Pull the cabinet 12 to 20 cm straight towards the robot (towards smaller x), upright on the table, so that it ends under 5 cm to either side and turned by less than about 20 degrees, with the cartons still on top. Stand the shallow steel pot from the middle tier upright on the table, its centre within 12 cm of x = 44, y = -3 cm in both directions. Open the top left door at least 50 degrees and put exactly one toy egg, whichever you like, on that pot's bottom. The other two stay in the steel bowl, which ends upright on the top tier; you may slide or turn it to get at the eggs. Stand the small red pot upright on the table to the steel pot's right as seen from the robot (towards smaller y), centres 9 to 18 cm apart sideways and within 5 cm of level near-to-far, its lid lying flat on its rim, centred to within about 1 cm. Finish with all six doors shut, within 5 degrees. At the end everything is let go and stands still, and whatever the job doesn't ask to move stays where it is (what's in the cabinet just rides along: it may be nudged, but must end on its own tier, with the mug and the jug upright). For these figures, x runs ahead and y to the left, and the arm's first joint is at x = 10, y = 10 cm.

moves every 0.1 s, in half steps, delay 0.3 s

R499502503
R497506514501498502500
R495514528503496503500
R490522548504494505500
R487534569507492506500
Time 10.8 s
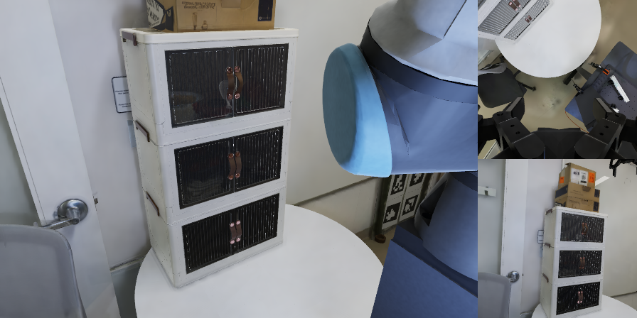C525 R532487399500600500598500479085

R482546589509490507500
R479560607510488509500
R475572622513484510500
R472586636514482511500
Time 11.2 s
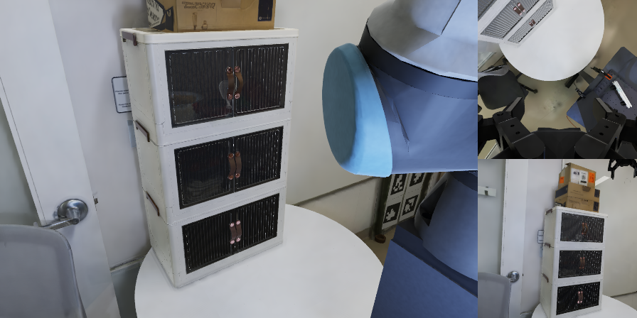C525 R531489404498600503598502481085

R472598645516480511500
R470610651518478512500
R470622655521476513500
R469632653523474512500
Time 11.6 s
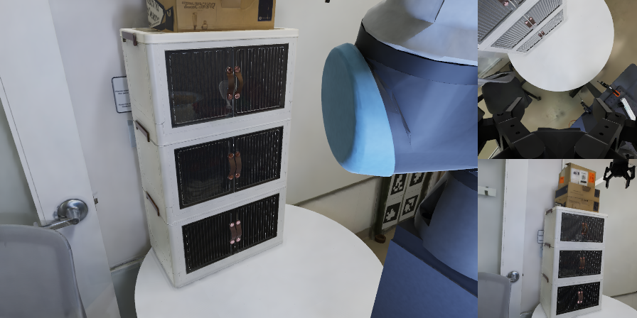C525 R528496419494600508599507487085

R468642651525474513500
R469652644527472512500
R470658637527472512500
R470664627529470511500
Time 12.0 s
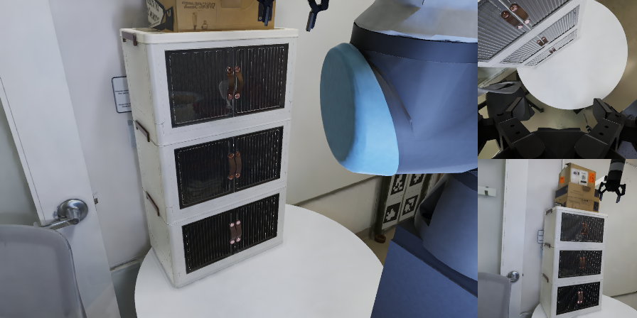C525 R524510438488598516599512498085

R471668613528468510500
R473670599530468509500
R475672583532468508500
R476670565532468508500
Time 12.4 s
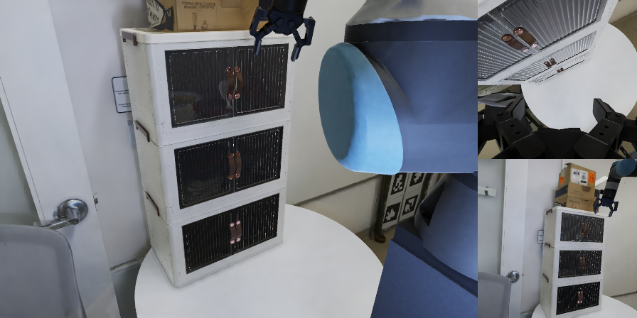C525 R520527456481595526598517511085

R476666550534468507500
R478660534533470505500
R479654518532470503500
R480646504532470503500
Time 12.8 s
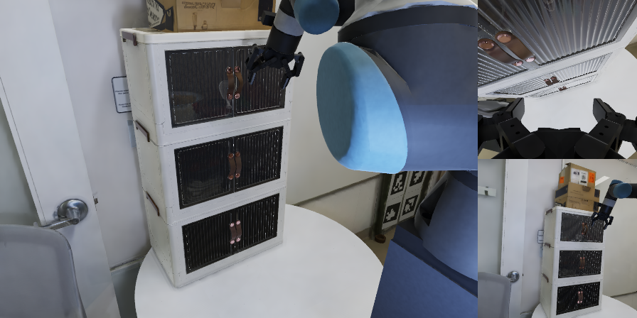C525 R517547467473590535595518526085

R481636491531472502500
R482626479531472502500
R483614470529474501500
R484604463529476501500
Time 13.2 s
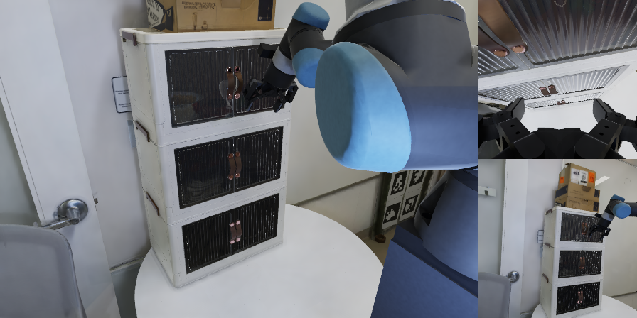C525 R514567471466583545590514542085

R486592458526478500500
R487582455523480499500
R489570455522482499500
R490560456519486498500
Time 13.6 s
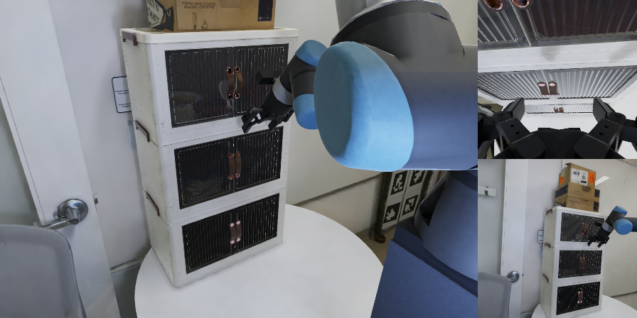C525 R512579469461577551585509552085

R492548462515488500500
R495538467511490500500
R497528473508492499500
R498520481504496500500
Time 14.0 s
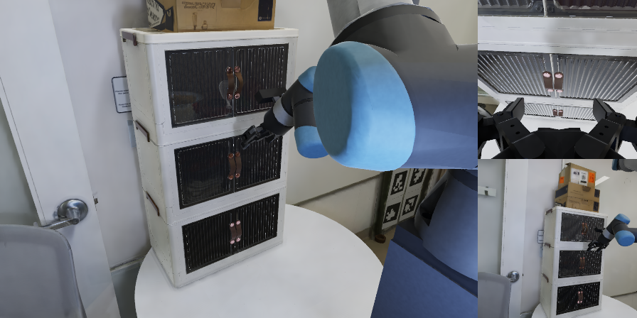C525 R510587465457572555581503559085

R498514486
R500510489
R500506491
R501506493
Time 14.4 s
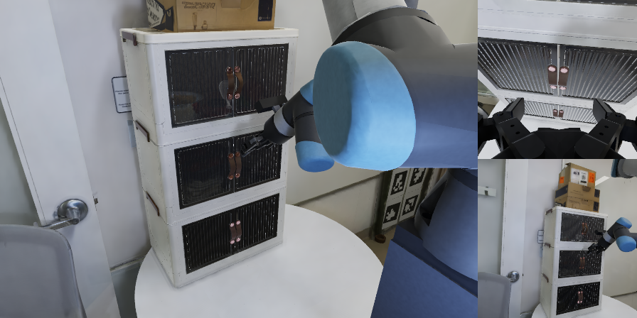C525 R510591462456569557579500562085

R501506493
R500504496
R500504496
hold
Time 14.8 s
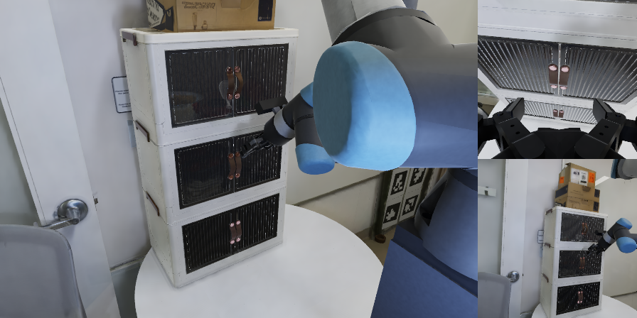C525 R510591462455569557579500562085

hold
hold
hold
hold
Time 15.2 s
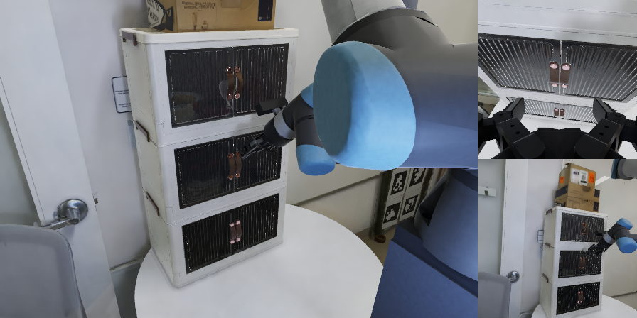C525 R510592461455569557579500562085

R492508512503496501500
R475532537508488509500
R452564565517476519500
R431598582525464526500
R420620583531456532500
R423624569533454531500
R439606546529462527500
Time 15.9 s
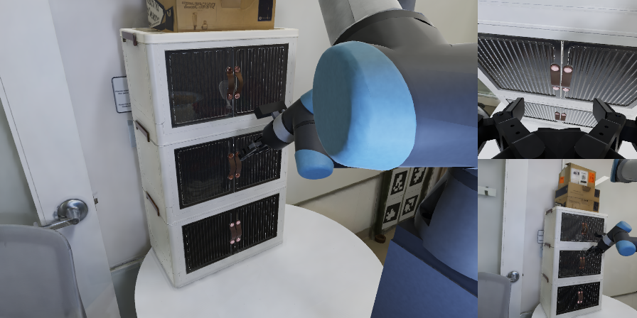C525 R506597466449565556575502566085

R459574527521472519500
R477544512514484511500
R487524506507492506500
R495510502505496502500
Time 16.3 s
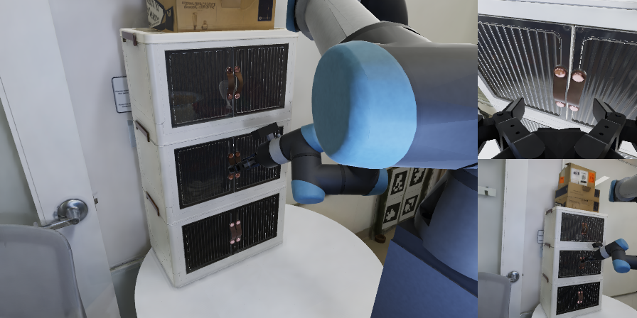C525 R498609473433552553563502577085

R497504503
hold
hold
hold
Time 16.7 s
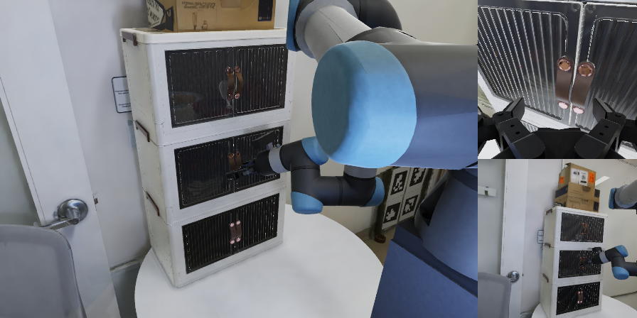C525 R496613474429547552559501581085

hold
hold
hold
R499500498
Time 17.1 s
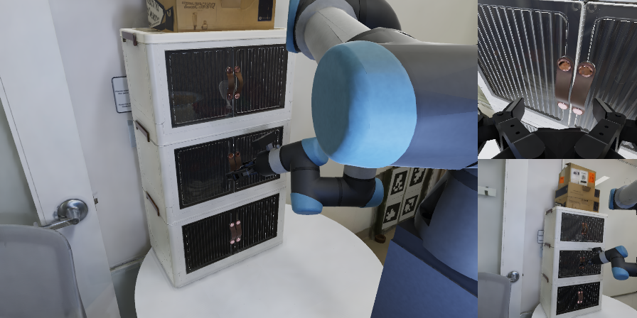C525 R496613474429547552559500581085

R497500497
R497500497
R494500496
R493500494
R493500494
R493500494
R491500493
R493500494
R491500493
R491502493
R493502494
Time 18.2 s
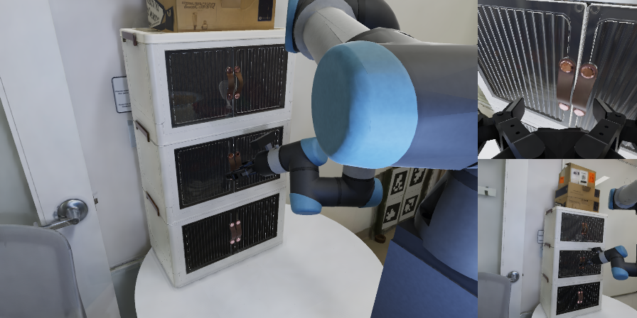C525 R495613474429547552559499581085

R492502492
R492502492
R492502492
R491502493
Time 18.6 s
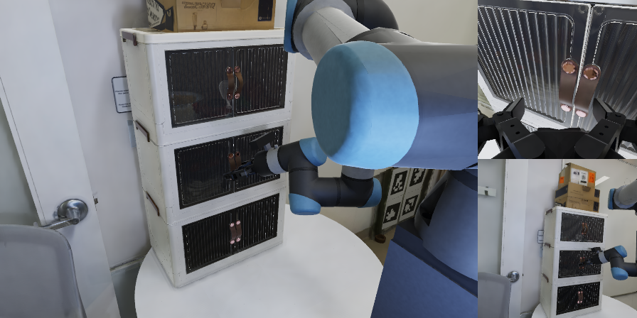C525 R494613474429547552559499581085

R491502493
R492502492
R492502492
R500500500
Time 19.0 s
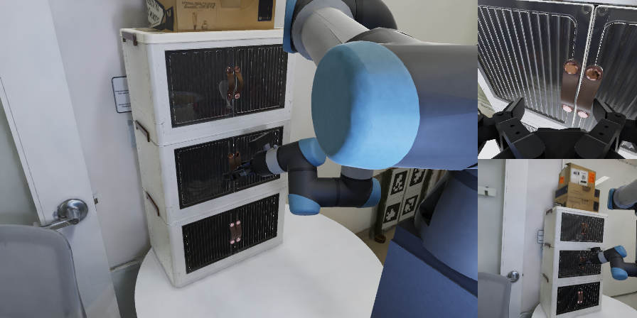C525 R494613473429547552559499581085

hold
hold
hold
hold
hold
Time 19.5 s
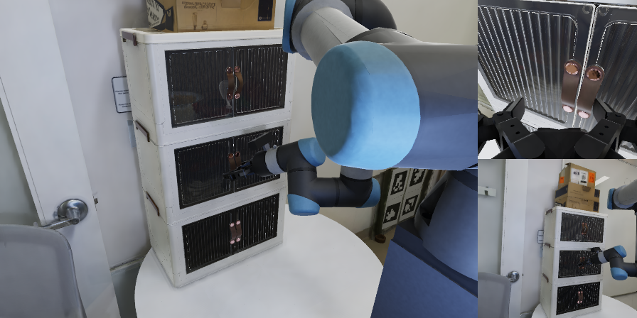C525 R493613473429547553559499581085

R500498491
R503498481
R510498474
R518498466
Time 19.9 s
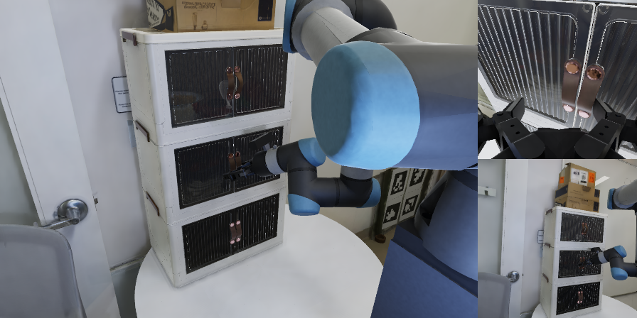C525 R494613473429547552559500581085

R523498462
R522498464
R524498465
R526498465
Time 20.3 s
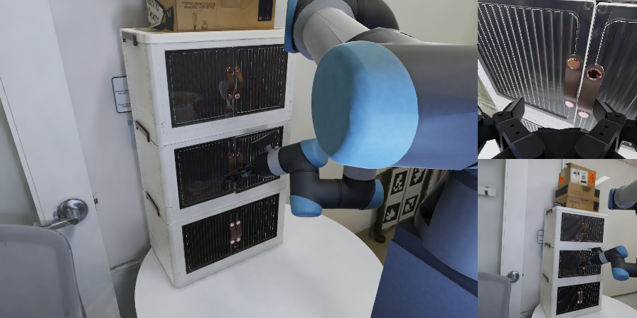C525 R496613471429547552559500580085

R530498463
R522500471
R524500470
R527500471
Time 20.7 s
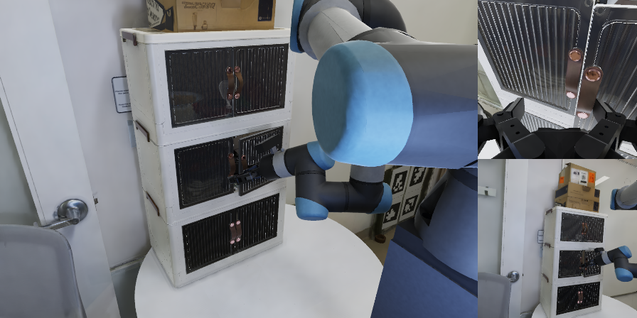C525 R499613467429547552559500581085

R525500472
R520500487500514500500
R515500504500528500500
R508500514500542500500
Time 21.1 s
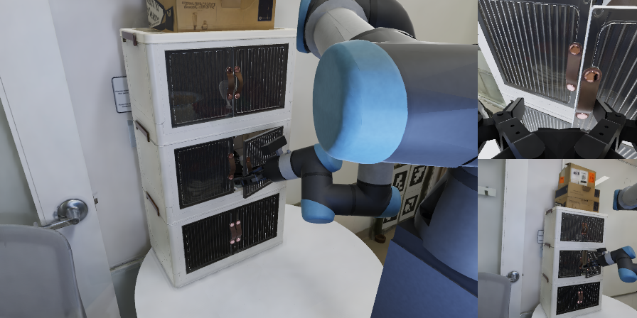C525 R502613464429547552559500581085

R502502521500552500500
R496502521501558502500
R494500520501560502500
R500500524501560502500
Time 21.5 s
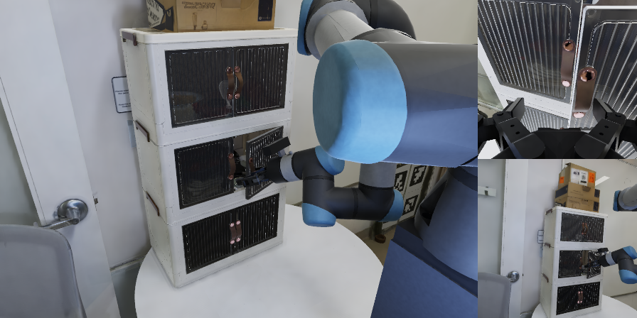C525 R504613464434547559566500575085

R506500528501562502500
R514500533503556501500
R522500536503552501500
R527500536503546501500
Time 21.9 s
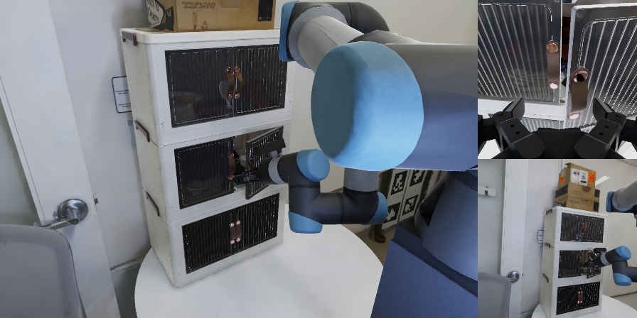C525 R504613467450548573583500557085

R521500528501534502500
R523500527500530500500
R525500528500528500500
R527500532500530500500
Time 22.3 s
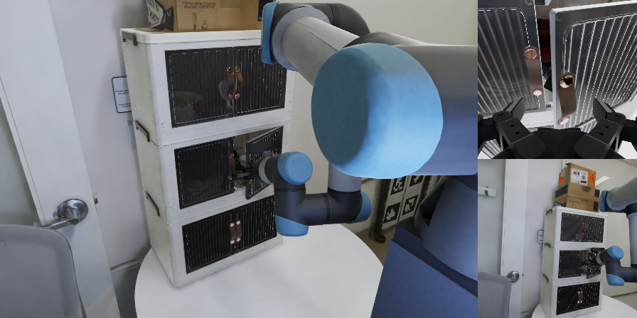C525 R506613472467547582593500537085

R529498536500530500500
R531496521503526501500
R534494507503520501500
R536494493503514501500
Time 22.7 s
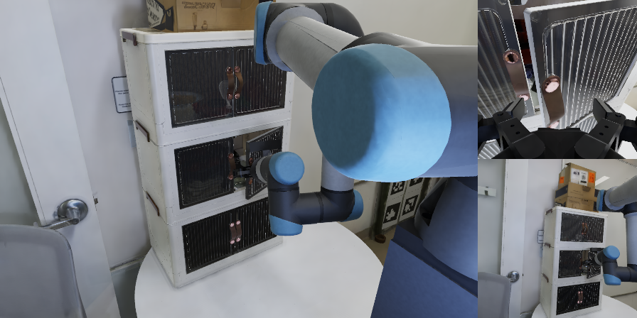C525 R510614475479548585597500524085

R538494481502512499500
R539498474500510500500
R542500471500510500500
R543500468500510500500
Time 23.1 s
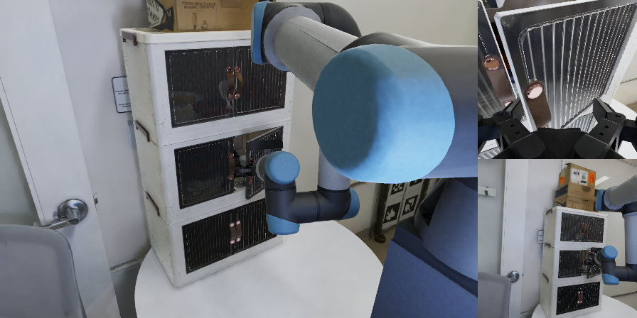C525 R514613476486547587599500516085

R536502473500508500500
R537502475500510500500
R539502474500510500500
R543502475500512500500
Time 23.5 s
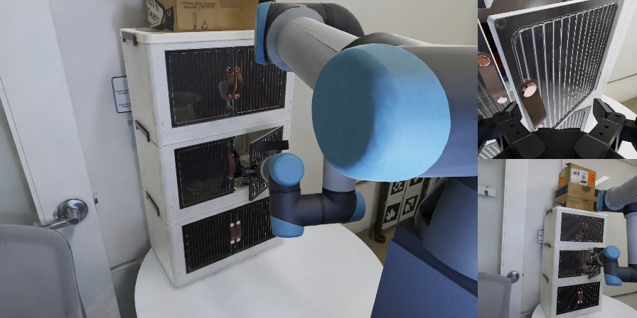C525 R518613474489547588599500513085

R545502474500512500500
R547502473500514500500
R547502473500514500500
R547502473500514500500
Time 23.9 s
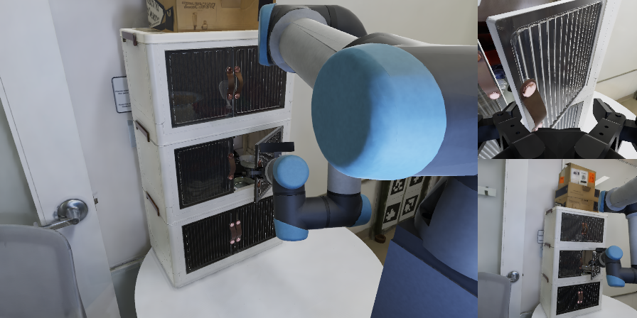C525 R522613471492547588600500509085

R548502475500514500500
R549502477500512500500
R551502476500512500500
R551502478500512500500
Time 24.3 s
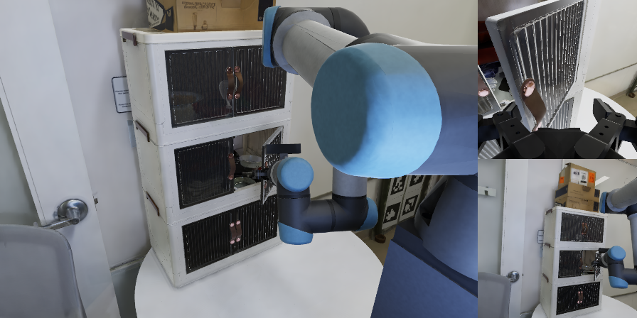C525 R527613468496547588600500504085

R551502478500514500500
R551502478501514502500
R549502477501514502500
R540502481500510500500
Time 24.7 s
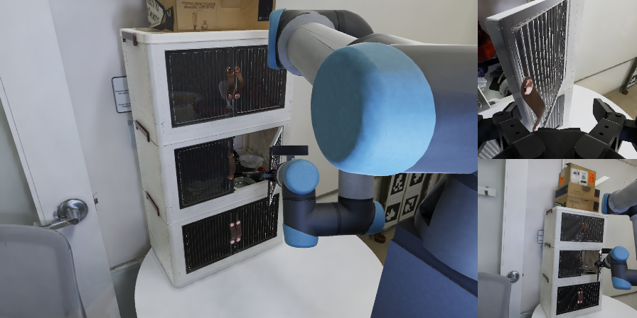C525 R533613466501547588600500500085

R541502484500512500500
R543502488500512500500
R546502491500514500500
R550502494500514500500
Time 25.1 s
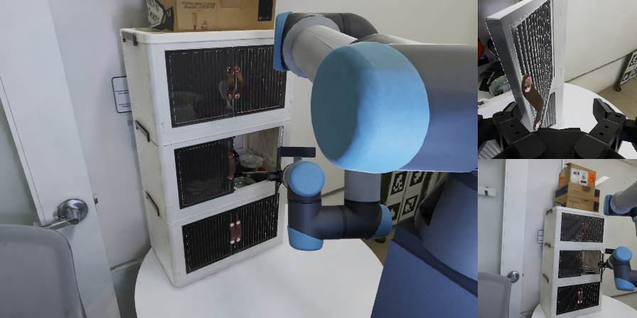C525 R538613464505547588600500495085

R551502493500516500500
R554502494500516500500
R554502494500516500500
R545502493500512500500
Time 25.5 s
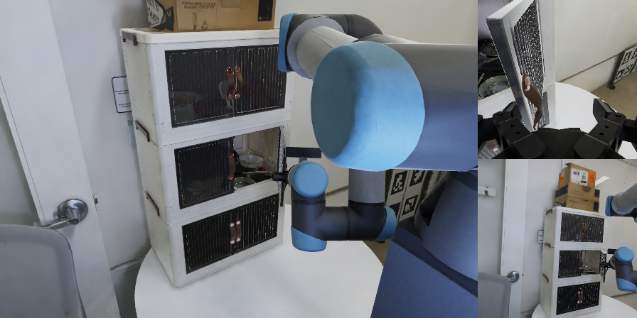C525 R544613463510547588599500489085

R544502496500512500500
R545502498500514500500
R546502502500514500500
R549502503500516500500
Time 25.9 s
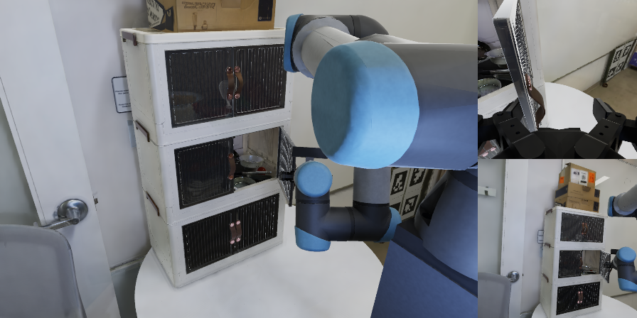C525 R549613463514547587599500484085

R552502504500516500500
R553502505500516500500
R553500505500516500500
R550500511501516502500
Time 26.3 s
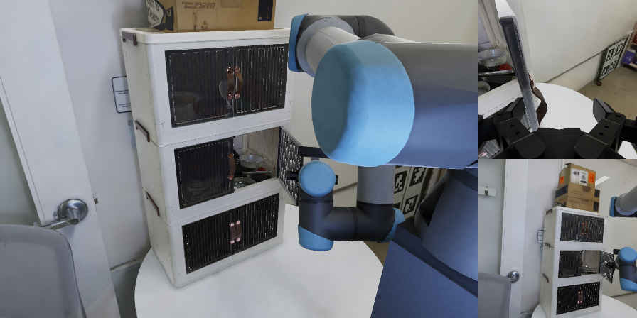C525 R555613463519547586598500479085

R550498515501516502500
R550498520503518501500
R549496522502518499500
R550496524502518499500
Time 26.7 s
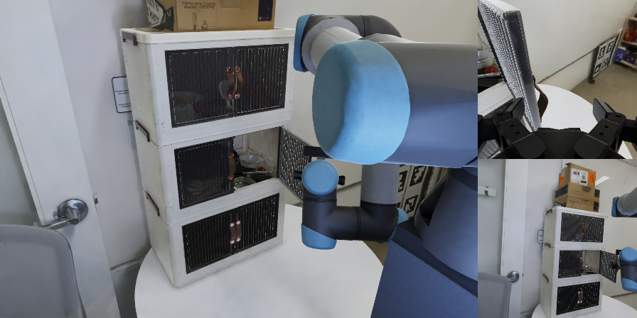C525 R560614464524547585596500473085

R548496525502518499500
R548494525502516499500
R540494522502514499500
R531494517502510499500
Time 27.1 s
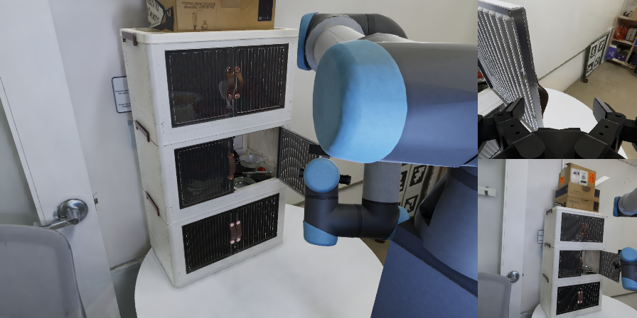C525 R566614466530547583594500466085

R523494514502508499500
R506478493
R490462476
R474438450
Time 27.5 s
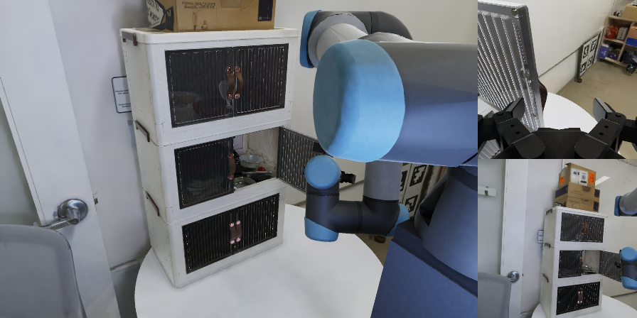C525 R571614468534547581592500461085

R461420430
R444414433500498500500
R431416443498492496500
R423418453496488495500
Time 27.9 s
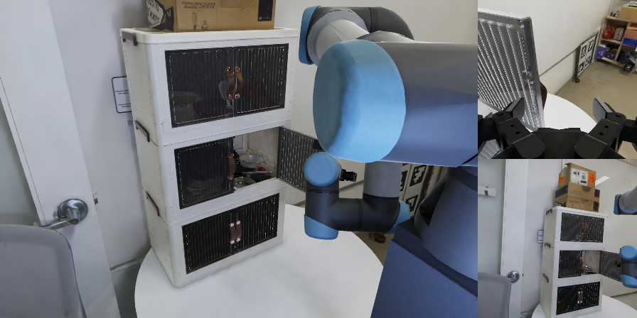C525 R570611465536547581592499460085

R418422462495486493500
R435440472496488495500
R455458482498492496500
R474474490
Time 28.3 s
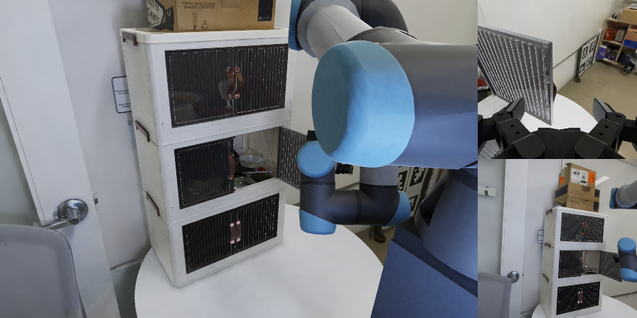C525 R562601458534548581593498462085

R487486495
R495490498
R497494499
R499494498
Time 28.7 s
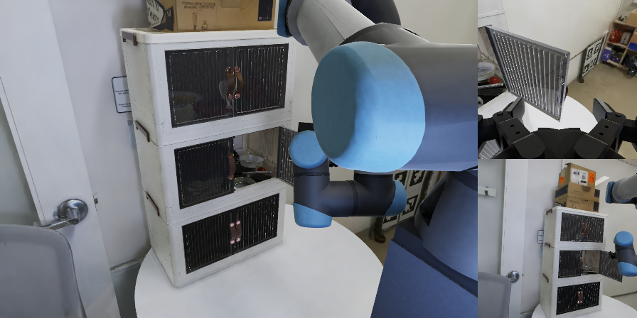C525 R556596456531548582594496466085

R500496500
hold
hold
hold
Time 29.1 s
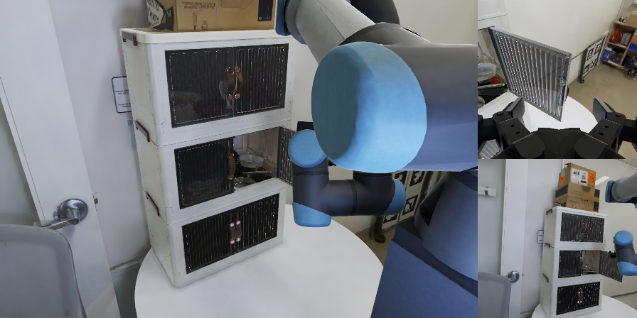C525 R556595455531548582594496466085

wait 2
R495508509498498501500
R478528529491488500500
R454556559484476498500
R423586593476460500500
R395610620469446498500
R371624639463434501500
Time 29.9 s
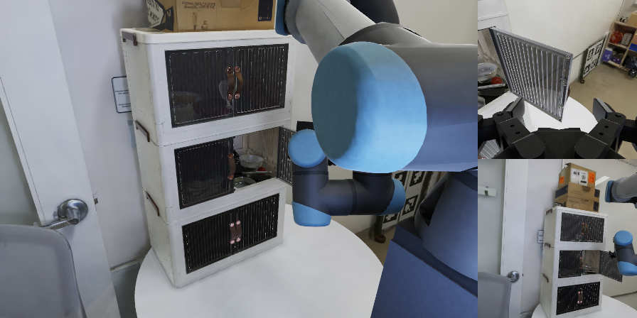C525 R555596456530549582595496468085

R355630648461426502500
R345624646463422505500
R347610634464424507500
R357590617469430509500
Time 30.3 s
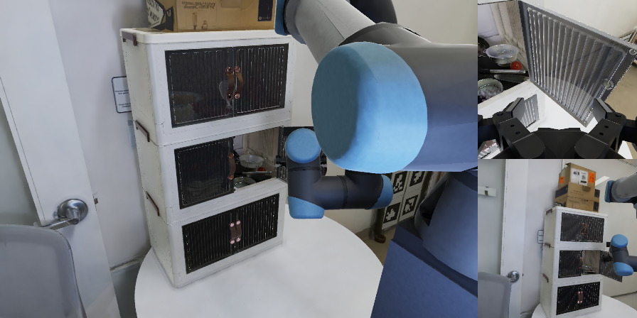C525 R544607470514558580599492488085

R378568595474440509500
R407548567482456508500
R439532540487470506500
R465522520493482503500
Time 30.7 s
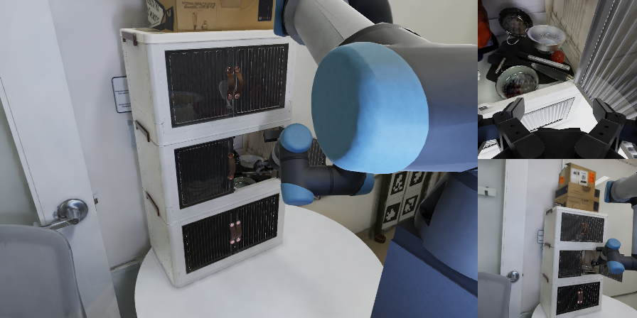C525 R526620487489569571598495520085

R482516508495490502500
R489512500
R495512498
R497510497
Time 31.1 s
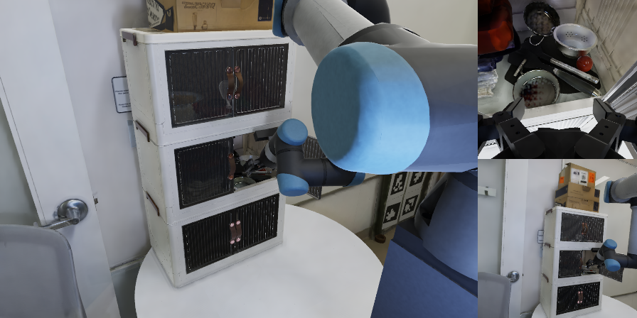C525 R517623494476573565594499535085

R498510496
R501506497
R501504497
hold
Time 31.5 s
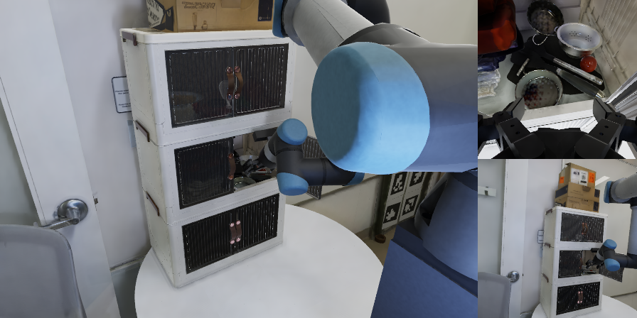C525 R516624494475573563593500536085

hold
hold
hold
R500506509502502499460
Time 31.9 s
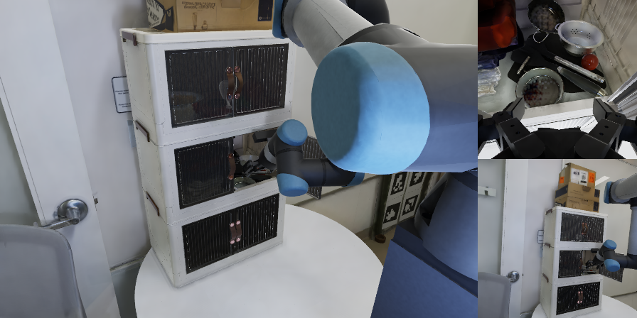C525 R516625494475574563593500536085

R499516518502502499460
R496524526502502499460
R494530531
R493524525500500500460
R493526525500500500460
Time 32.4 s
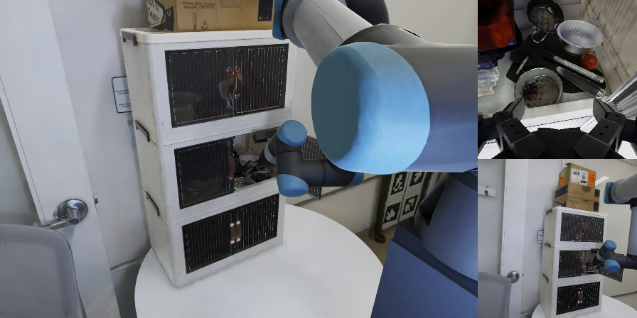C525 R516626494476573563593500536079

R493526525500500500474
R492528527500500500475
R492528527500500500483
R492526526
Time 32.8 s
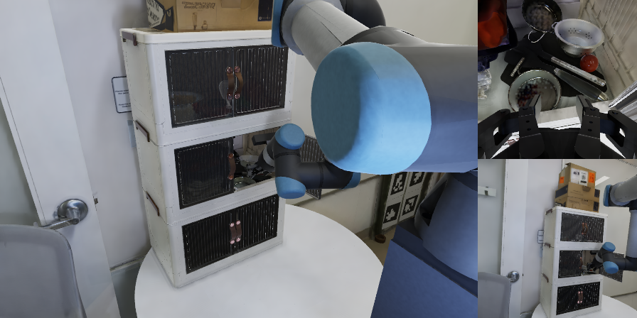C525 R516629498476573564593500536041

R491526524
R492524521
R491522519
R490520517
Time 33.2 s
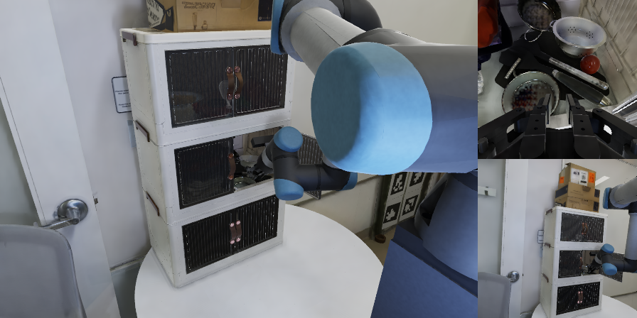C525 R515632501476573564593500536020

R492518517
R491516515
R490516513
R492514512
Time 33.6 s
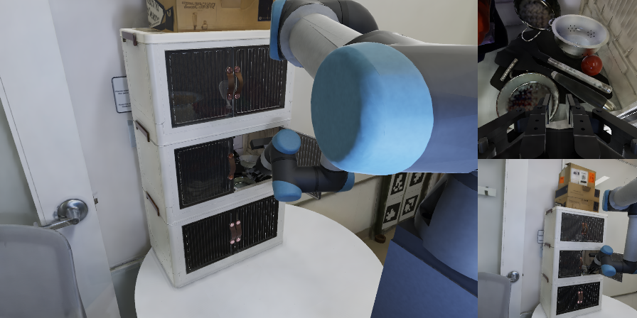C525 R515635503476573564593500536020

R491514510
R493512509
R493510509
R494510507
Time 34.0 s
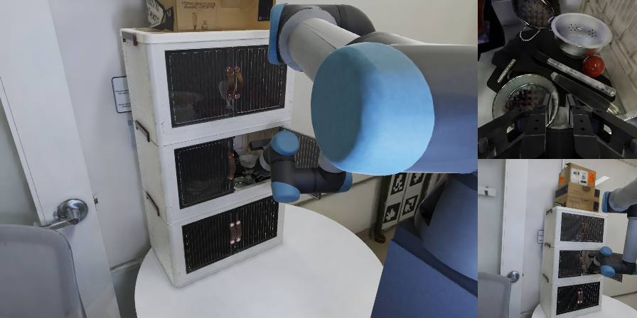C525 R514637505476573564593500536020

R494508507
R494508507
R493508505
R493506505
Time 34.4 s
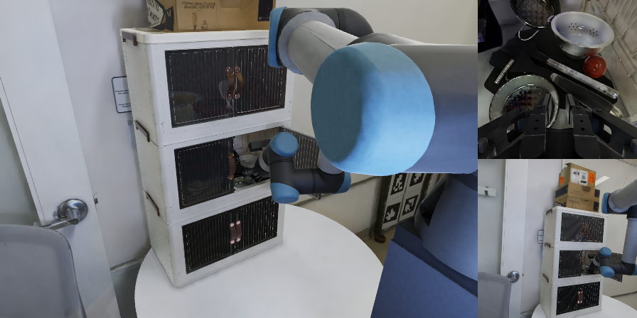C525 R514638506476573564593500536020

R493506505
R495506504
R495506504
R495506504
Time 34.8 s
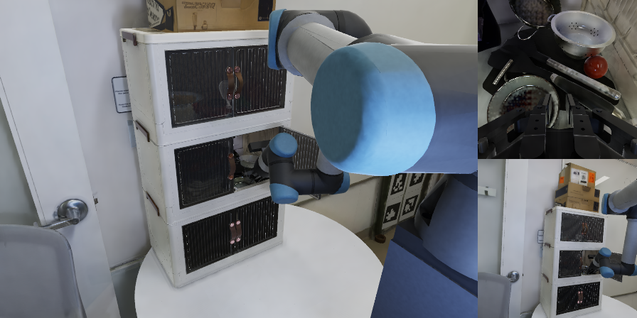C525 R513639507476573564593500536020

R493506505
R494508507
R493506505
R495506504
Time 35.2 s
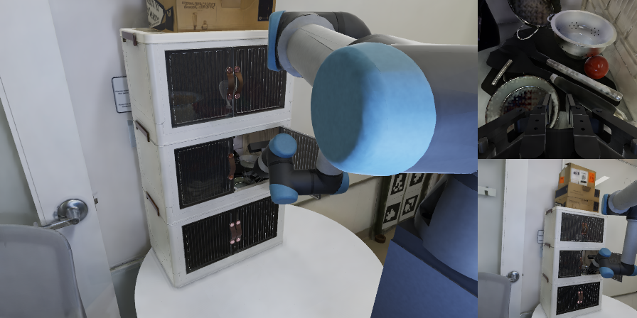C525 R513640507476573564593500536020

R496504502
R496502502
hold
hold
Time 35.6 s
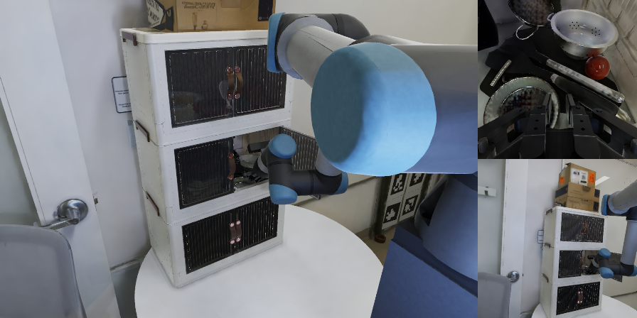C525 R513640508476573564593500536020

hold
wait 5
R502500499500500500480
R501500497500500500480
R501500497500500500480
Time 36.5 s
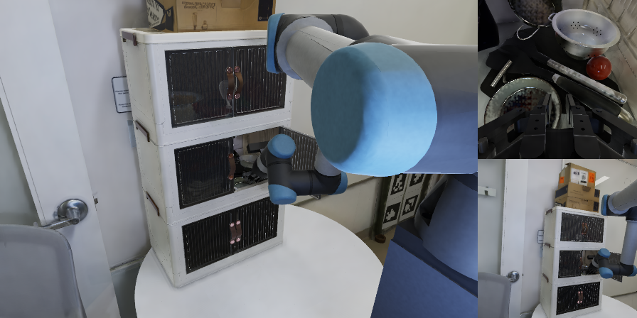C525 R512640508476573564593500536020

hold
R502500499500500500491
R502500499500500500493
R498492505500500500493
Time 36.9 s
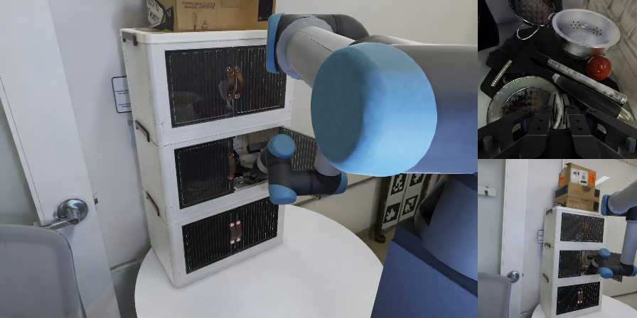C525 R512640508476573564593500536007

R495482509500500500493
R493460509511500504493
R492440508521500508493
R492422506530500513493
R491410504537500514493
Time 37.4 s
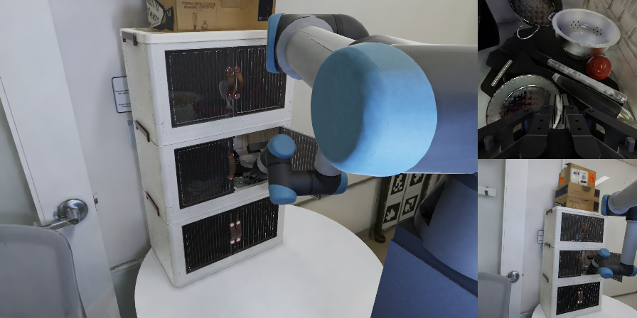C525 R512640508476573564593500536007

R493426505532500512493
R496444506523500507493
R498464505513500505493
R500480504508500503493
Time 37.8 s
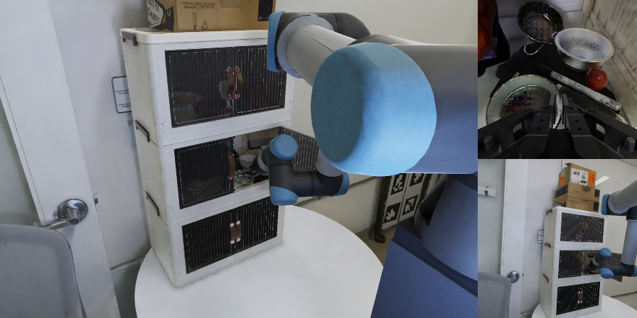C525 R511633508473565571593500536007

R502490504
R502492504
R502496504
hold
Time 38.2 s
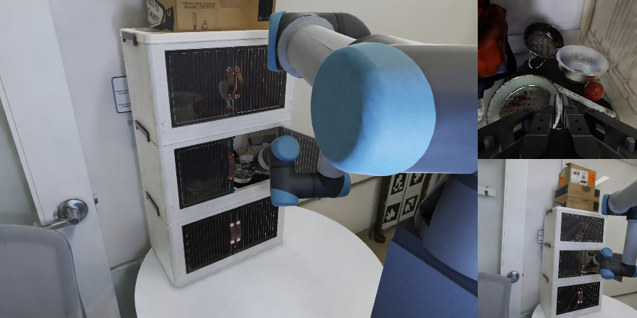C525 R511628508471559575593500536007

hold
hold
hold
hold
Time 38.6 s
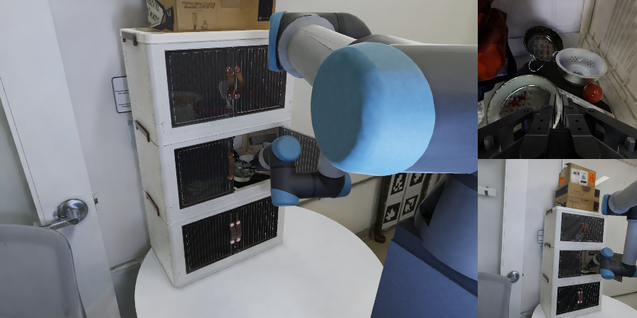C525 R511628509471558576593500536007

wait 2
R505500487496502500493
R523494457490506498493
R545482413482514495493
R566466371477520493493
R578452339472524490493
R580444332472524490493
R566446356477520493493
R546456399485514496493
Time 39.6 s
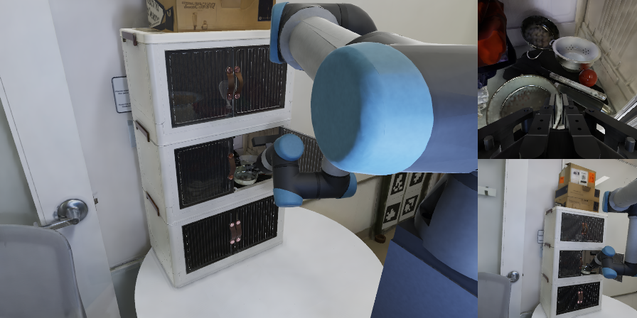C525 R517627497477565572595501530007

R528468440492508497493
R515478469
R508484488
R505486496
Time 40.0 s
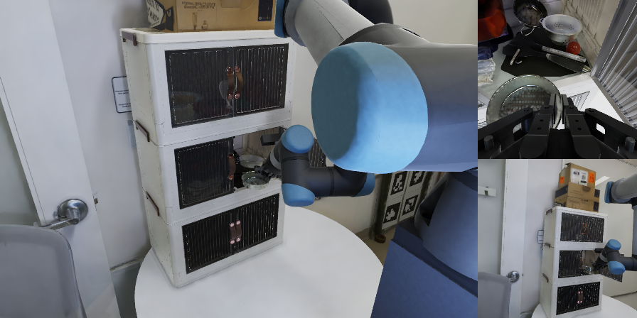C525 R523622482484572567597501523007

R503488501
R501490502
R501492502
R499496503
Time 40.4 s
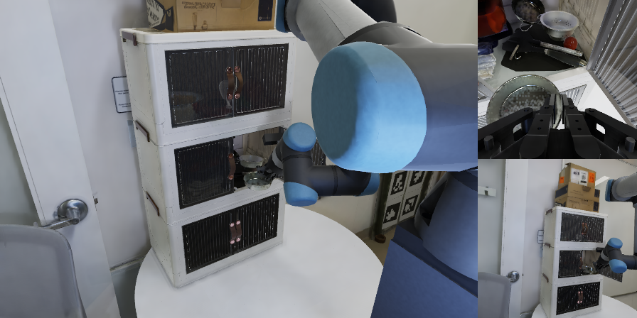C525 R525621479485573566598500522007

hold
hold
hold
R499508498498502501493
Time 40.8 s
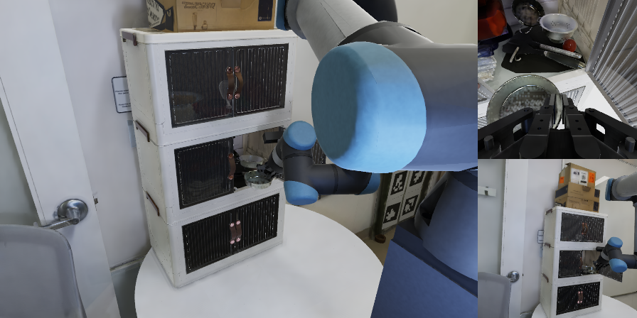C525 R525620479485573567598500522007

R498526495496508502493
R498552486493516503493
R497588473487526506493
R497624458484536507493
R497656443479544507493
R500682426477554508493
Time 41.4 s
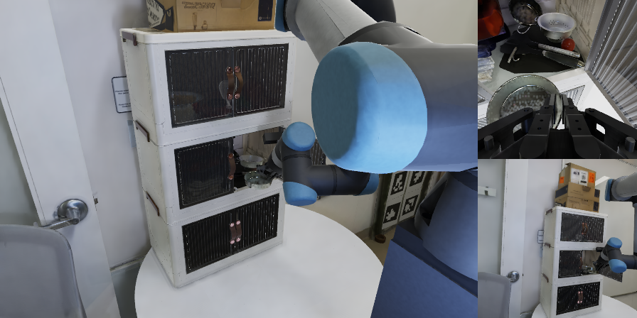C525 R525622479487573567598501519007

R503704407476562506493
R508718389478568505493
R516726371481574502493
R513676394487556501493
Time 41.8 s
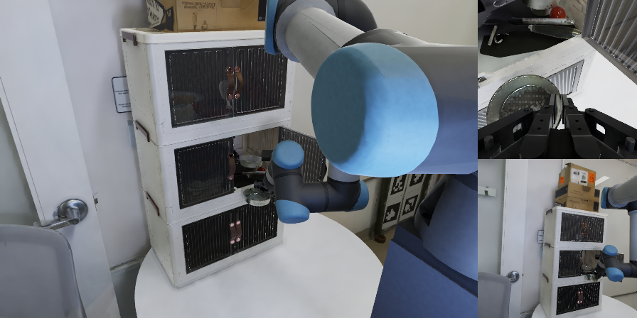C525 R525641473497578562600505498007

R520674382490558498493
R527672368494560496493
R537680351498564495493
R545682334503568492493
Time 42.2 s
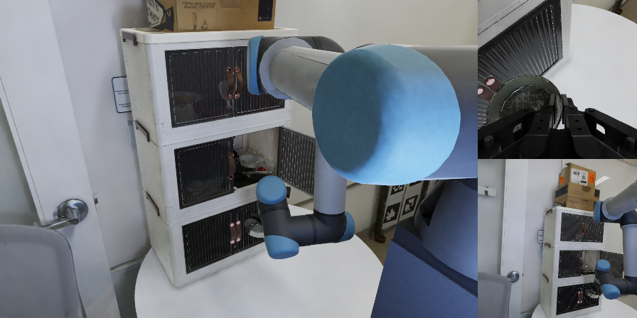C525 R526662462511582556596506473007

R554672328509566490493
R558658328512562488493
R559638335514556487493
R558618348516550487493
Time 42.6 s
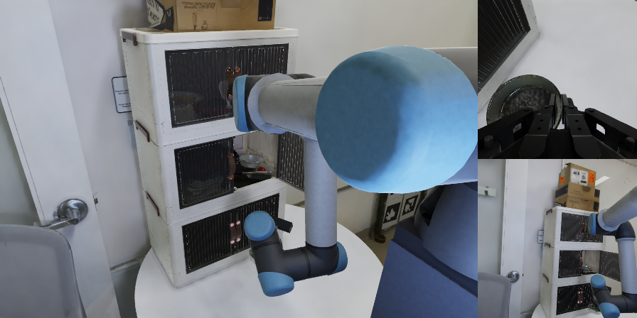C525 R530682446527582550586504449007

R555596365516540487493
R547574388515532489493
R538554416511522491493
R525536443507514495493
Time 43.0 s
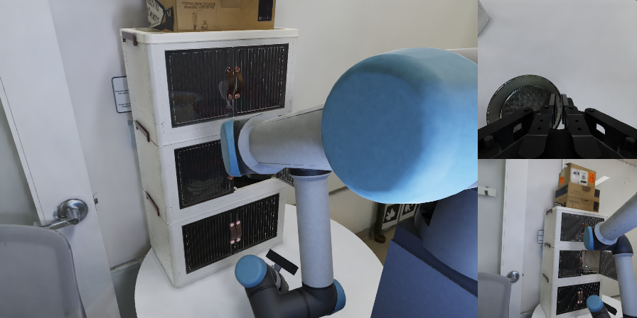C525 R537699427542578547571504429007

R516522462503508497493
R509514476
R505510482
R503508488
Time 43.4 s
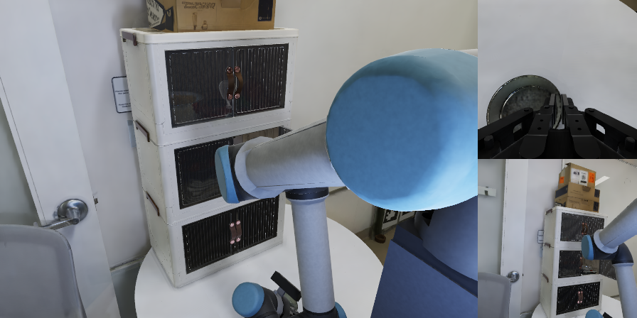C525 R541705417550573546563506422007

R503508488
R502506490
R501504493
R500502496
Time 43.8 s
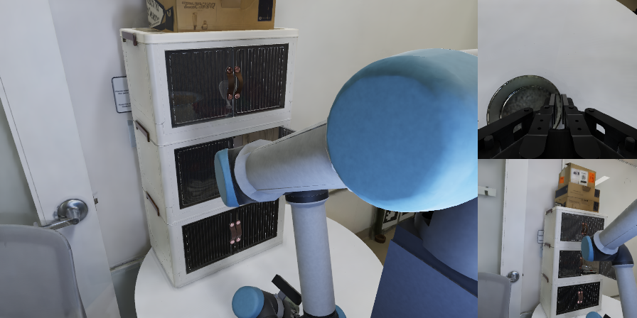C525 R542706416551573546562506421007

hold
hold
hold
hold
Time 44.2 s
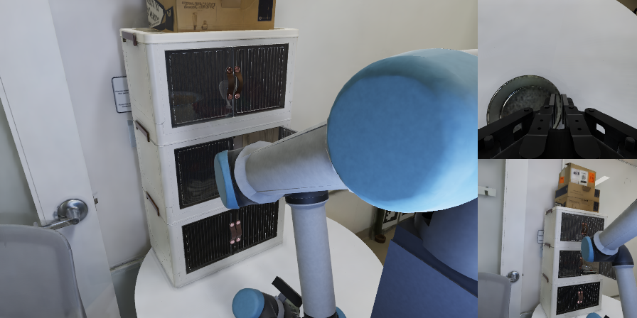C525 R542707415551573545562505421007

R501500502
R501502502
R501504502
R501506502
R501508502
R501508502
R500508500
R502508499
R502508499
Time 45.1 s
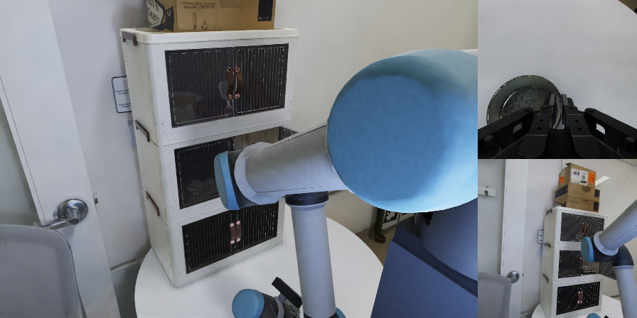C525 R542708415551573545562505422007

R502508499
R502510499
R502510499
R500510500
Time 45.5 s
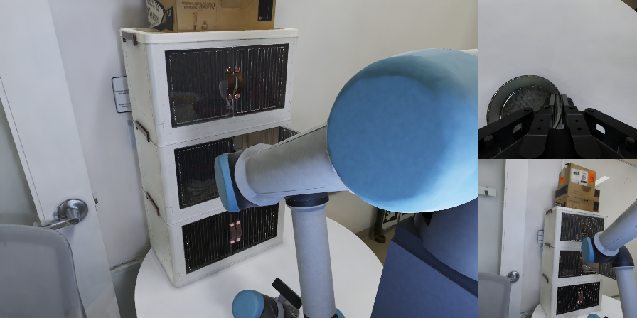C525 R542708415551573545562505422007

R500510500
R500508500
R500508500
R502508499
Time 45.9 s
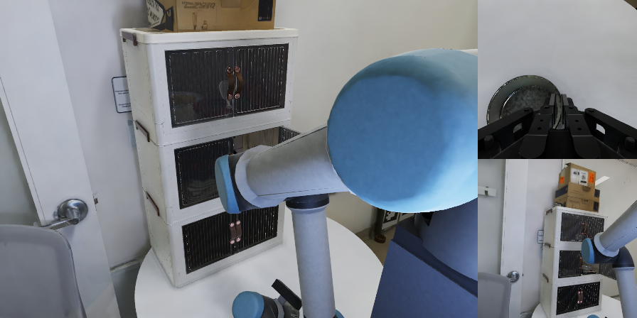C525 R542709415551573545562505422007

R502508499
R500500500
hold
R499498498
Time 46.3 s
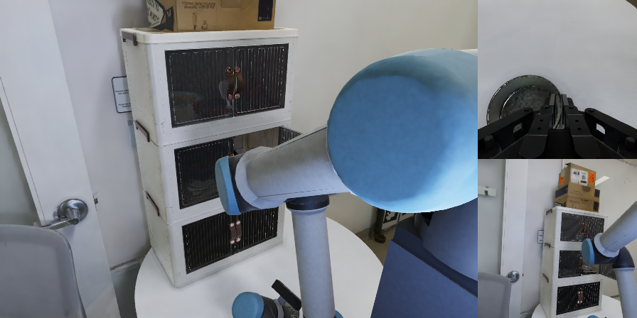C525 R542710415551573545562505422007

R500496500
hold
R499496503
R499496503
R498496505
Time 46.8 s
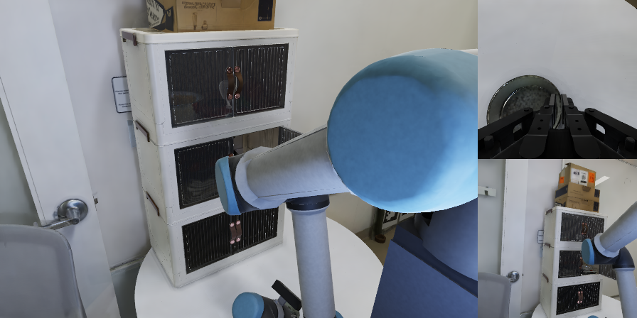C525 R542710415552573545562505421007

R498498505
R498498505
hold
hold
hold
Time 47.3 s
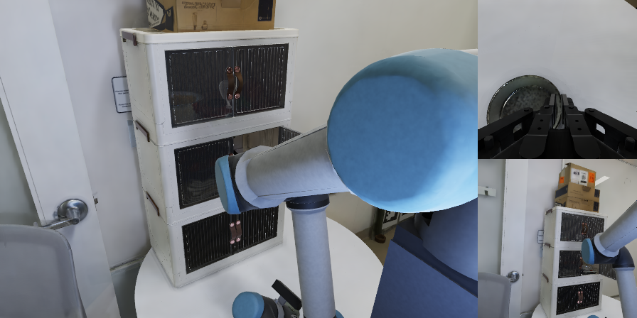C525 R542710415551573545562505422007

hold
hold
R502498499502500499540
R502496499502500499540
R499484498502500499540
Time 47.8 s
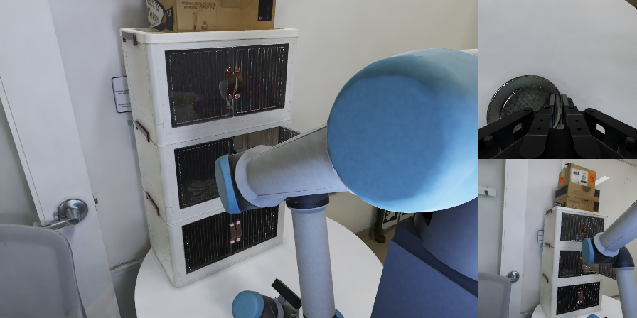C525 R542709415551573545562505422007

R498474495500500500540
R494438492500500500540
R489406490500500500540
R488372512500494500540
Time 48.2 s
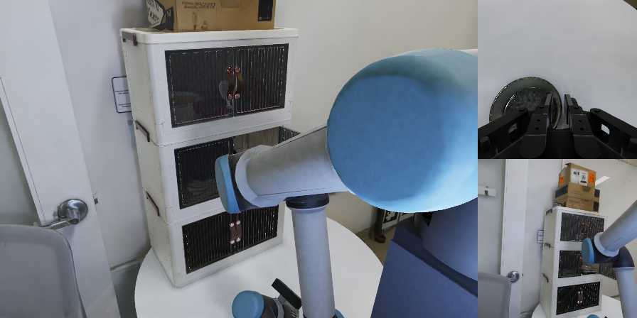C525 R542709415551573545562505421023

R487348536500490500538
R488334558500484500531
R491368550500486500519
R493364558500484500505
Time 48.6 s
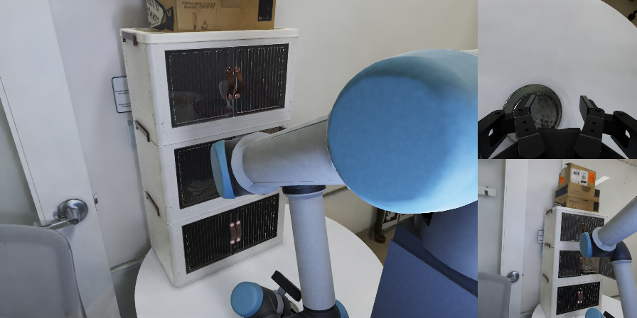C525 R541699415551573545562505422060

R492360562500484500500
R492346571499482498500
R491334578499480498500
R493370560499484498500
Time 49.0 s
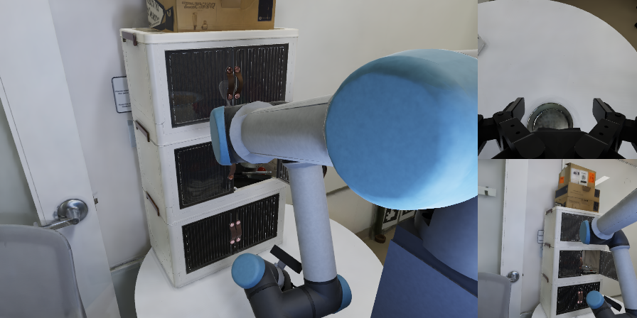C525 R540682421548573548567505426085

R492366562500484500500
R493360564500484500500
R492346571500482500500
R491334578500480500500
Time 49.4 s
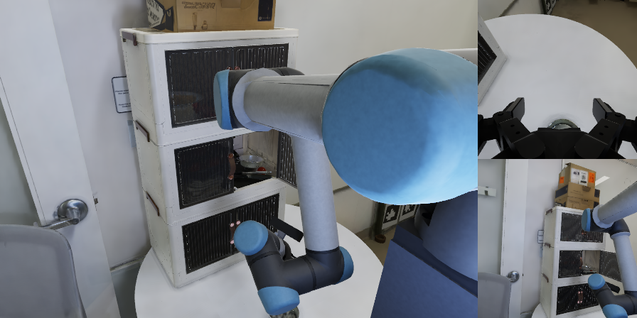C525 R539662431545573552573504431085

R494368561500484500500
R492366562500484500500
R493360564500482500500
R492346571499480498500
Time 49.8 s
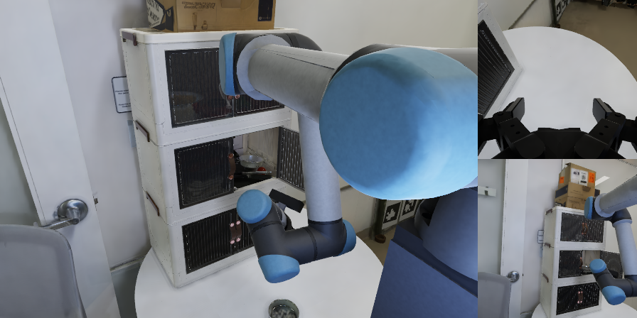C525 R538646438541573555577504436085

R493338579499476498500
R496374561499482498500
R499372564499480498500
R503372566499474498500
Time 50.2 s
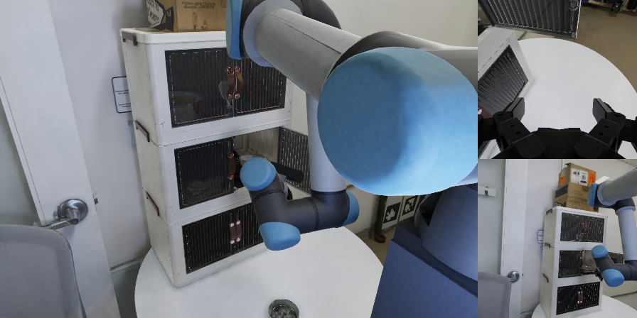C525 R537627448537573558582504443085

R505364576497468499500
R511358585497460499500
R515356589497456499500
R523360593499450498500
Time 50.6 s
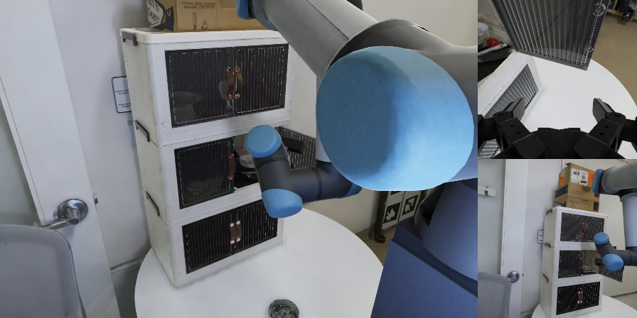C525 R536613455533573560586503450085

R526364595498444496500
R532368597498440496500
R534372599498436496500
R536374598498434496500
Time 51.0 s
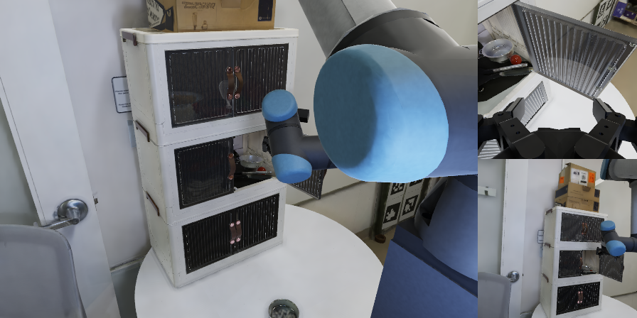C525 R538596466522573565594502466085

R538376597498432496500
R530406574499448498500
R522434549499464498500
R513460529500480500500
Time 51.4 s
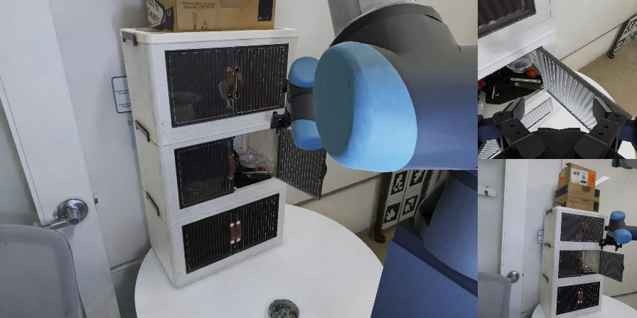C525 R542581478505574567600500491085

R506480515500490500500
R503490507
R500494504
R499496503
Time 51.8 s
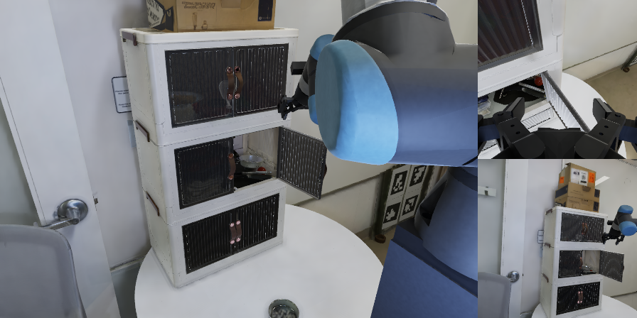C525 R545572485494574567600500509085

hold
hold
hold
hold
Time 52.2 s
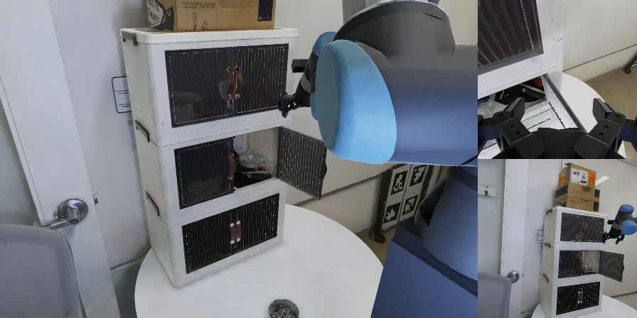C525 R545571486493574567599500511085

hold
R524516525
R579546577
R641580624
R660590631
R632576602
R592554565
R551534532
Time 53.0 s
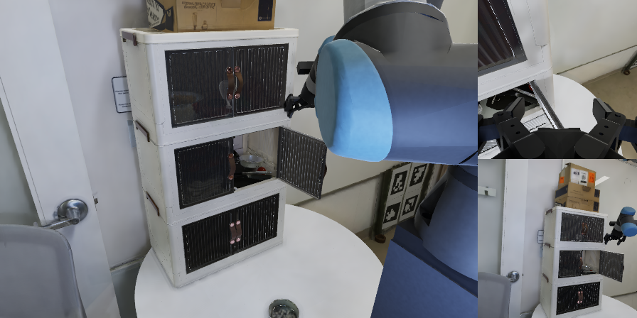C525 R553574494493574567599500510085

R526522515
R512514503
R506512499
R504510498
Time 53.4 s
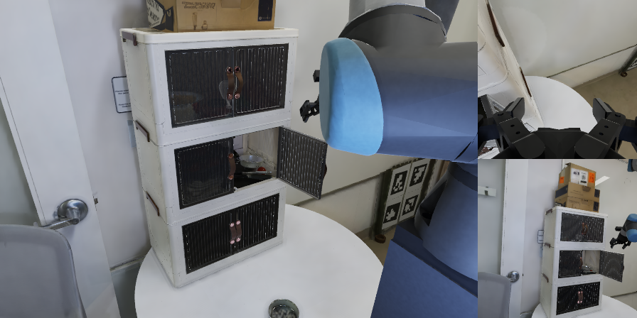C525 R566581504493574567599500510085

R501506497
R499504498
hold
hold
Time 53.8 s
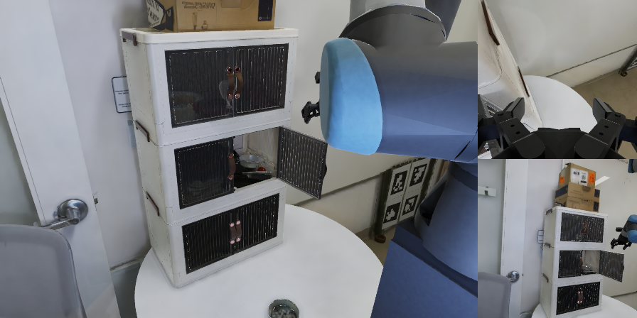C525 R567582504493574567599500510085

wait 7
R497510499
R497520497
R494532496
R494542496
R494542496
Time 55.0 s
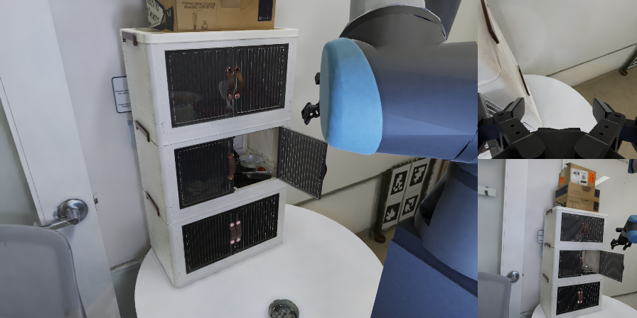C525 R566583504493574567599500510085

R489540490
R485536485
R482532479
R479524472501496502500
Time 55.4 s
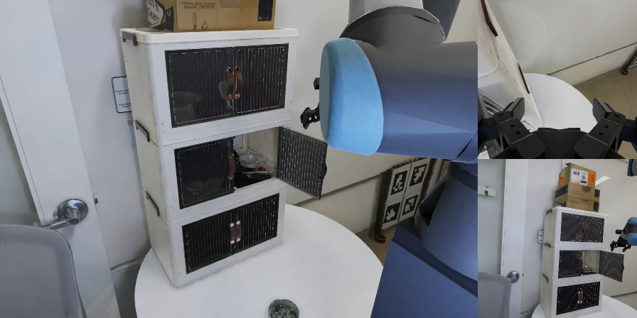C525 R566587503493574567599500510085

R479518466503492501500
R478514459503490501500
R479510457504488500500
R480510454504488500500
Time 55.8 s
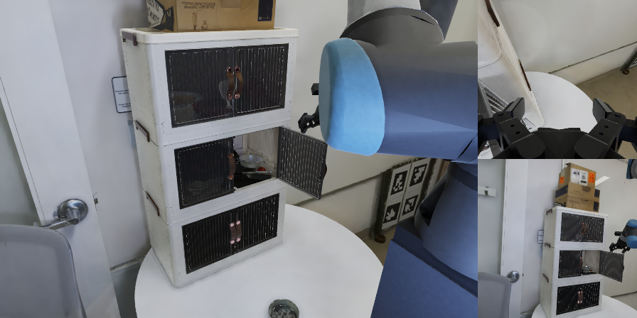C525 R564590501493574567599500511085

R482508453505488502500
R483508457505490502500
R479508461505490502500
R476506465504490500500
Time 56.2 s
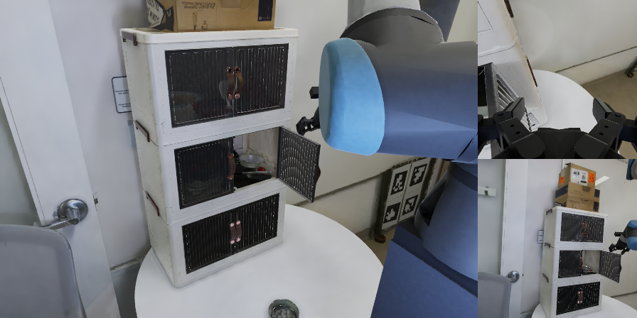C525 R561591496489573568599500515085

R470506465504490500500
R468506466504490500500
R463506466504490500500
R463508466504490500500
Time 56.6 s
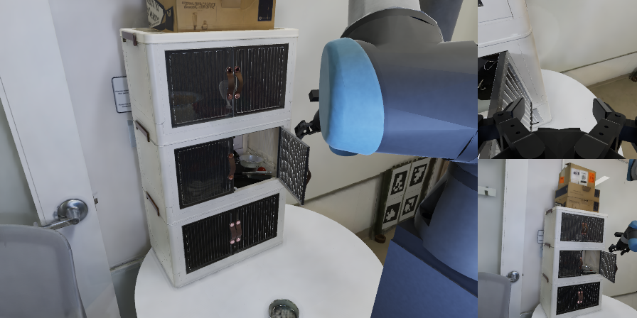C525 R558592491486571569598500520085

R468506472503492501500
R465506476503492501500
R463506479503492501500
R457506482503492501500
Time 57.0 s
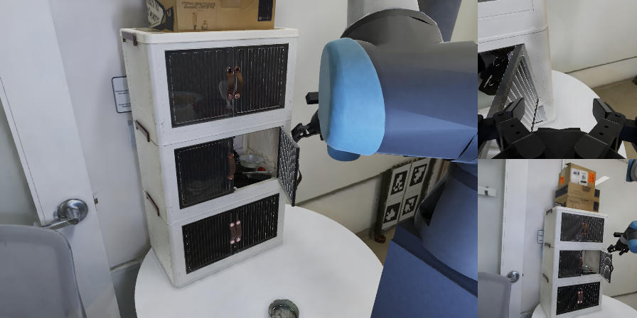C525 R554592488483570570597500523085

R453506483503490503500
R452506484503490503500
R452506484503490503500
R459506485503492501500
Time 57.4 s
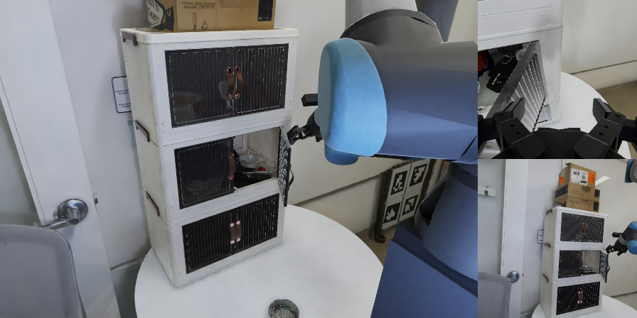C525 R550592485481569570596500526085

R458506488503492501500
R457506491504492500500
R454506494504492500500
R450508496505490502500
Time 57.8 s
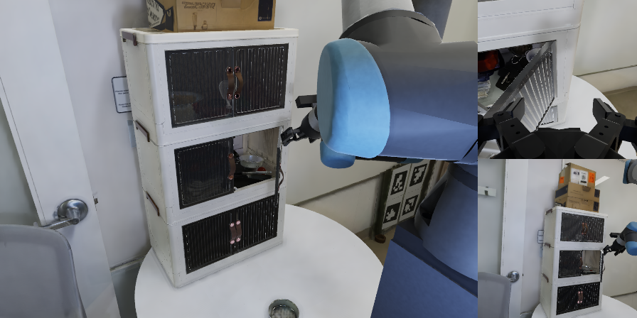C525 R544593484478567570595500530085

R449506498505490502500
R449506498505490502500
R458506499503492503500
R460504504503492503500
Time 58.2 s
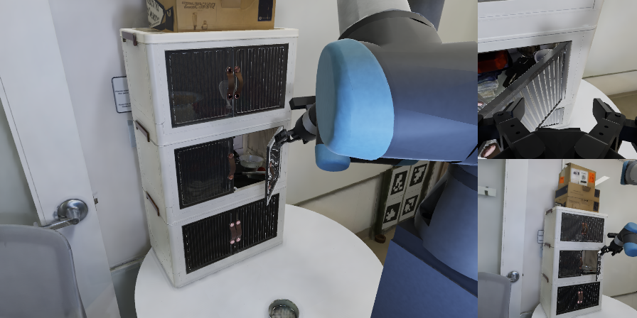C525 R539593483475566571594500533085

R460504509503492503500
R457504512503492503500
R454504516503490503500
R453506516504490500500
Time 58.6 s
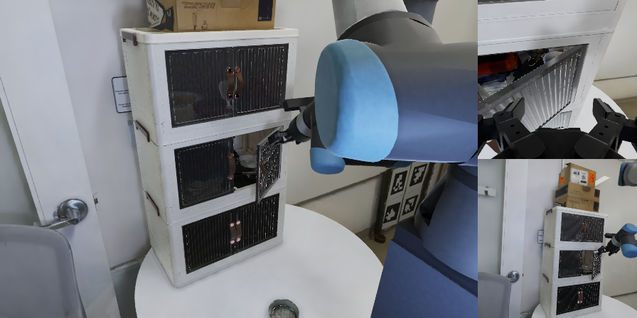C525 R534594482472565571593500536085

R451506517504490500500
R455506517503490501500
R456506519503492501500
R458506523503494501500
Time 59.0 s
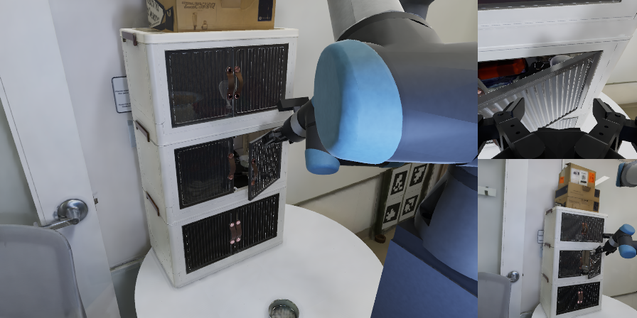C525 R528594484469563571592500540085

R464506522
R465506524
R466504528
R470504526
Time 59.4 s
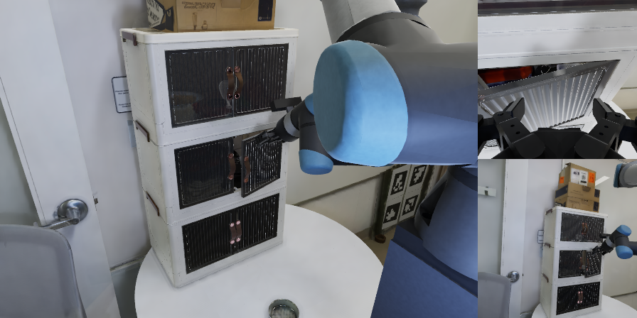C525 R523594486467562571590500543085

R474504525
R478504520
R485504515
R491504510
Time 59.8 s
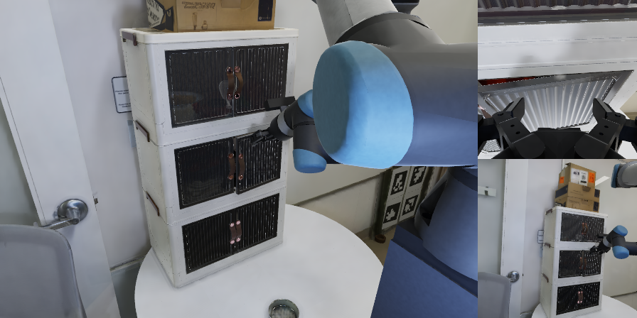C525 R519594489466562571590500543085

R500494496
R508482483
R517458464
R526436449
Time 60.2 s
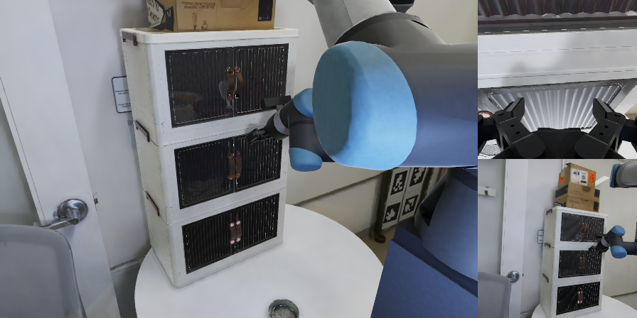C525 R517594491466562571590500543085

R524442459
R518454470
R512472484
R508482494
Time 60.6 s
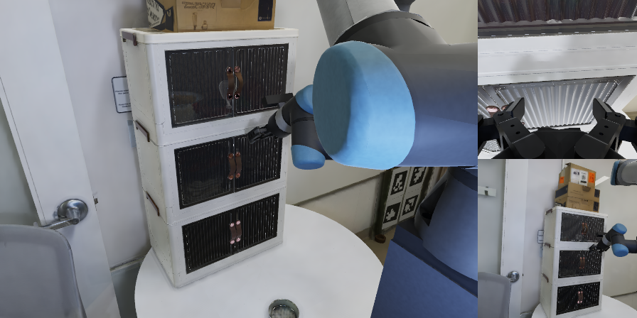C525 R519589486466562571590500543085

R506490499
R503492503
R502496504
hold
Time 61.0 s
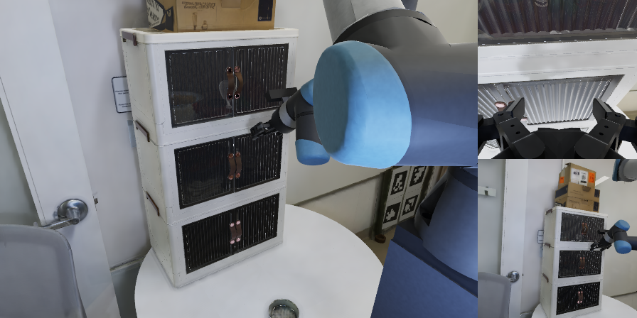C525 R520587484466562571590500543085

hold
hold
hold
R494494496
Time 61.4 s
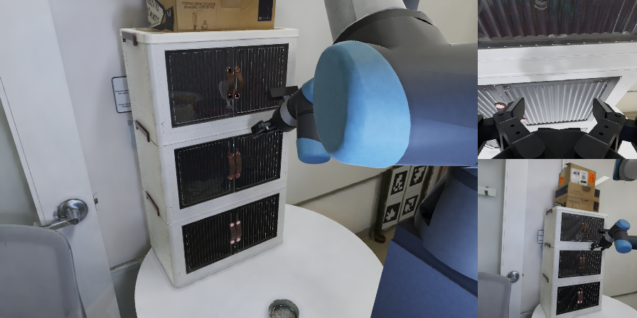C525 R520586484466562571590500543085

R478468484502508499500
R458428464505518498500
R437384440511528500500
R426344415518536501500
R423316394522542506500
R428308381526544508500
R441322380525540513500
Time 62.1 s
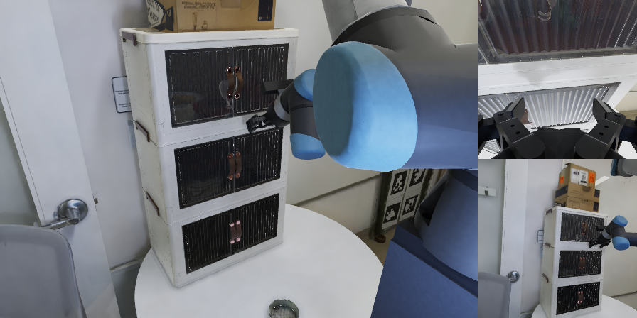C525 R516578481471560574593498538085

R458358398521532513500
R474404426515520509500
R486442454509512507500
R493470475505506502500
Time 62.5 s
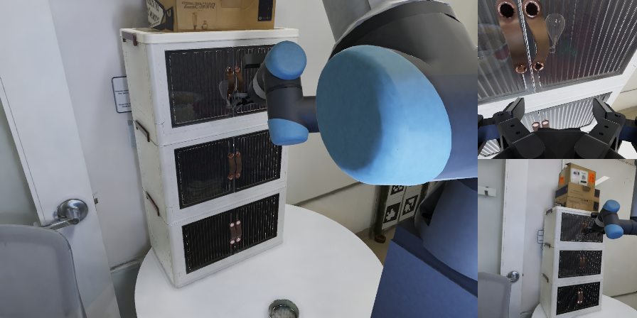C525 R508557469483552584598498521085

R496486486
R499494492
R499498494
R498500496
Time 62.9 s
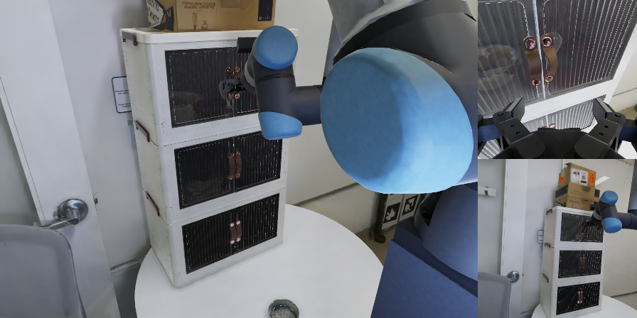C525 R505547462487547587599500514085

hold
hold
hold
hold
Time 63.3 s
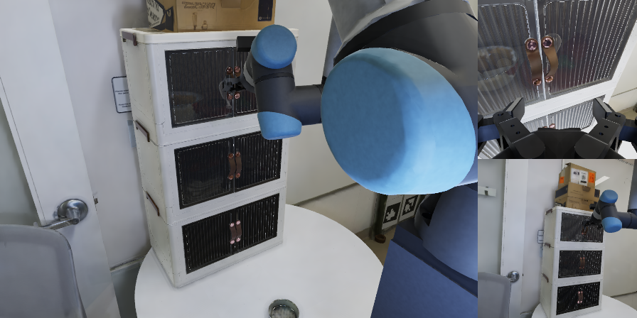C525 R505547462488547587599500514085

hold
R490502533
R471504593
R460502624
R465504609
R473504579
R484504544
R493506523
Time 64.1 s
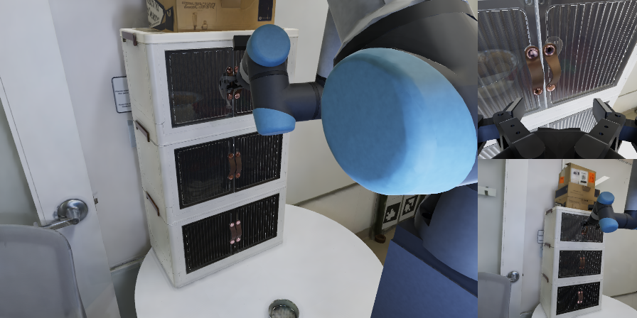C525 R502547471488547588599500514085

R496506511
R498508505
R499506503
R500506500
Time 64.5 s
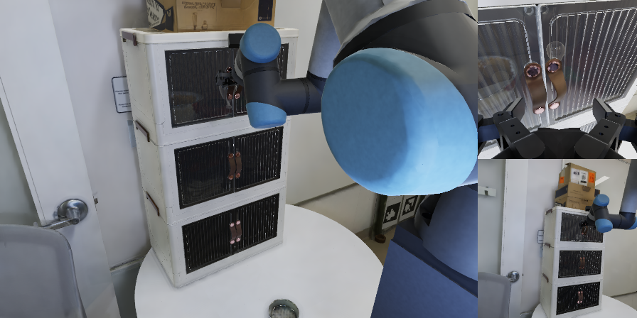C525 R500546477488547588599500514085

hold
hold
hold
hold
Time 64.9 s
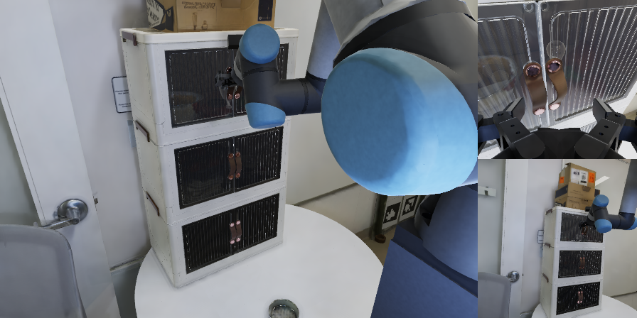C525 R500547477488547587599500514085

hold
R502498499
R504498500
R505498502
R506498504
R506498504
R506498504
R506498504
R509498505
R507498506
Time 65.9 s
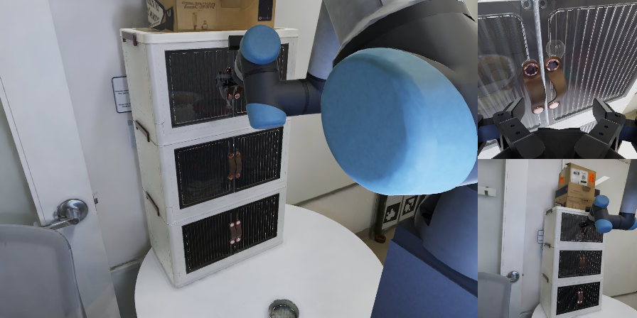C525 R500548477488547587599500514085

R509498505
R509498505
R507498506
R509498505
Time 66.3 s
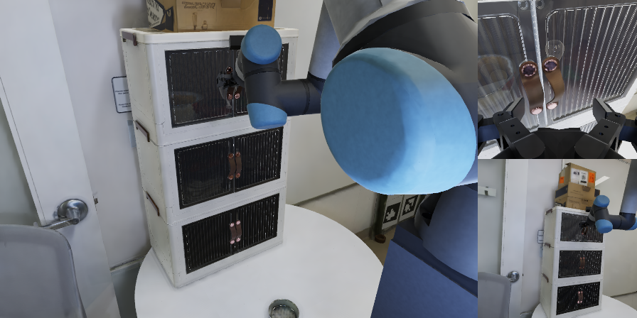C525 R501547478488547587599500514085

R509498505
R507498506
R507498506
R509498505
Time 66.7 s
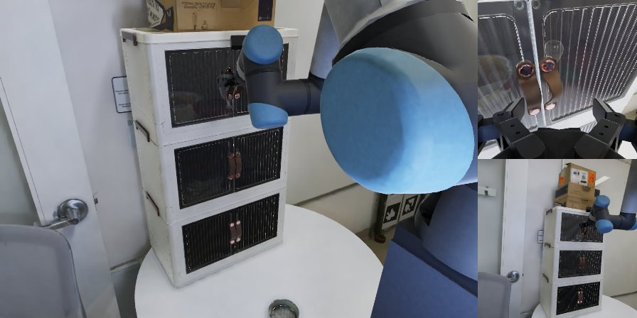C525 R502548478488547587599500514085

R500500500
hold
hold
hold
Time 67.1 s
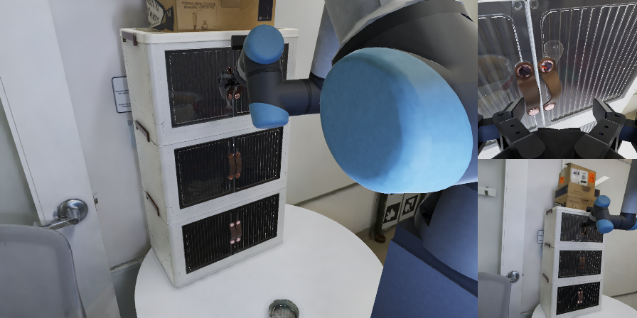C525 R502548478487547587599500514085

hold
hold
R508500494
R515500489
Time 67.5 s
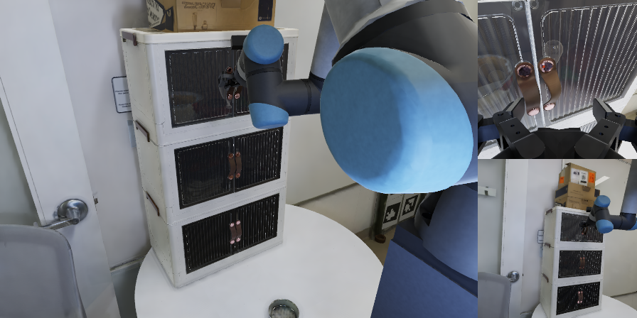C525 R502547478488547587599500514085

R519500479
R521500469
R521498463
R522498464
R518496462
R517496460
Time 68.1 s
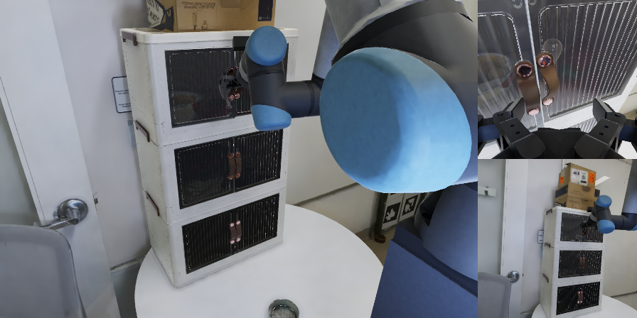C525 R503548476487547587599500514085

R517496458
R514494468
R513494466
R511494465
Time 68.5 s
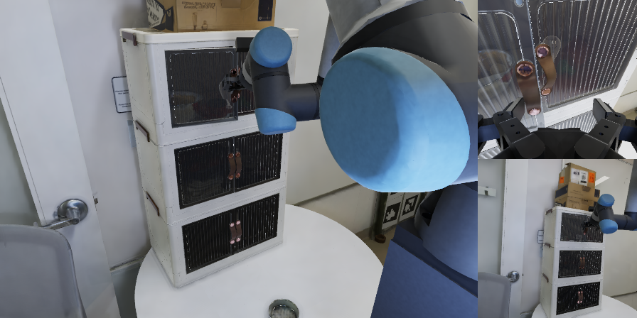C525 R505548471487547587599500514085

R509494466
R497494477500486500500
R484494489500472500500
R481494502500458500500
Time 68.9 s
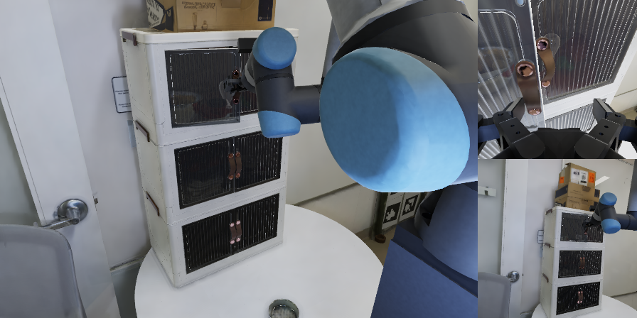C525 R506548466487547587599500514085

R478492510501448502500
R482492514501444502500
R485492515501442502500
R480492513501440502500
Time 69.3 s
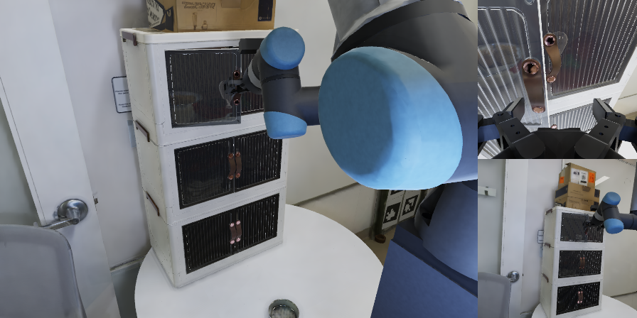C525 R505549464479548585597500524085

R472492510503440501500
R463490505503444501500
R457490501503448501500
R454490498503454501500
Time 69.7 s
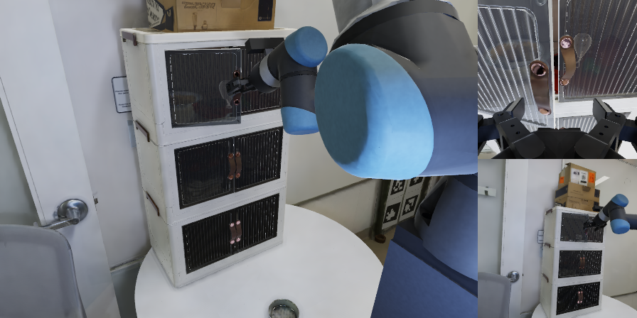C525 R502549466457548576587501549085

R453490497503458501500
R452490495503462501500
R452492495502464499500
R454492494502468499500
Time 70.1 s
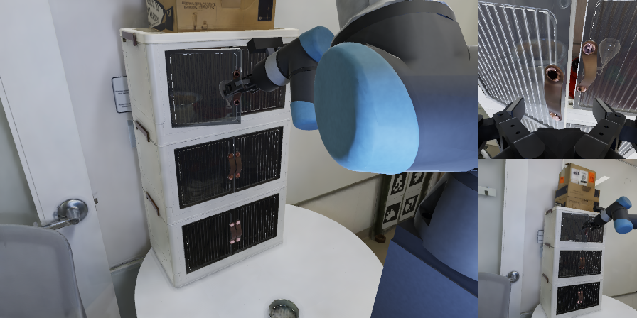C525 R496549466441548566575501566085

R467492484502480499500
R480490474500492500500
R491490465501500502500
R498492460501508502500
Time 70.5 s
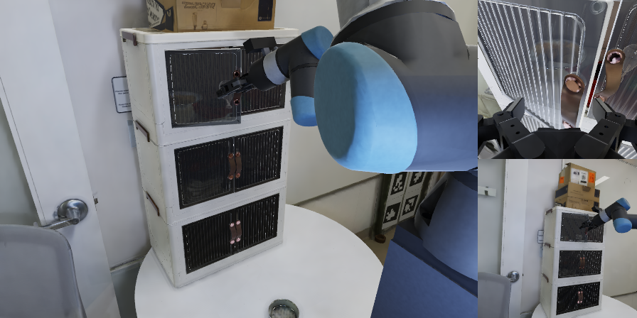C525 R491549465434548558566501575085

R502492455501510502500
R503492453502512499500
R503492453502512499500
R501492452502516499500
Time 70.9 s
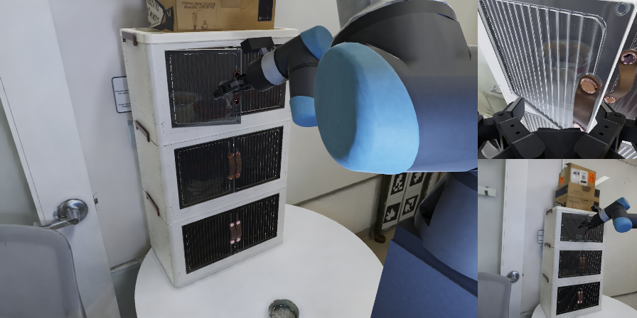C525 R490548461433548557565501576085

R499492452502516499500
R494492452501518502500
R494492452501520502500
R492494451501520502500
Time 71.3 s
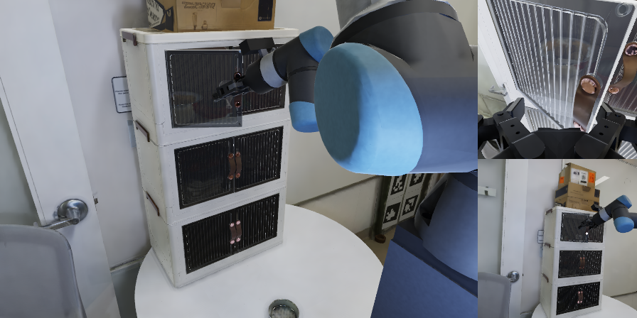C525 R490548455436548561569500572085

R492496451500520500500
R493496459500516500500
R491498460500516500500
R487498460500518500500
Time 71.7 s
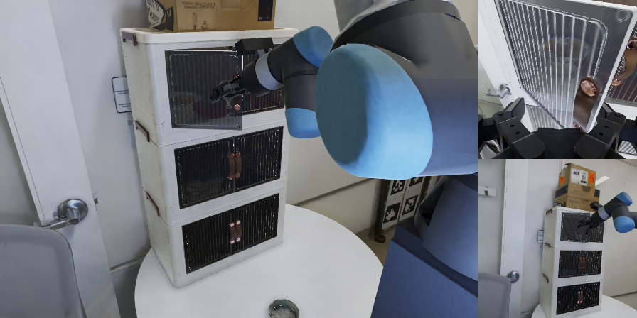C525 R489548449442547566575500566085

R484498459500518500500
R483500455500520500500
R483500455500520500500
R482500453500520500500
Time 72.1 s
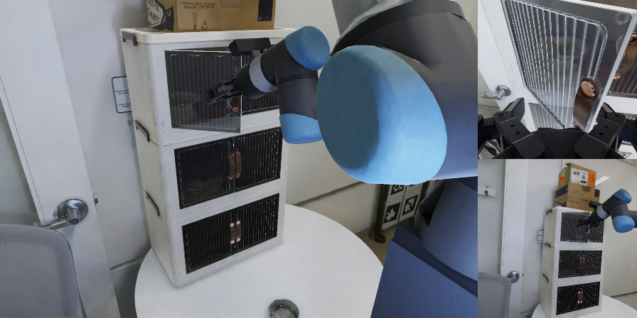C525 R488547445446547570579500561085

R483500462500516500500
R481500462500516500500
R480500463500516500500
R475500463500518500500
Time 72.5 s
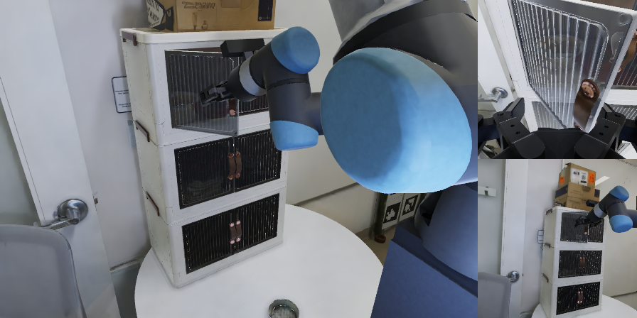C525 R486547440453547574584500554085

R474500461500518500500
R472500460500520500500
R472498460500520500500
R475498467500518500500
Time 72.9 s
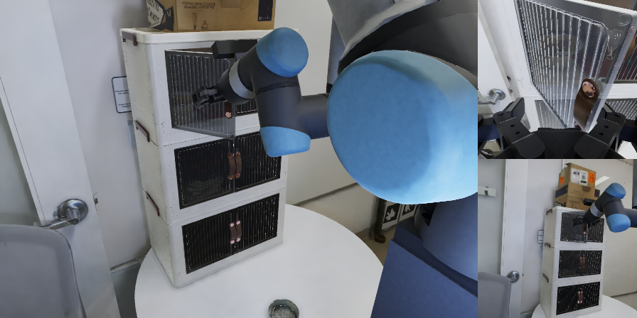C525 R484547435458547577588500548085

R473498468500516500500
R470498472501516502500
R468496471501518502500
R463496470501518502500
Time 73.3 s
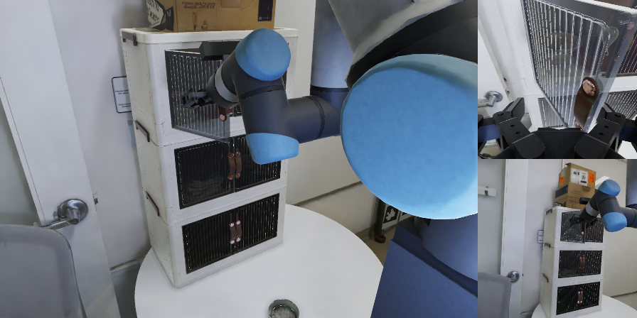C525 R480548430465548581592500539085

R463496470500520500500
R462496468500520500500
R466496473500518500500
R464494477500516500500
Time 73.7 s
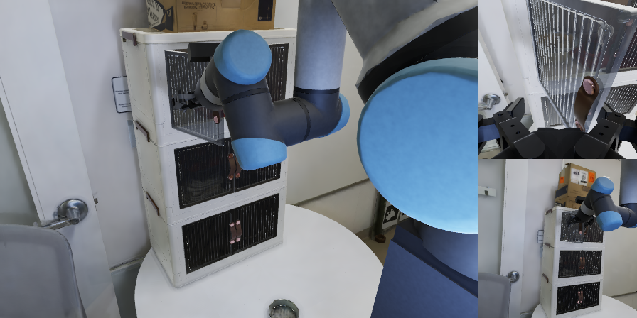C525 R477548427471547583594500533085

R462494477501516502500
R458494479503518501500
R456494480503518501500
R455494478502520499500
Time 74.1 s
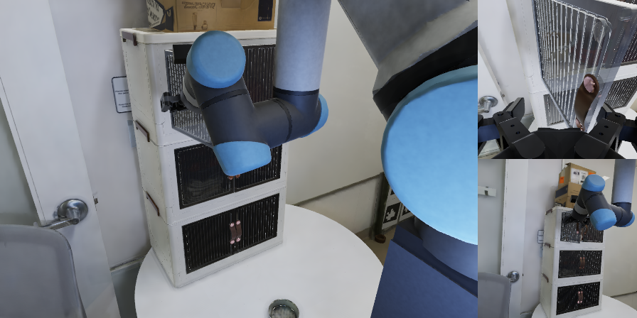C525 R473548423478548585597500525085

R455496478500520500500
R459496481500518500500
R458496483500516500500
R457494486501516502500
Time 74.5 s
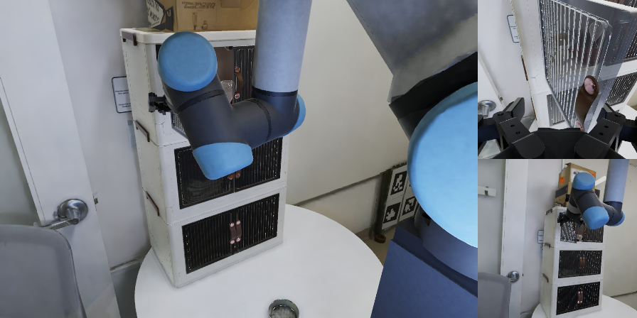C525 R468548421485547587599500517085

R453494488501518502500
R451494489501518502500
R451494489500520500500
R451494489500520500500
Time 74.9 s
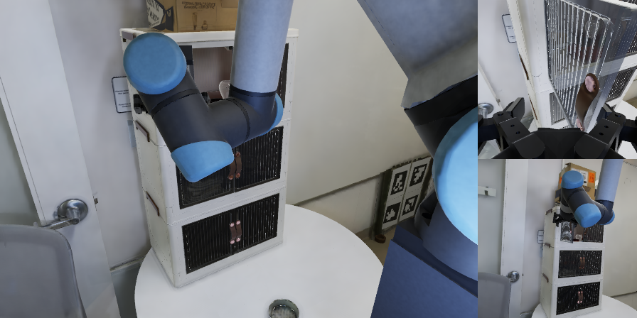C525 R464548419491547588599500511085

R454496490500518500500
R462494493500514500500
R470494496500510500500
R487480486500506500500
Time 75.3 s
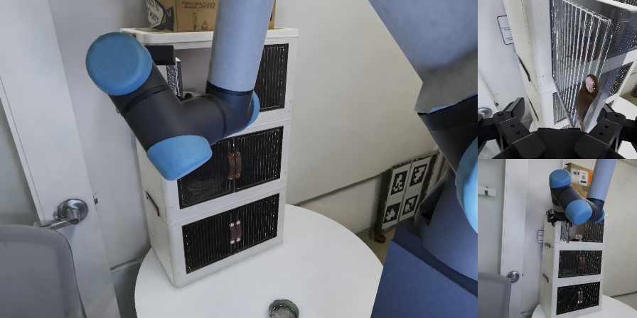C525 R458548417498547588600500503085

R500464476
R509440457
R515420439
R533396466504508514500
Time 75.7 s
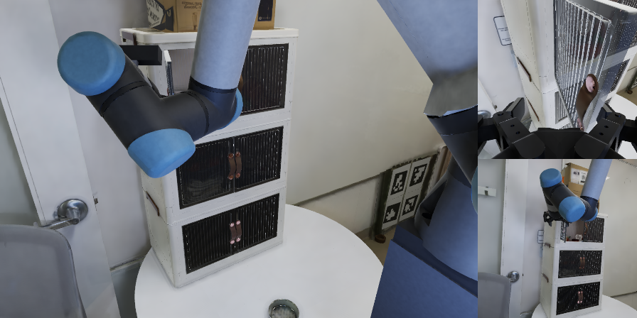C525 R455547416502547588600500498085

R550376500506514528500
R568364531509520540500
R581356552510524548500
R593354558512526552500
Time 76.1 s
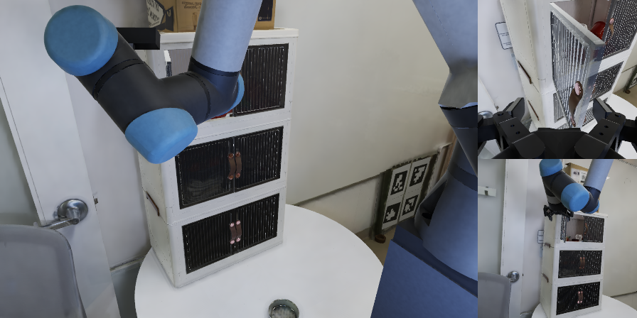C525 R457537411503547588600502496085

R573388547510522539500
R578388544511522541500
R584386542513522540500
R595378543516524546500
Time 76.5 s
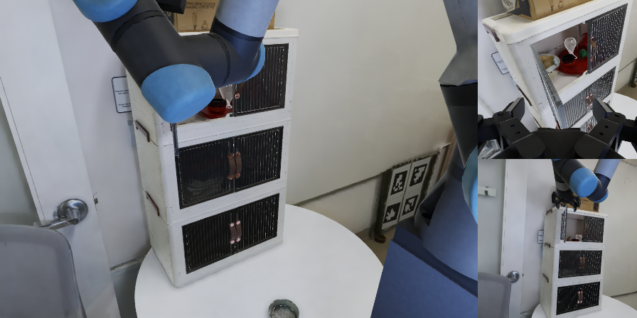C525 R465523416503544590597519487085

R578402534512518536500
R556430524509512526500
R533458512505506515500
R518476505503504507500
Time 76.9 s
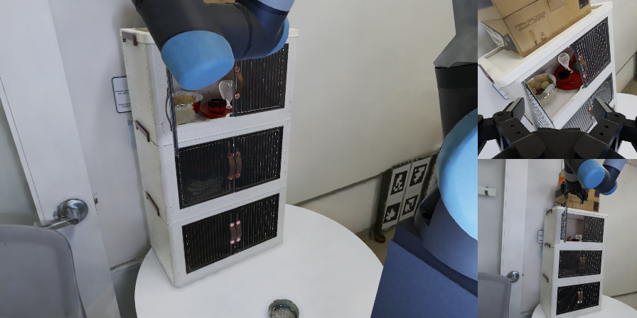C525 R475510421504540592591536480085

R508486503
R505492502
R503494501
hold
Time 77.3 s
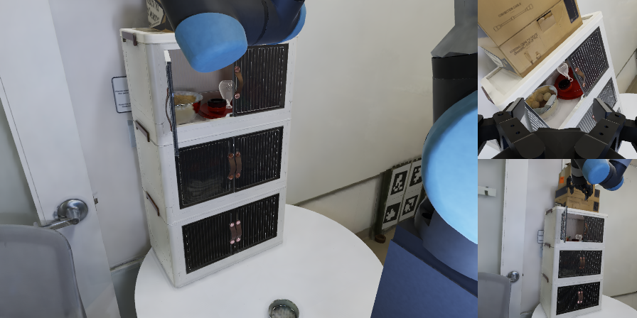C525 R480503423505538592587544477085

hold
hold
hold
hold
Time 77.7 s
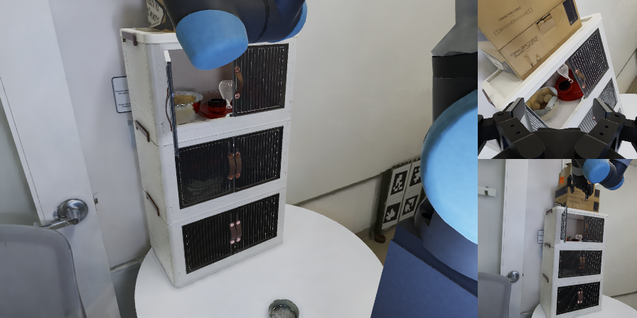C525 R481502423505537593587545477085

R498512516498498496500
R494538557495496489500
R496582620490494478500
R505632686485490465500
R507618665486492469500
R528658704483488462500
R559694730481486456500
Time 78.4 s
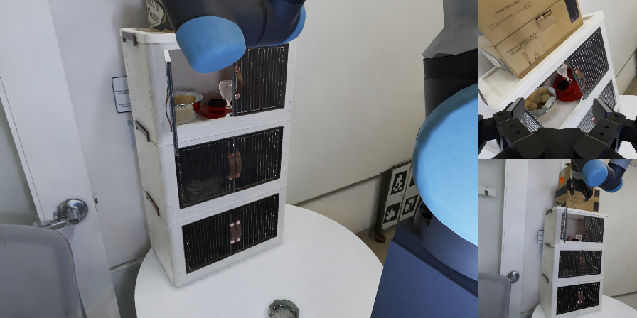C525 R480508432506539592589539477085

R554664688485488465500
R582692702485484461500
R565644644488488473500
R584662649489486470500
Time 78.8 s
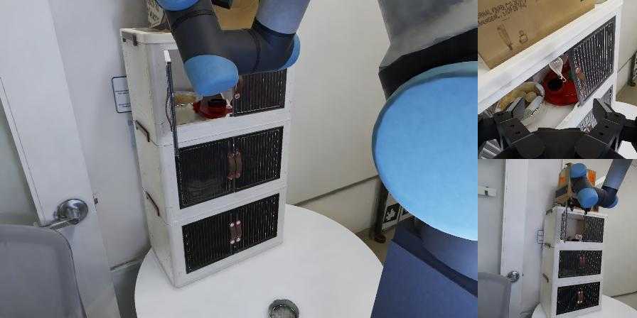C525 R483524453508544589595524479085

R592662636488488473500
R585644616490488476500
R565608583492492482500
R541570550495494489500
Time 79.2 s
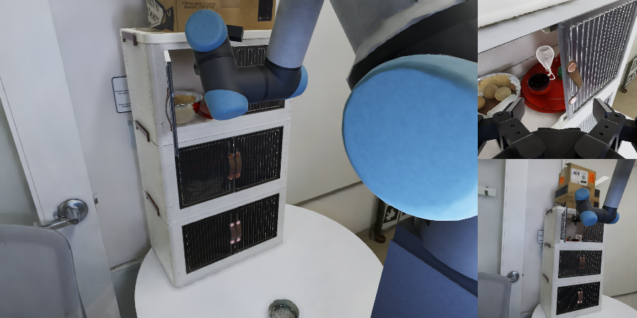C525 R492544474510548587598510483085

R522540525498496495500
R510522513
R504512505
R502508504
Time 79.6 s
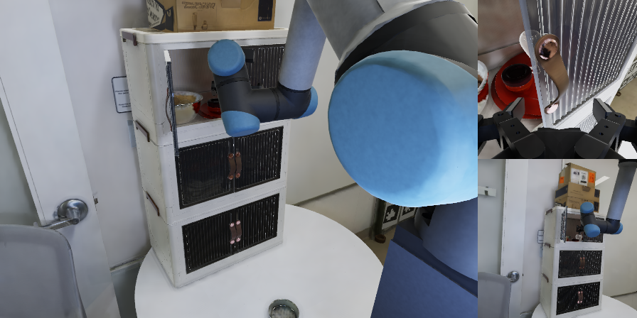C525 R500557485511550586599501487085

R501504502
hold
hold
hold
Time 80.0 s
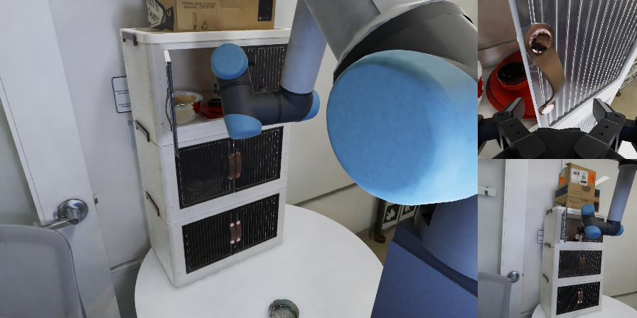C525 R501559486511550586599500488085

hold
R509500492500502500493
R520500487500502500493
R527502482497502499493
R533500475
R533498470497504499500
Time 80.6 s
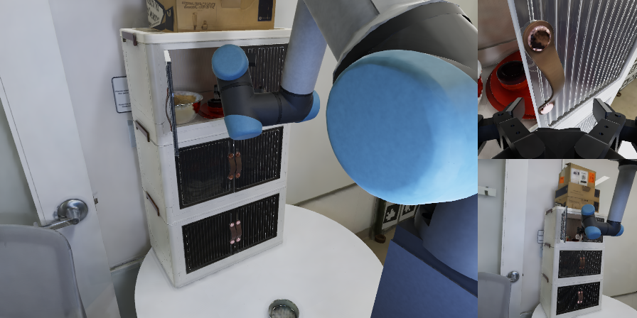C525 R502560486510550586599500488085

R533494466496504502500
R532494462496506502500
R533492461496506502500
R533492460496506502500
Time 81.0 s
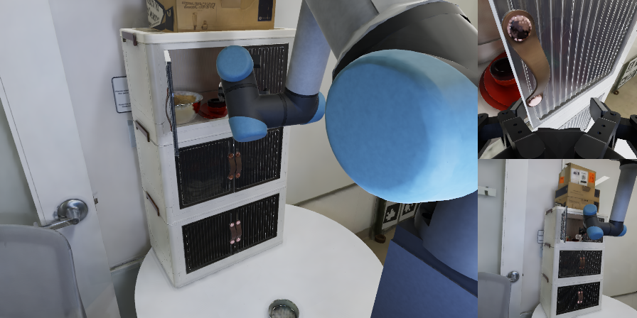C525 R505561483511551585599500487078

R533492460496506502500
R528492468
R528492470
R531492471498504501500
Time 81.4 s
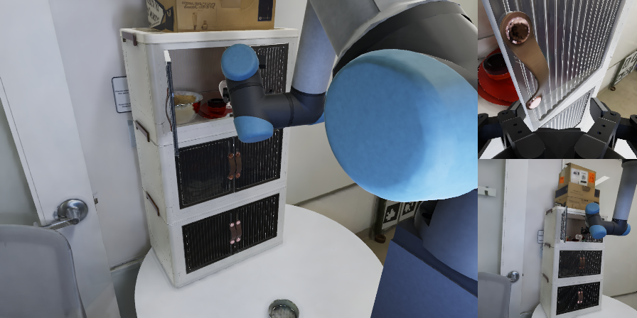C525 R509561479513553584599500485078

R533492470498504501500
R537492469496504502500
R538492468496504502500
R538492466496504502500
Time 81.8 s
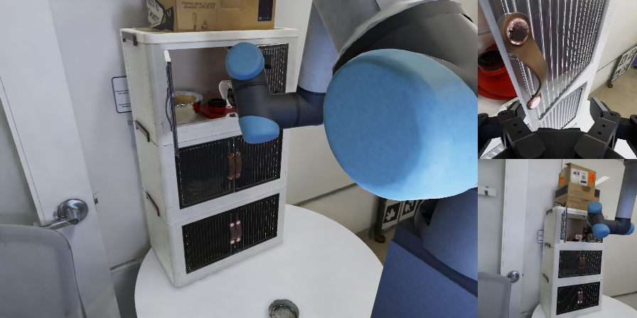C525 R513561474514554583599500483078

R538492466496504502500
R532494473
R534494474496504502500
R535494476
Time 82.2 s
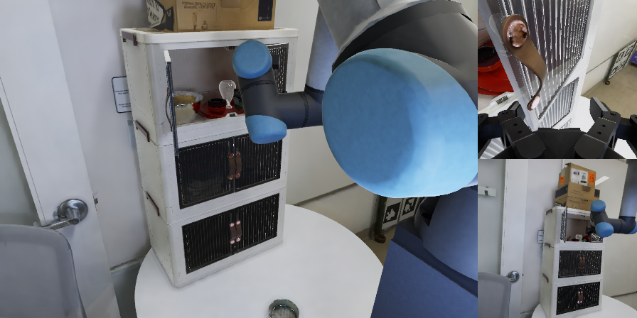C525 R517561471515556582598500482078

R539494474496506502500
R541492473496506502500
R543492473496506502500
R543492473496506502500
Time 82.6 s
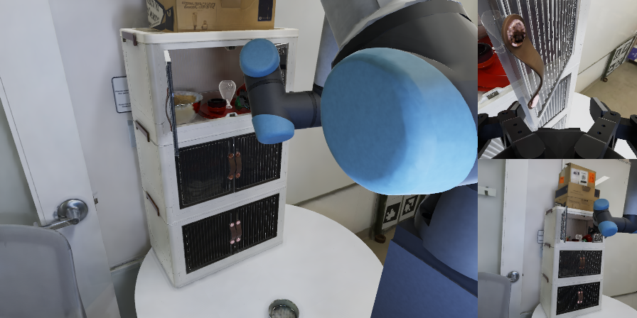C525 R521561468516557580598500480078

R542492475
R542494477496504502500
R543494479
R545494478496504500500
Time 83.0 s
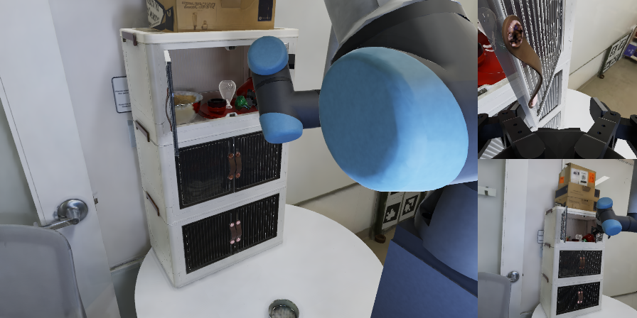C525 R526560465518559579598500478078

R546494480496504500500
R546494480496506500500
R546494480496506502500
R548494479496506502500
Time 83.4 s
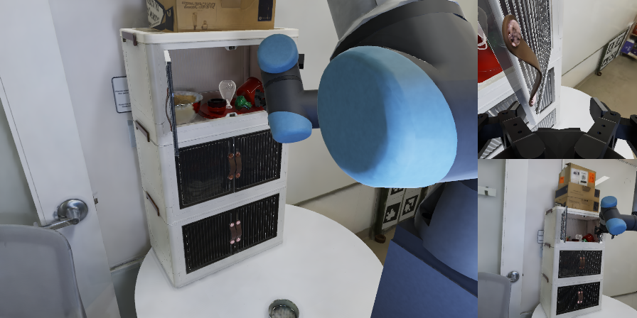C525 R531560462519560578597500476078

R538494483
R541494489496504502500
R541494495
R546494500496504502500
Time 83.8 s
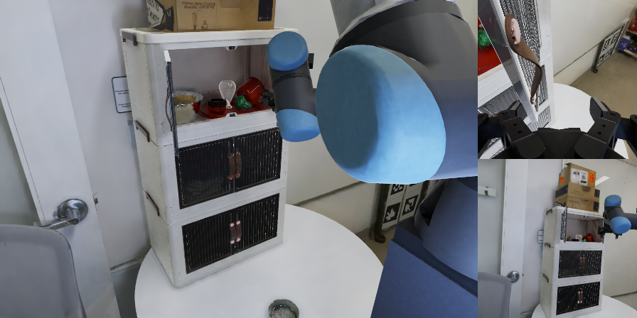C525 R536560460520562576597500474078

R546494502496504502500
R549494503496506502500
R549494503495506502500
R549494503495506502500
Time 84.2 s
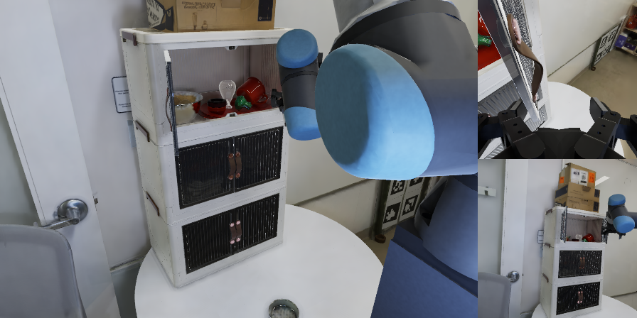C525 R541560459521563575596500473078

R548494505494504501500
R548496505494504501500
R549496507496504500500
R549496507496506502500
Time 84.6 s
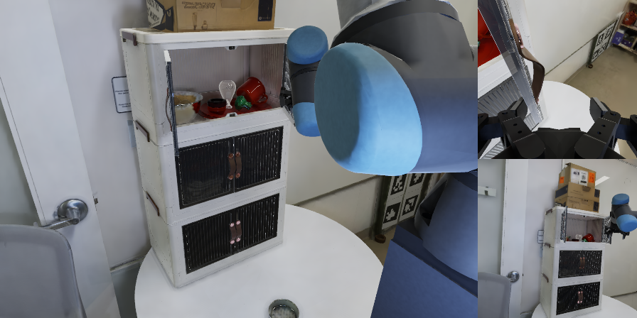C525 R547560460522565573596500470078

R550496509496506502500
R550496509495506502500
R550496509495506502500
R538496507496504502500
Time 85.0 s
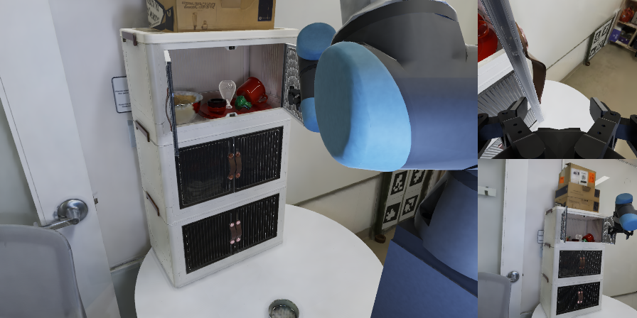C525 R554560461524566571595500468078

R537496510496504502500
R537494514
R540494517496504502500
R542494521496504502500
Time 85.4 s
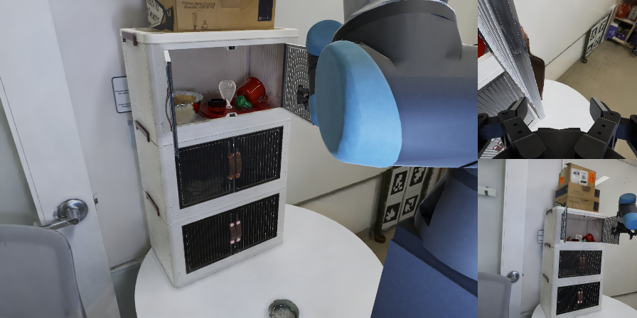C525 R559560462525568569594500466078

R545494522495506502500
R545494524495506502500
R537494519496504502500
R516474502
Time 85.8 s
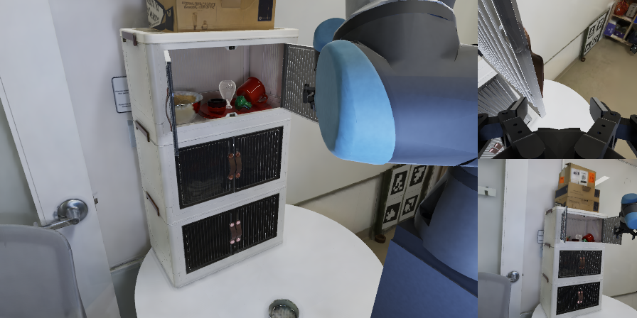C525 R563560464525569568594500465078

R496454482
R480426459
R467404440
R450402441503494501500
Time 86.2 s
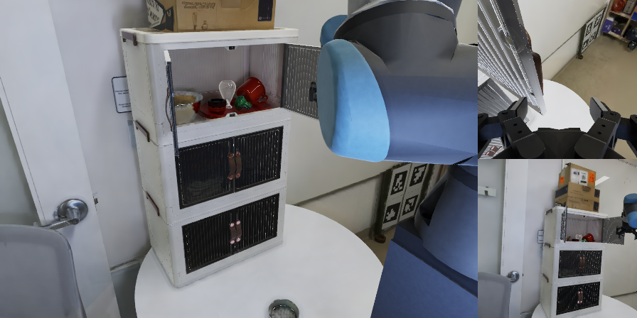C525 R567560465526571566593500463078

R437406445505488502500
R426416451508482503500
R419422455510476502500
R437444466508480503500
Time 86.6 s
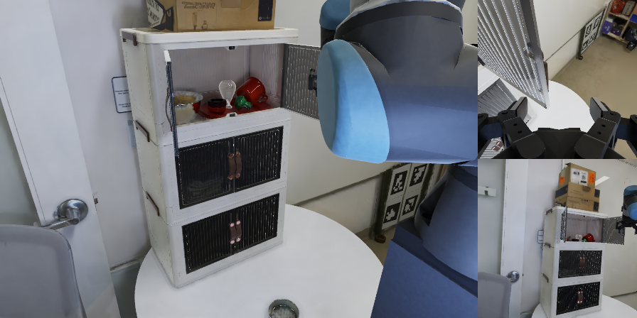C525 R564550460525571566593500464078

R455462476505486502500
R474478485503492501500
R485488491
R491492493
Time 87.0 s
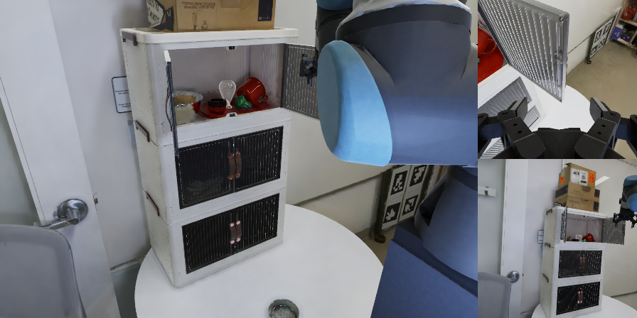C525 R556541455519569570596503471078

R495496493
R496498495
hold
hold
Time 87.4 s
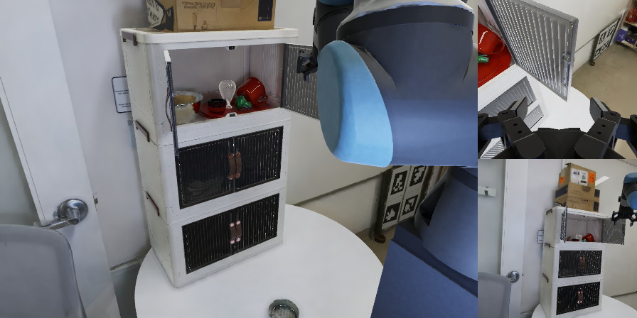C525 R554539454517568571596503474078

hold
hold
hold
hold
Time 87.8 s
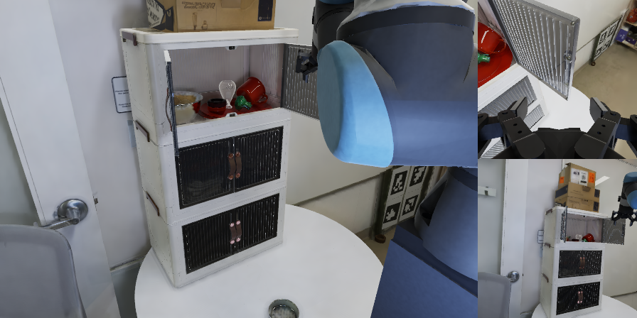C525 R553539454517568571597503474078

R491502515503496501500
R460510554508484503500
R411524606514466507500
R354542655524446509500
R300566686531428511500
R329558649527440508500
R300578642532432508500
R284596620534428509500
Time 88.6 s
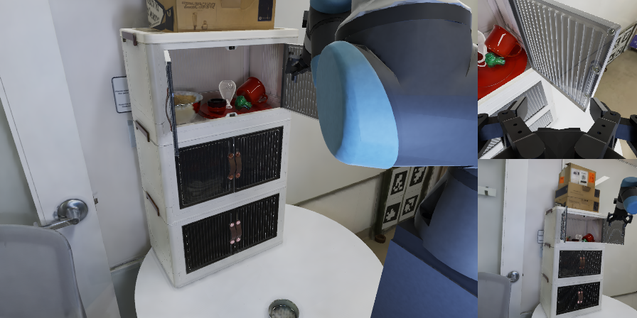C525 R544541464507565576599507486078

R326580587528442505500
R318592568529440507500
R334592544528444505500
R360580528524454505500
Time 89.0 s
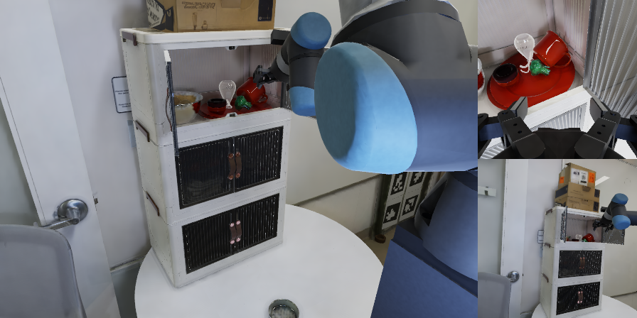C525 R517551485478552582598510519078

R400560515519466503500
R438538507512480501500
R466522502506488499500
R483512501
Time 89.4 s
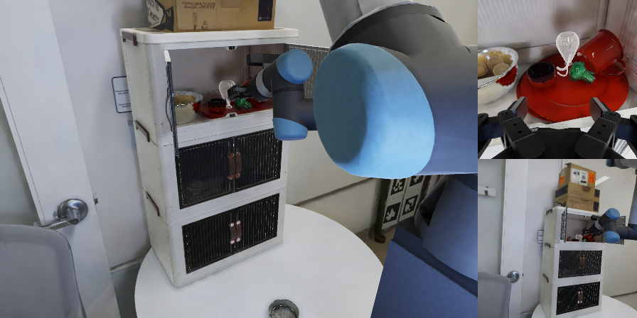C525 R501560490462544581592509538078

R491508500
R496506500
R498504501
hold
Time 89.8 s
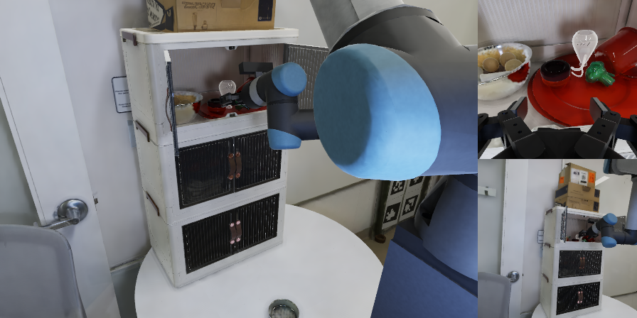C525 R495563490456541580589508545078

hold
hold
hold
hold
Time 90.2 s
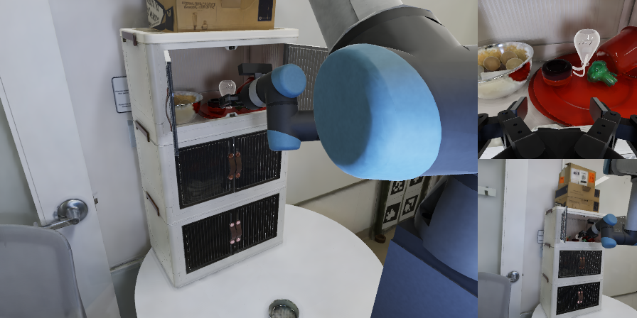C525 R495564490456541580589508545078

R495504513498502501500
R480518544495500502500
R456536585490498507500
R433550621484496507500
R414558642482494508500
R411556641480494509500
R422544617484494507500
R445530579487496506500
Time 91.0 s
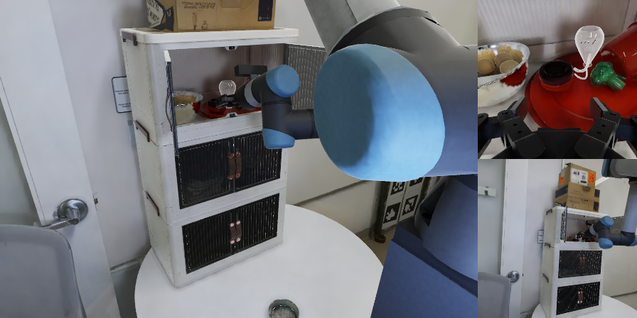C525 R491567499454543578588511546078

R465518546493498503500
R482510523
R489506509
R495504504
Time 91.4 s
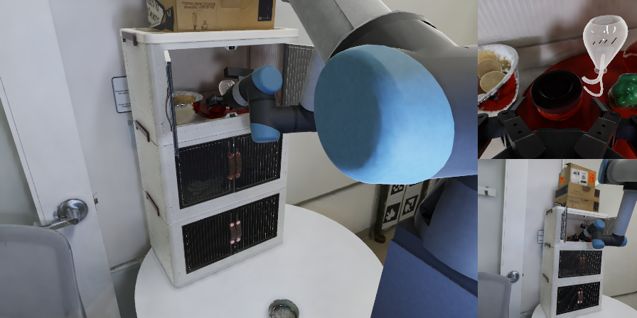C525 R481573514451547574587517547078

R496504502
hold
hold
hold
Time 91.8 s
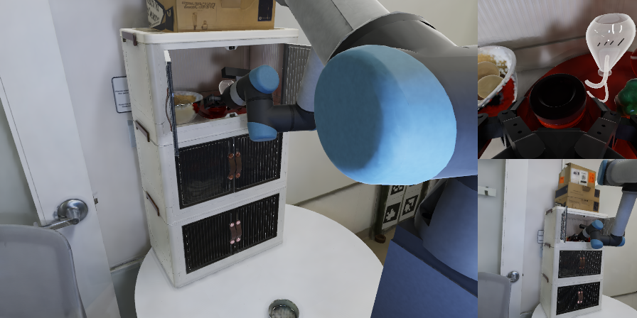C525 R480573516451547573587517547078

hold
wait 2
R501500497500500500460
R501500497500500500460
R501500497500500500460
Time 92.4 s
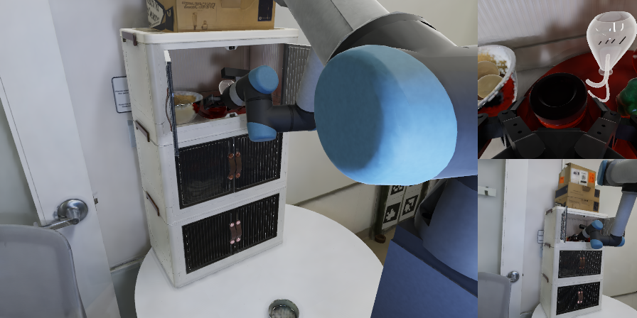C525 R480574516451547573587518547078

hold
R502498499500500500460
R502498499500500500460
R504492498500500500460
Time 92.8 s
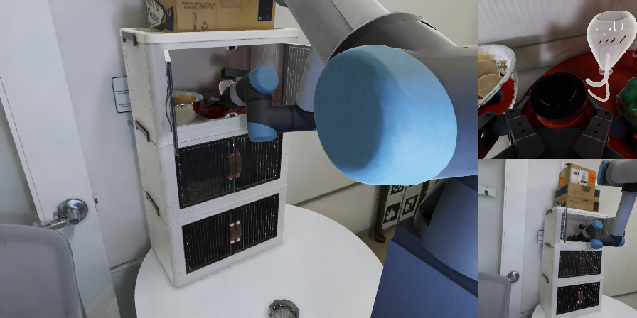C525 R480574516451547573587518547064

R503484497500500500460
R511468484
R519450474
R530436459
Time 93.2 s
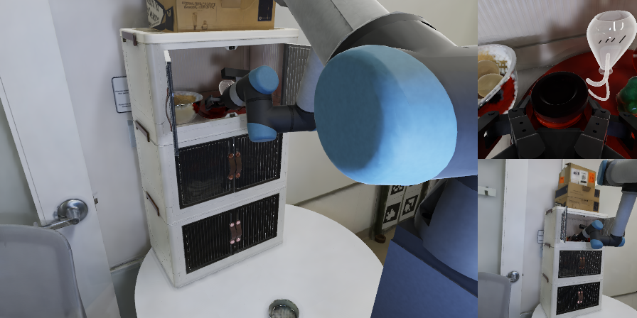C525 R480574515451547573587518547062

R540426447
R534438457
R526454469
R515468485
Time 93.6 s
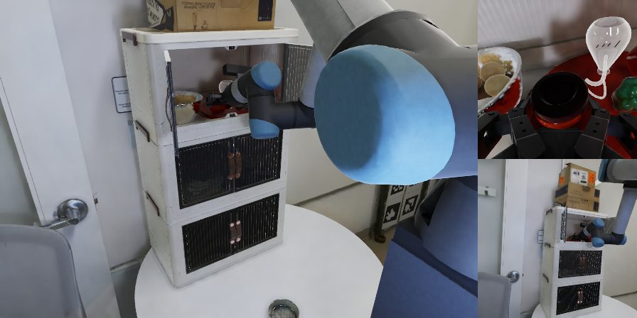C525 R481570512451548573587518546062

R508478494
R504484500
R503486503
R503490503
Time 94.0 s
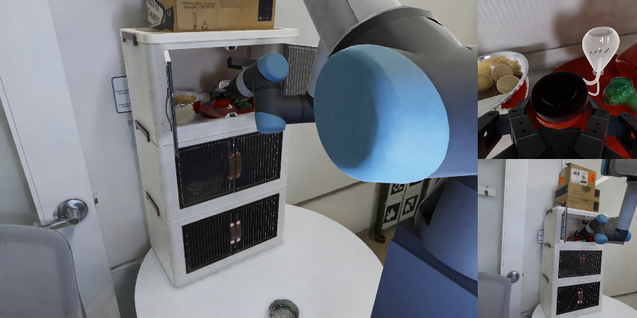C525 R485565507451548573587518546062

R502492504
R501496502
hold
hold
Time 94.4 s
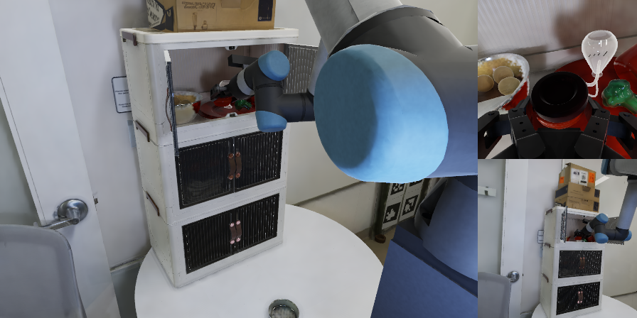C525 R485563507451547573587518547062

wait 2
R508504494500504500490
R533506475500518500490
R569506444501538502490
R610500408503560503490
R648486370508578508490
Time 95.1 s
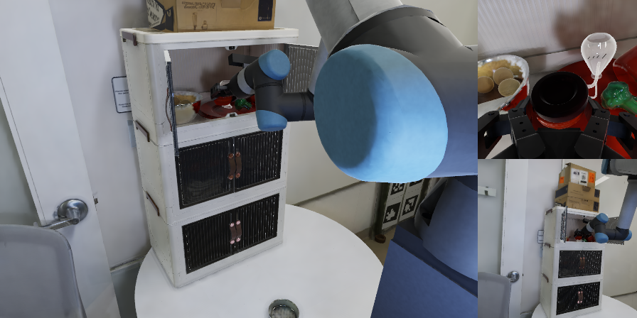C525 R486563507451547574587518546062

R673468342511588510490
R683452324515590515490
R642456360512570512490
R626454369512560512490
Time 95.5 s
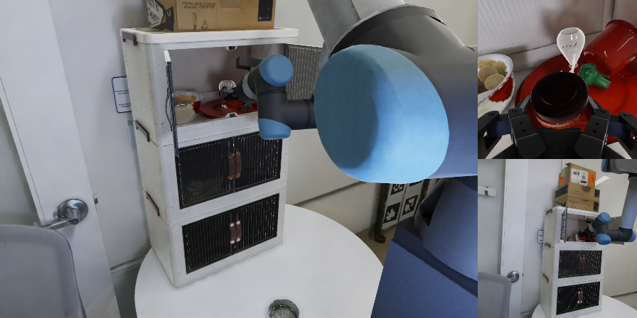C525 R497563498468546583595518527062

R594460396511546510490
R564472426508530508490
R538482453506520504490
R519490474503510503490
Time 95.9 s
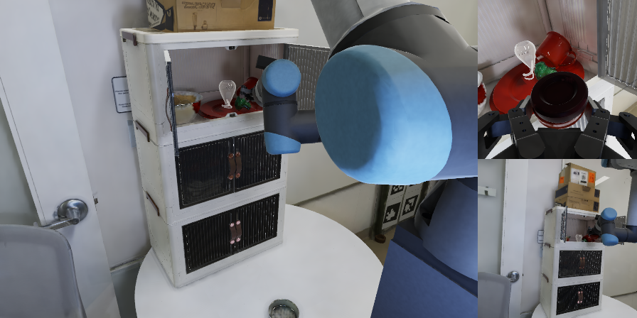C525 R516558480494540591597522497062

R507496486
R503498492
R500500496
hold
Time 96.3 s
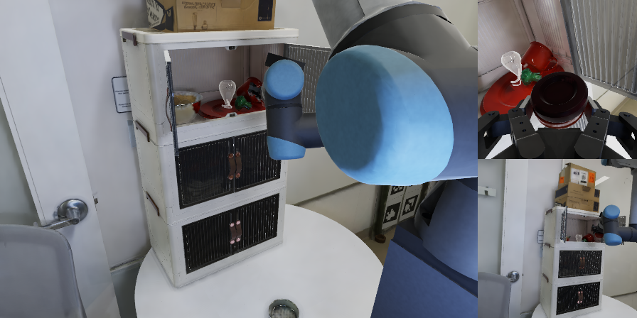C525 R522555474503537593596525487062

hold
hold
R500508504498502501490
R505534515495506502490
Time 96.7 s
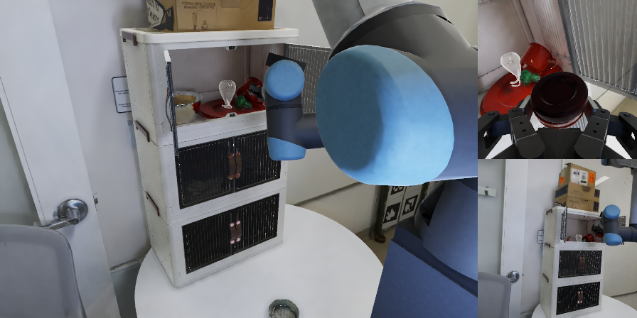C525 R523555473503537593596525487062

R512574532491514504490
R521626548486522508490
R531680561481532511490
R541732565477540512490
R535696550482534508490
R542730545480540509490
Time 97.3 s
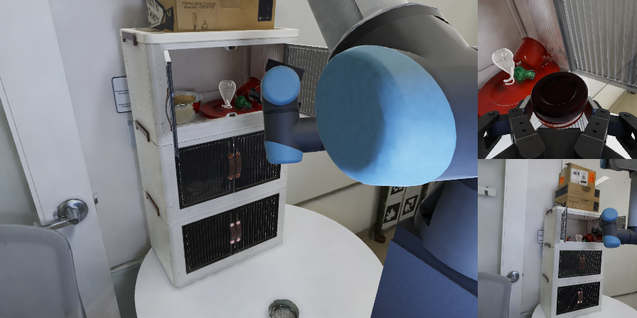C525 R524564477508540591594527480062

R551766532480546509490
R543720523484538507490
R552760508483546505490
R562790486482552504490
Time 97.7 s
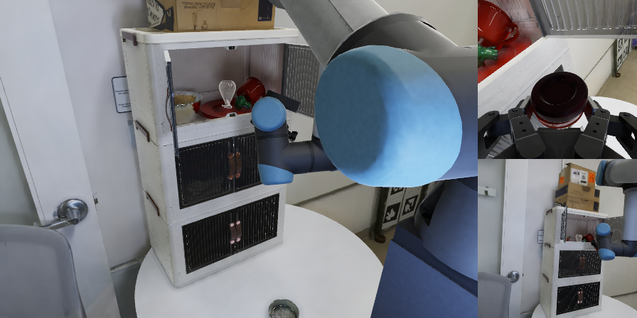C525 R528587483519547586589529465062

R551738482486542502490
R563770459487548499490
R548702464490534498490
R561736439491542495490
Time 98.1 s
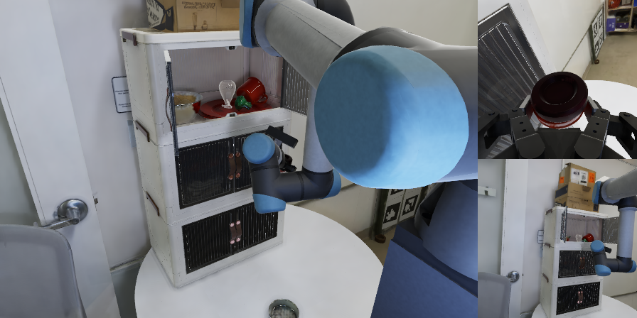C525 R534617485533554577580528446062

R571762412492546492490
R560714422493538494490
R570732395493542490490
R575734371496544486490
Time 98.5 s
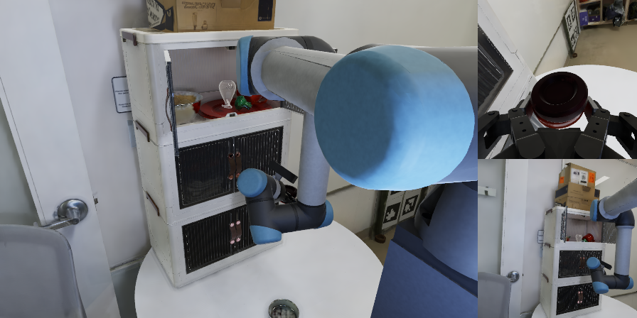C525 R541644481546557568569525432062

R562686392497534488490
R567688373499536487490
R569678363500534485490
R570672351502534484490
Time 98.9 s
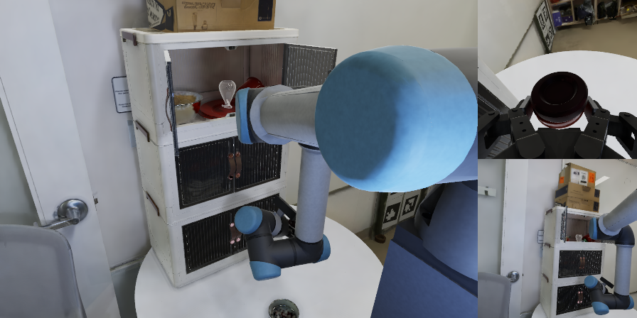C525 R549672470559556557557522420062

R567656353504530483490
R558628368504524483490
R545594398503518488490
R531560430500512491490
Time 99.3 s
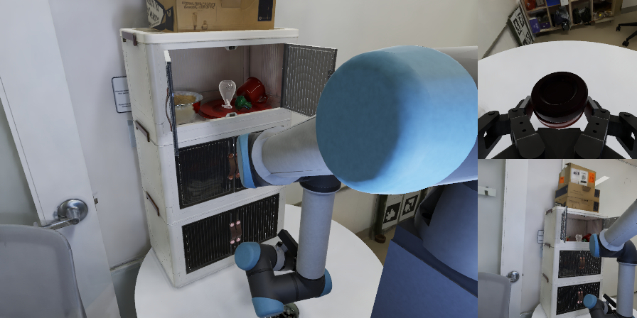C525 R557693455570552548545519413062

R518536457500506496490
R510522474
R506514484
R504510489
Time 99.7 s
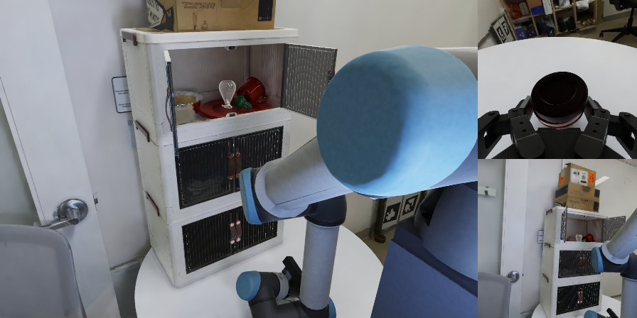C525 R562705442577547543539519410062

R503508492
R503506492
R502504495
hold
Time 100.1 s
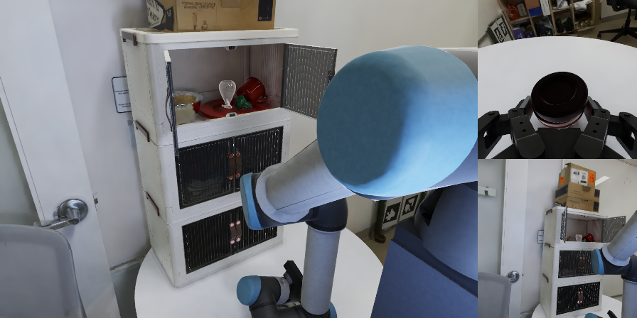C525 R563707440578547542538518409062

hold
hold
hold
hold
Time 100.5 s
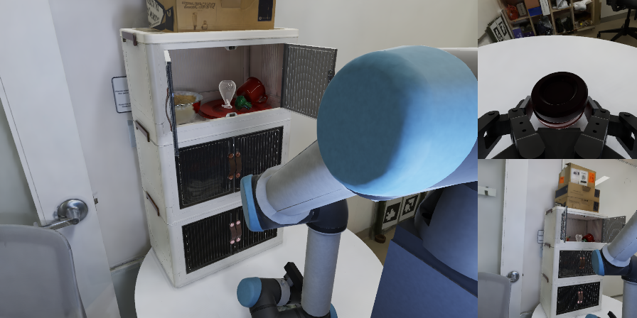C525 R563707439578547542538518409062

R501500502
R501502502
R501504502
R501506502
R500508500
R500508500
R500508500
R499510498
R499510498
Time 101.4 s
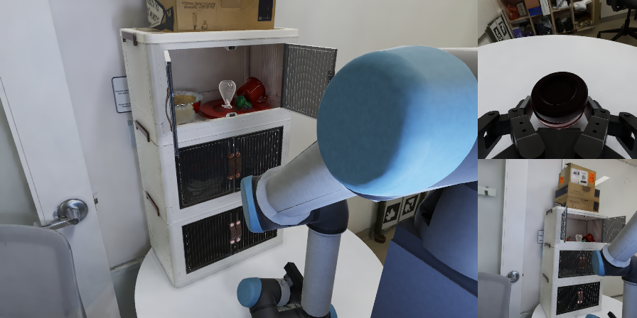C525 R563708440578547542538518409062

R499510498
R499510498
R500508500
R500508500
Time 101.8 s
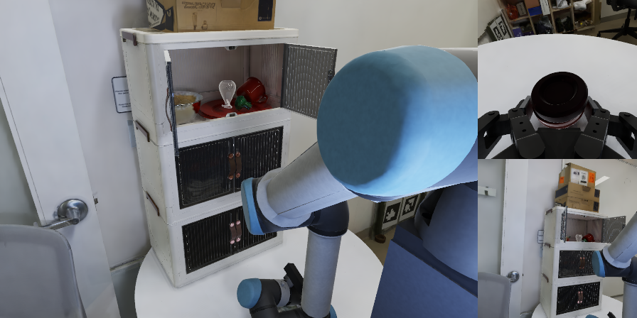C525 R563709440578547542538518409062

R500508500
R499508498
R499508498
R499510498
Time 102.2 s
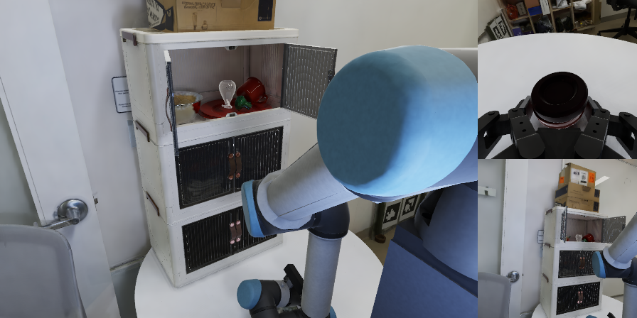C525 R563710440578547542538518409062

R499510498
R499510498
R499510498
R499508498
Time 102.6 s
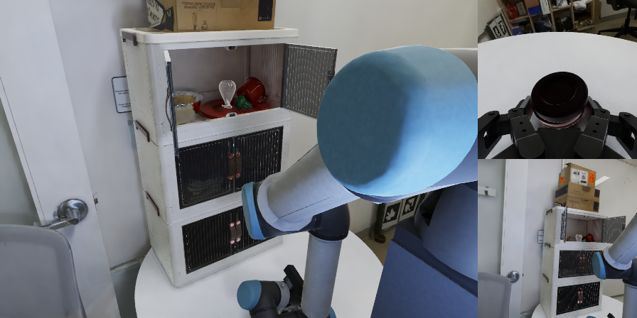C525 R563710440578547542538518409062

R500500500
hold
R499498498
R500496500
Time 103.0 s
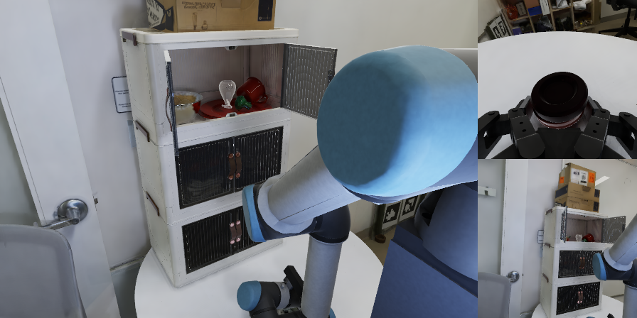C525 R563711440578547542538518409062

R499494503
R499494503
R498496505
R498496505
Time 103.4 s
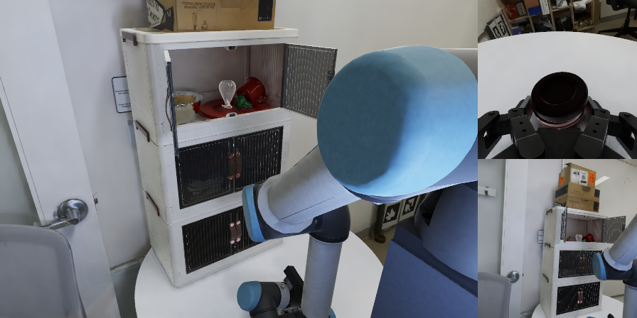C525 R564711439578547542538518409062

R498496505
R498496505
R498494505502500499523
R497492503502500499523
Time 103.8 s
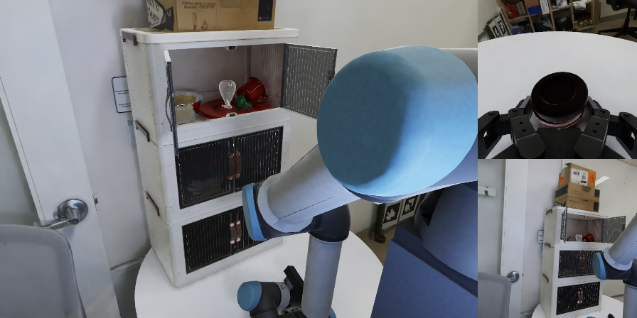C525 R564711439578547542538517409062

R498490501502500499523
R497486497500500500523
R492466491500500500522
R488444483500500500507
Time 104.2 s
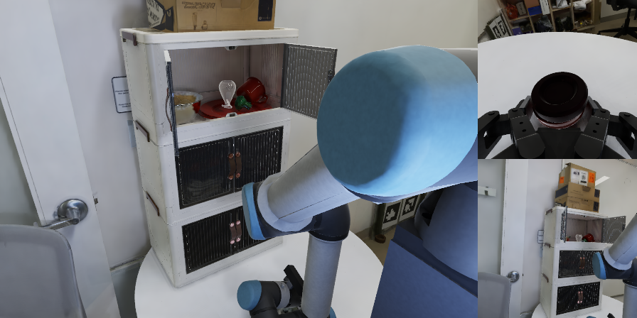C525 R563710440578547542538518409062

R480414474
R475388467
R479406472
R484430479
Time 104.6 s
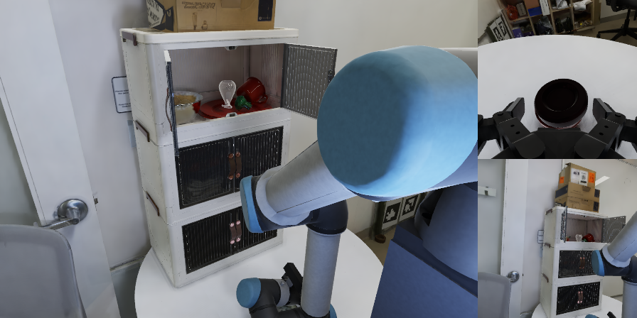C525 R563707439578547542538518409085

R492460486
R496480491
R498490495
R498496496
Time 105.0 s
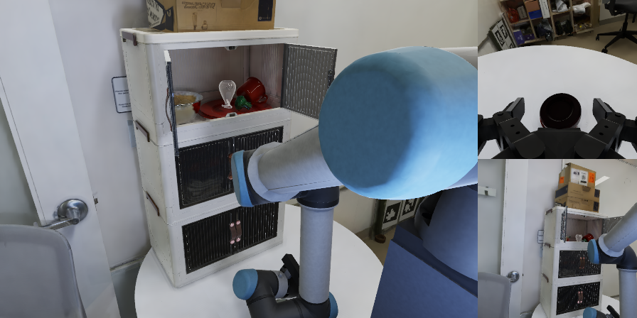C525 R560696436578547542538518409085

hold
hold
hold
hold
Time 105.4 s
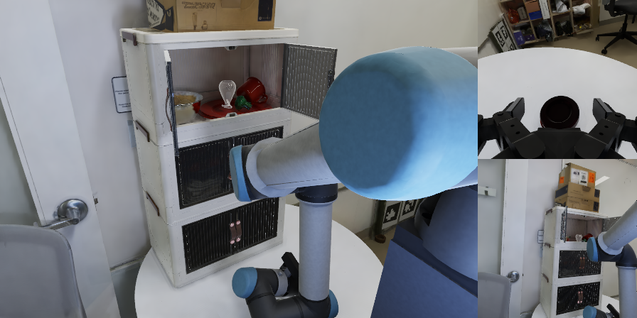C525 R560694435578547542538518409085

hold
R480460509503486497466
R459418516506470493466
R439378525507456491466
R425350528509448490490
R417336530510442489478
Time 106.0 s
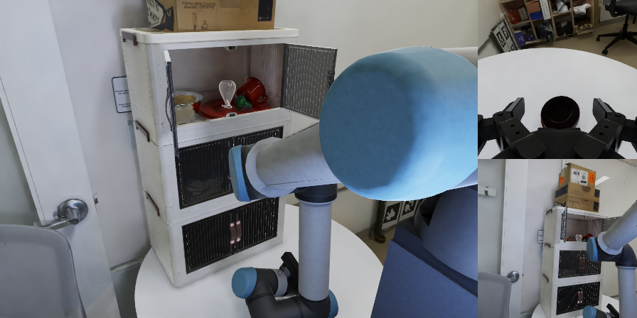C525 R559692435577546544540518410085

R436372524509456490491
R433368522509454490500
R432364523509452490500
R424350526510448489500
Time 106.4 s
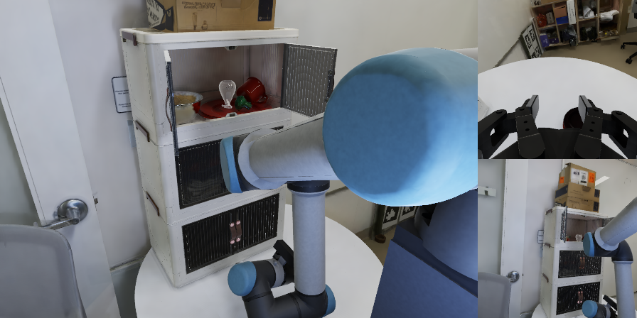C525 R551676439569542560557519420051

R419338529510444487500
R436372524509456490500
R433368522509454490500
R430364524509452490500
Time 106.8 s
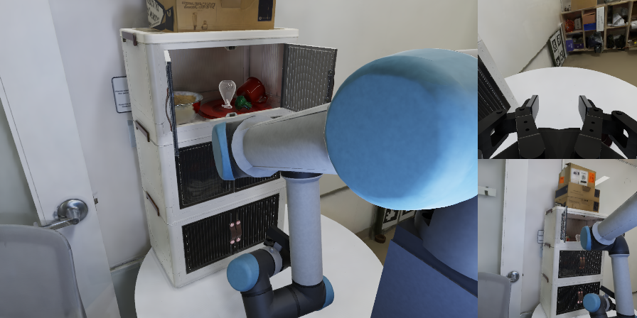C525 R543660442557537574573519434051

R424350526510448489500
R416338528510444487500
R435372522509456490500
R433368522509454490500
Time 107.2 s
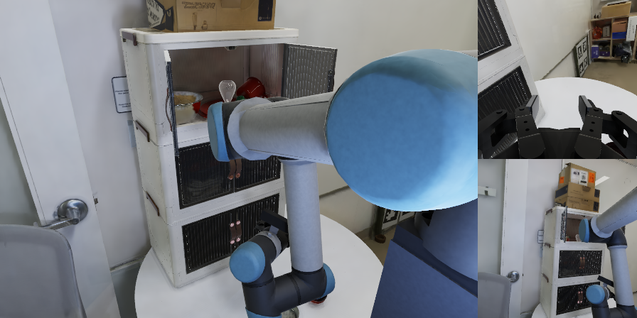C525 R535644445543532585585518451051

R432364523509454490500
R425352528509450490500
R416342532510448489500
R435376526507460491500
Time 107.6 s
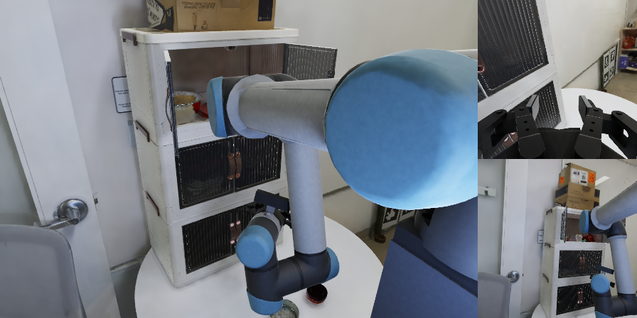C525 R526627448525527593594516470051

R431374528509460490500
R426372530507462491500
R417360534507460491500
R407352541507460491500
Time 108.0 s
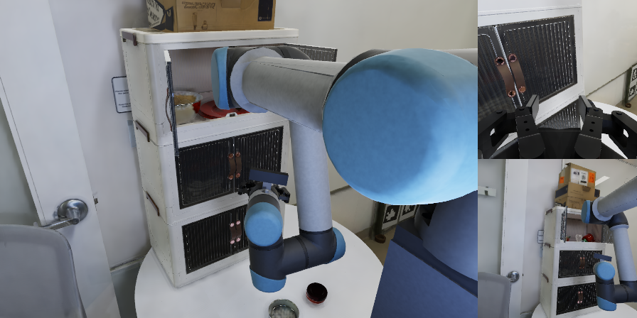C525 R516610451507523597599513490051

R402348545507460491500
R424382535506470493500
R420384537506472493500
R417382540506472493500
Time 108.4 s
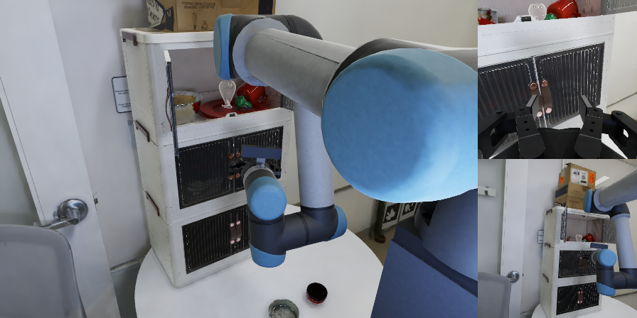C525 R506594455492520598599509507051

R405374548506472493500
R394364553506470493500
R417394540504478494500
R414390542502478495500
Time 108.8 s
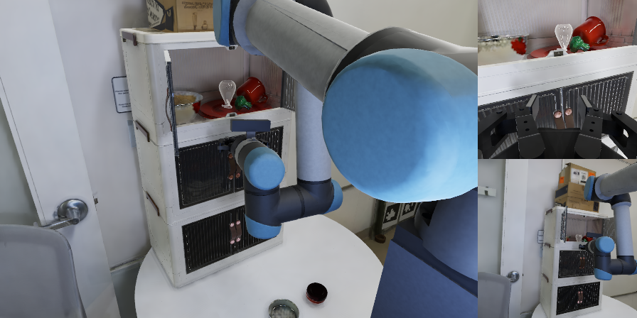C525 R495577461479517596598505521051

R410388544502476495500
R400376550504474494500
R391364554504472494500
R414392542505478496500
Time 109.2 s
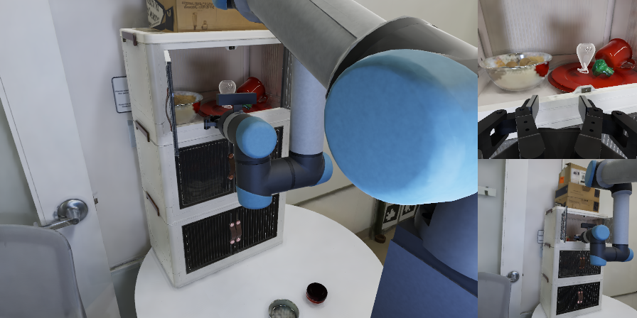C525 R485565466470516594595503530051

R440424528503486497500
R466456517502492499500
R482478508
R491488504
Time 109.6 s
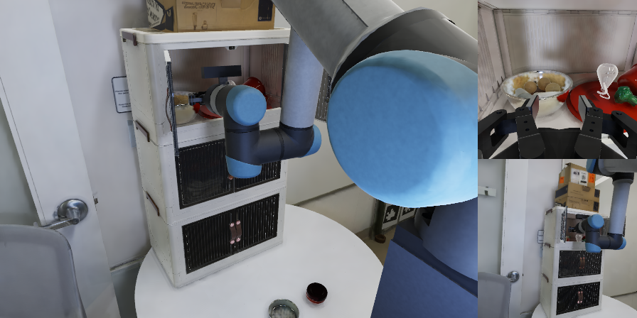C525 R473549472460516591592500540051

R495494502
R498496501
hold
hold
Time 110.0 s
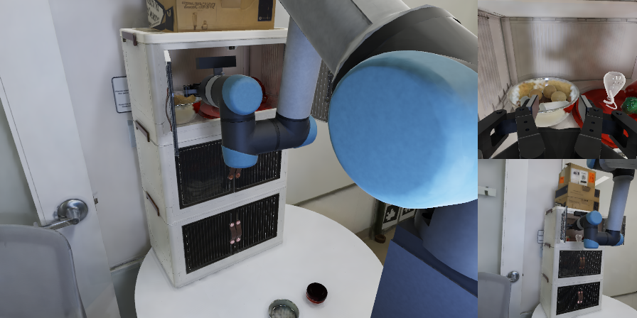C525 R471547473459515590591500541051

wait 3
R499506507
R490516528496502495500
R479530557491502493500
R465548590482504488500
R454562618476506484500
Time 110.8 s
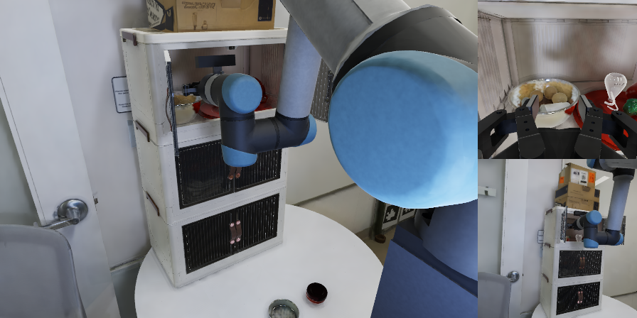C525 R470546473459515590591500542051

R443570639470508482500
R436572648469508479500
R434568649466508478500
R436562639468508477500
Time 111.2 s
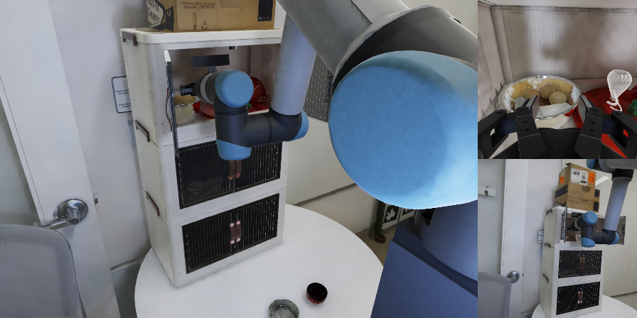C525 R467550483461522589591499540051

R443552623471508478500
R450544600474506481500
R462534573480504485500
R476524545486502489500
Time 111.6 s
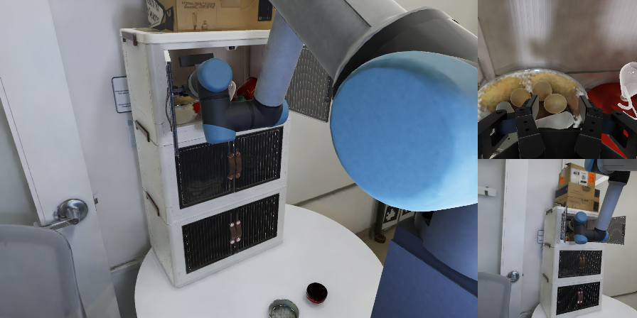C525 R458558503467538586593495537051

R485518526491502493500
R492516512494502496500
R495514504
R498514501
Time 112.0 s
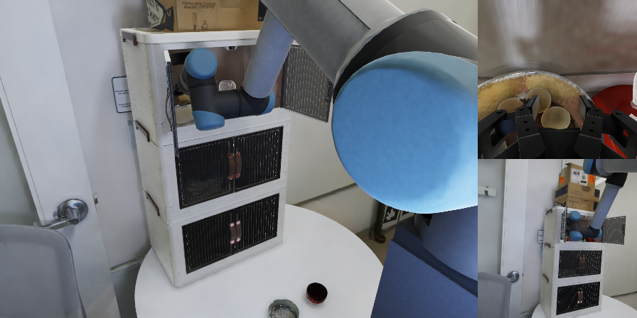C525 R454560511471546584593493536051

R499512498
R499512498
R499508498
R499506498
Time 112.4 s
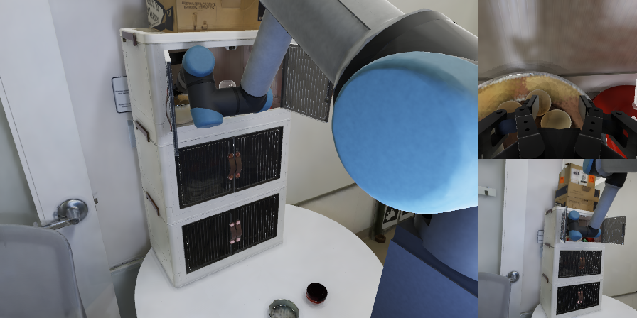C525 R454561512472547583593492536051

hold
hold
hold
hold
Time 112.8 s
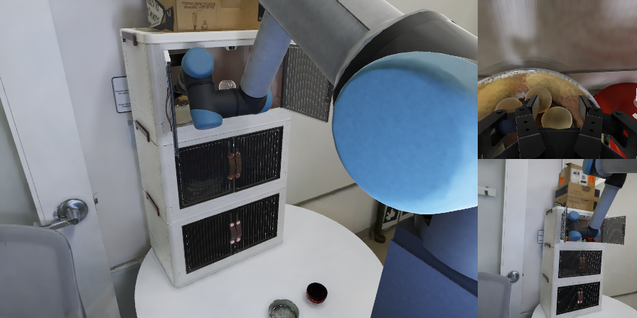C525 R453562512472548583593492536051

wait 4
R500500500
R500502500
R500504500497498499500
R500506500
R500508500
R502510499495500498500
R503508501
R503508501
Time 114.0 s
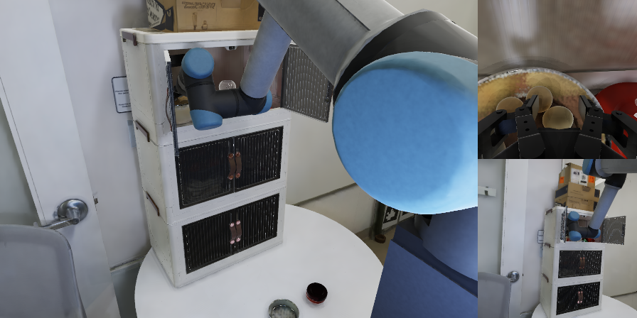C525 R453563512472548583593493536051

R503508501
R503506501497500497500
R503506501
R503508501495500498500
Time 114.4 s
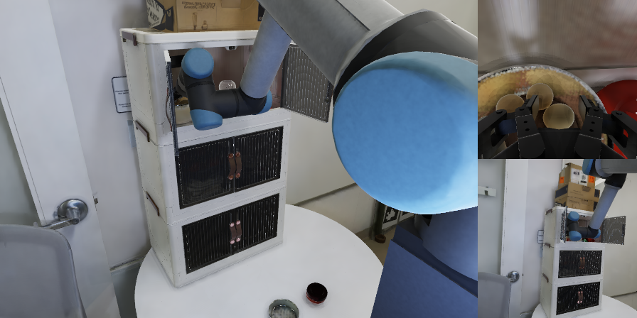C525 R453564512472550582593493536051

R501508502
R501506502
R502504504
R502504504497500499500
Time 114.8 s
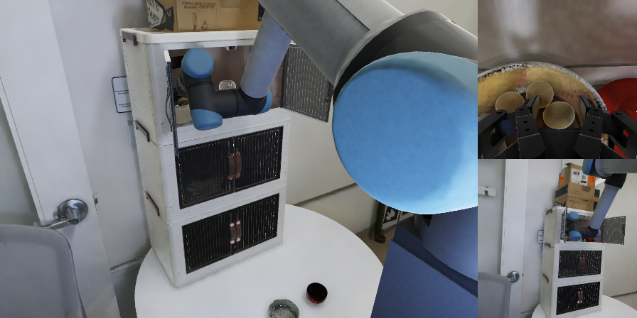C525 R453565512472551581593492537051

R502506504496500500500
R502506504
R501508502495502498500
R501508502
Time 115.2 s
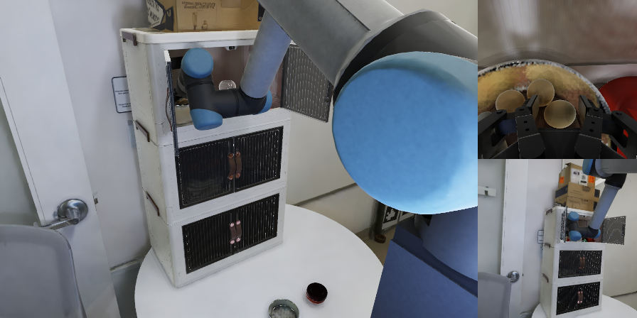C525 R453565512472552581593492537051

R501506502
R500506500495500498500
R500508500
R499508498
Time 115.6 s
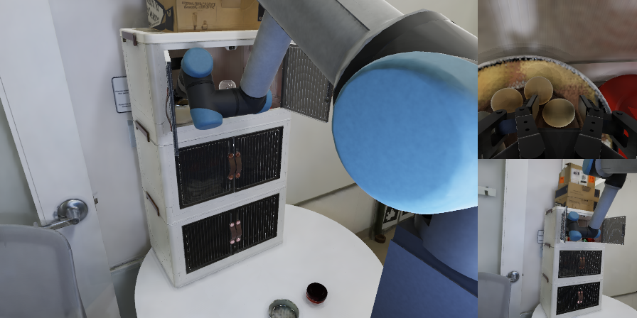C525 R453566512473554580593493536051

R500508500
R500508500496500500500
R500510500
R500510500
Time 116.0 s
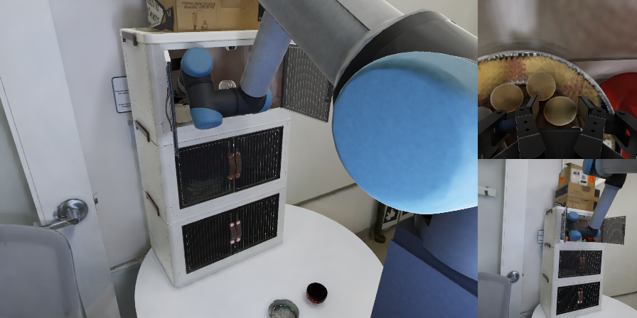C525 R453567512473555579593493537051

R500500500500500500500
hold
hold
hold
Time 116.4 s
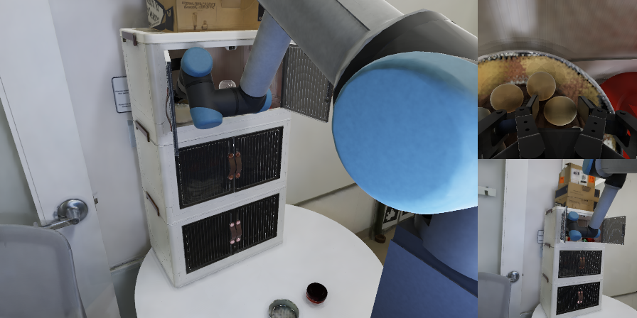C525 R453567512473555579593493537051

hold
hold
hold
hold
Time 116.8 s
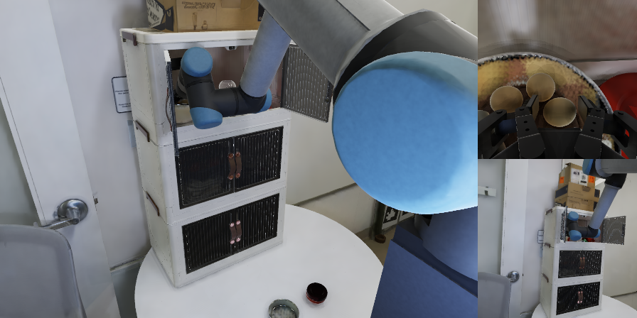C525 R453567512473555579593493537051

R500506500499500498460
R502508499499500498460
R502508499497500499460
R500508500
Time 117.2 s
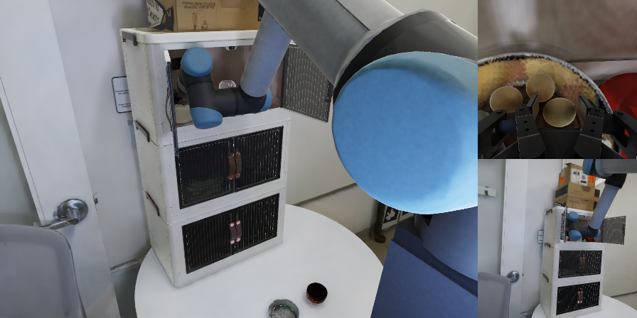C525 R453567512473555579593493537051

R499508498498500501460
R499508498498500501463
R499500503503500501463
R499494507505500502463
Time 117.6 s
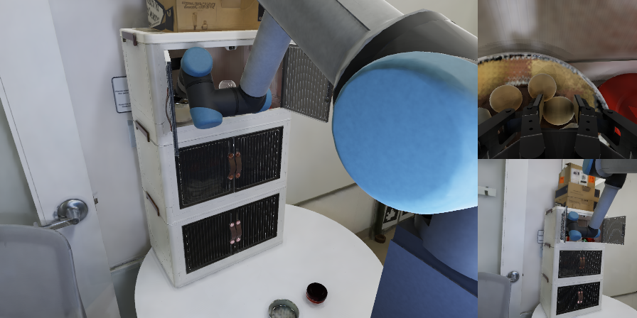C525 R453567512473555579593493537037

R498470510516500506490
R498448510526500508490
R500434504537498514490
R504428498544496520490
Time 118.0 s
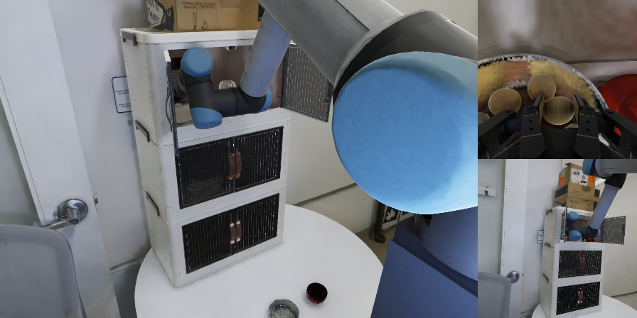C525 R453566512473553580593493536037

R507426491551494526490
R511430484552494530490
R511450486541494524490
R509468490529496516490
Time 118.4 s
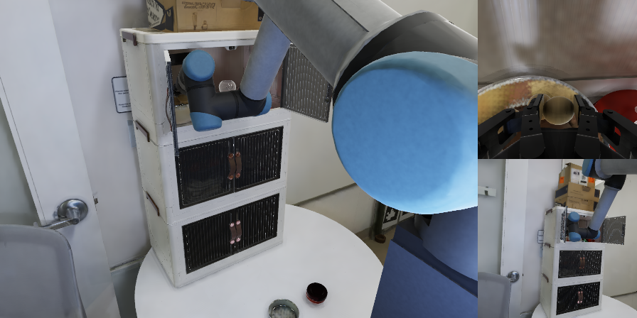C525 R453559513469541586593493536037

R507484495516498511490
R505494498509500505490
R504498500
R503500503
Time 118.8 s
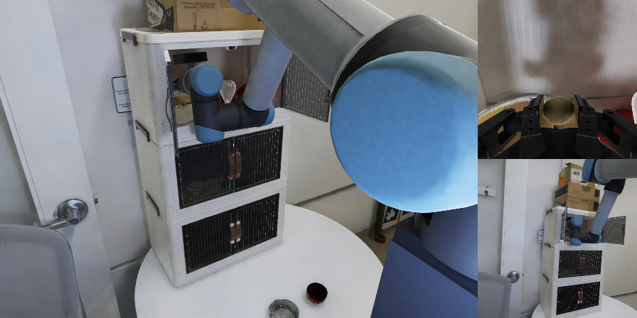C525 R453552511464521591593496538037

R503502503
R503502503
hold
hold
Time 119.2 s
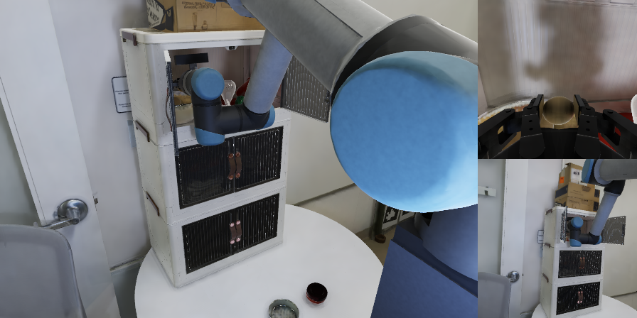C525 R454551511463518591593496538037

hold
hold
hold
R503500492
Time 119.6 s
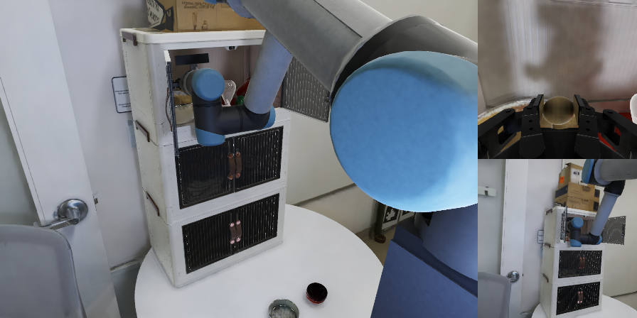C525 R454551511464518592593496537037

R515498469500502504490
R534494437502506510490
R556486397505508517490
R578474359509512525490
R595460323509514531490
R610446297511514535490
R619434282512516536490
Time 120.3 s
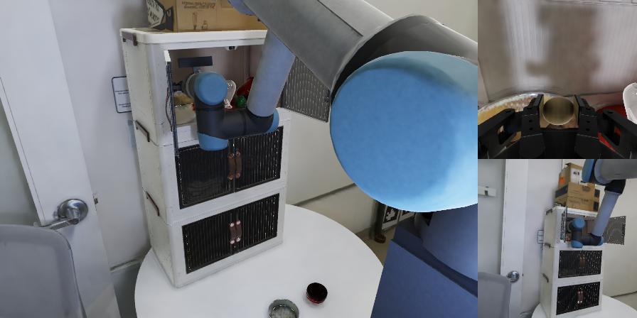C525 R458552505465517592594499535037

R591442329510512528490
R590436332510510528490
R584434341509510526490
R578434353509508525490
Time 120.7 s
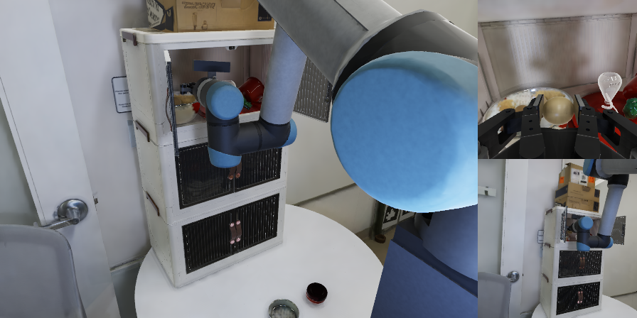C525 R471548483470509595595511529037

R563442379507506521490
R544456415506504513490
R525470448504502509490
R511480471
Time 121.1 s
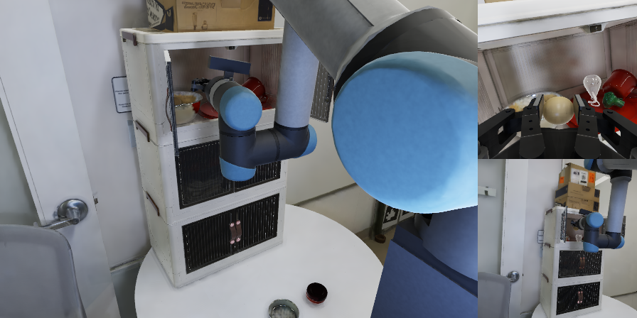C525 R482540462474502596594521525037

R504486485
R500490491
R498490495
R498492496
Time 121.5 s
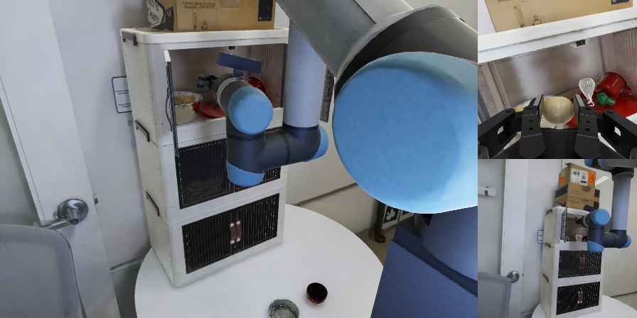C525 R486538457475500597594524524037

R497494497
R497496499
hold
hold
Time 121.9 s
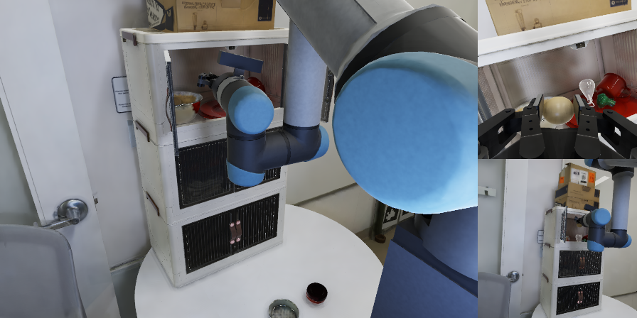C525 R486537456475499597594524525037

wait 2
R503518507497500499490
R507560521488504499490
R515626539476508500490
R529708557460516498490
R546792565445524498490
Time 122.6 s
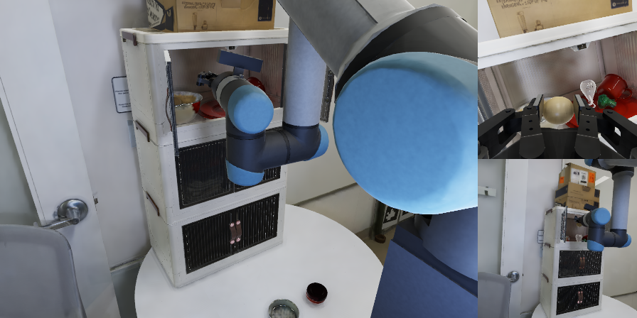C525 R485537456475499597594525525037

R542752551452520499490
R560808543443526499490
R551734526458520499490
R570800511446528497490
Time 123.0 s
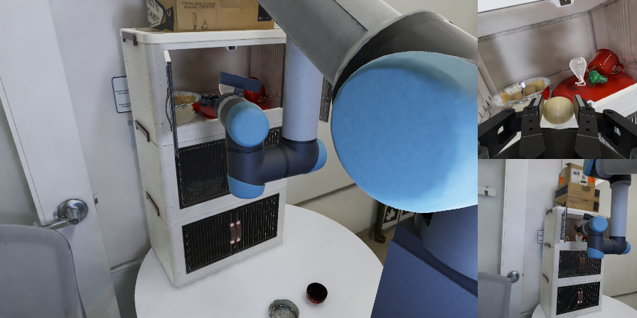C525 R488557462480513597595527516037

R558734503460522498490
R583808481448530496490
R569740479459524496490
R596808449447532495490
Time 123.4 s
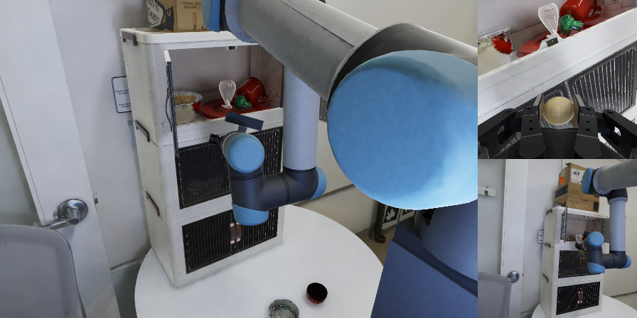C525 R494589466489533594596529502037

R578740453459524496490
R605800419449532494490
R583730431461526495490
R607778395453532492490
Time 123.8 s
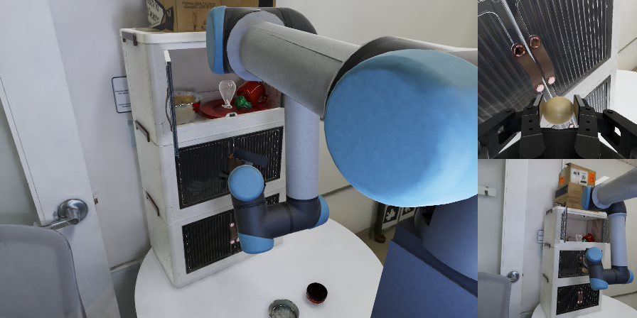C525 R502621464499550587596526486037

R583712411465524494490
R601748377457530491490
R579688402468524492490
R595712373463528490490
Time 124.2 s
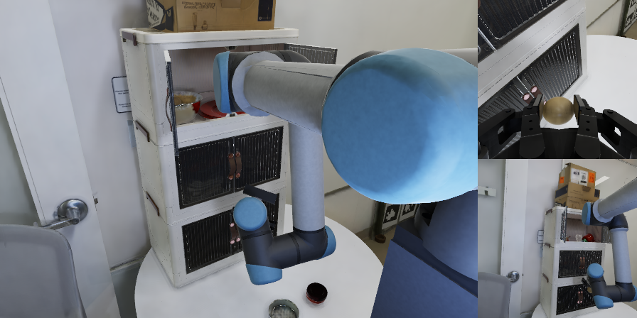C525 R513652455510565576593520471037

R599712356462528488490
R581668380470522491490
R577654381472520490490
R561616404477516493490
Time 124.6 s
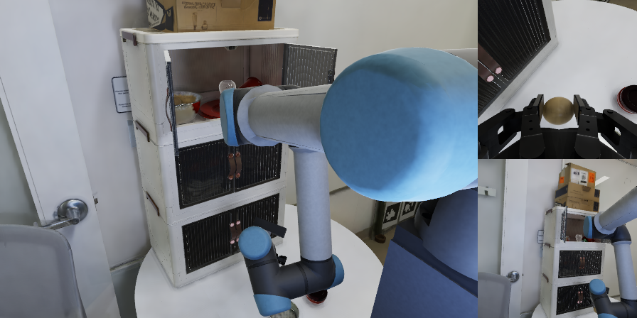C525 R523677443520575563590511458037

R544582431484512494490
R528552453489508496490
R518530470495504498490
R510518483
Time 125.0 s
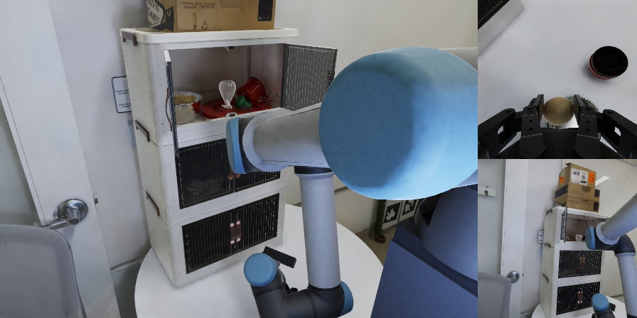C525 R533697428528581551586502449037

R508512488
R507508491
R506506493
R505504496
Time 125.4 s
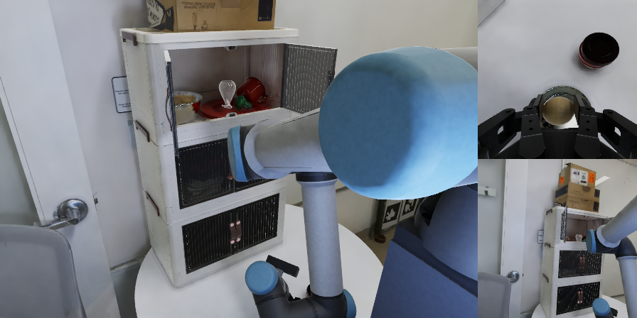C525 R534700426530582549585500448037

hold
hold
hold
hold
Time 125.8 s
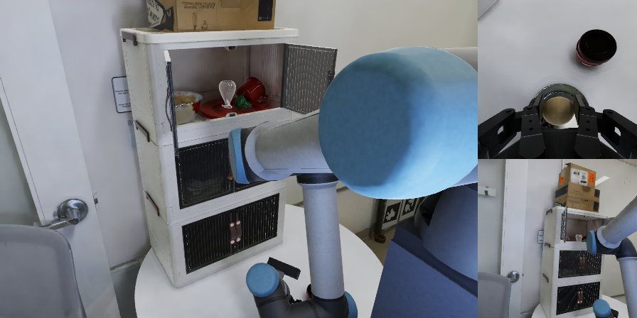C525 R535701425530582549585500448037

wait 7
R499500503
R499502503
R501504502
R502506504
R503508501
R504510500
R505512498
R505510496
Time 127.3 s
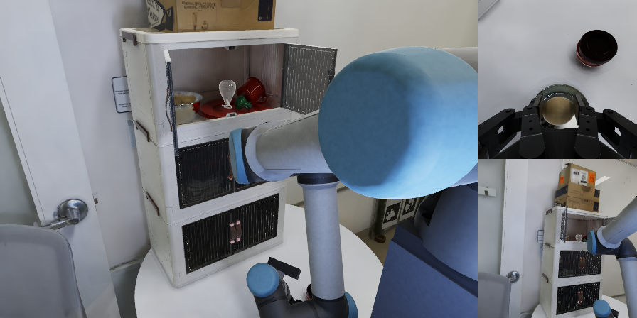C525 R535701425530582549585500448037

R505512496
R504512494
R504512494
R506514493
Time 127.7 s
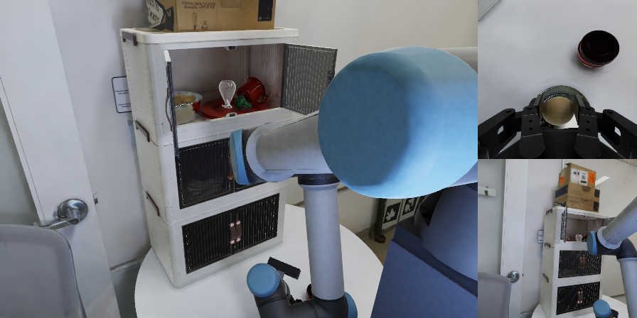C525 R535701426530582550585501448037

R506514493
R506514493
R506514493
R504512494
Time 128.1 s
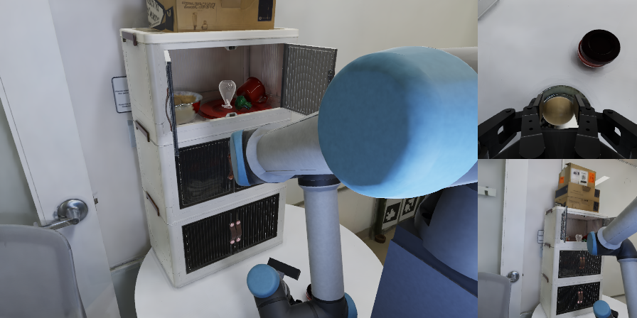C525 R535702426530582550585501448037

R504512494
R504512494
R504514494
R504514494
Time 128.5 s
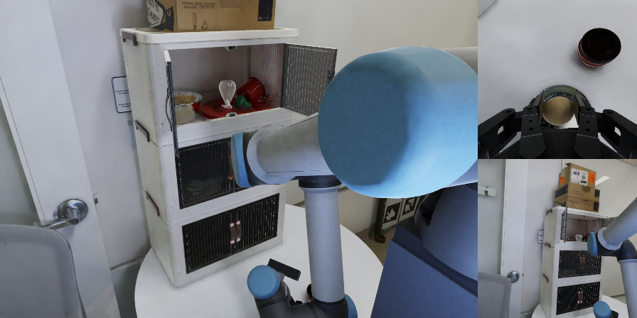C525 R535703426530582550585501448037

R504514494
R503514492
R503514492
R505514491
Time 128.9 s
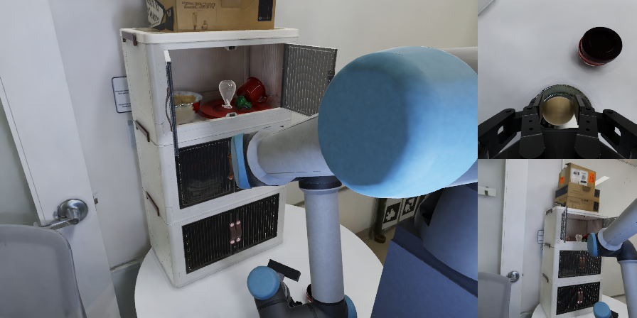C525 R535704426530582550585501448037

R503514492
R503514492
R503514492
R503514492
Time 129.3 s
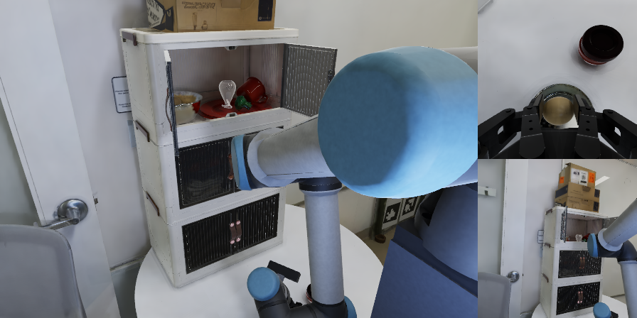C525 R535705426530582550585501448037

R503514492
R504514494
R504514494
R504514494
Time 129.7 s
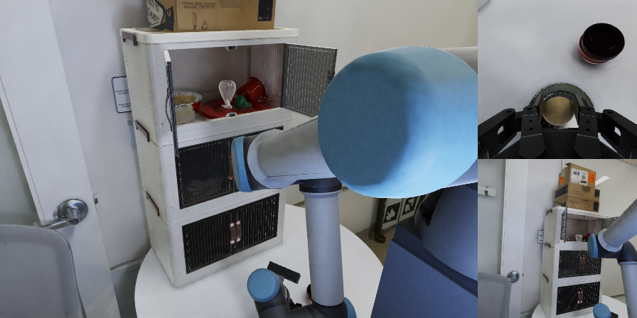C525 R535706426530582550585501448037

R503514492
R503514492
R503514492
R503514492
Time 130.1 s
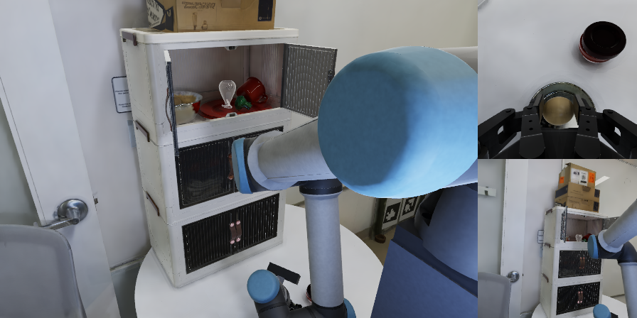C525 R535707426530582550585501448037

R503512492
R503510492
R503508492
R500500500
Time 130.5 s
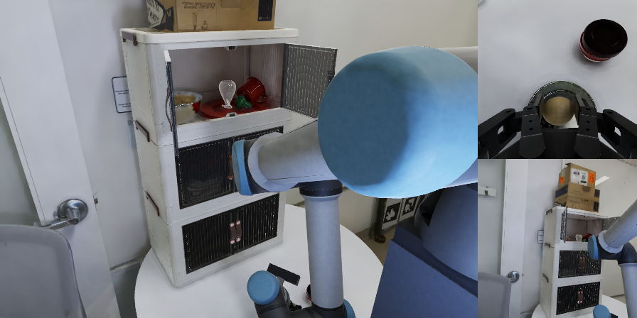C525 R535708426530582550585501448037

hold
R500498500
hold
hold
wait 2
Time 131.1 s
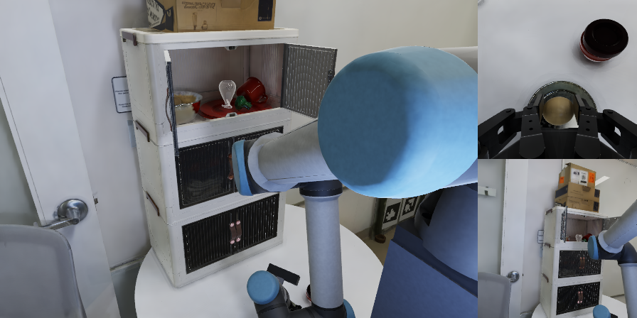C525 R535708426530582549585500448037

hold
R502498499502500499514
R500496500502500499514
R499486498503500501514
R498476496501500502514
R496440491501500502514
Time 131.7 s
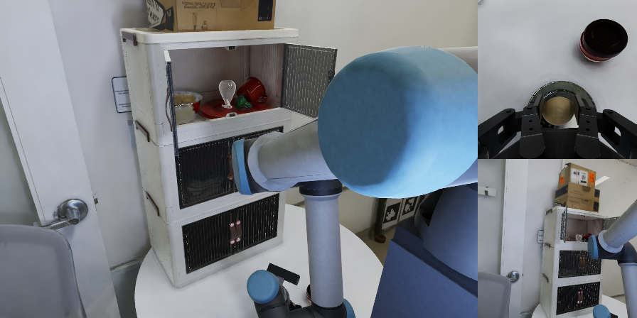C525 R535708426530582549585500448037

R492408486
R462382482502496499500
R432366479502494499500
R406356475502492499500
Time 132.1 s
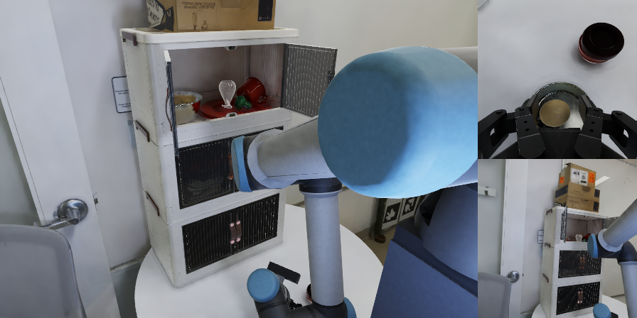C525 R535703426530582549585500448051

R390354474502490499500
R412388479502492499500
R407388477502490499500
R403384477502490499500
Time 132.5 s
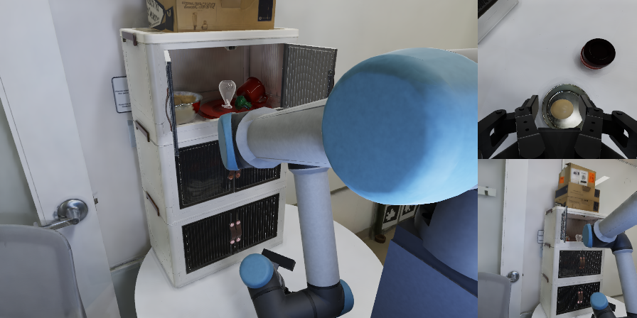C525 R528690424529581550586500449051

R393374475502490499500
R384364474502490499500
R410392478502492499500
R407390477502492499500
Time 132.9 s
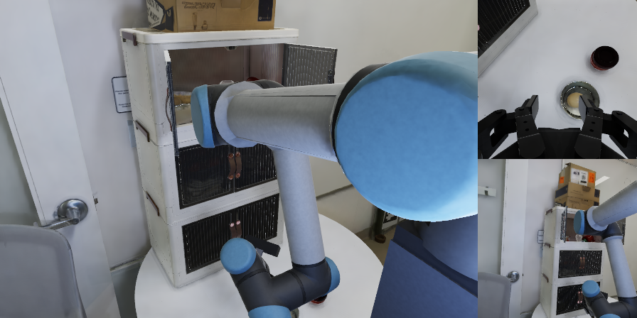C525 R517675421527581552588501453051

R403386477503490501500
R393374475503490501500
R384364474503488501500
R410394478502492499500
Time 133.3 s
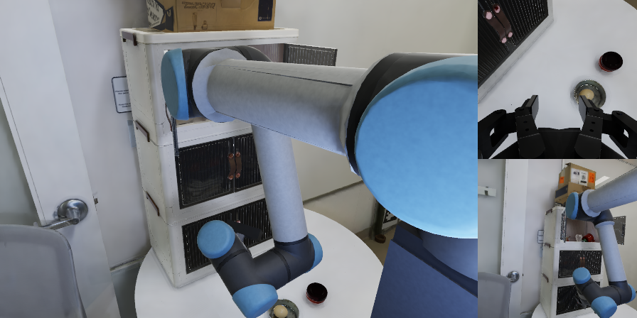C525 R505661418526581553590501456051

R407390477502490499500
R403386477502490499500
R393374475502490499500
R384364474502490499500
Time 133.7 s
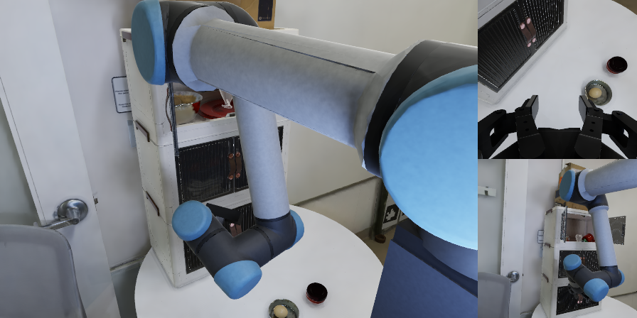C525 R492646416523580555592501460051

R408392479502492499500
R405390478502492499500
R403386477502490499500
R393374475502490499500
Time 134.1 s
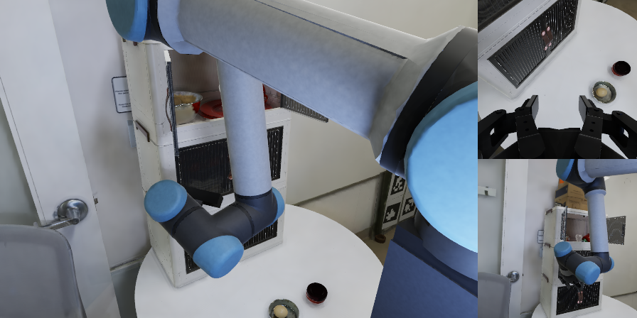C525 R480632413521580557593501464051

R384364474502488499500
R410392478502492499500
R409388481503490501500
R407382482503490501500
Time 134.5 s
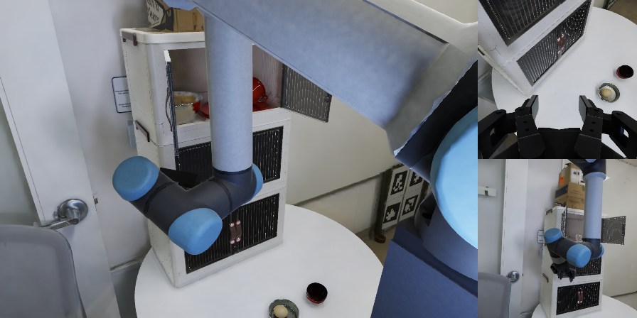C525 R468618410519579558594501467051

R403370488503488501500
R400356491504488500500
R408348499504486500500
R415342504504484500500
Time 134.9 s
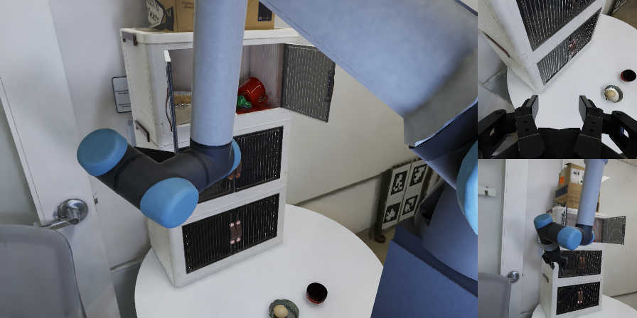C525 R457604408517579559596501471051

R428338514504482500500
R435334522504480498500
R448332531504480498500
R459330540504478498500
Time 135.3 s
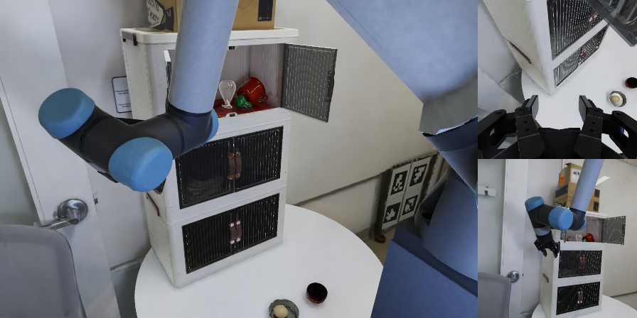C525 R446587407514578561597501476051

R473326549504478500500
R483366542503482501500
R490364548504482500500
R498360555504480500500
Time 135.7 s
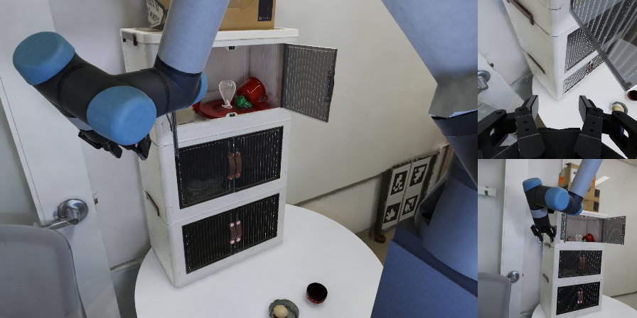C525 R440567410509577563599501485051

R504346564504478500500
R510332572504476500500
R508368558504482498500
R509364561504482498500
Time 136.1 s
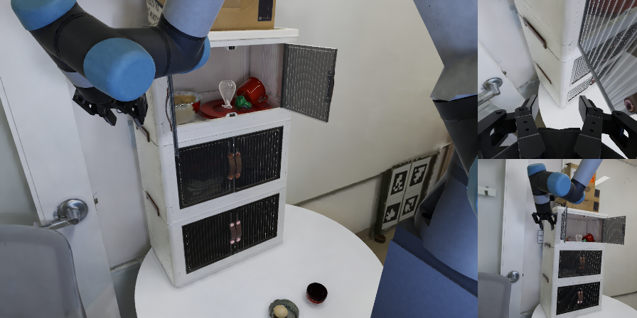C525 R438548416504576565600501494051

R510358563504480498500
R511344570504478500500
R510374557504482500500
R507408541503488501500
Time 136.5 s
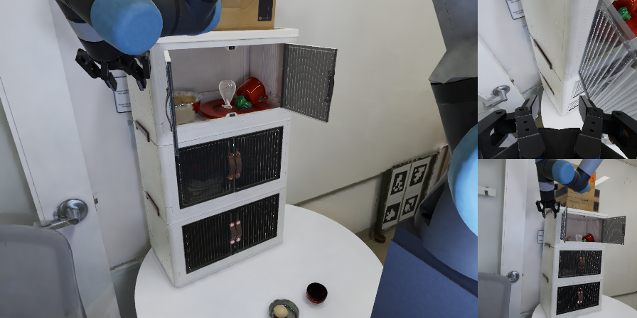C525 R439533423499575566600500501051

R504446524503492501500
R502470514
R500484509
R499490507
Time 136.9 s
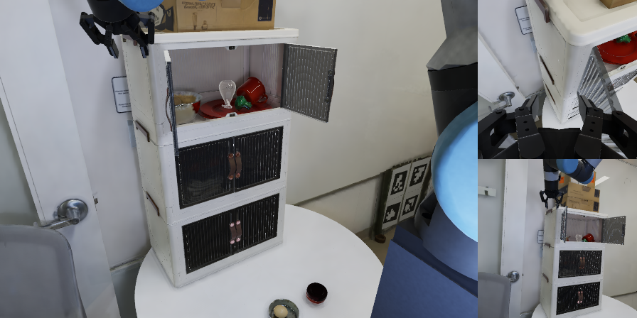C525 R441518429494574567600500509051

R498494505
R499496503
hold
hold
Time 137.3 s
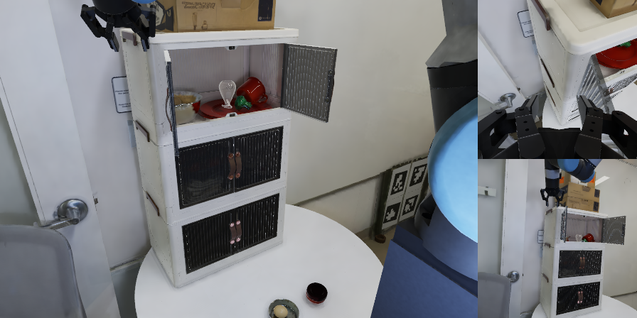C525 R441516430493574567599500510051

hold
hold
R501514502499500498525
R502526504499502498525
R505538507497502499525
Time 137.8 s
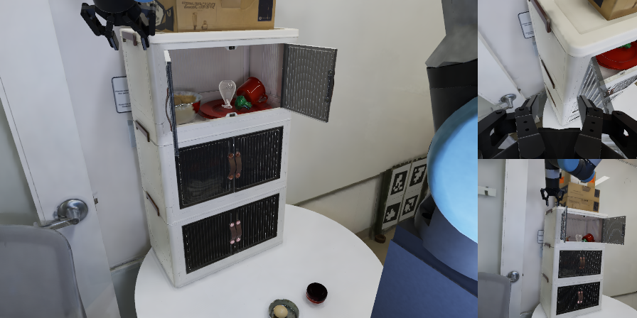C525 R441515431493574567599500510051

R506548508497502499525
R508552508497502499513
R516550506
R526548504499498498500
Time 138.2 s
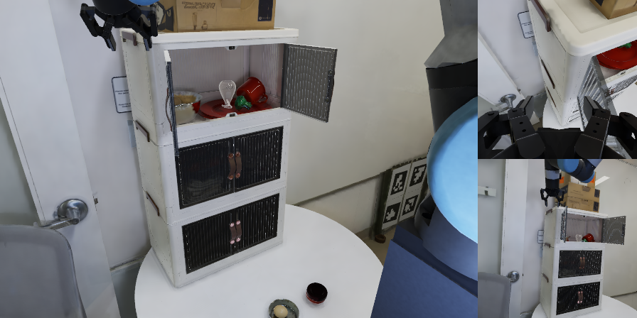C525 R441517431493574567599500510069

R534544503
R540536502499496498500
R546528500501494497500
R549522498501492497500
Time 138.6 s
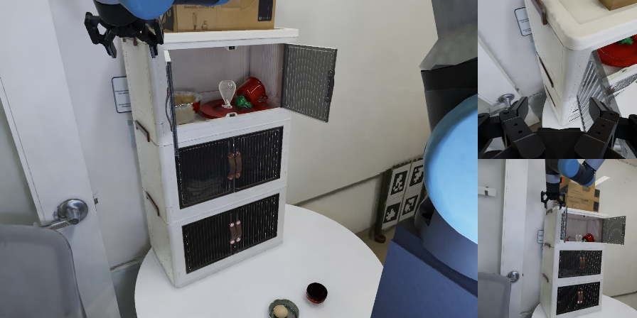C525 R442521432493574567600501510076

R551516497504492498500
R550512495504490498500
R550510495504490500500
R546508495504492500500
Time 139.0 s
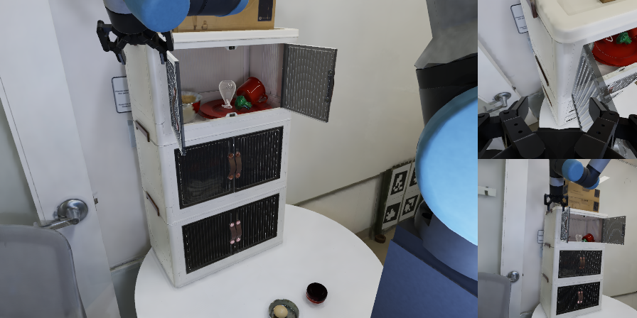C525 R447524433492574567599500512076

R546506500503492501500
R547506503503492501500
R547506508502490499500
R549508511504490498500
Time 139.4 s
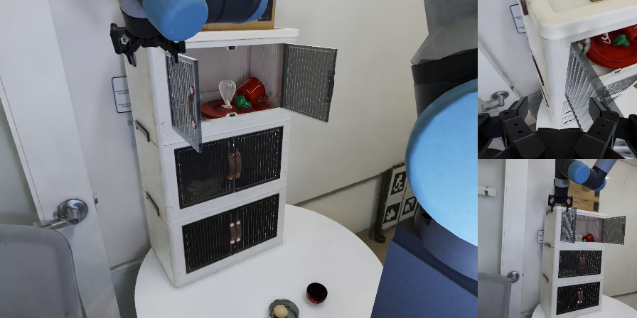C525 R453525432489572569599500516076

R549508511504490498500
R549508513504490500500
R549508511504490500500
R546506515504490500500
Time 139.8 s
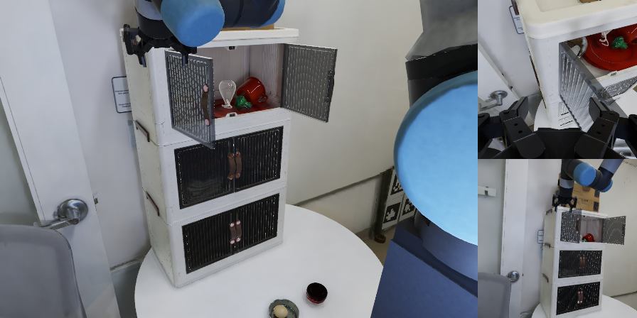C525 R459525434486571569598500520076

R544506520504490500500
R541506524504490500500
R540508526504490500500
R541508528504490500500
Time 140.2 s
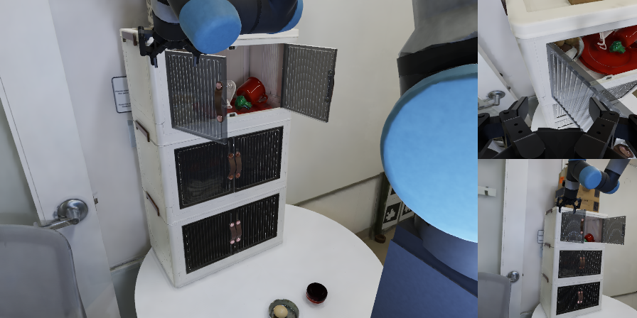C525 R463526435483570570597500523076

R541508528504490500500
R535508524503492501500
R531510526503492501500
R526510530503492501500
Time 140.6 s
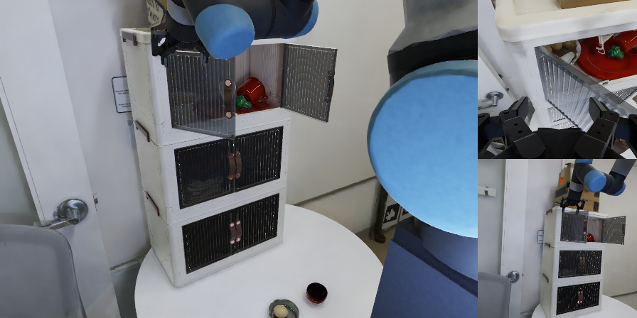C525 R468526439480568571596500527076

R526512534502490499500
R525512537502490499500
R524514540502490499500
R524514540502490499500
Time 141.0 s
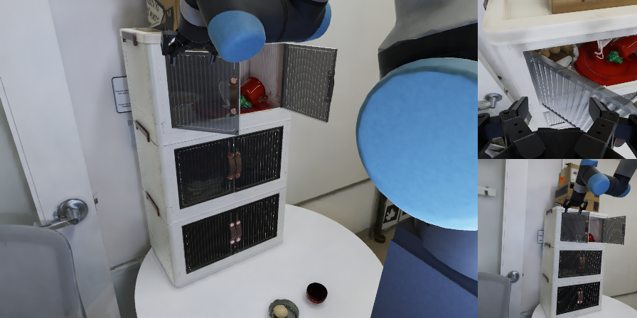C525 R472525443477566571595500531076

R522514536503492501500
R517512538503492501500
R513512540503492501500
R508512544503490501500
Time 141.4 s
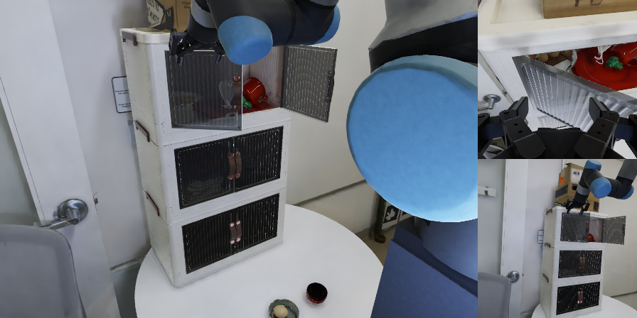C525 R474526447474565571594500535076

R507512547503490501500
R506512548503490501500
R504512549503490501500
R504510544503492501500
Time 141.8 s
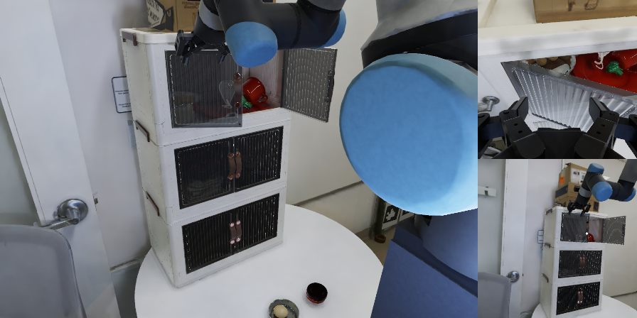C525 R476526452471564571593500538076

R501510543502494499500
R498510540
R496510541
R492510543
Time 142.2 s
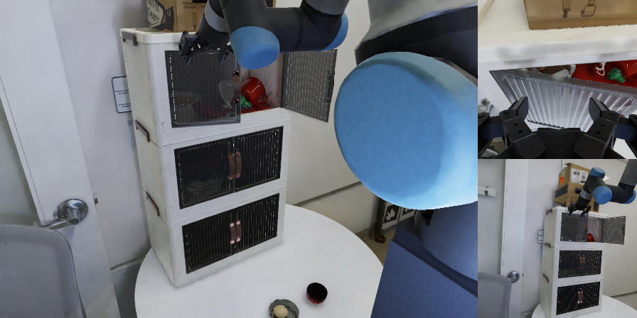C525 R477527458468562571591500541076

R493510534
R494510527
R495510519
R499510512
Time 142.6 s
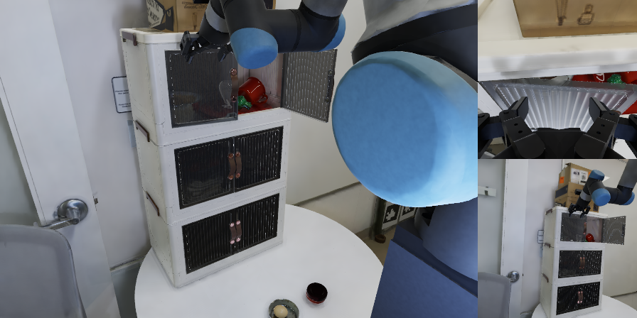C525 R476527464467561572591500542076

R499510507
R506500493
R510488483
R519464463
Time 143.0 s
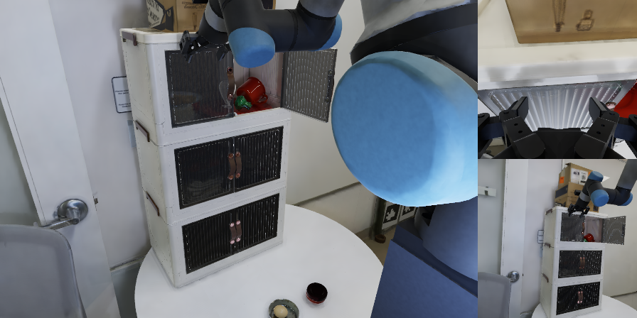C525 R475527466467561572591499543076

R527444447
R542418466502502504500
R554398489505506507500
R566384511507508510500
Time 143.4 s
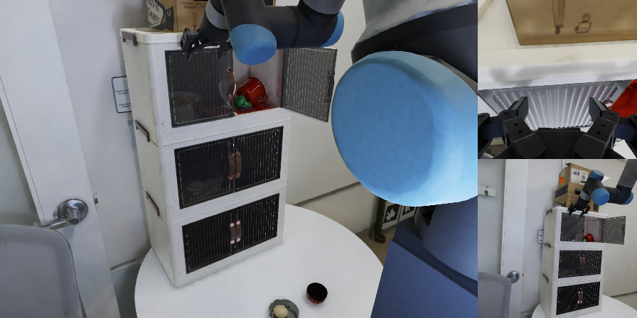C525 R476524464467562571591499543076

R572374525509512511500
R578370529509512511500
R581368530512514512500
R562400523508510509500
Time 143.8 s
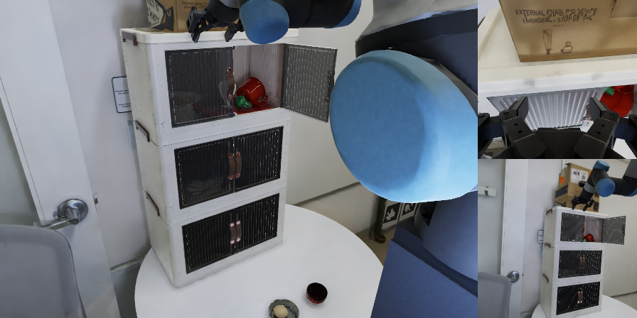C525 R482512462467559573591501541076

R543432514505508507500
R525464507502504504500
R512484503
R505494502
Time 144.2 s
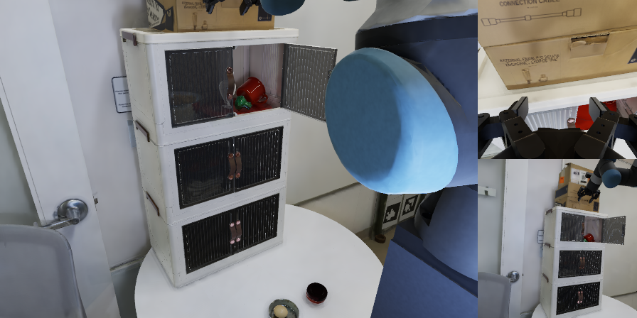C525 R491497466468554578593503536076

hold
hold
hold
hold
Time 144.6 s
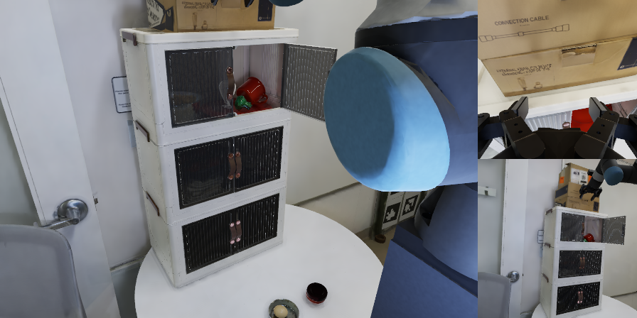C525 R493494467468553578594504535076

hold
R527510521498504496500
R597536578490512491500
R701568641478524485500
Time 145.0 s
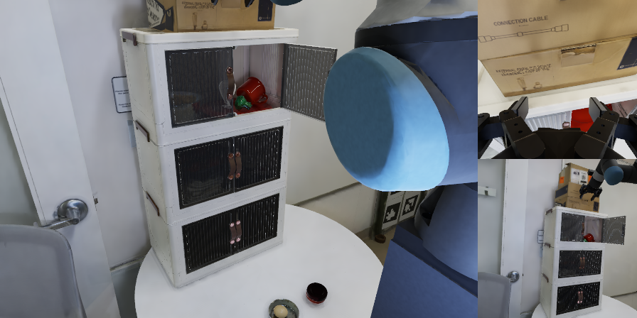C525 R493494467468554578594504535076

R688566632478522485500
R777592660469530485500
R720572618476522489500
R788590625471526489500
R722570589477520493500
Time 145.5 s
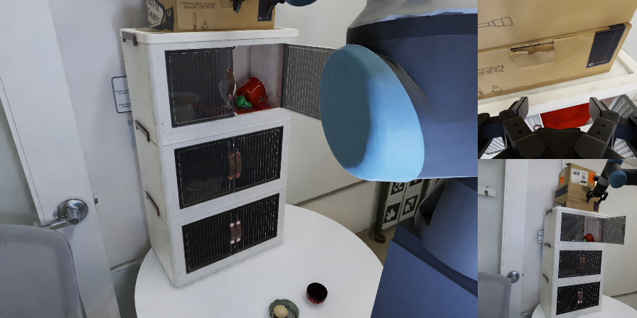C525 R513500481478561576596502526076

R756578582475522493500
R692560556481516497500
R673554542484514498500
R616538526488510499500
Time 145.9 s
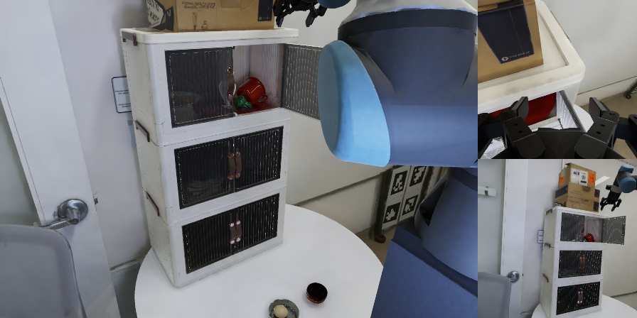C525 R540508494487568572598500518076

R574528516491506500500
R541518508496504500500
R519512505
R510510502
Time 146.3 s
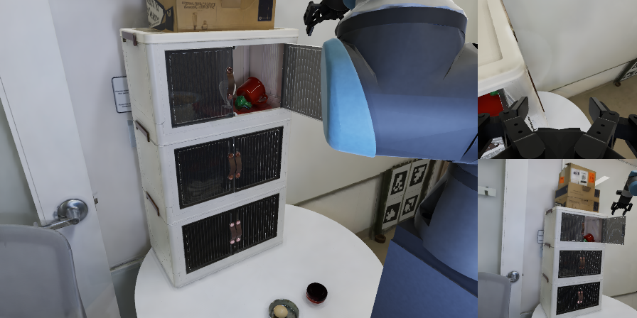C525 R561514500492573568599500511076

R504508500
R502508499
R500504500
hold
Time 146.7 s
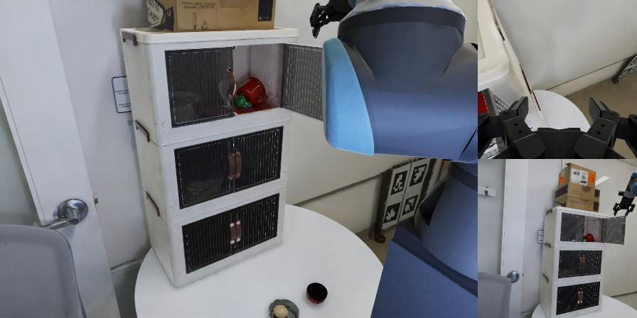C525 R565515500493574567600500510076

hold
hold
hold
R497512497
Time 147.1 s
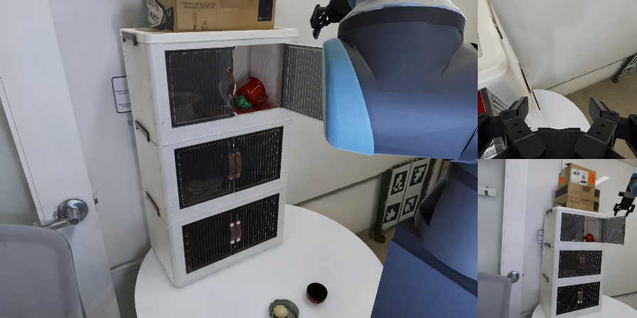C525 R565516501493574567600500510076

R494524496
R494536496
R491544495
R491542495
R486540489
R481536482
R477532477500498500500
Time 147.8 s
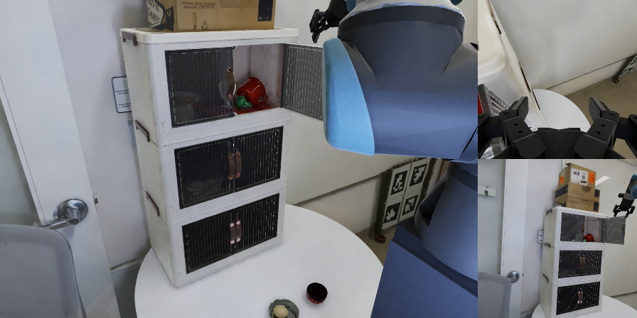C525 R565519500493574567600500510076

R474524470500496500500
R472518466503492501500
R471512463503490501500
R469506459504488500500
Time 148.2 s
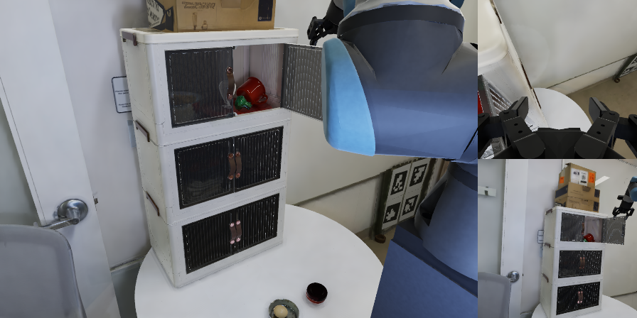C525 R563523499493574567599500510076

R471502458505488502500
R470500456507488501500
R473498459507488501500
R471498463507490501500
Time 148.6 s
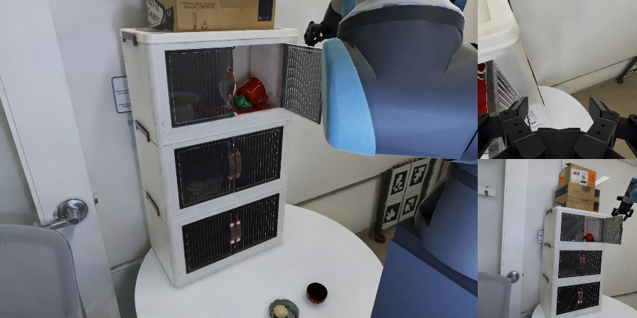C525 R560526495490573567599500514076

R468496466506490499500
R462496468506490499500
R459496470504490500500
R457498471505490502500
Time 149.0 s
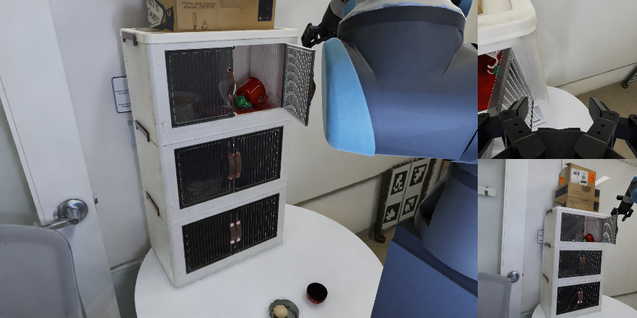C525 R557526490487572568598500519076

R457498471505490502500
R463498475505492502500
R461496480504492500500
R458496483504490500500
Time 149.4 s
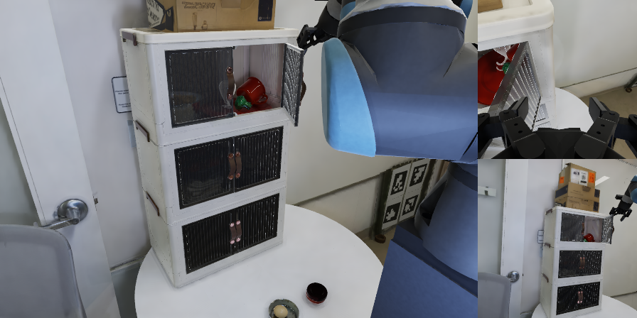C525 R552526486484570569597500523076

R455496487504490500500
R451496487505490502500
R449498487505490502500
R449500487505490502500
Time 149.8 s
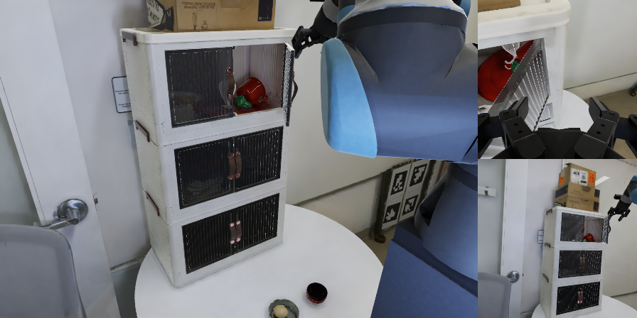C525 R547527484481569570596500526076

R451502489505490502500
R451502493504490500500
R451504497504490500500
R448504501504490500500
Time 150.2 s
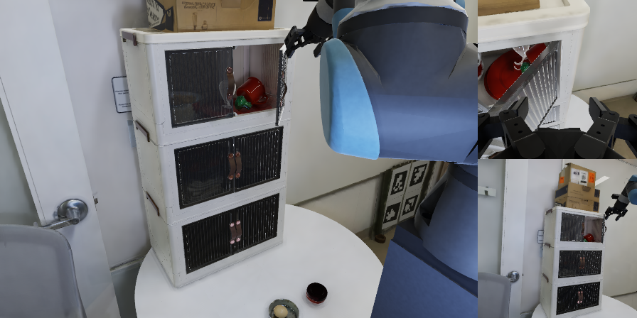C525 R542526483478567571595500530076

R447504503505490502500
R448502505505490502500
R447502508505490502500
R449502507505490502500
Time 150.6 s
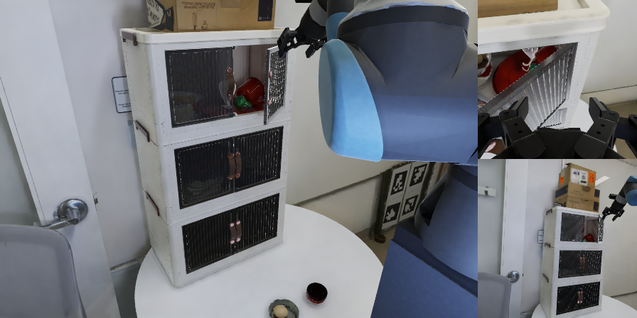C525 R537527482475566571594500534076

R449502513503490503500
R451502517503490503500
R452500521503492503500
R453500523503492503500
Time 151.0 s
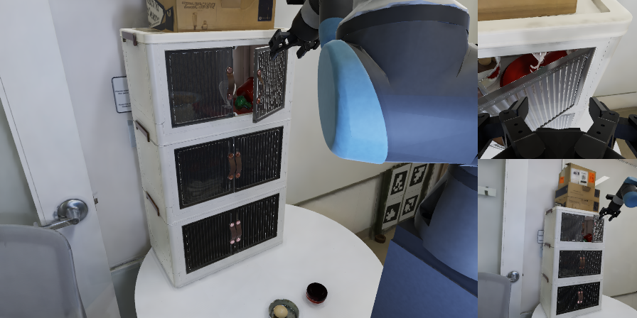C525 R530527483471564571592500538076

R454500524503492503500
R456500524503492501500
R457500527503494501500
R460498528
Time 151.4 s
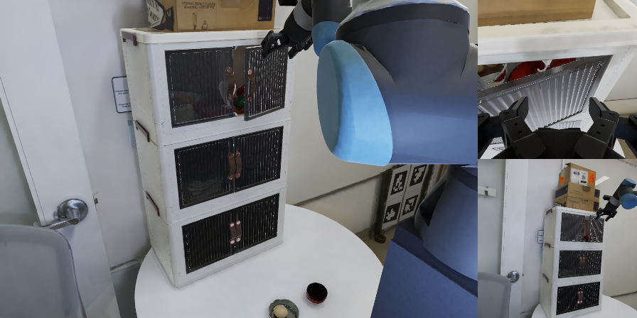C525 R525528485468563571591500541076

R466498526
R471498524
R477500521
R485500515
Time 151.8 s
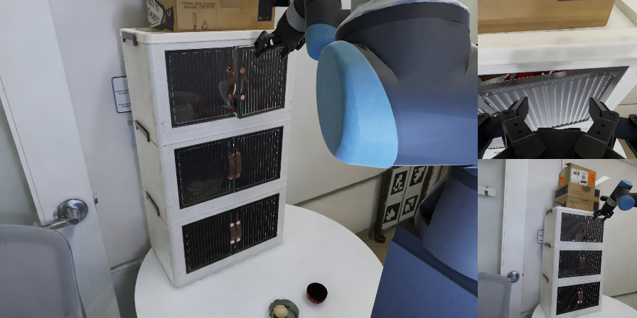C525 R520528488466562571590500544076

R489500509
R498488496
R505476482
R515454465
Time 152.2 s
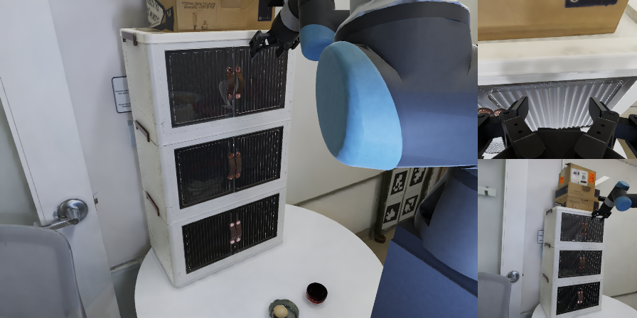C525 R517528490466562571590500544076

R523434448
R521442454
R517456464
R510472478
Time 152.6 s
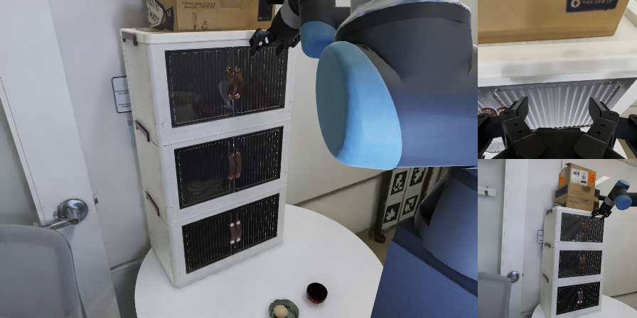C525 R518525489466562571590500544076

R506484489
R504490494
R501494497
hold
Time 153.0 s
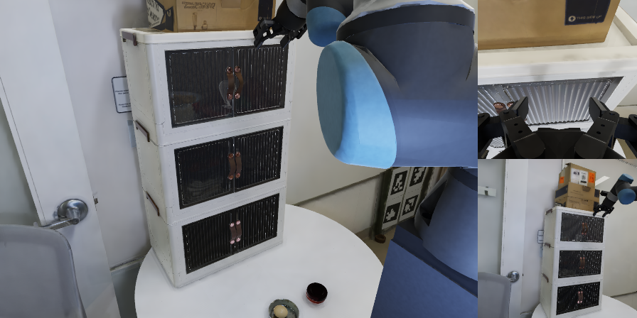C525 R520520484466562571590500544076

hold
hold
hold
hold
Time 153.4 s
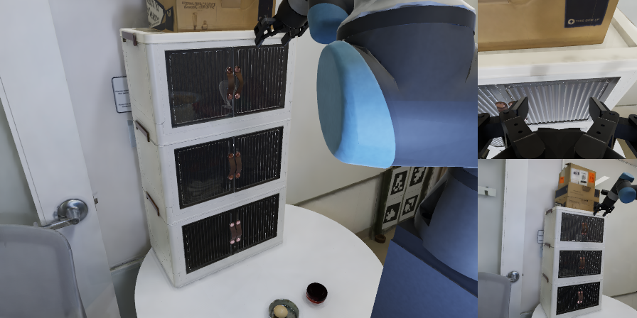C525 R520519484466562571590500544076

R498516501
R491554500497498499500
R482612495495496498500
R470678482490492498500
R459738461485490496500
R464702463488492497500
R458732440485490496500
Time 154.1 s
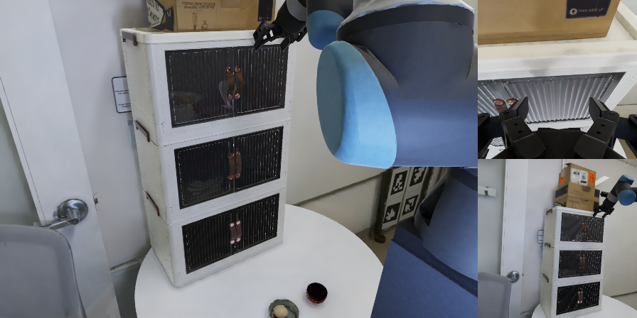C525 R519524484465562570590500544076

R456752414485488496500
R463704425488490497500
R461720401487488495500
R462720383487488495500
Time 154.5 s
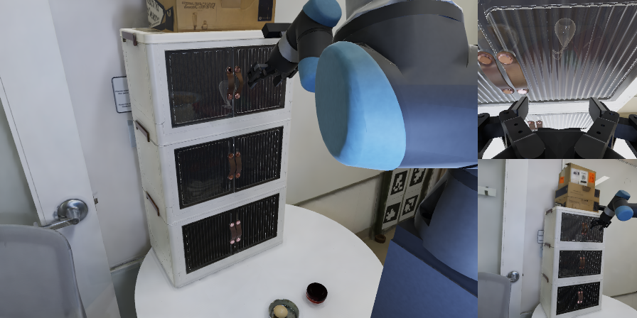C525 R515550480464567565588501547076

R470674402489490496500
R473670392489490496500
R476648395489492496500
R482620410491492495500
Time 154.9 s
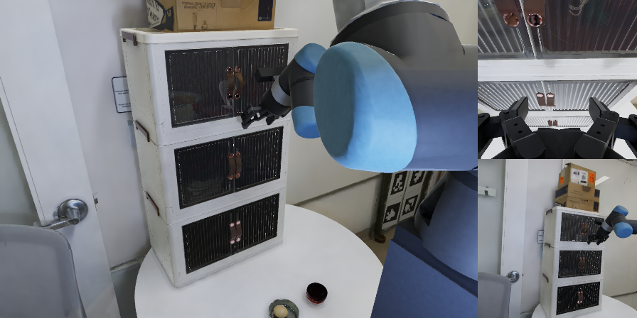C525 R511577469462571560586503551076

R487584431492494497500
R492552456495496498500
R495528474
R496516486
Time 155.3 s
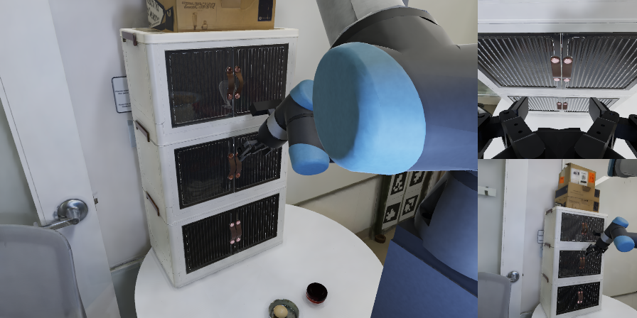C525 R508596456461574555584503554076

R499508492
R498506495
R498504496
R498502496
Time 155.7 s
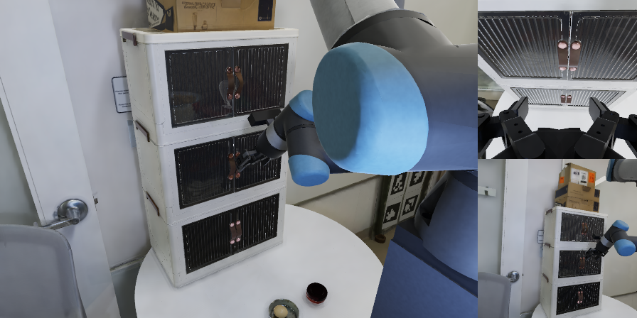C525 R507599454461575554583504555076

hold
hold
hold
R501508506
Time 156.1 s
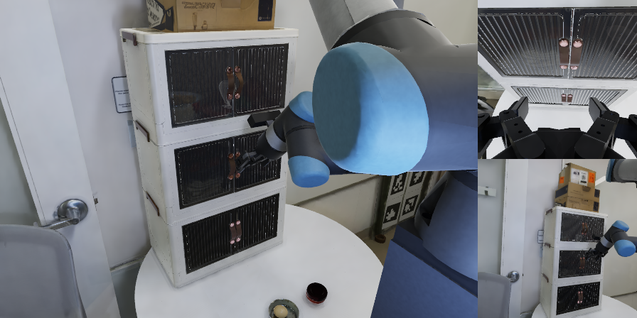C525 R507599453461575554583504555076

R497530519
R493562540499502498500
R488602562497502497500
R482644580496504495500
R477682593493504494500
R473714597492504492500
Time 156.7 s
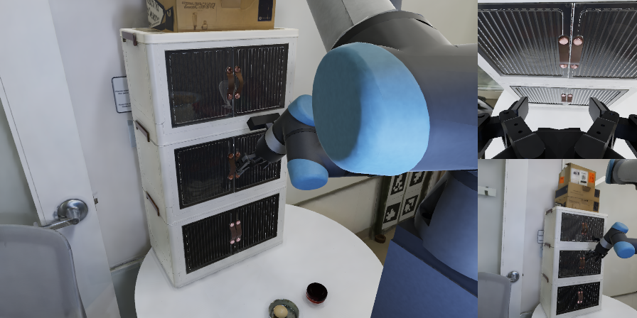C525 R507603455461575554583504555076

R469736594492504491500
R476688569492504492500
R474694561492504492500
R475698552492504492500
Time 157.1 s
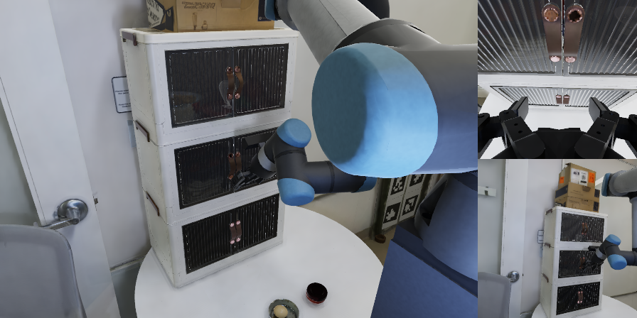C525 R504623465464577552584503554076

R472708545492504492500
R472708536492504492500
R474692526494504492500
R479662516495502493500
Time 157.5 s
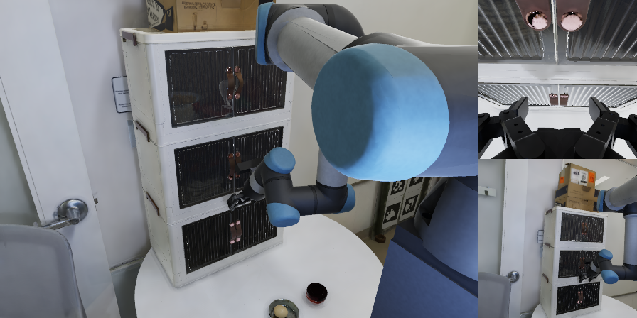C525 R501647473467580550585502553076

R484620509496502495500
R492578506
R495546504
R499524503
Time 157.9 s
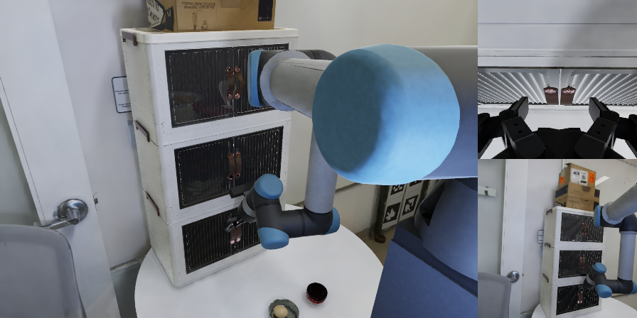C525 R498671476470582549586500552076

R499512503
R499504503
hold
hold
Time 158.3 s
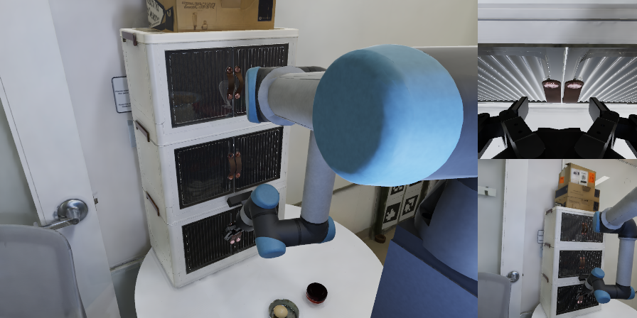C525 R497678477471583548586500551076

hold
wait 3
R500500500500500500460
R499500503500500500460
R499500503500500500460
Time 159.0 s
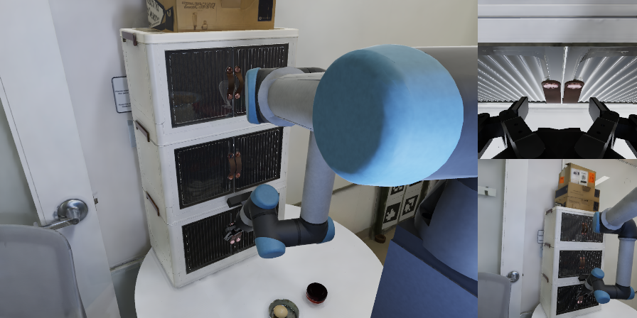C525 R497678477471583548586500551076

hold
R500500500500500500460
R500500500500500500460
R509498490498500501461
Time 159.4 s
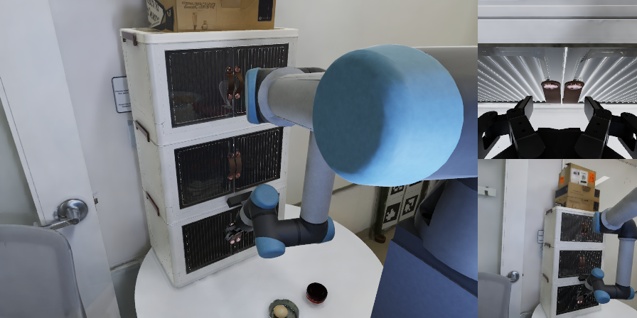C525 R497678477471583548586500551058

R512498484497500499461
R516500478495500498461
R518502472494500496490
R520504472494500496490
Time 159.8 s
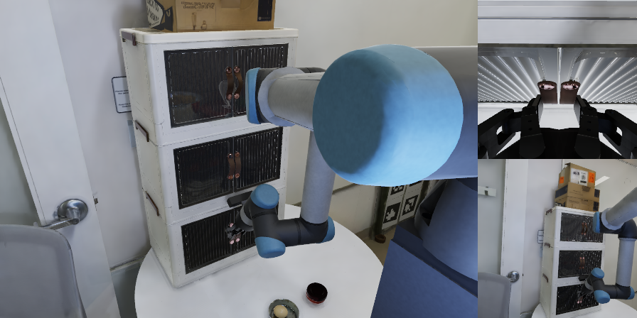C525 R497678477472583548586500551039

R519504470494500496490
R521506469494500496490
R521508467492500497490
R521508469492500497460
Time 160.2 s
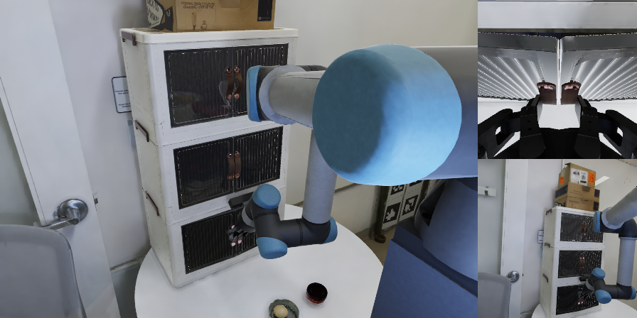C525 R499678475473584546586500551042

R520506472492500497460
R518506472494500496460
R517506473494500496460
R517506475494500496460
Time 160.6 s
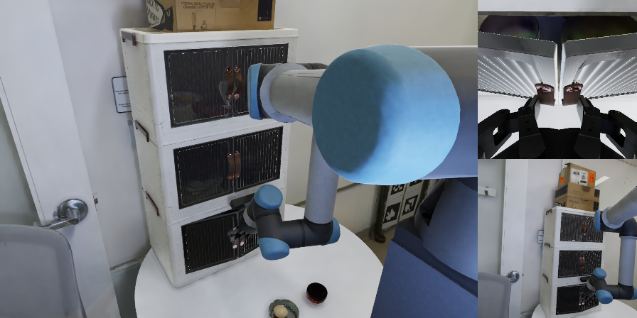C525 R500678472473585545586500551046

R517506475494502496460
R517504475494502496460
R517504475494502496460
R519504474492502497490
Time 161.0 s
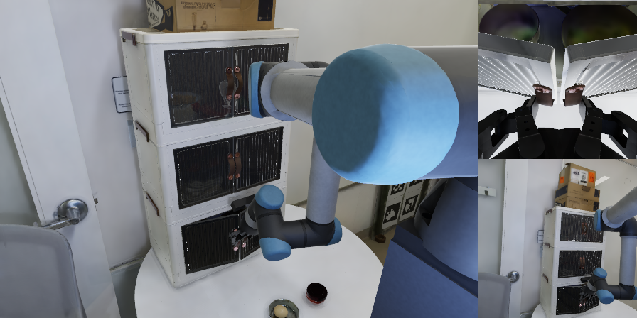C525 R502679470474586543586500552050

R518504472492502497490
R519504474492500497490
R517504475494500496490
R517506475494500496490
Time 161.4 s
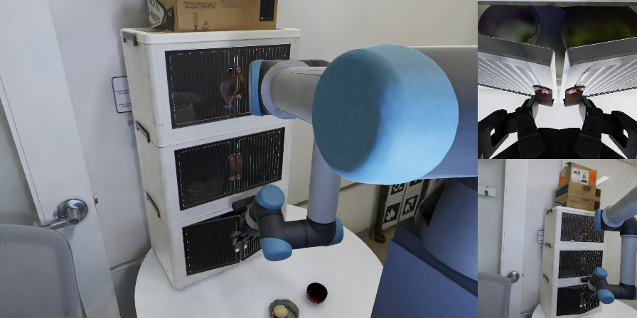C525 R503679468475587542586500551050

R517506473494502496490
R518506472494502496490
R518506470492502497490
R518506472492502497490
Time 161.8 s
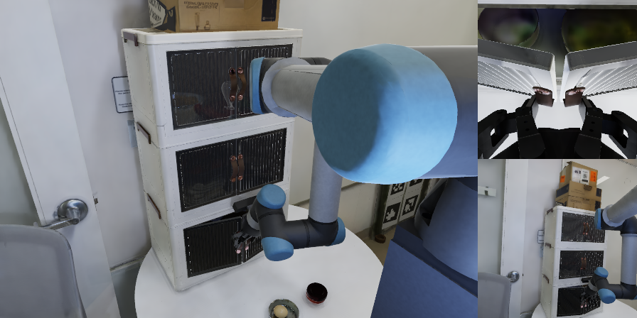C525 R504678466476588541586500551050

R518506472494502496490
R518506472495502498490
R519506470
R518506470
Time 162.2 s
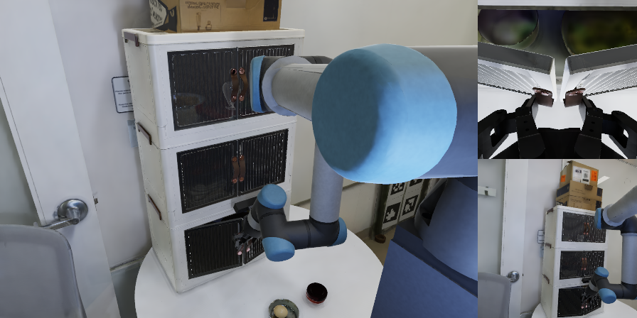C525 R505678464477589540586500551051

R518508470
R518508470
R518506470
R518506470
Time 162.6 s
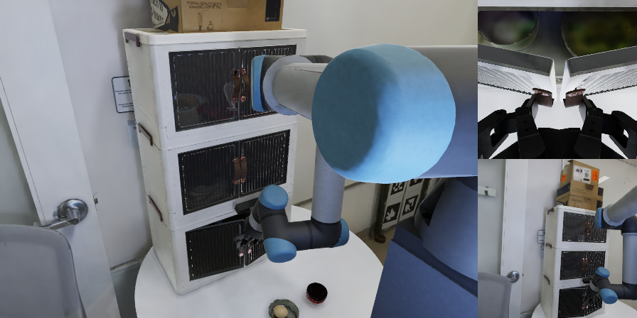C525 R506678462477589539586500551051

R518506470
R518506470
R518508470
R518508470
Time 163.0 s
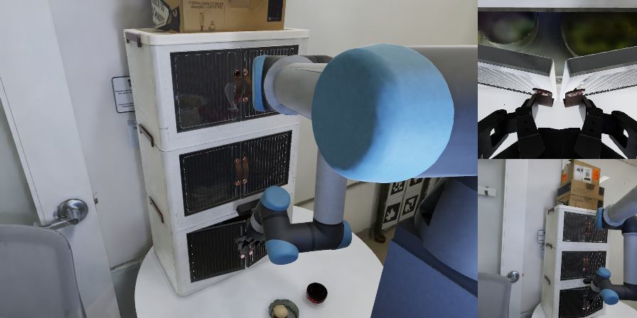C525 R507678460477589539586500551051

R518508470
R518508470
R518508470
R518508470
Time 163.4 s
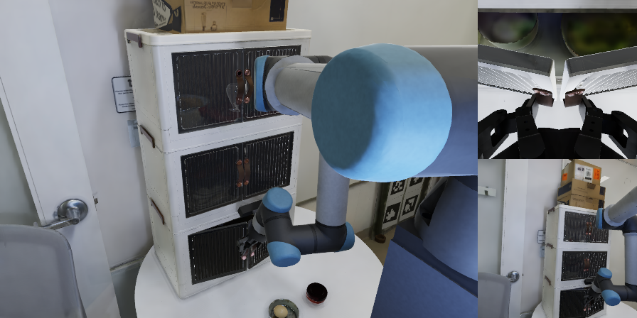C525 R509678458477589539586500551050

R517508469
R517508469
R517508469
R517508469
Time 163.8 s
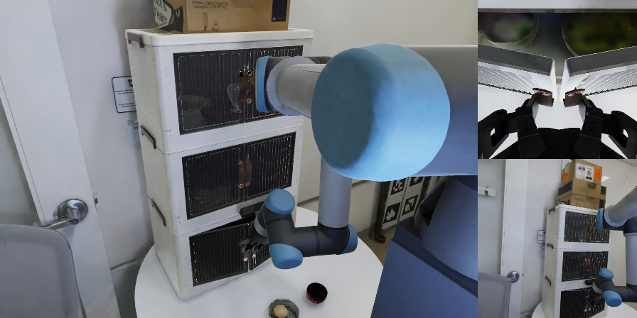C525 R510678456477589539586500551050

R517508469
R517508469
R518508466
R516508467
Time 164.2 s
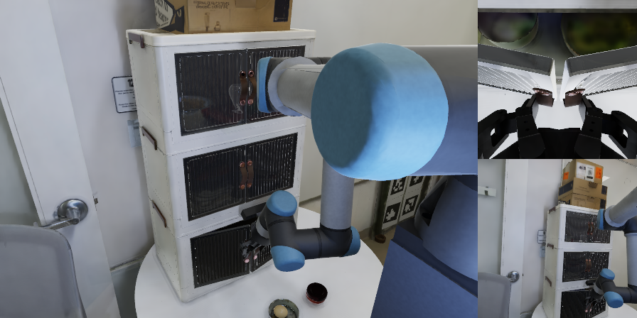C525 R511678455477589539586500551050

R517508469
R517508469
R517508469
R517508469
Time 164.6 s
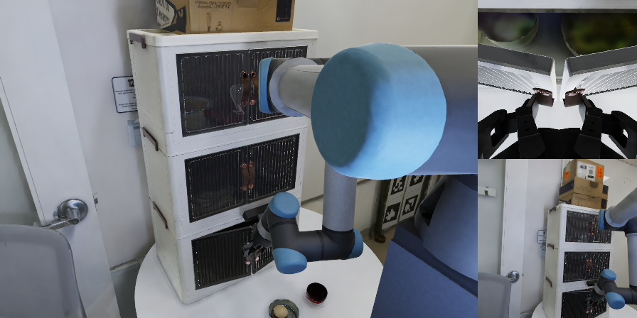C525 R512678453477589539586500551050

R517508469
R516508467
R516508467
R516508467
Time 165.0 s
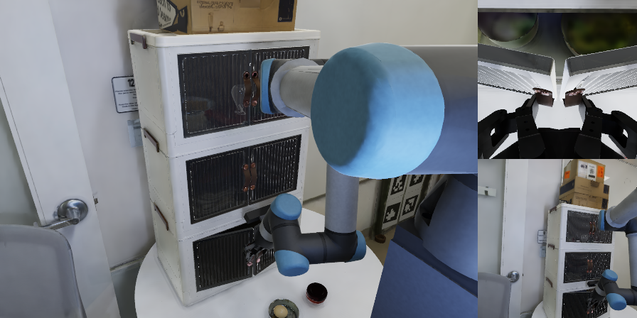C525 R513678451477589539586500551050

R516508467
R516508467
R518508466
R518508466
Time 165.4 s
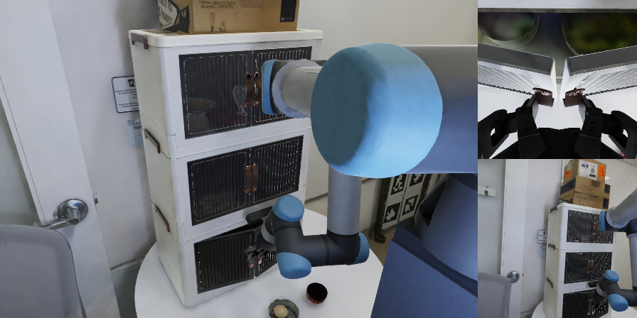C525 R514678449477589539586500551050

R518508466
R518508466496502500490
R516508467
R516508467
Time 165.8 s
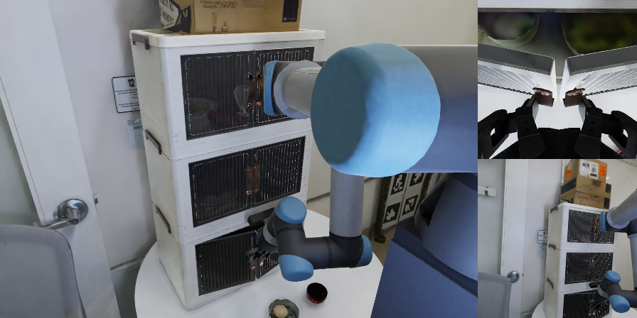C525 R516678447477589539586500551050

R516508467
R513508470
R513506470
R511506471
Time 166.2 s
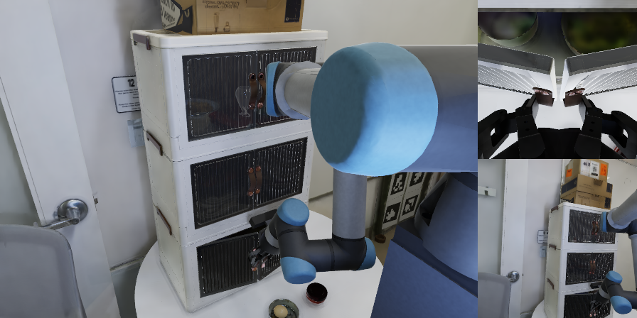C525 R517678445477589539587500550050

R512506473
R510506474
R511508476
R511506476
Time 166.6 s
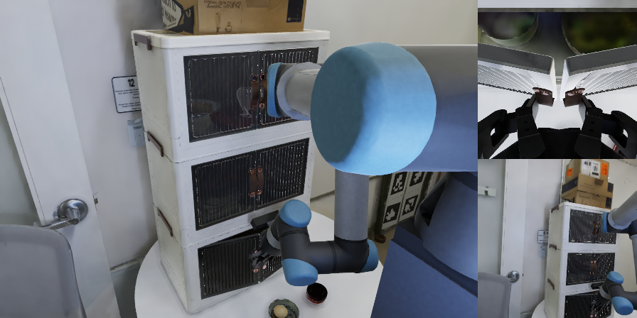C525 R518678443477589539587500550050

R511506476
R509506476
R509508476
R510508478
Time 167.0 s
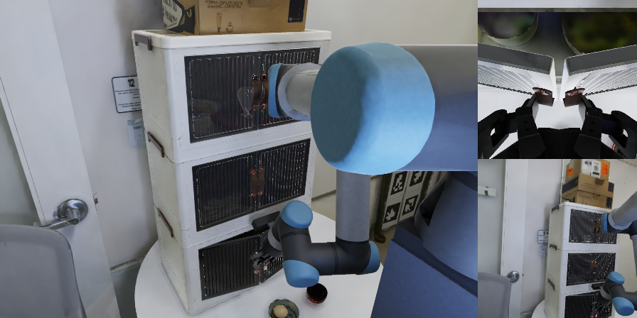C525 R518678442477589539587500550050

R510508478
R509506476
R509508476
R511508476
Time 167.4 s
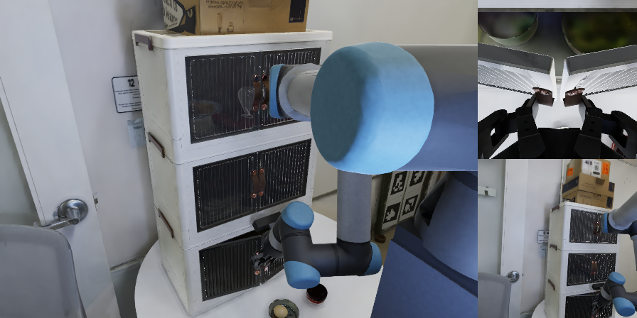C525 R519678441477589539587500550050

R511508476
R511508476
R511508476
R509508476
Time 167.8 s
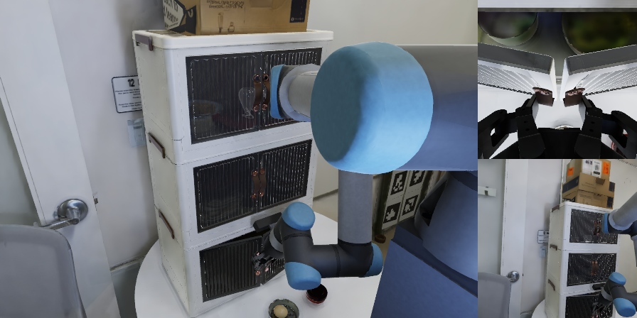C525 R519678441477589539587500550050

R508508479
R506506480
R507508482
R507508482
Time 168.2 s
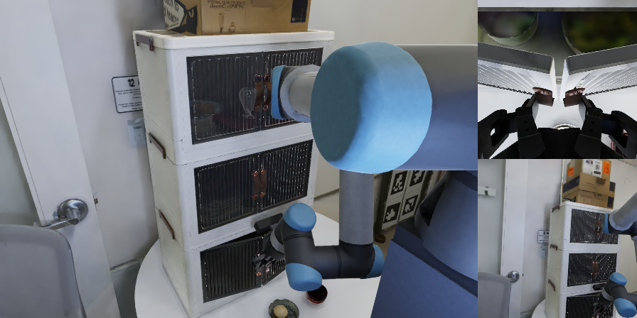C525 R520678440477589539587500550050

R505508482
R505508482
R505506482
R505506482
R500506491500502500535
R496506502503502501535
R490504513506502504535
R487504521509500505536
R484502529511500506537
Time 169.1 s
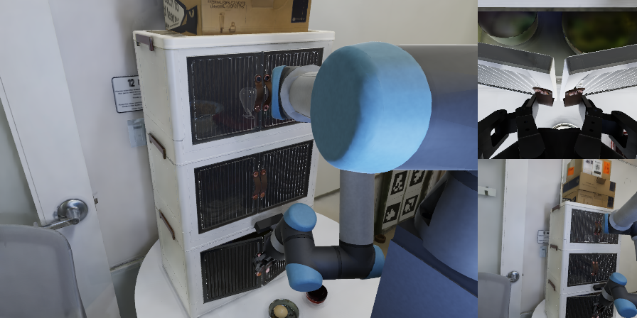C525 R520678440477589539587500550050

R482500534512500508526
R480498539515500509512
R478496540515500509500
R480496535511500506500
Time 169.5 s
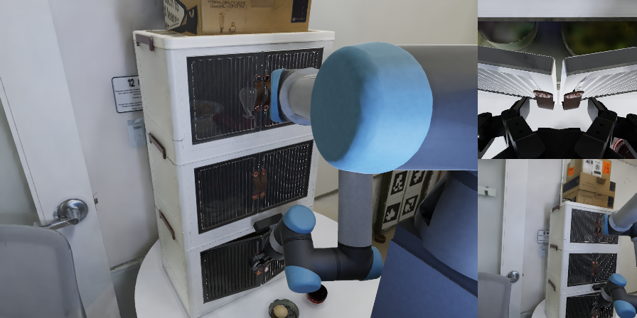C525 R519678442476587543587500550079

R483496531507500506500
R487498521
R492498512
R499486498
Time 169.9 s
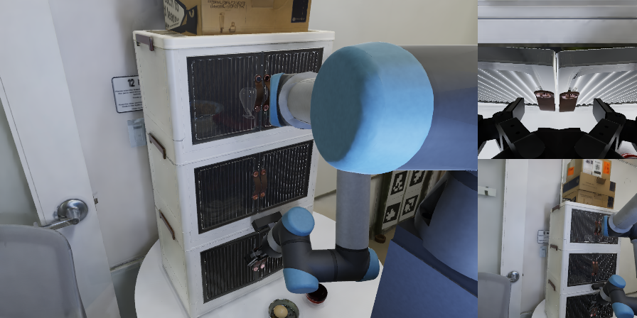C525 R516678447473584547587500550085

R506470489
R523430477497504497500
R540394467494508496500
R555366461489512494500
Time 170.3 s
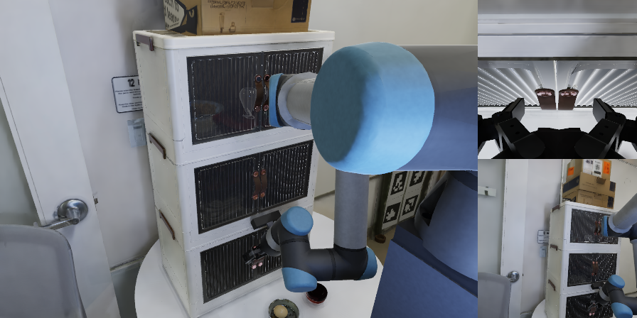C525 R515678448472583548587501550085

R563346455486516493500
R569336453483518492500
R554372463489514494500
R554370463489516494500
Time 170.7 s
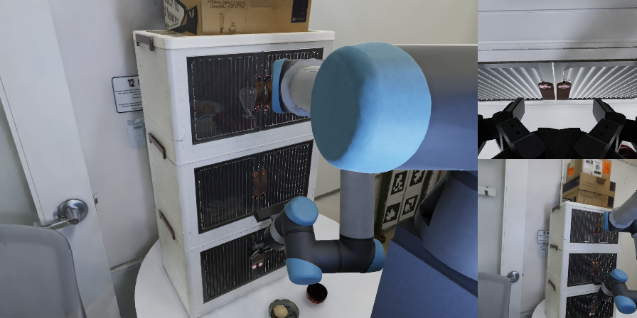C525 R520666444475586546589501547085

R556366463489516494500
R560354458486518493500
R567342453483518492500
R570336450483518492500
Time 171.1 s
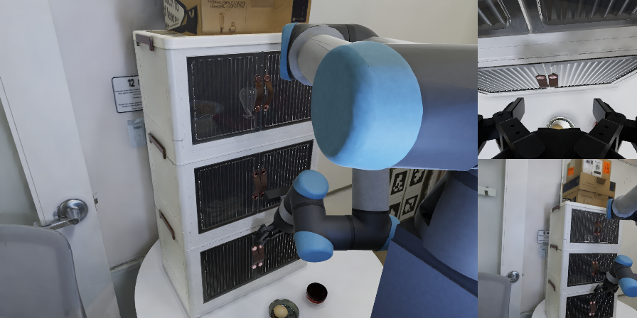C525 R526651439480588542591501541085

R555372461486514493500
R538412472491510495500
R521448484495506498500
R512472493
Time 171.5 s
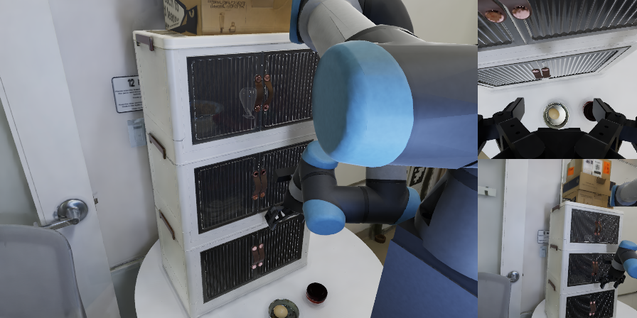C525 R533634434486592538594500535085

R507484497
R504490500
R503494501
hold
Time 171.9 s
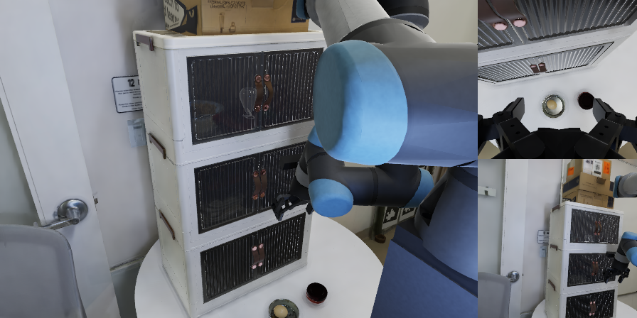C525 R537626431488593535595500532085

hold
hold
hold
hold
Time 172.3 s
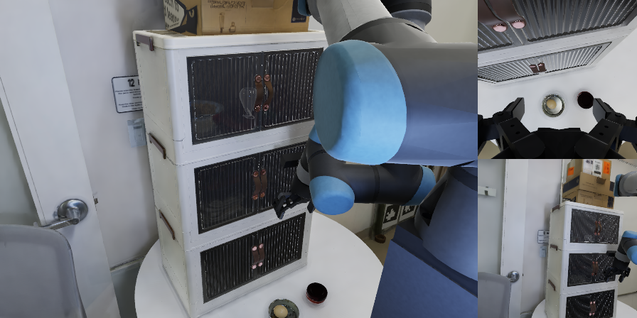C525 R537625431488593535595500531085

hold
hold
hold
hold
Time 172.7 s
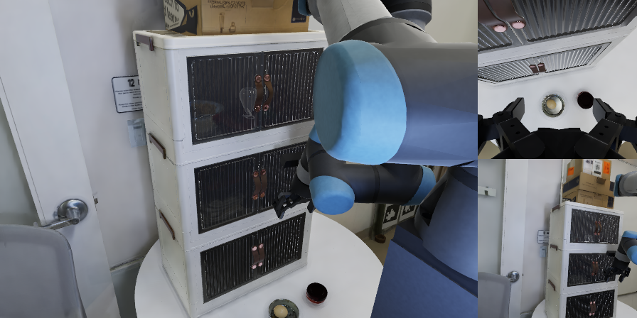C525 R537625431488593535595500531085

hold
hold
hold
hold
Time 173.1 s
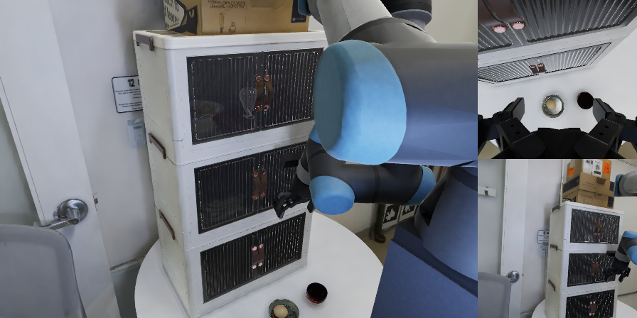C525 R537625431488593535595500531085

hold
hold
hold
hold
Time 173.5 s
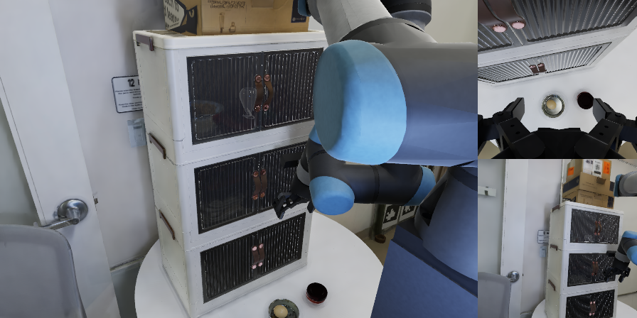C525 R537625431488593535595500531085

done
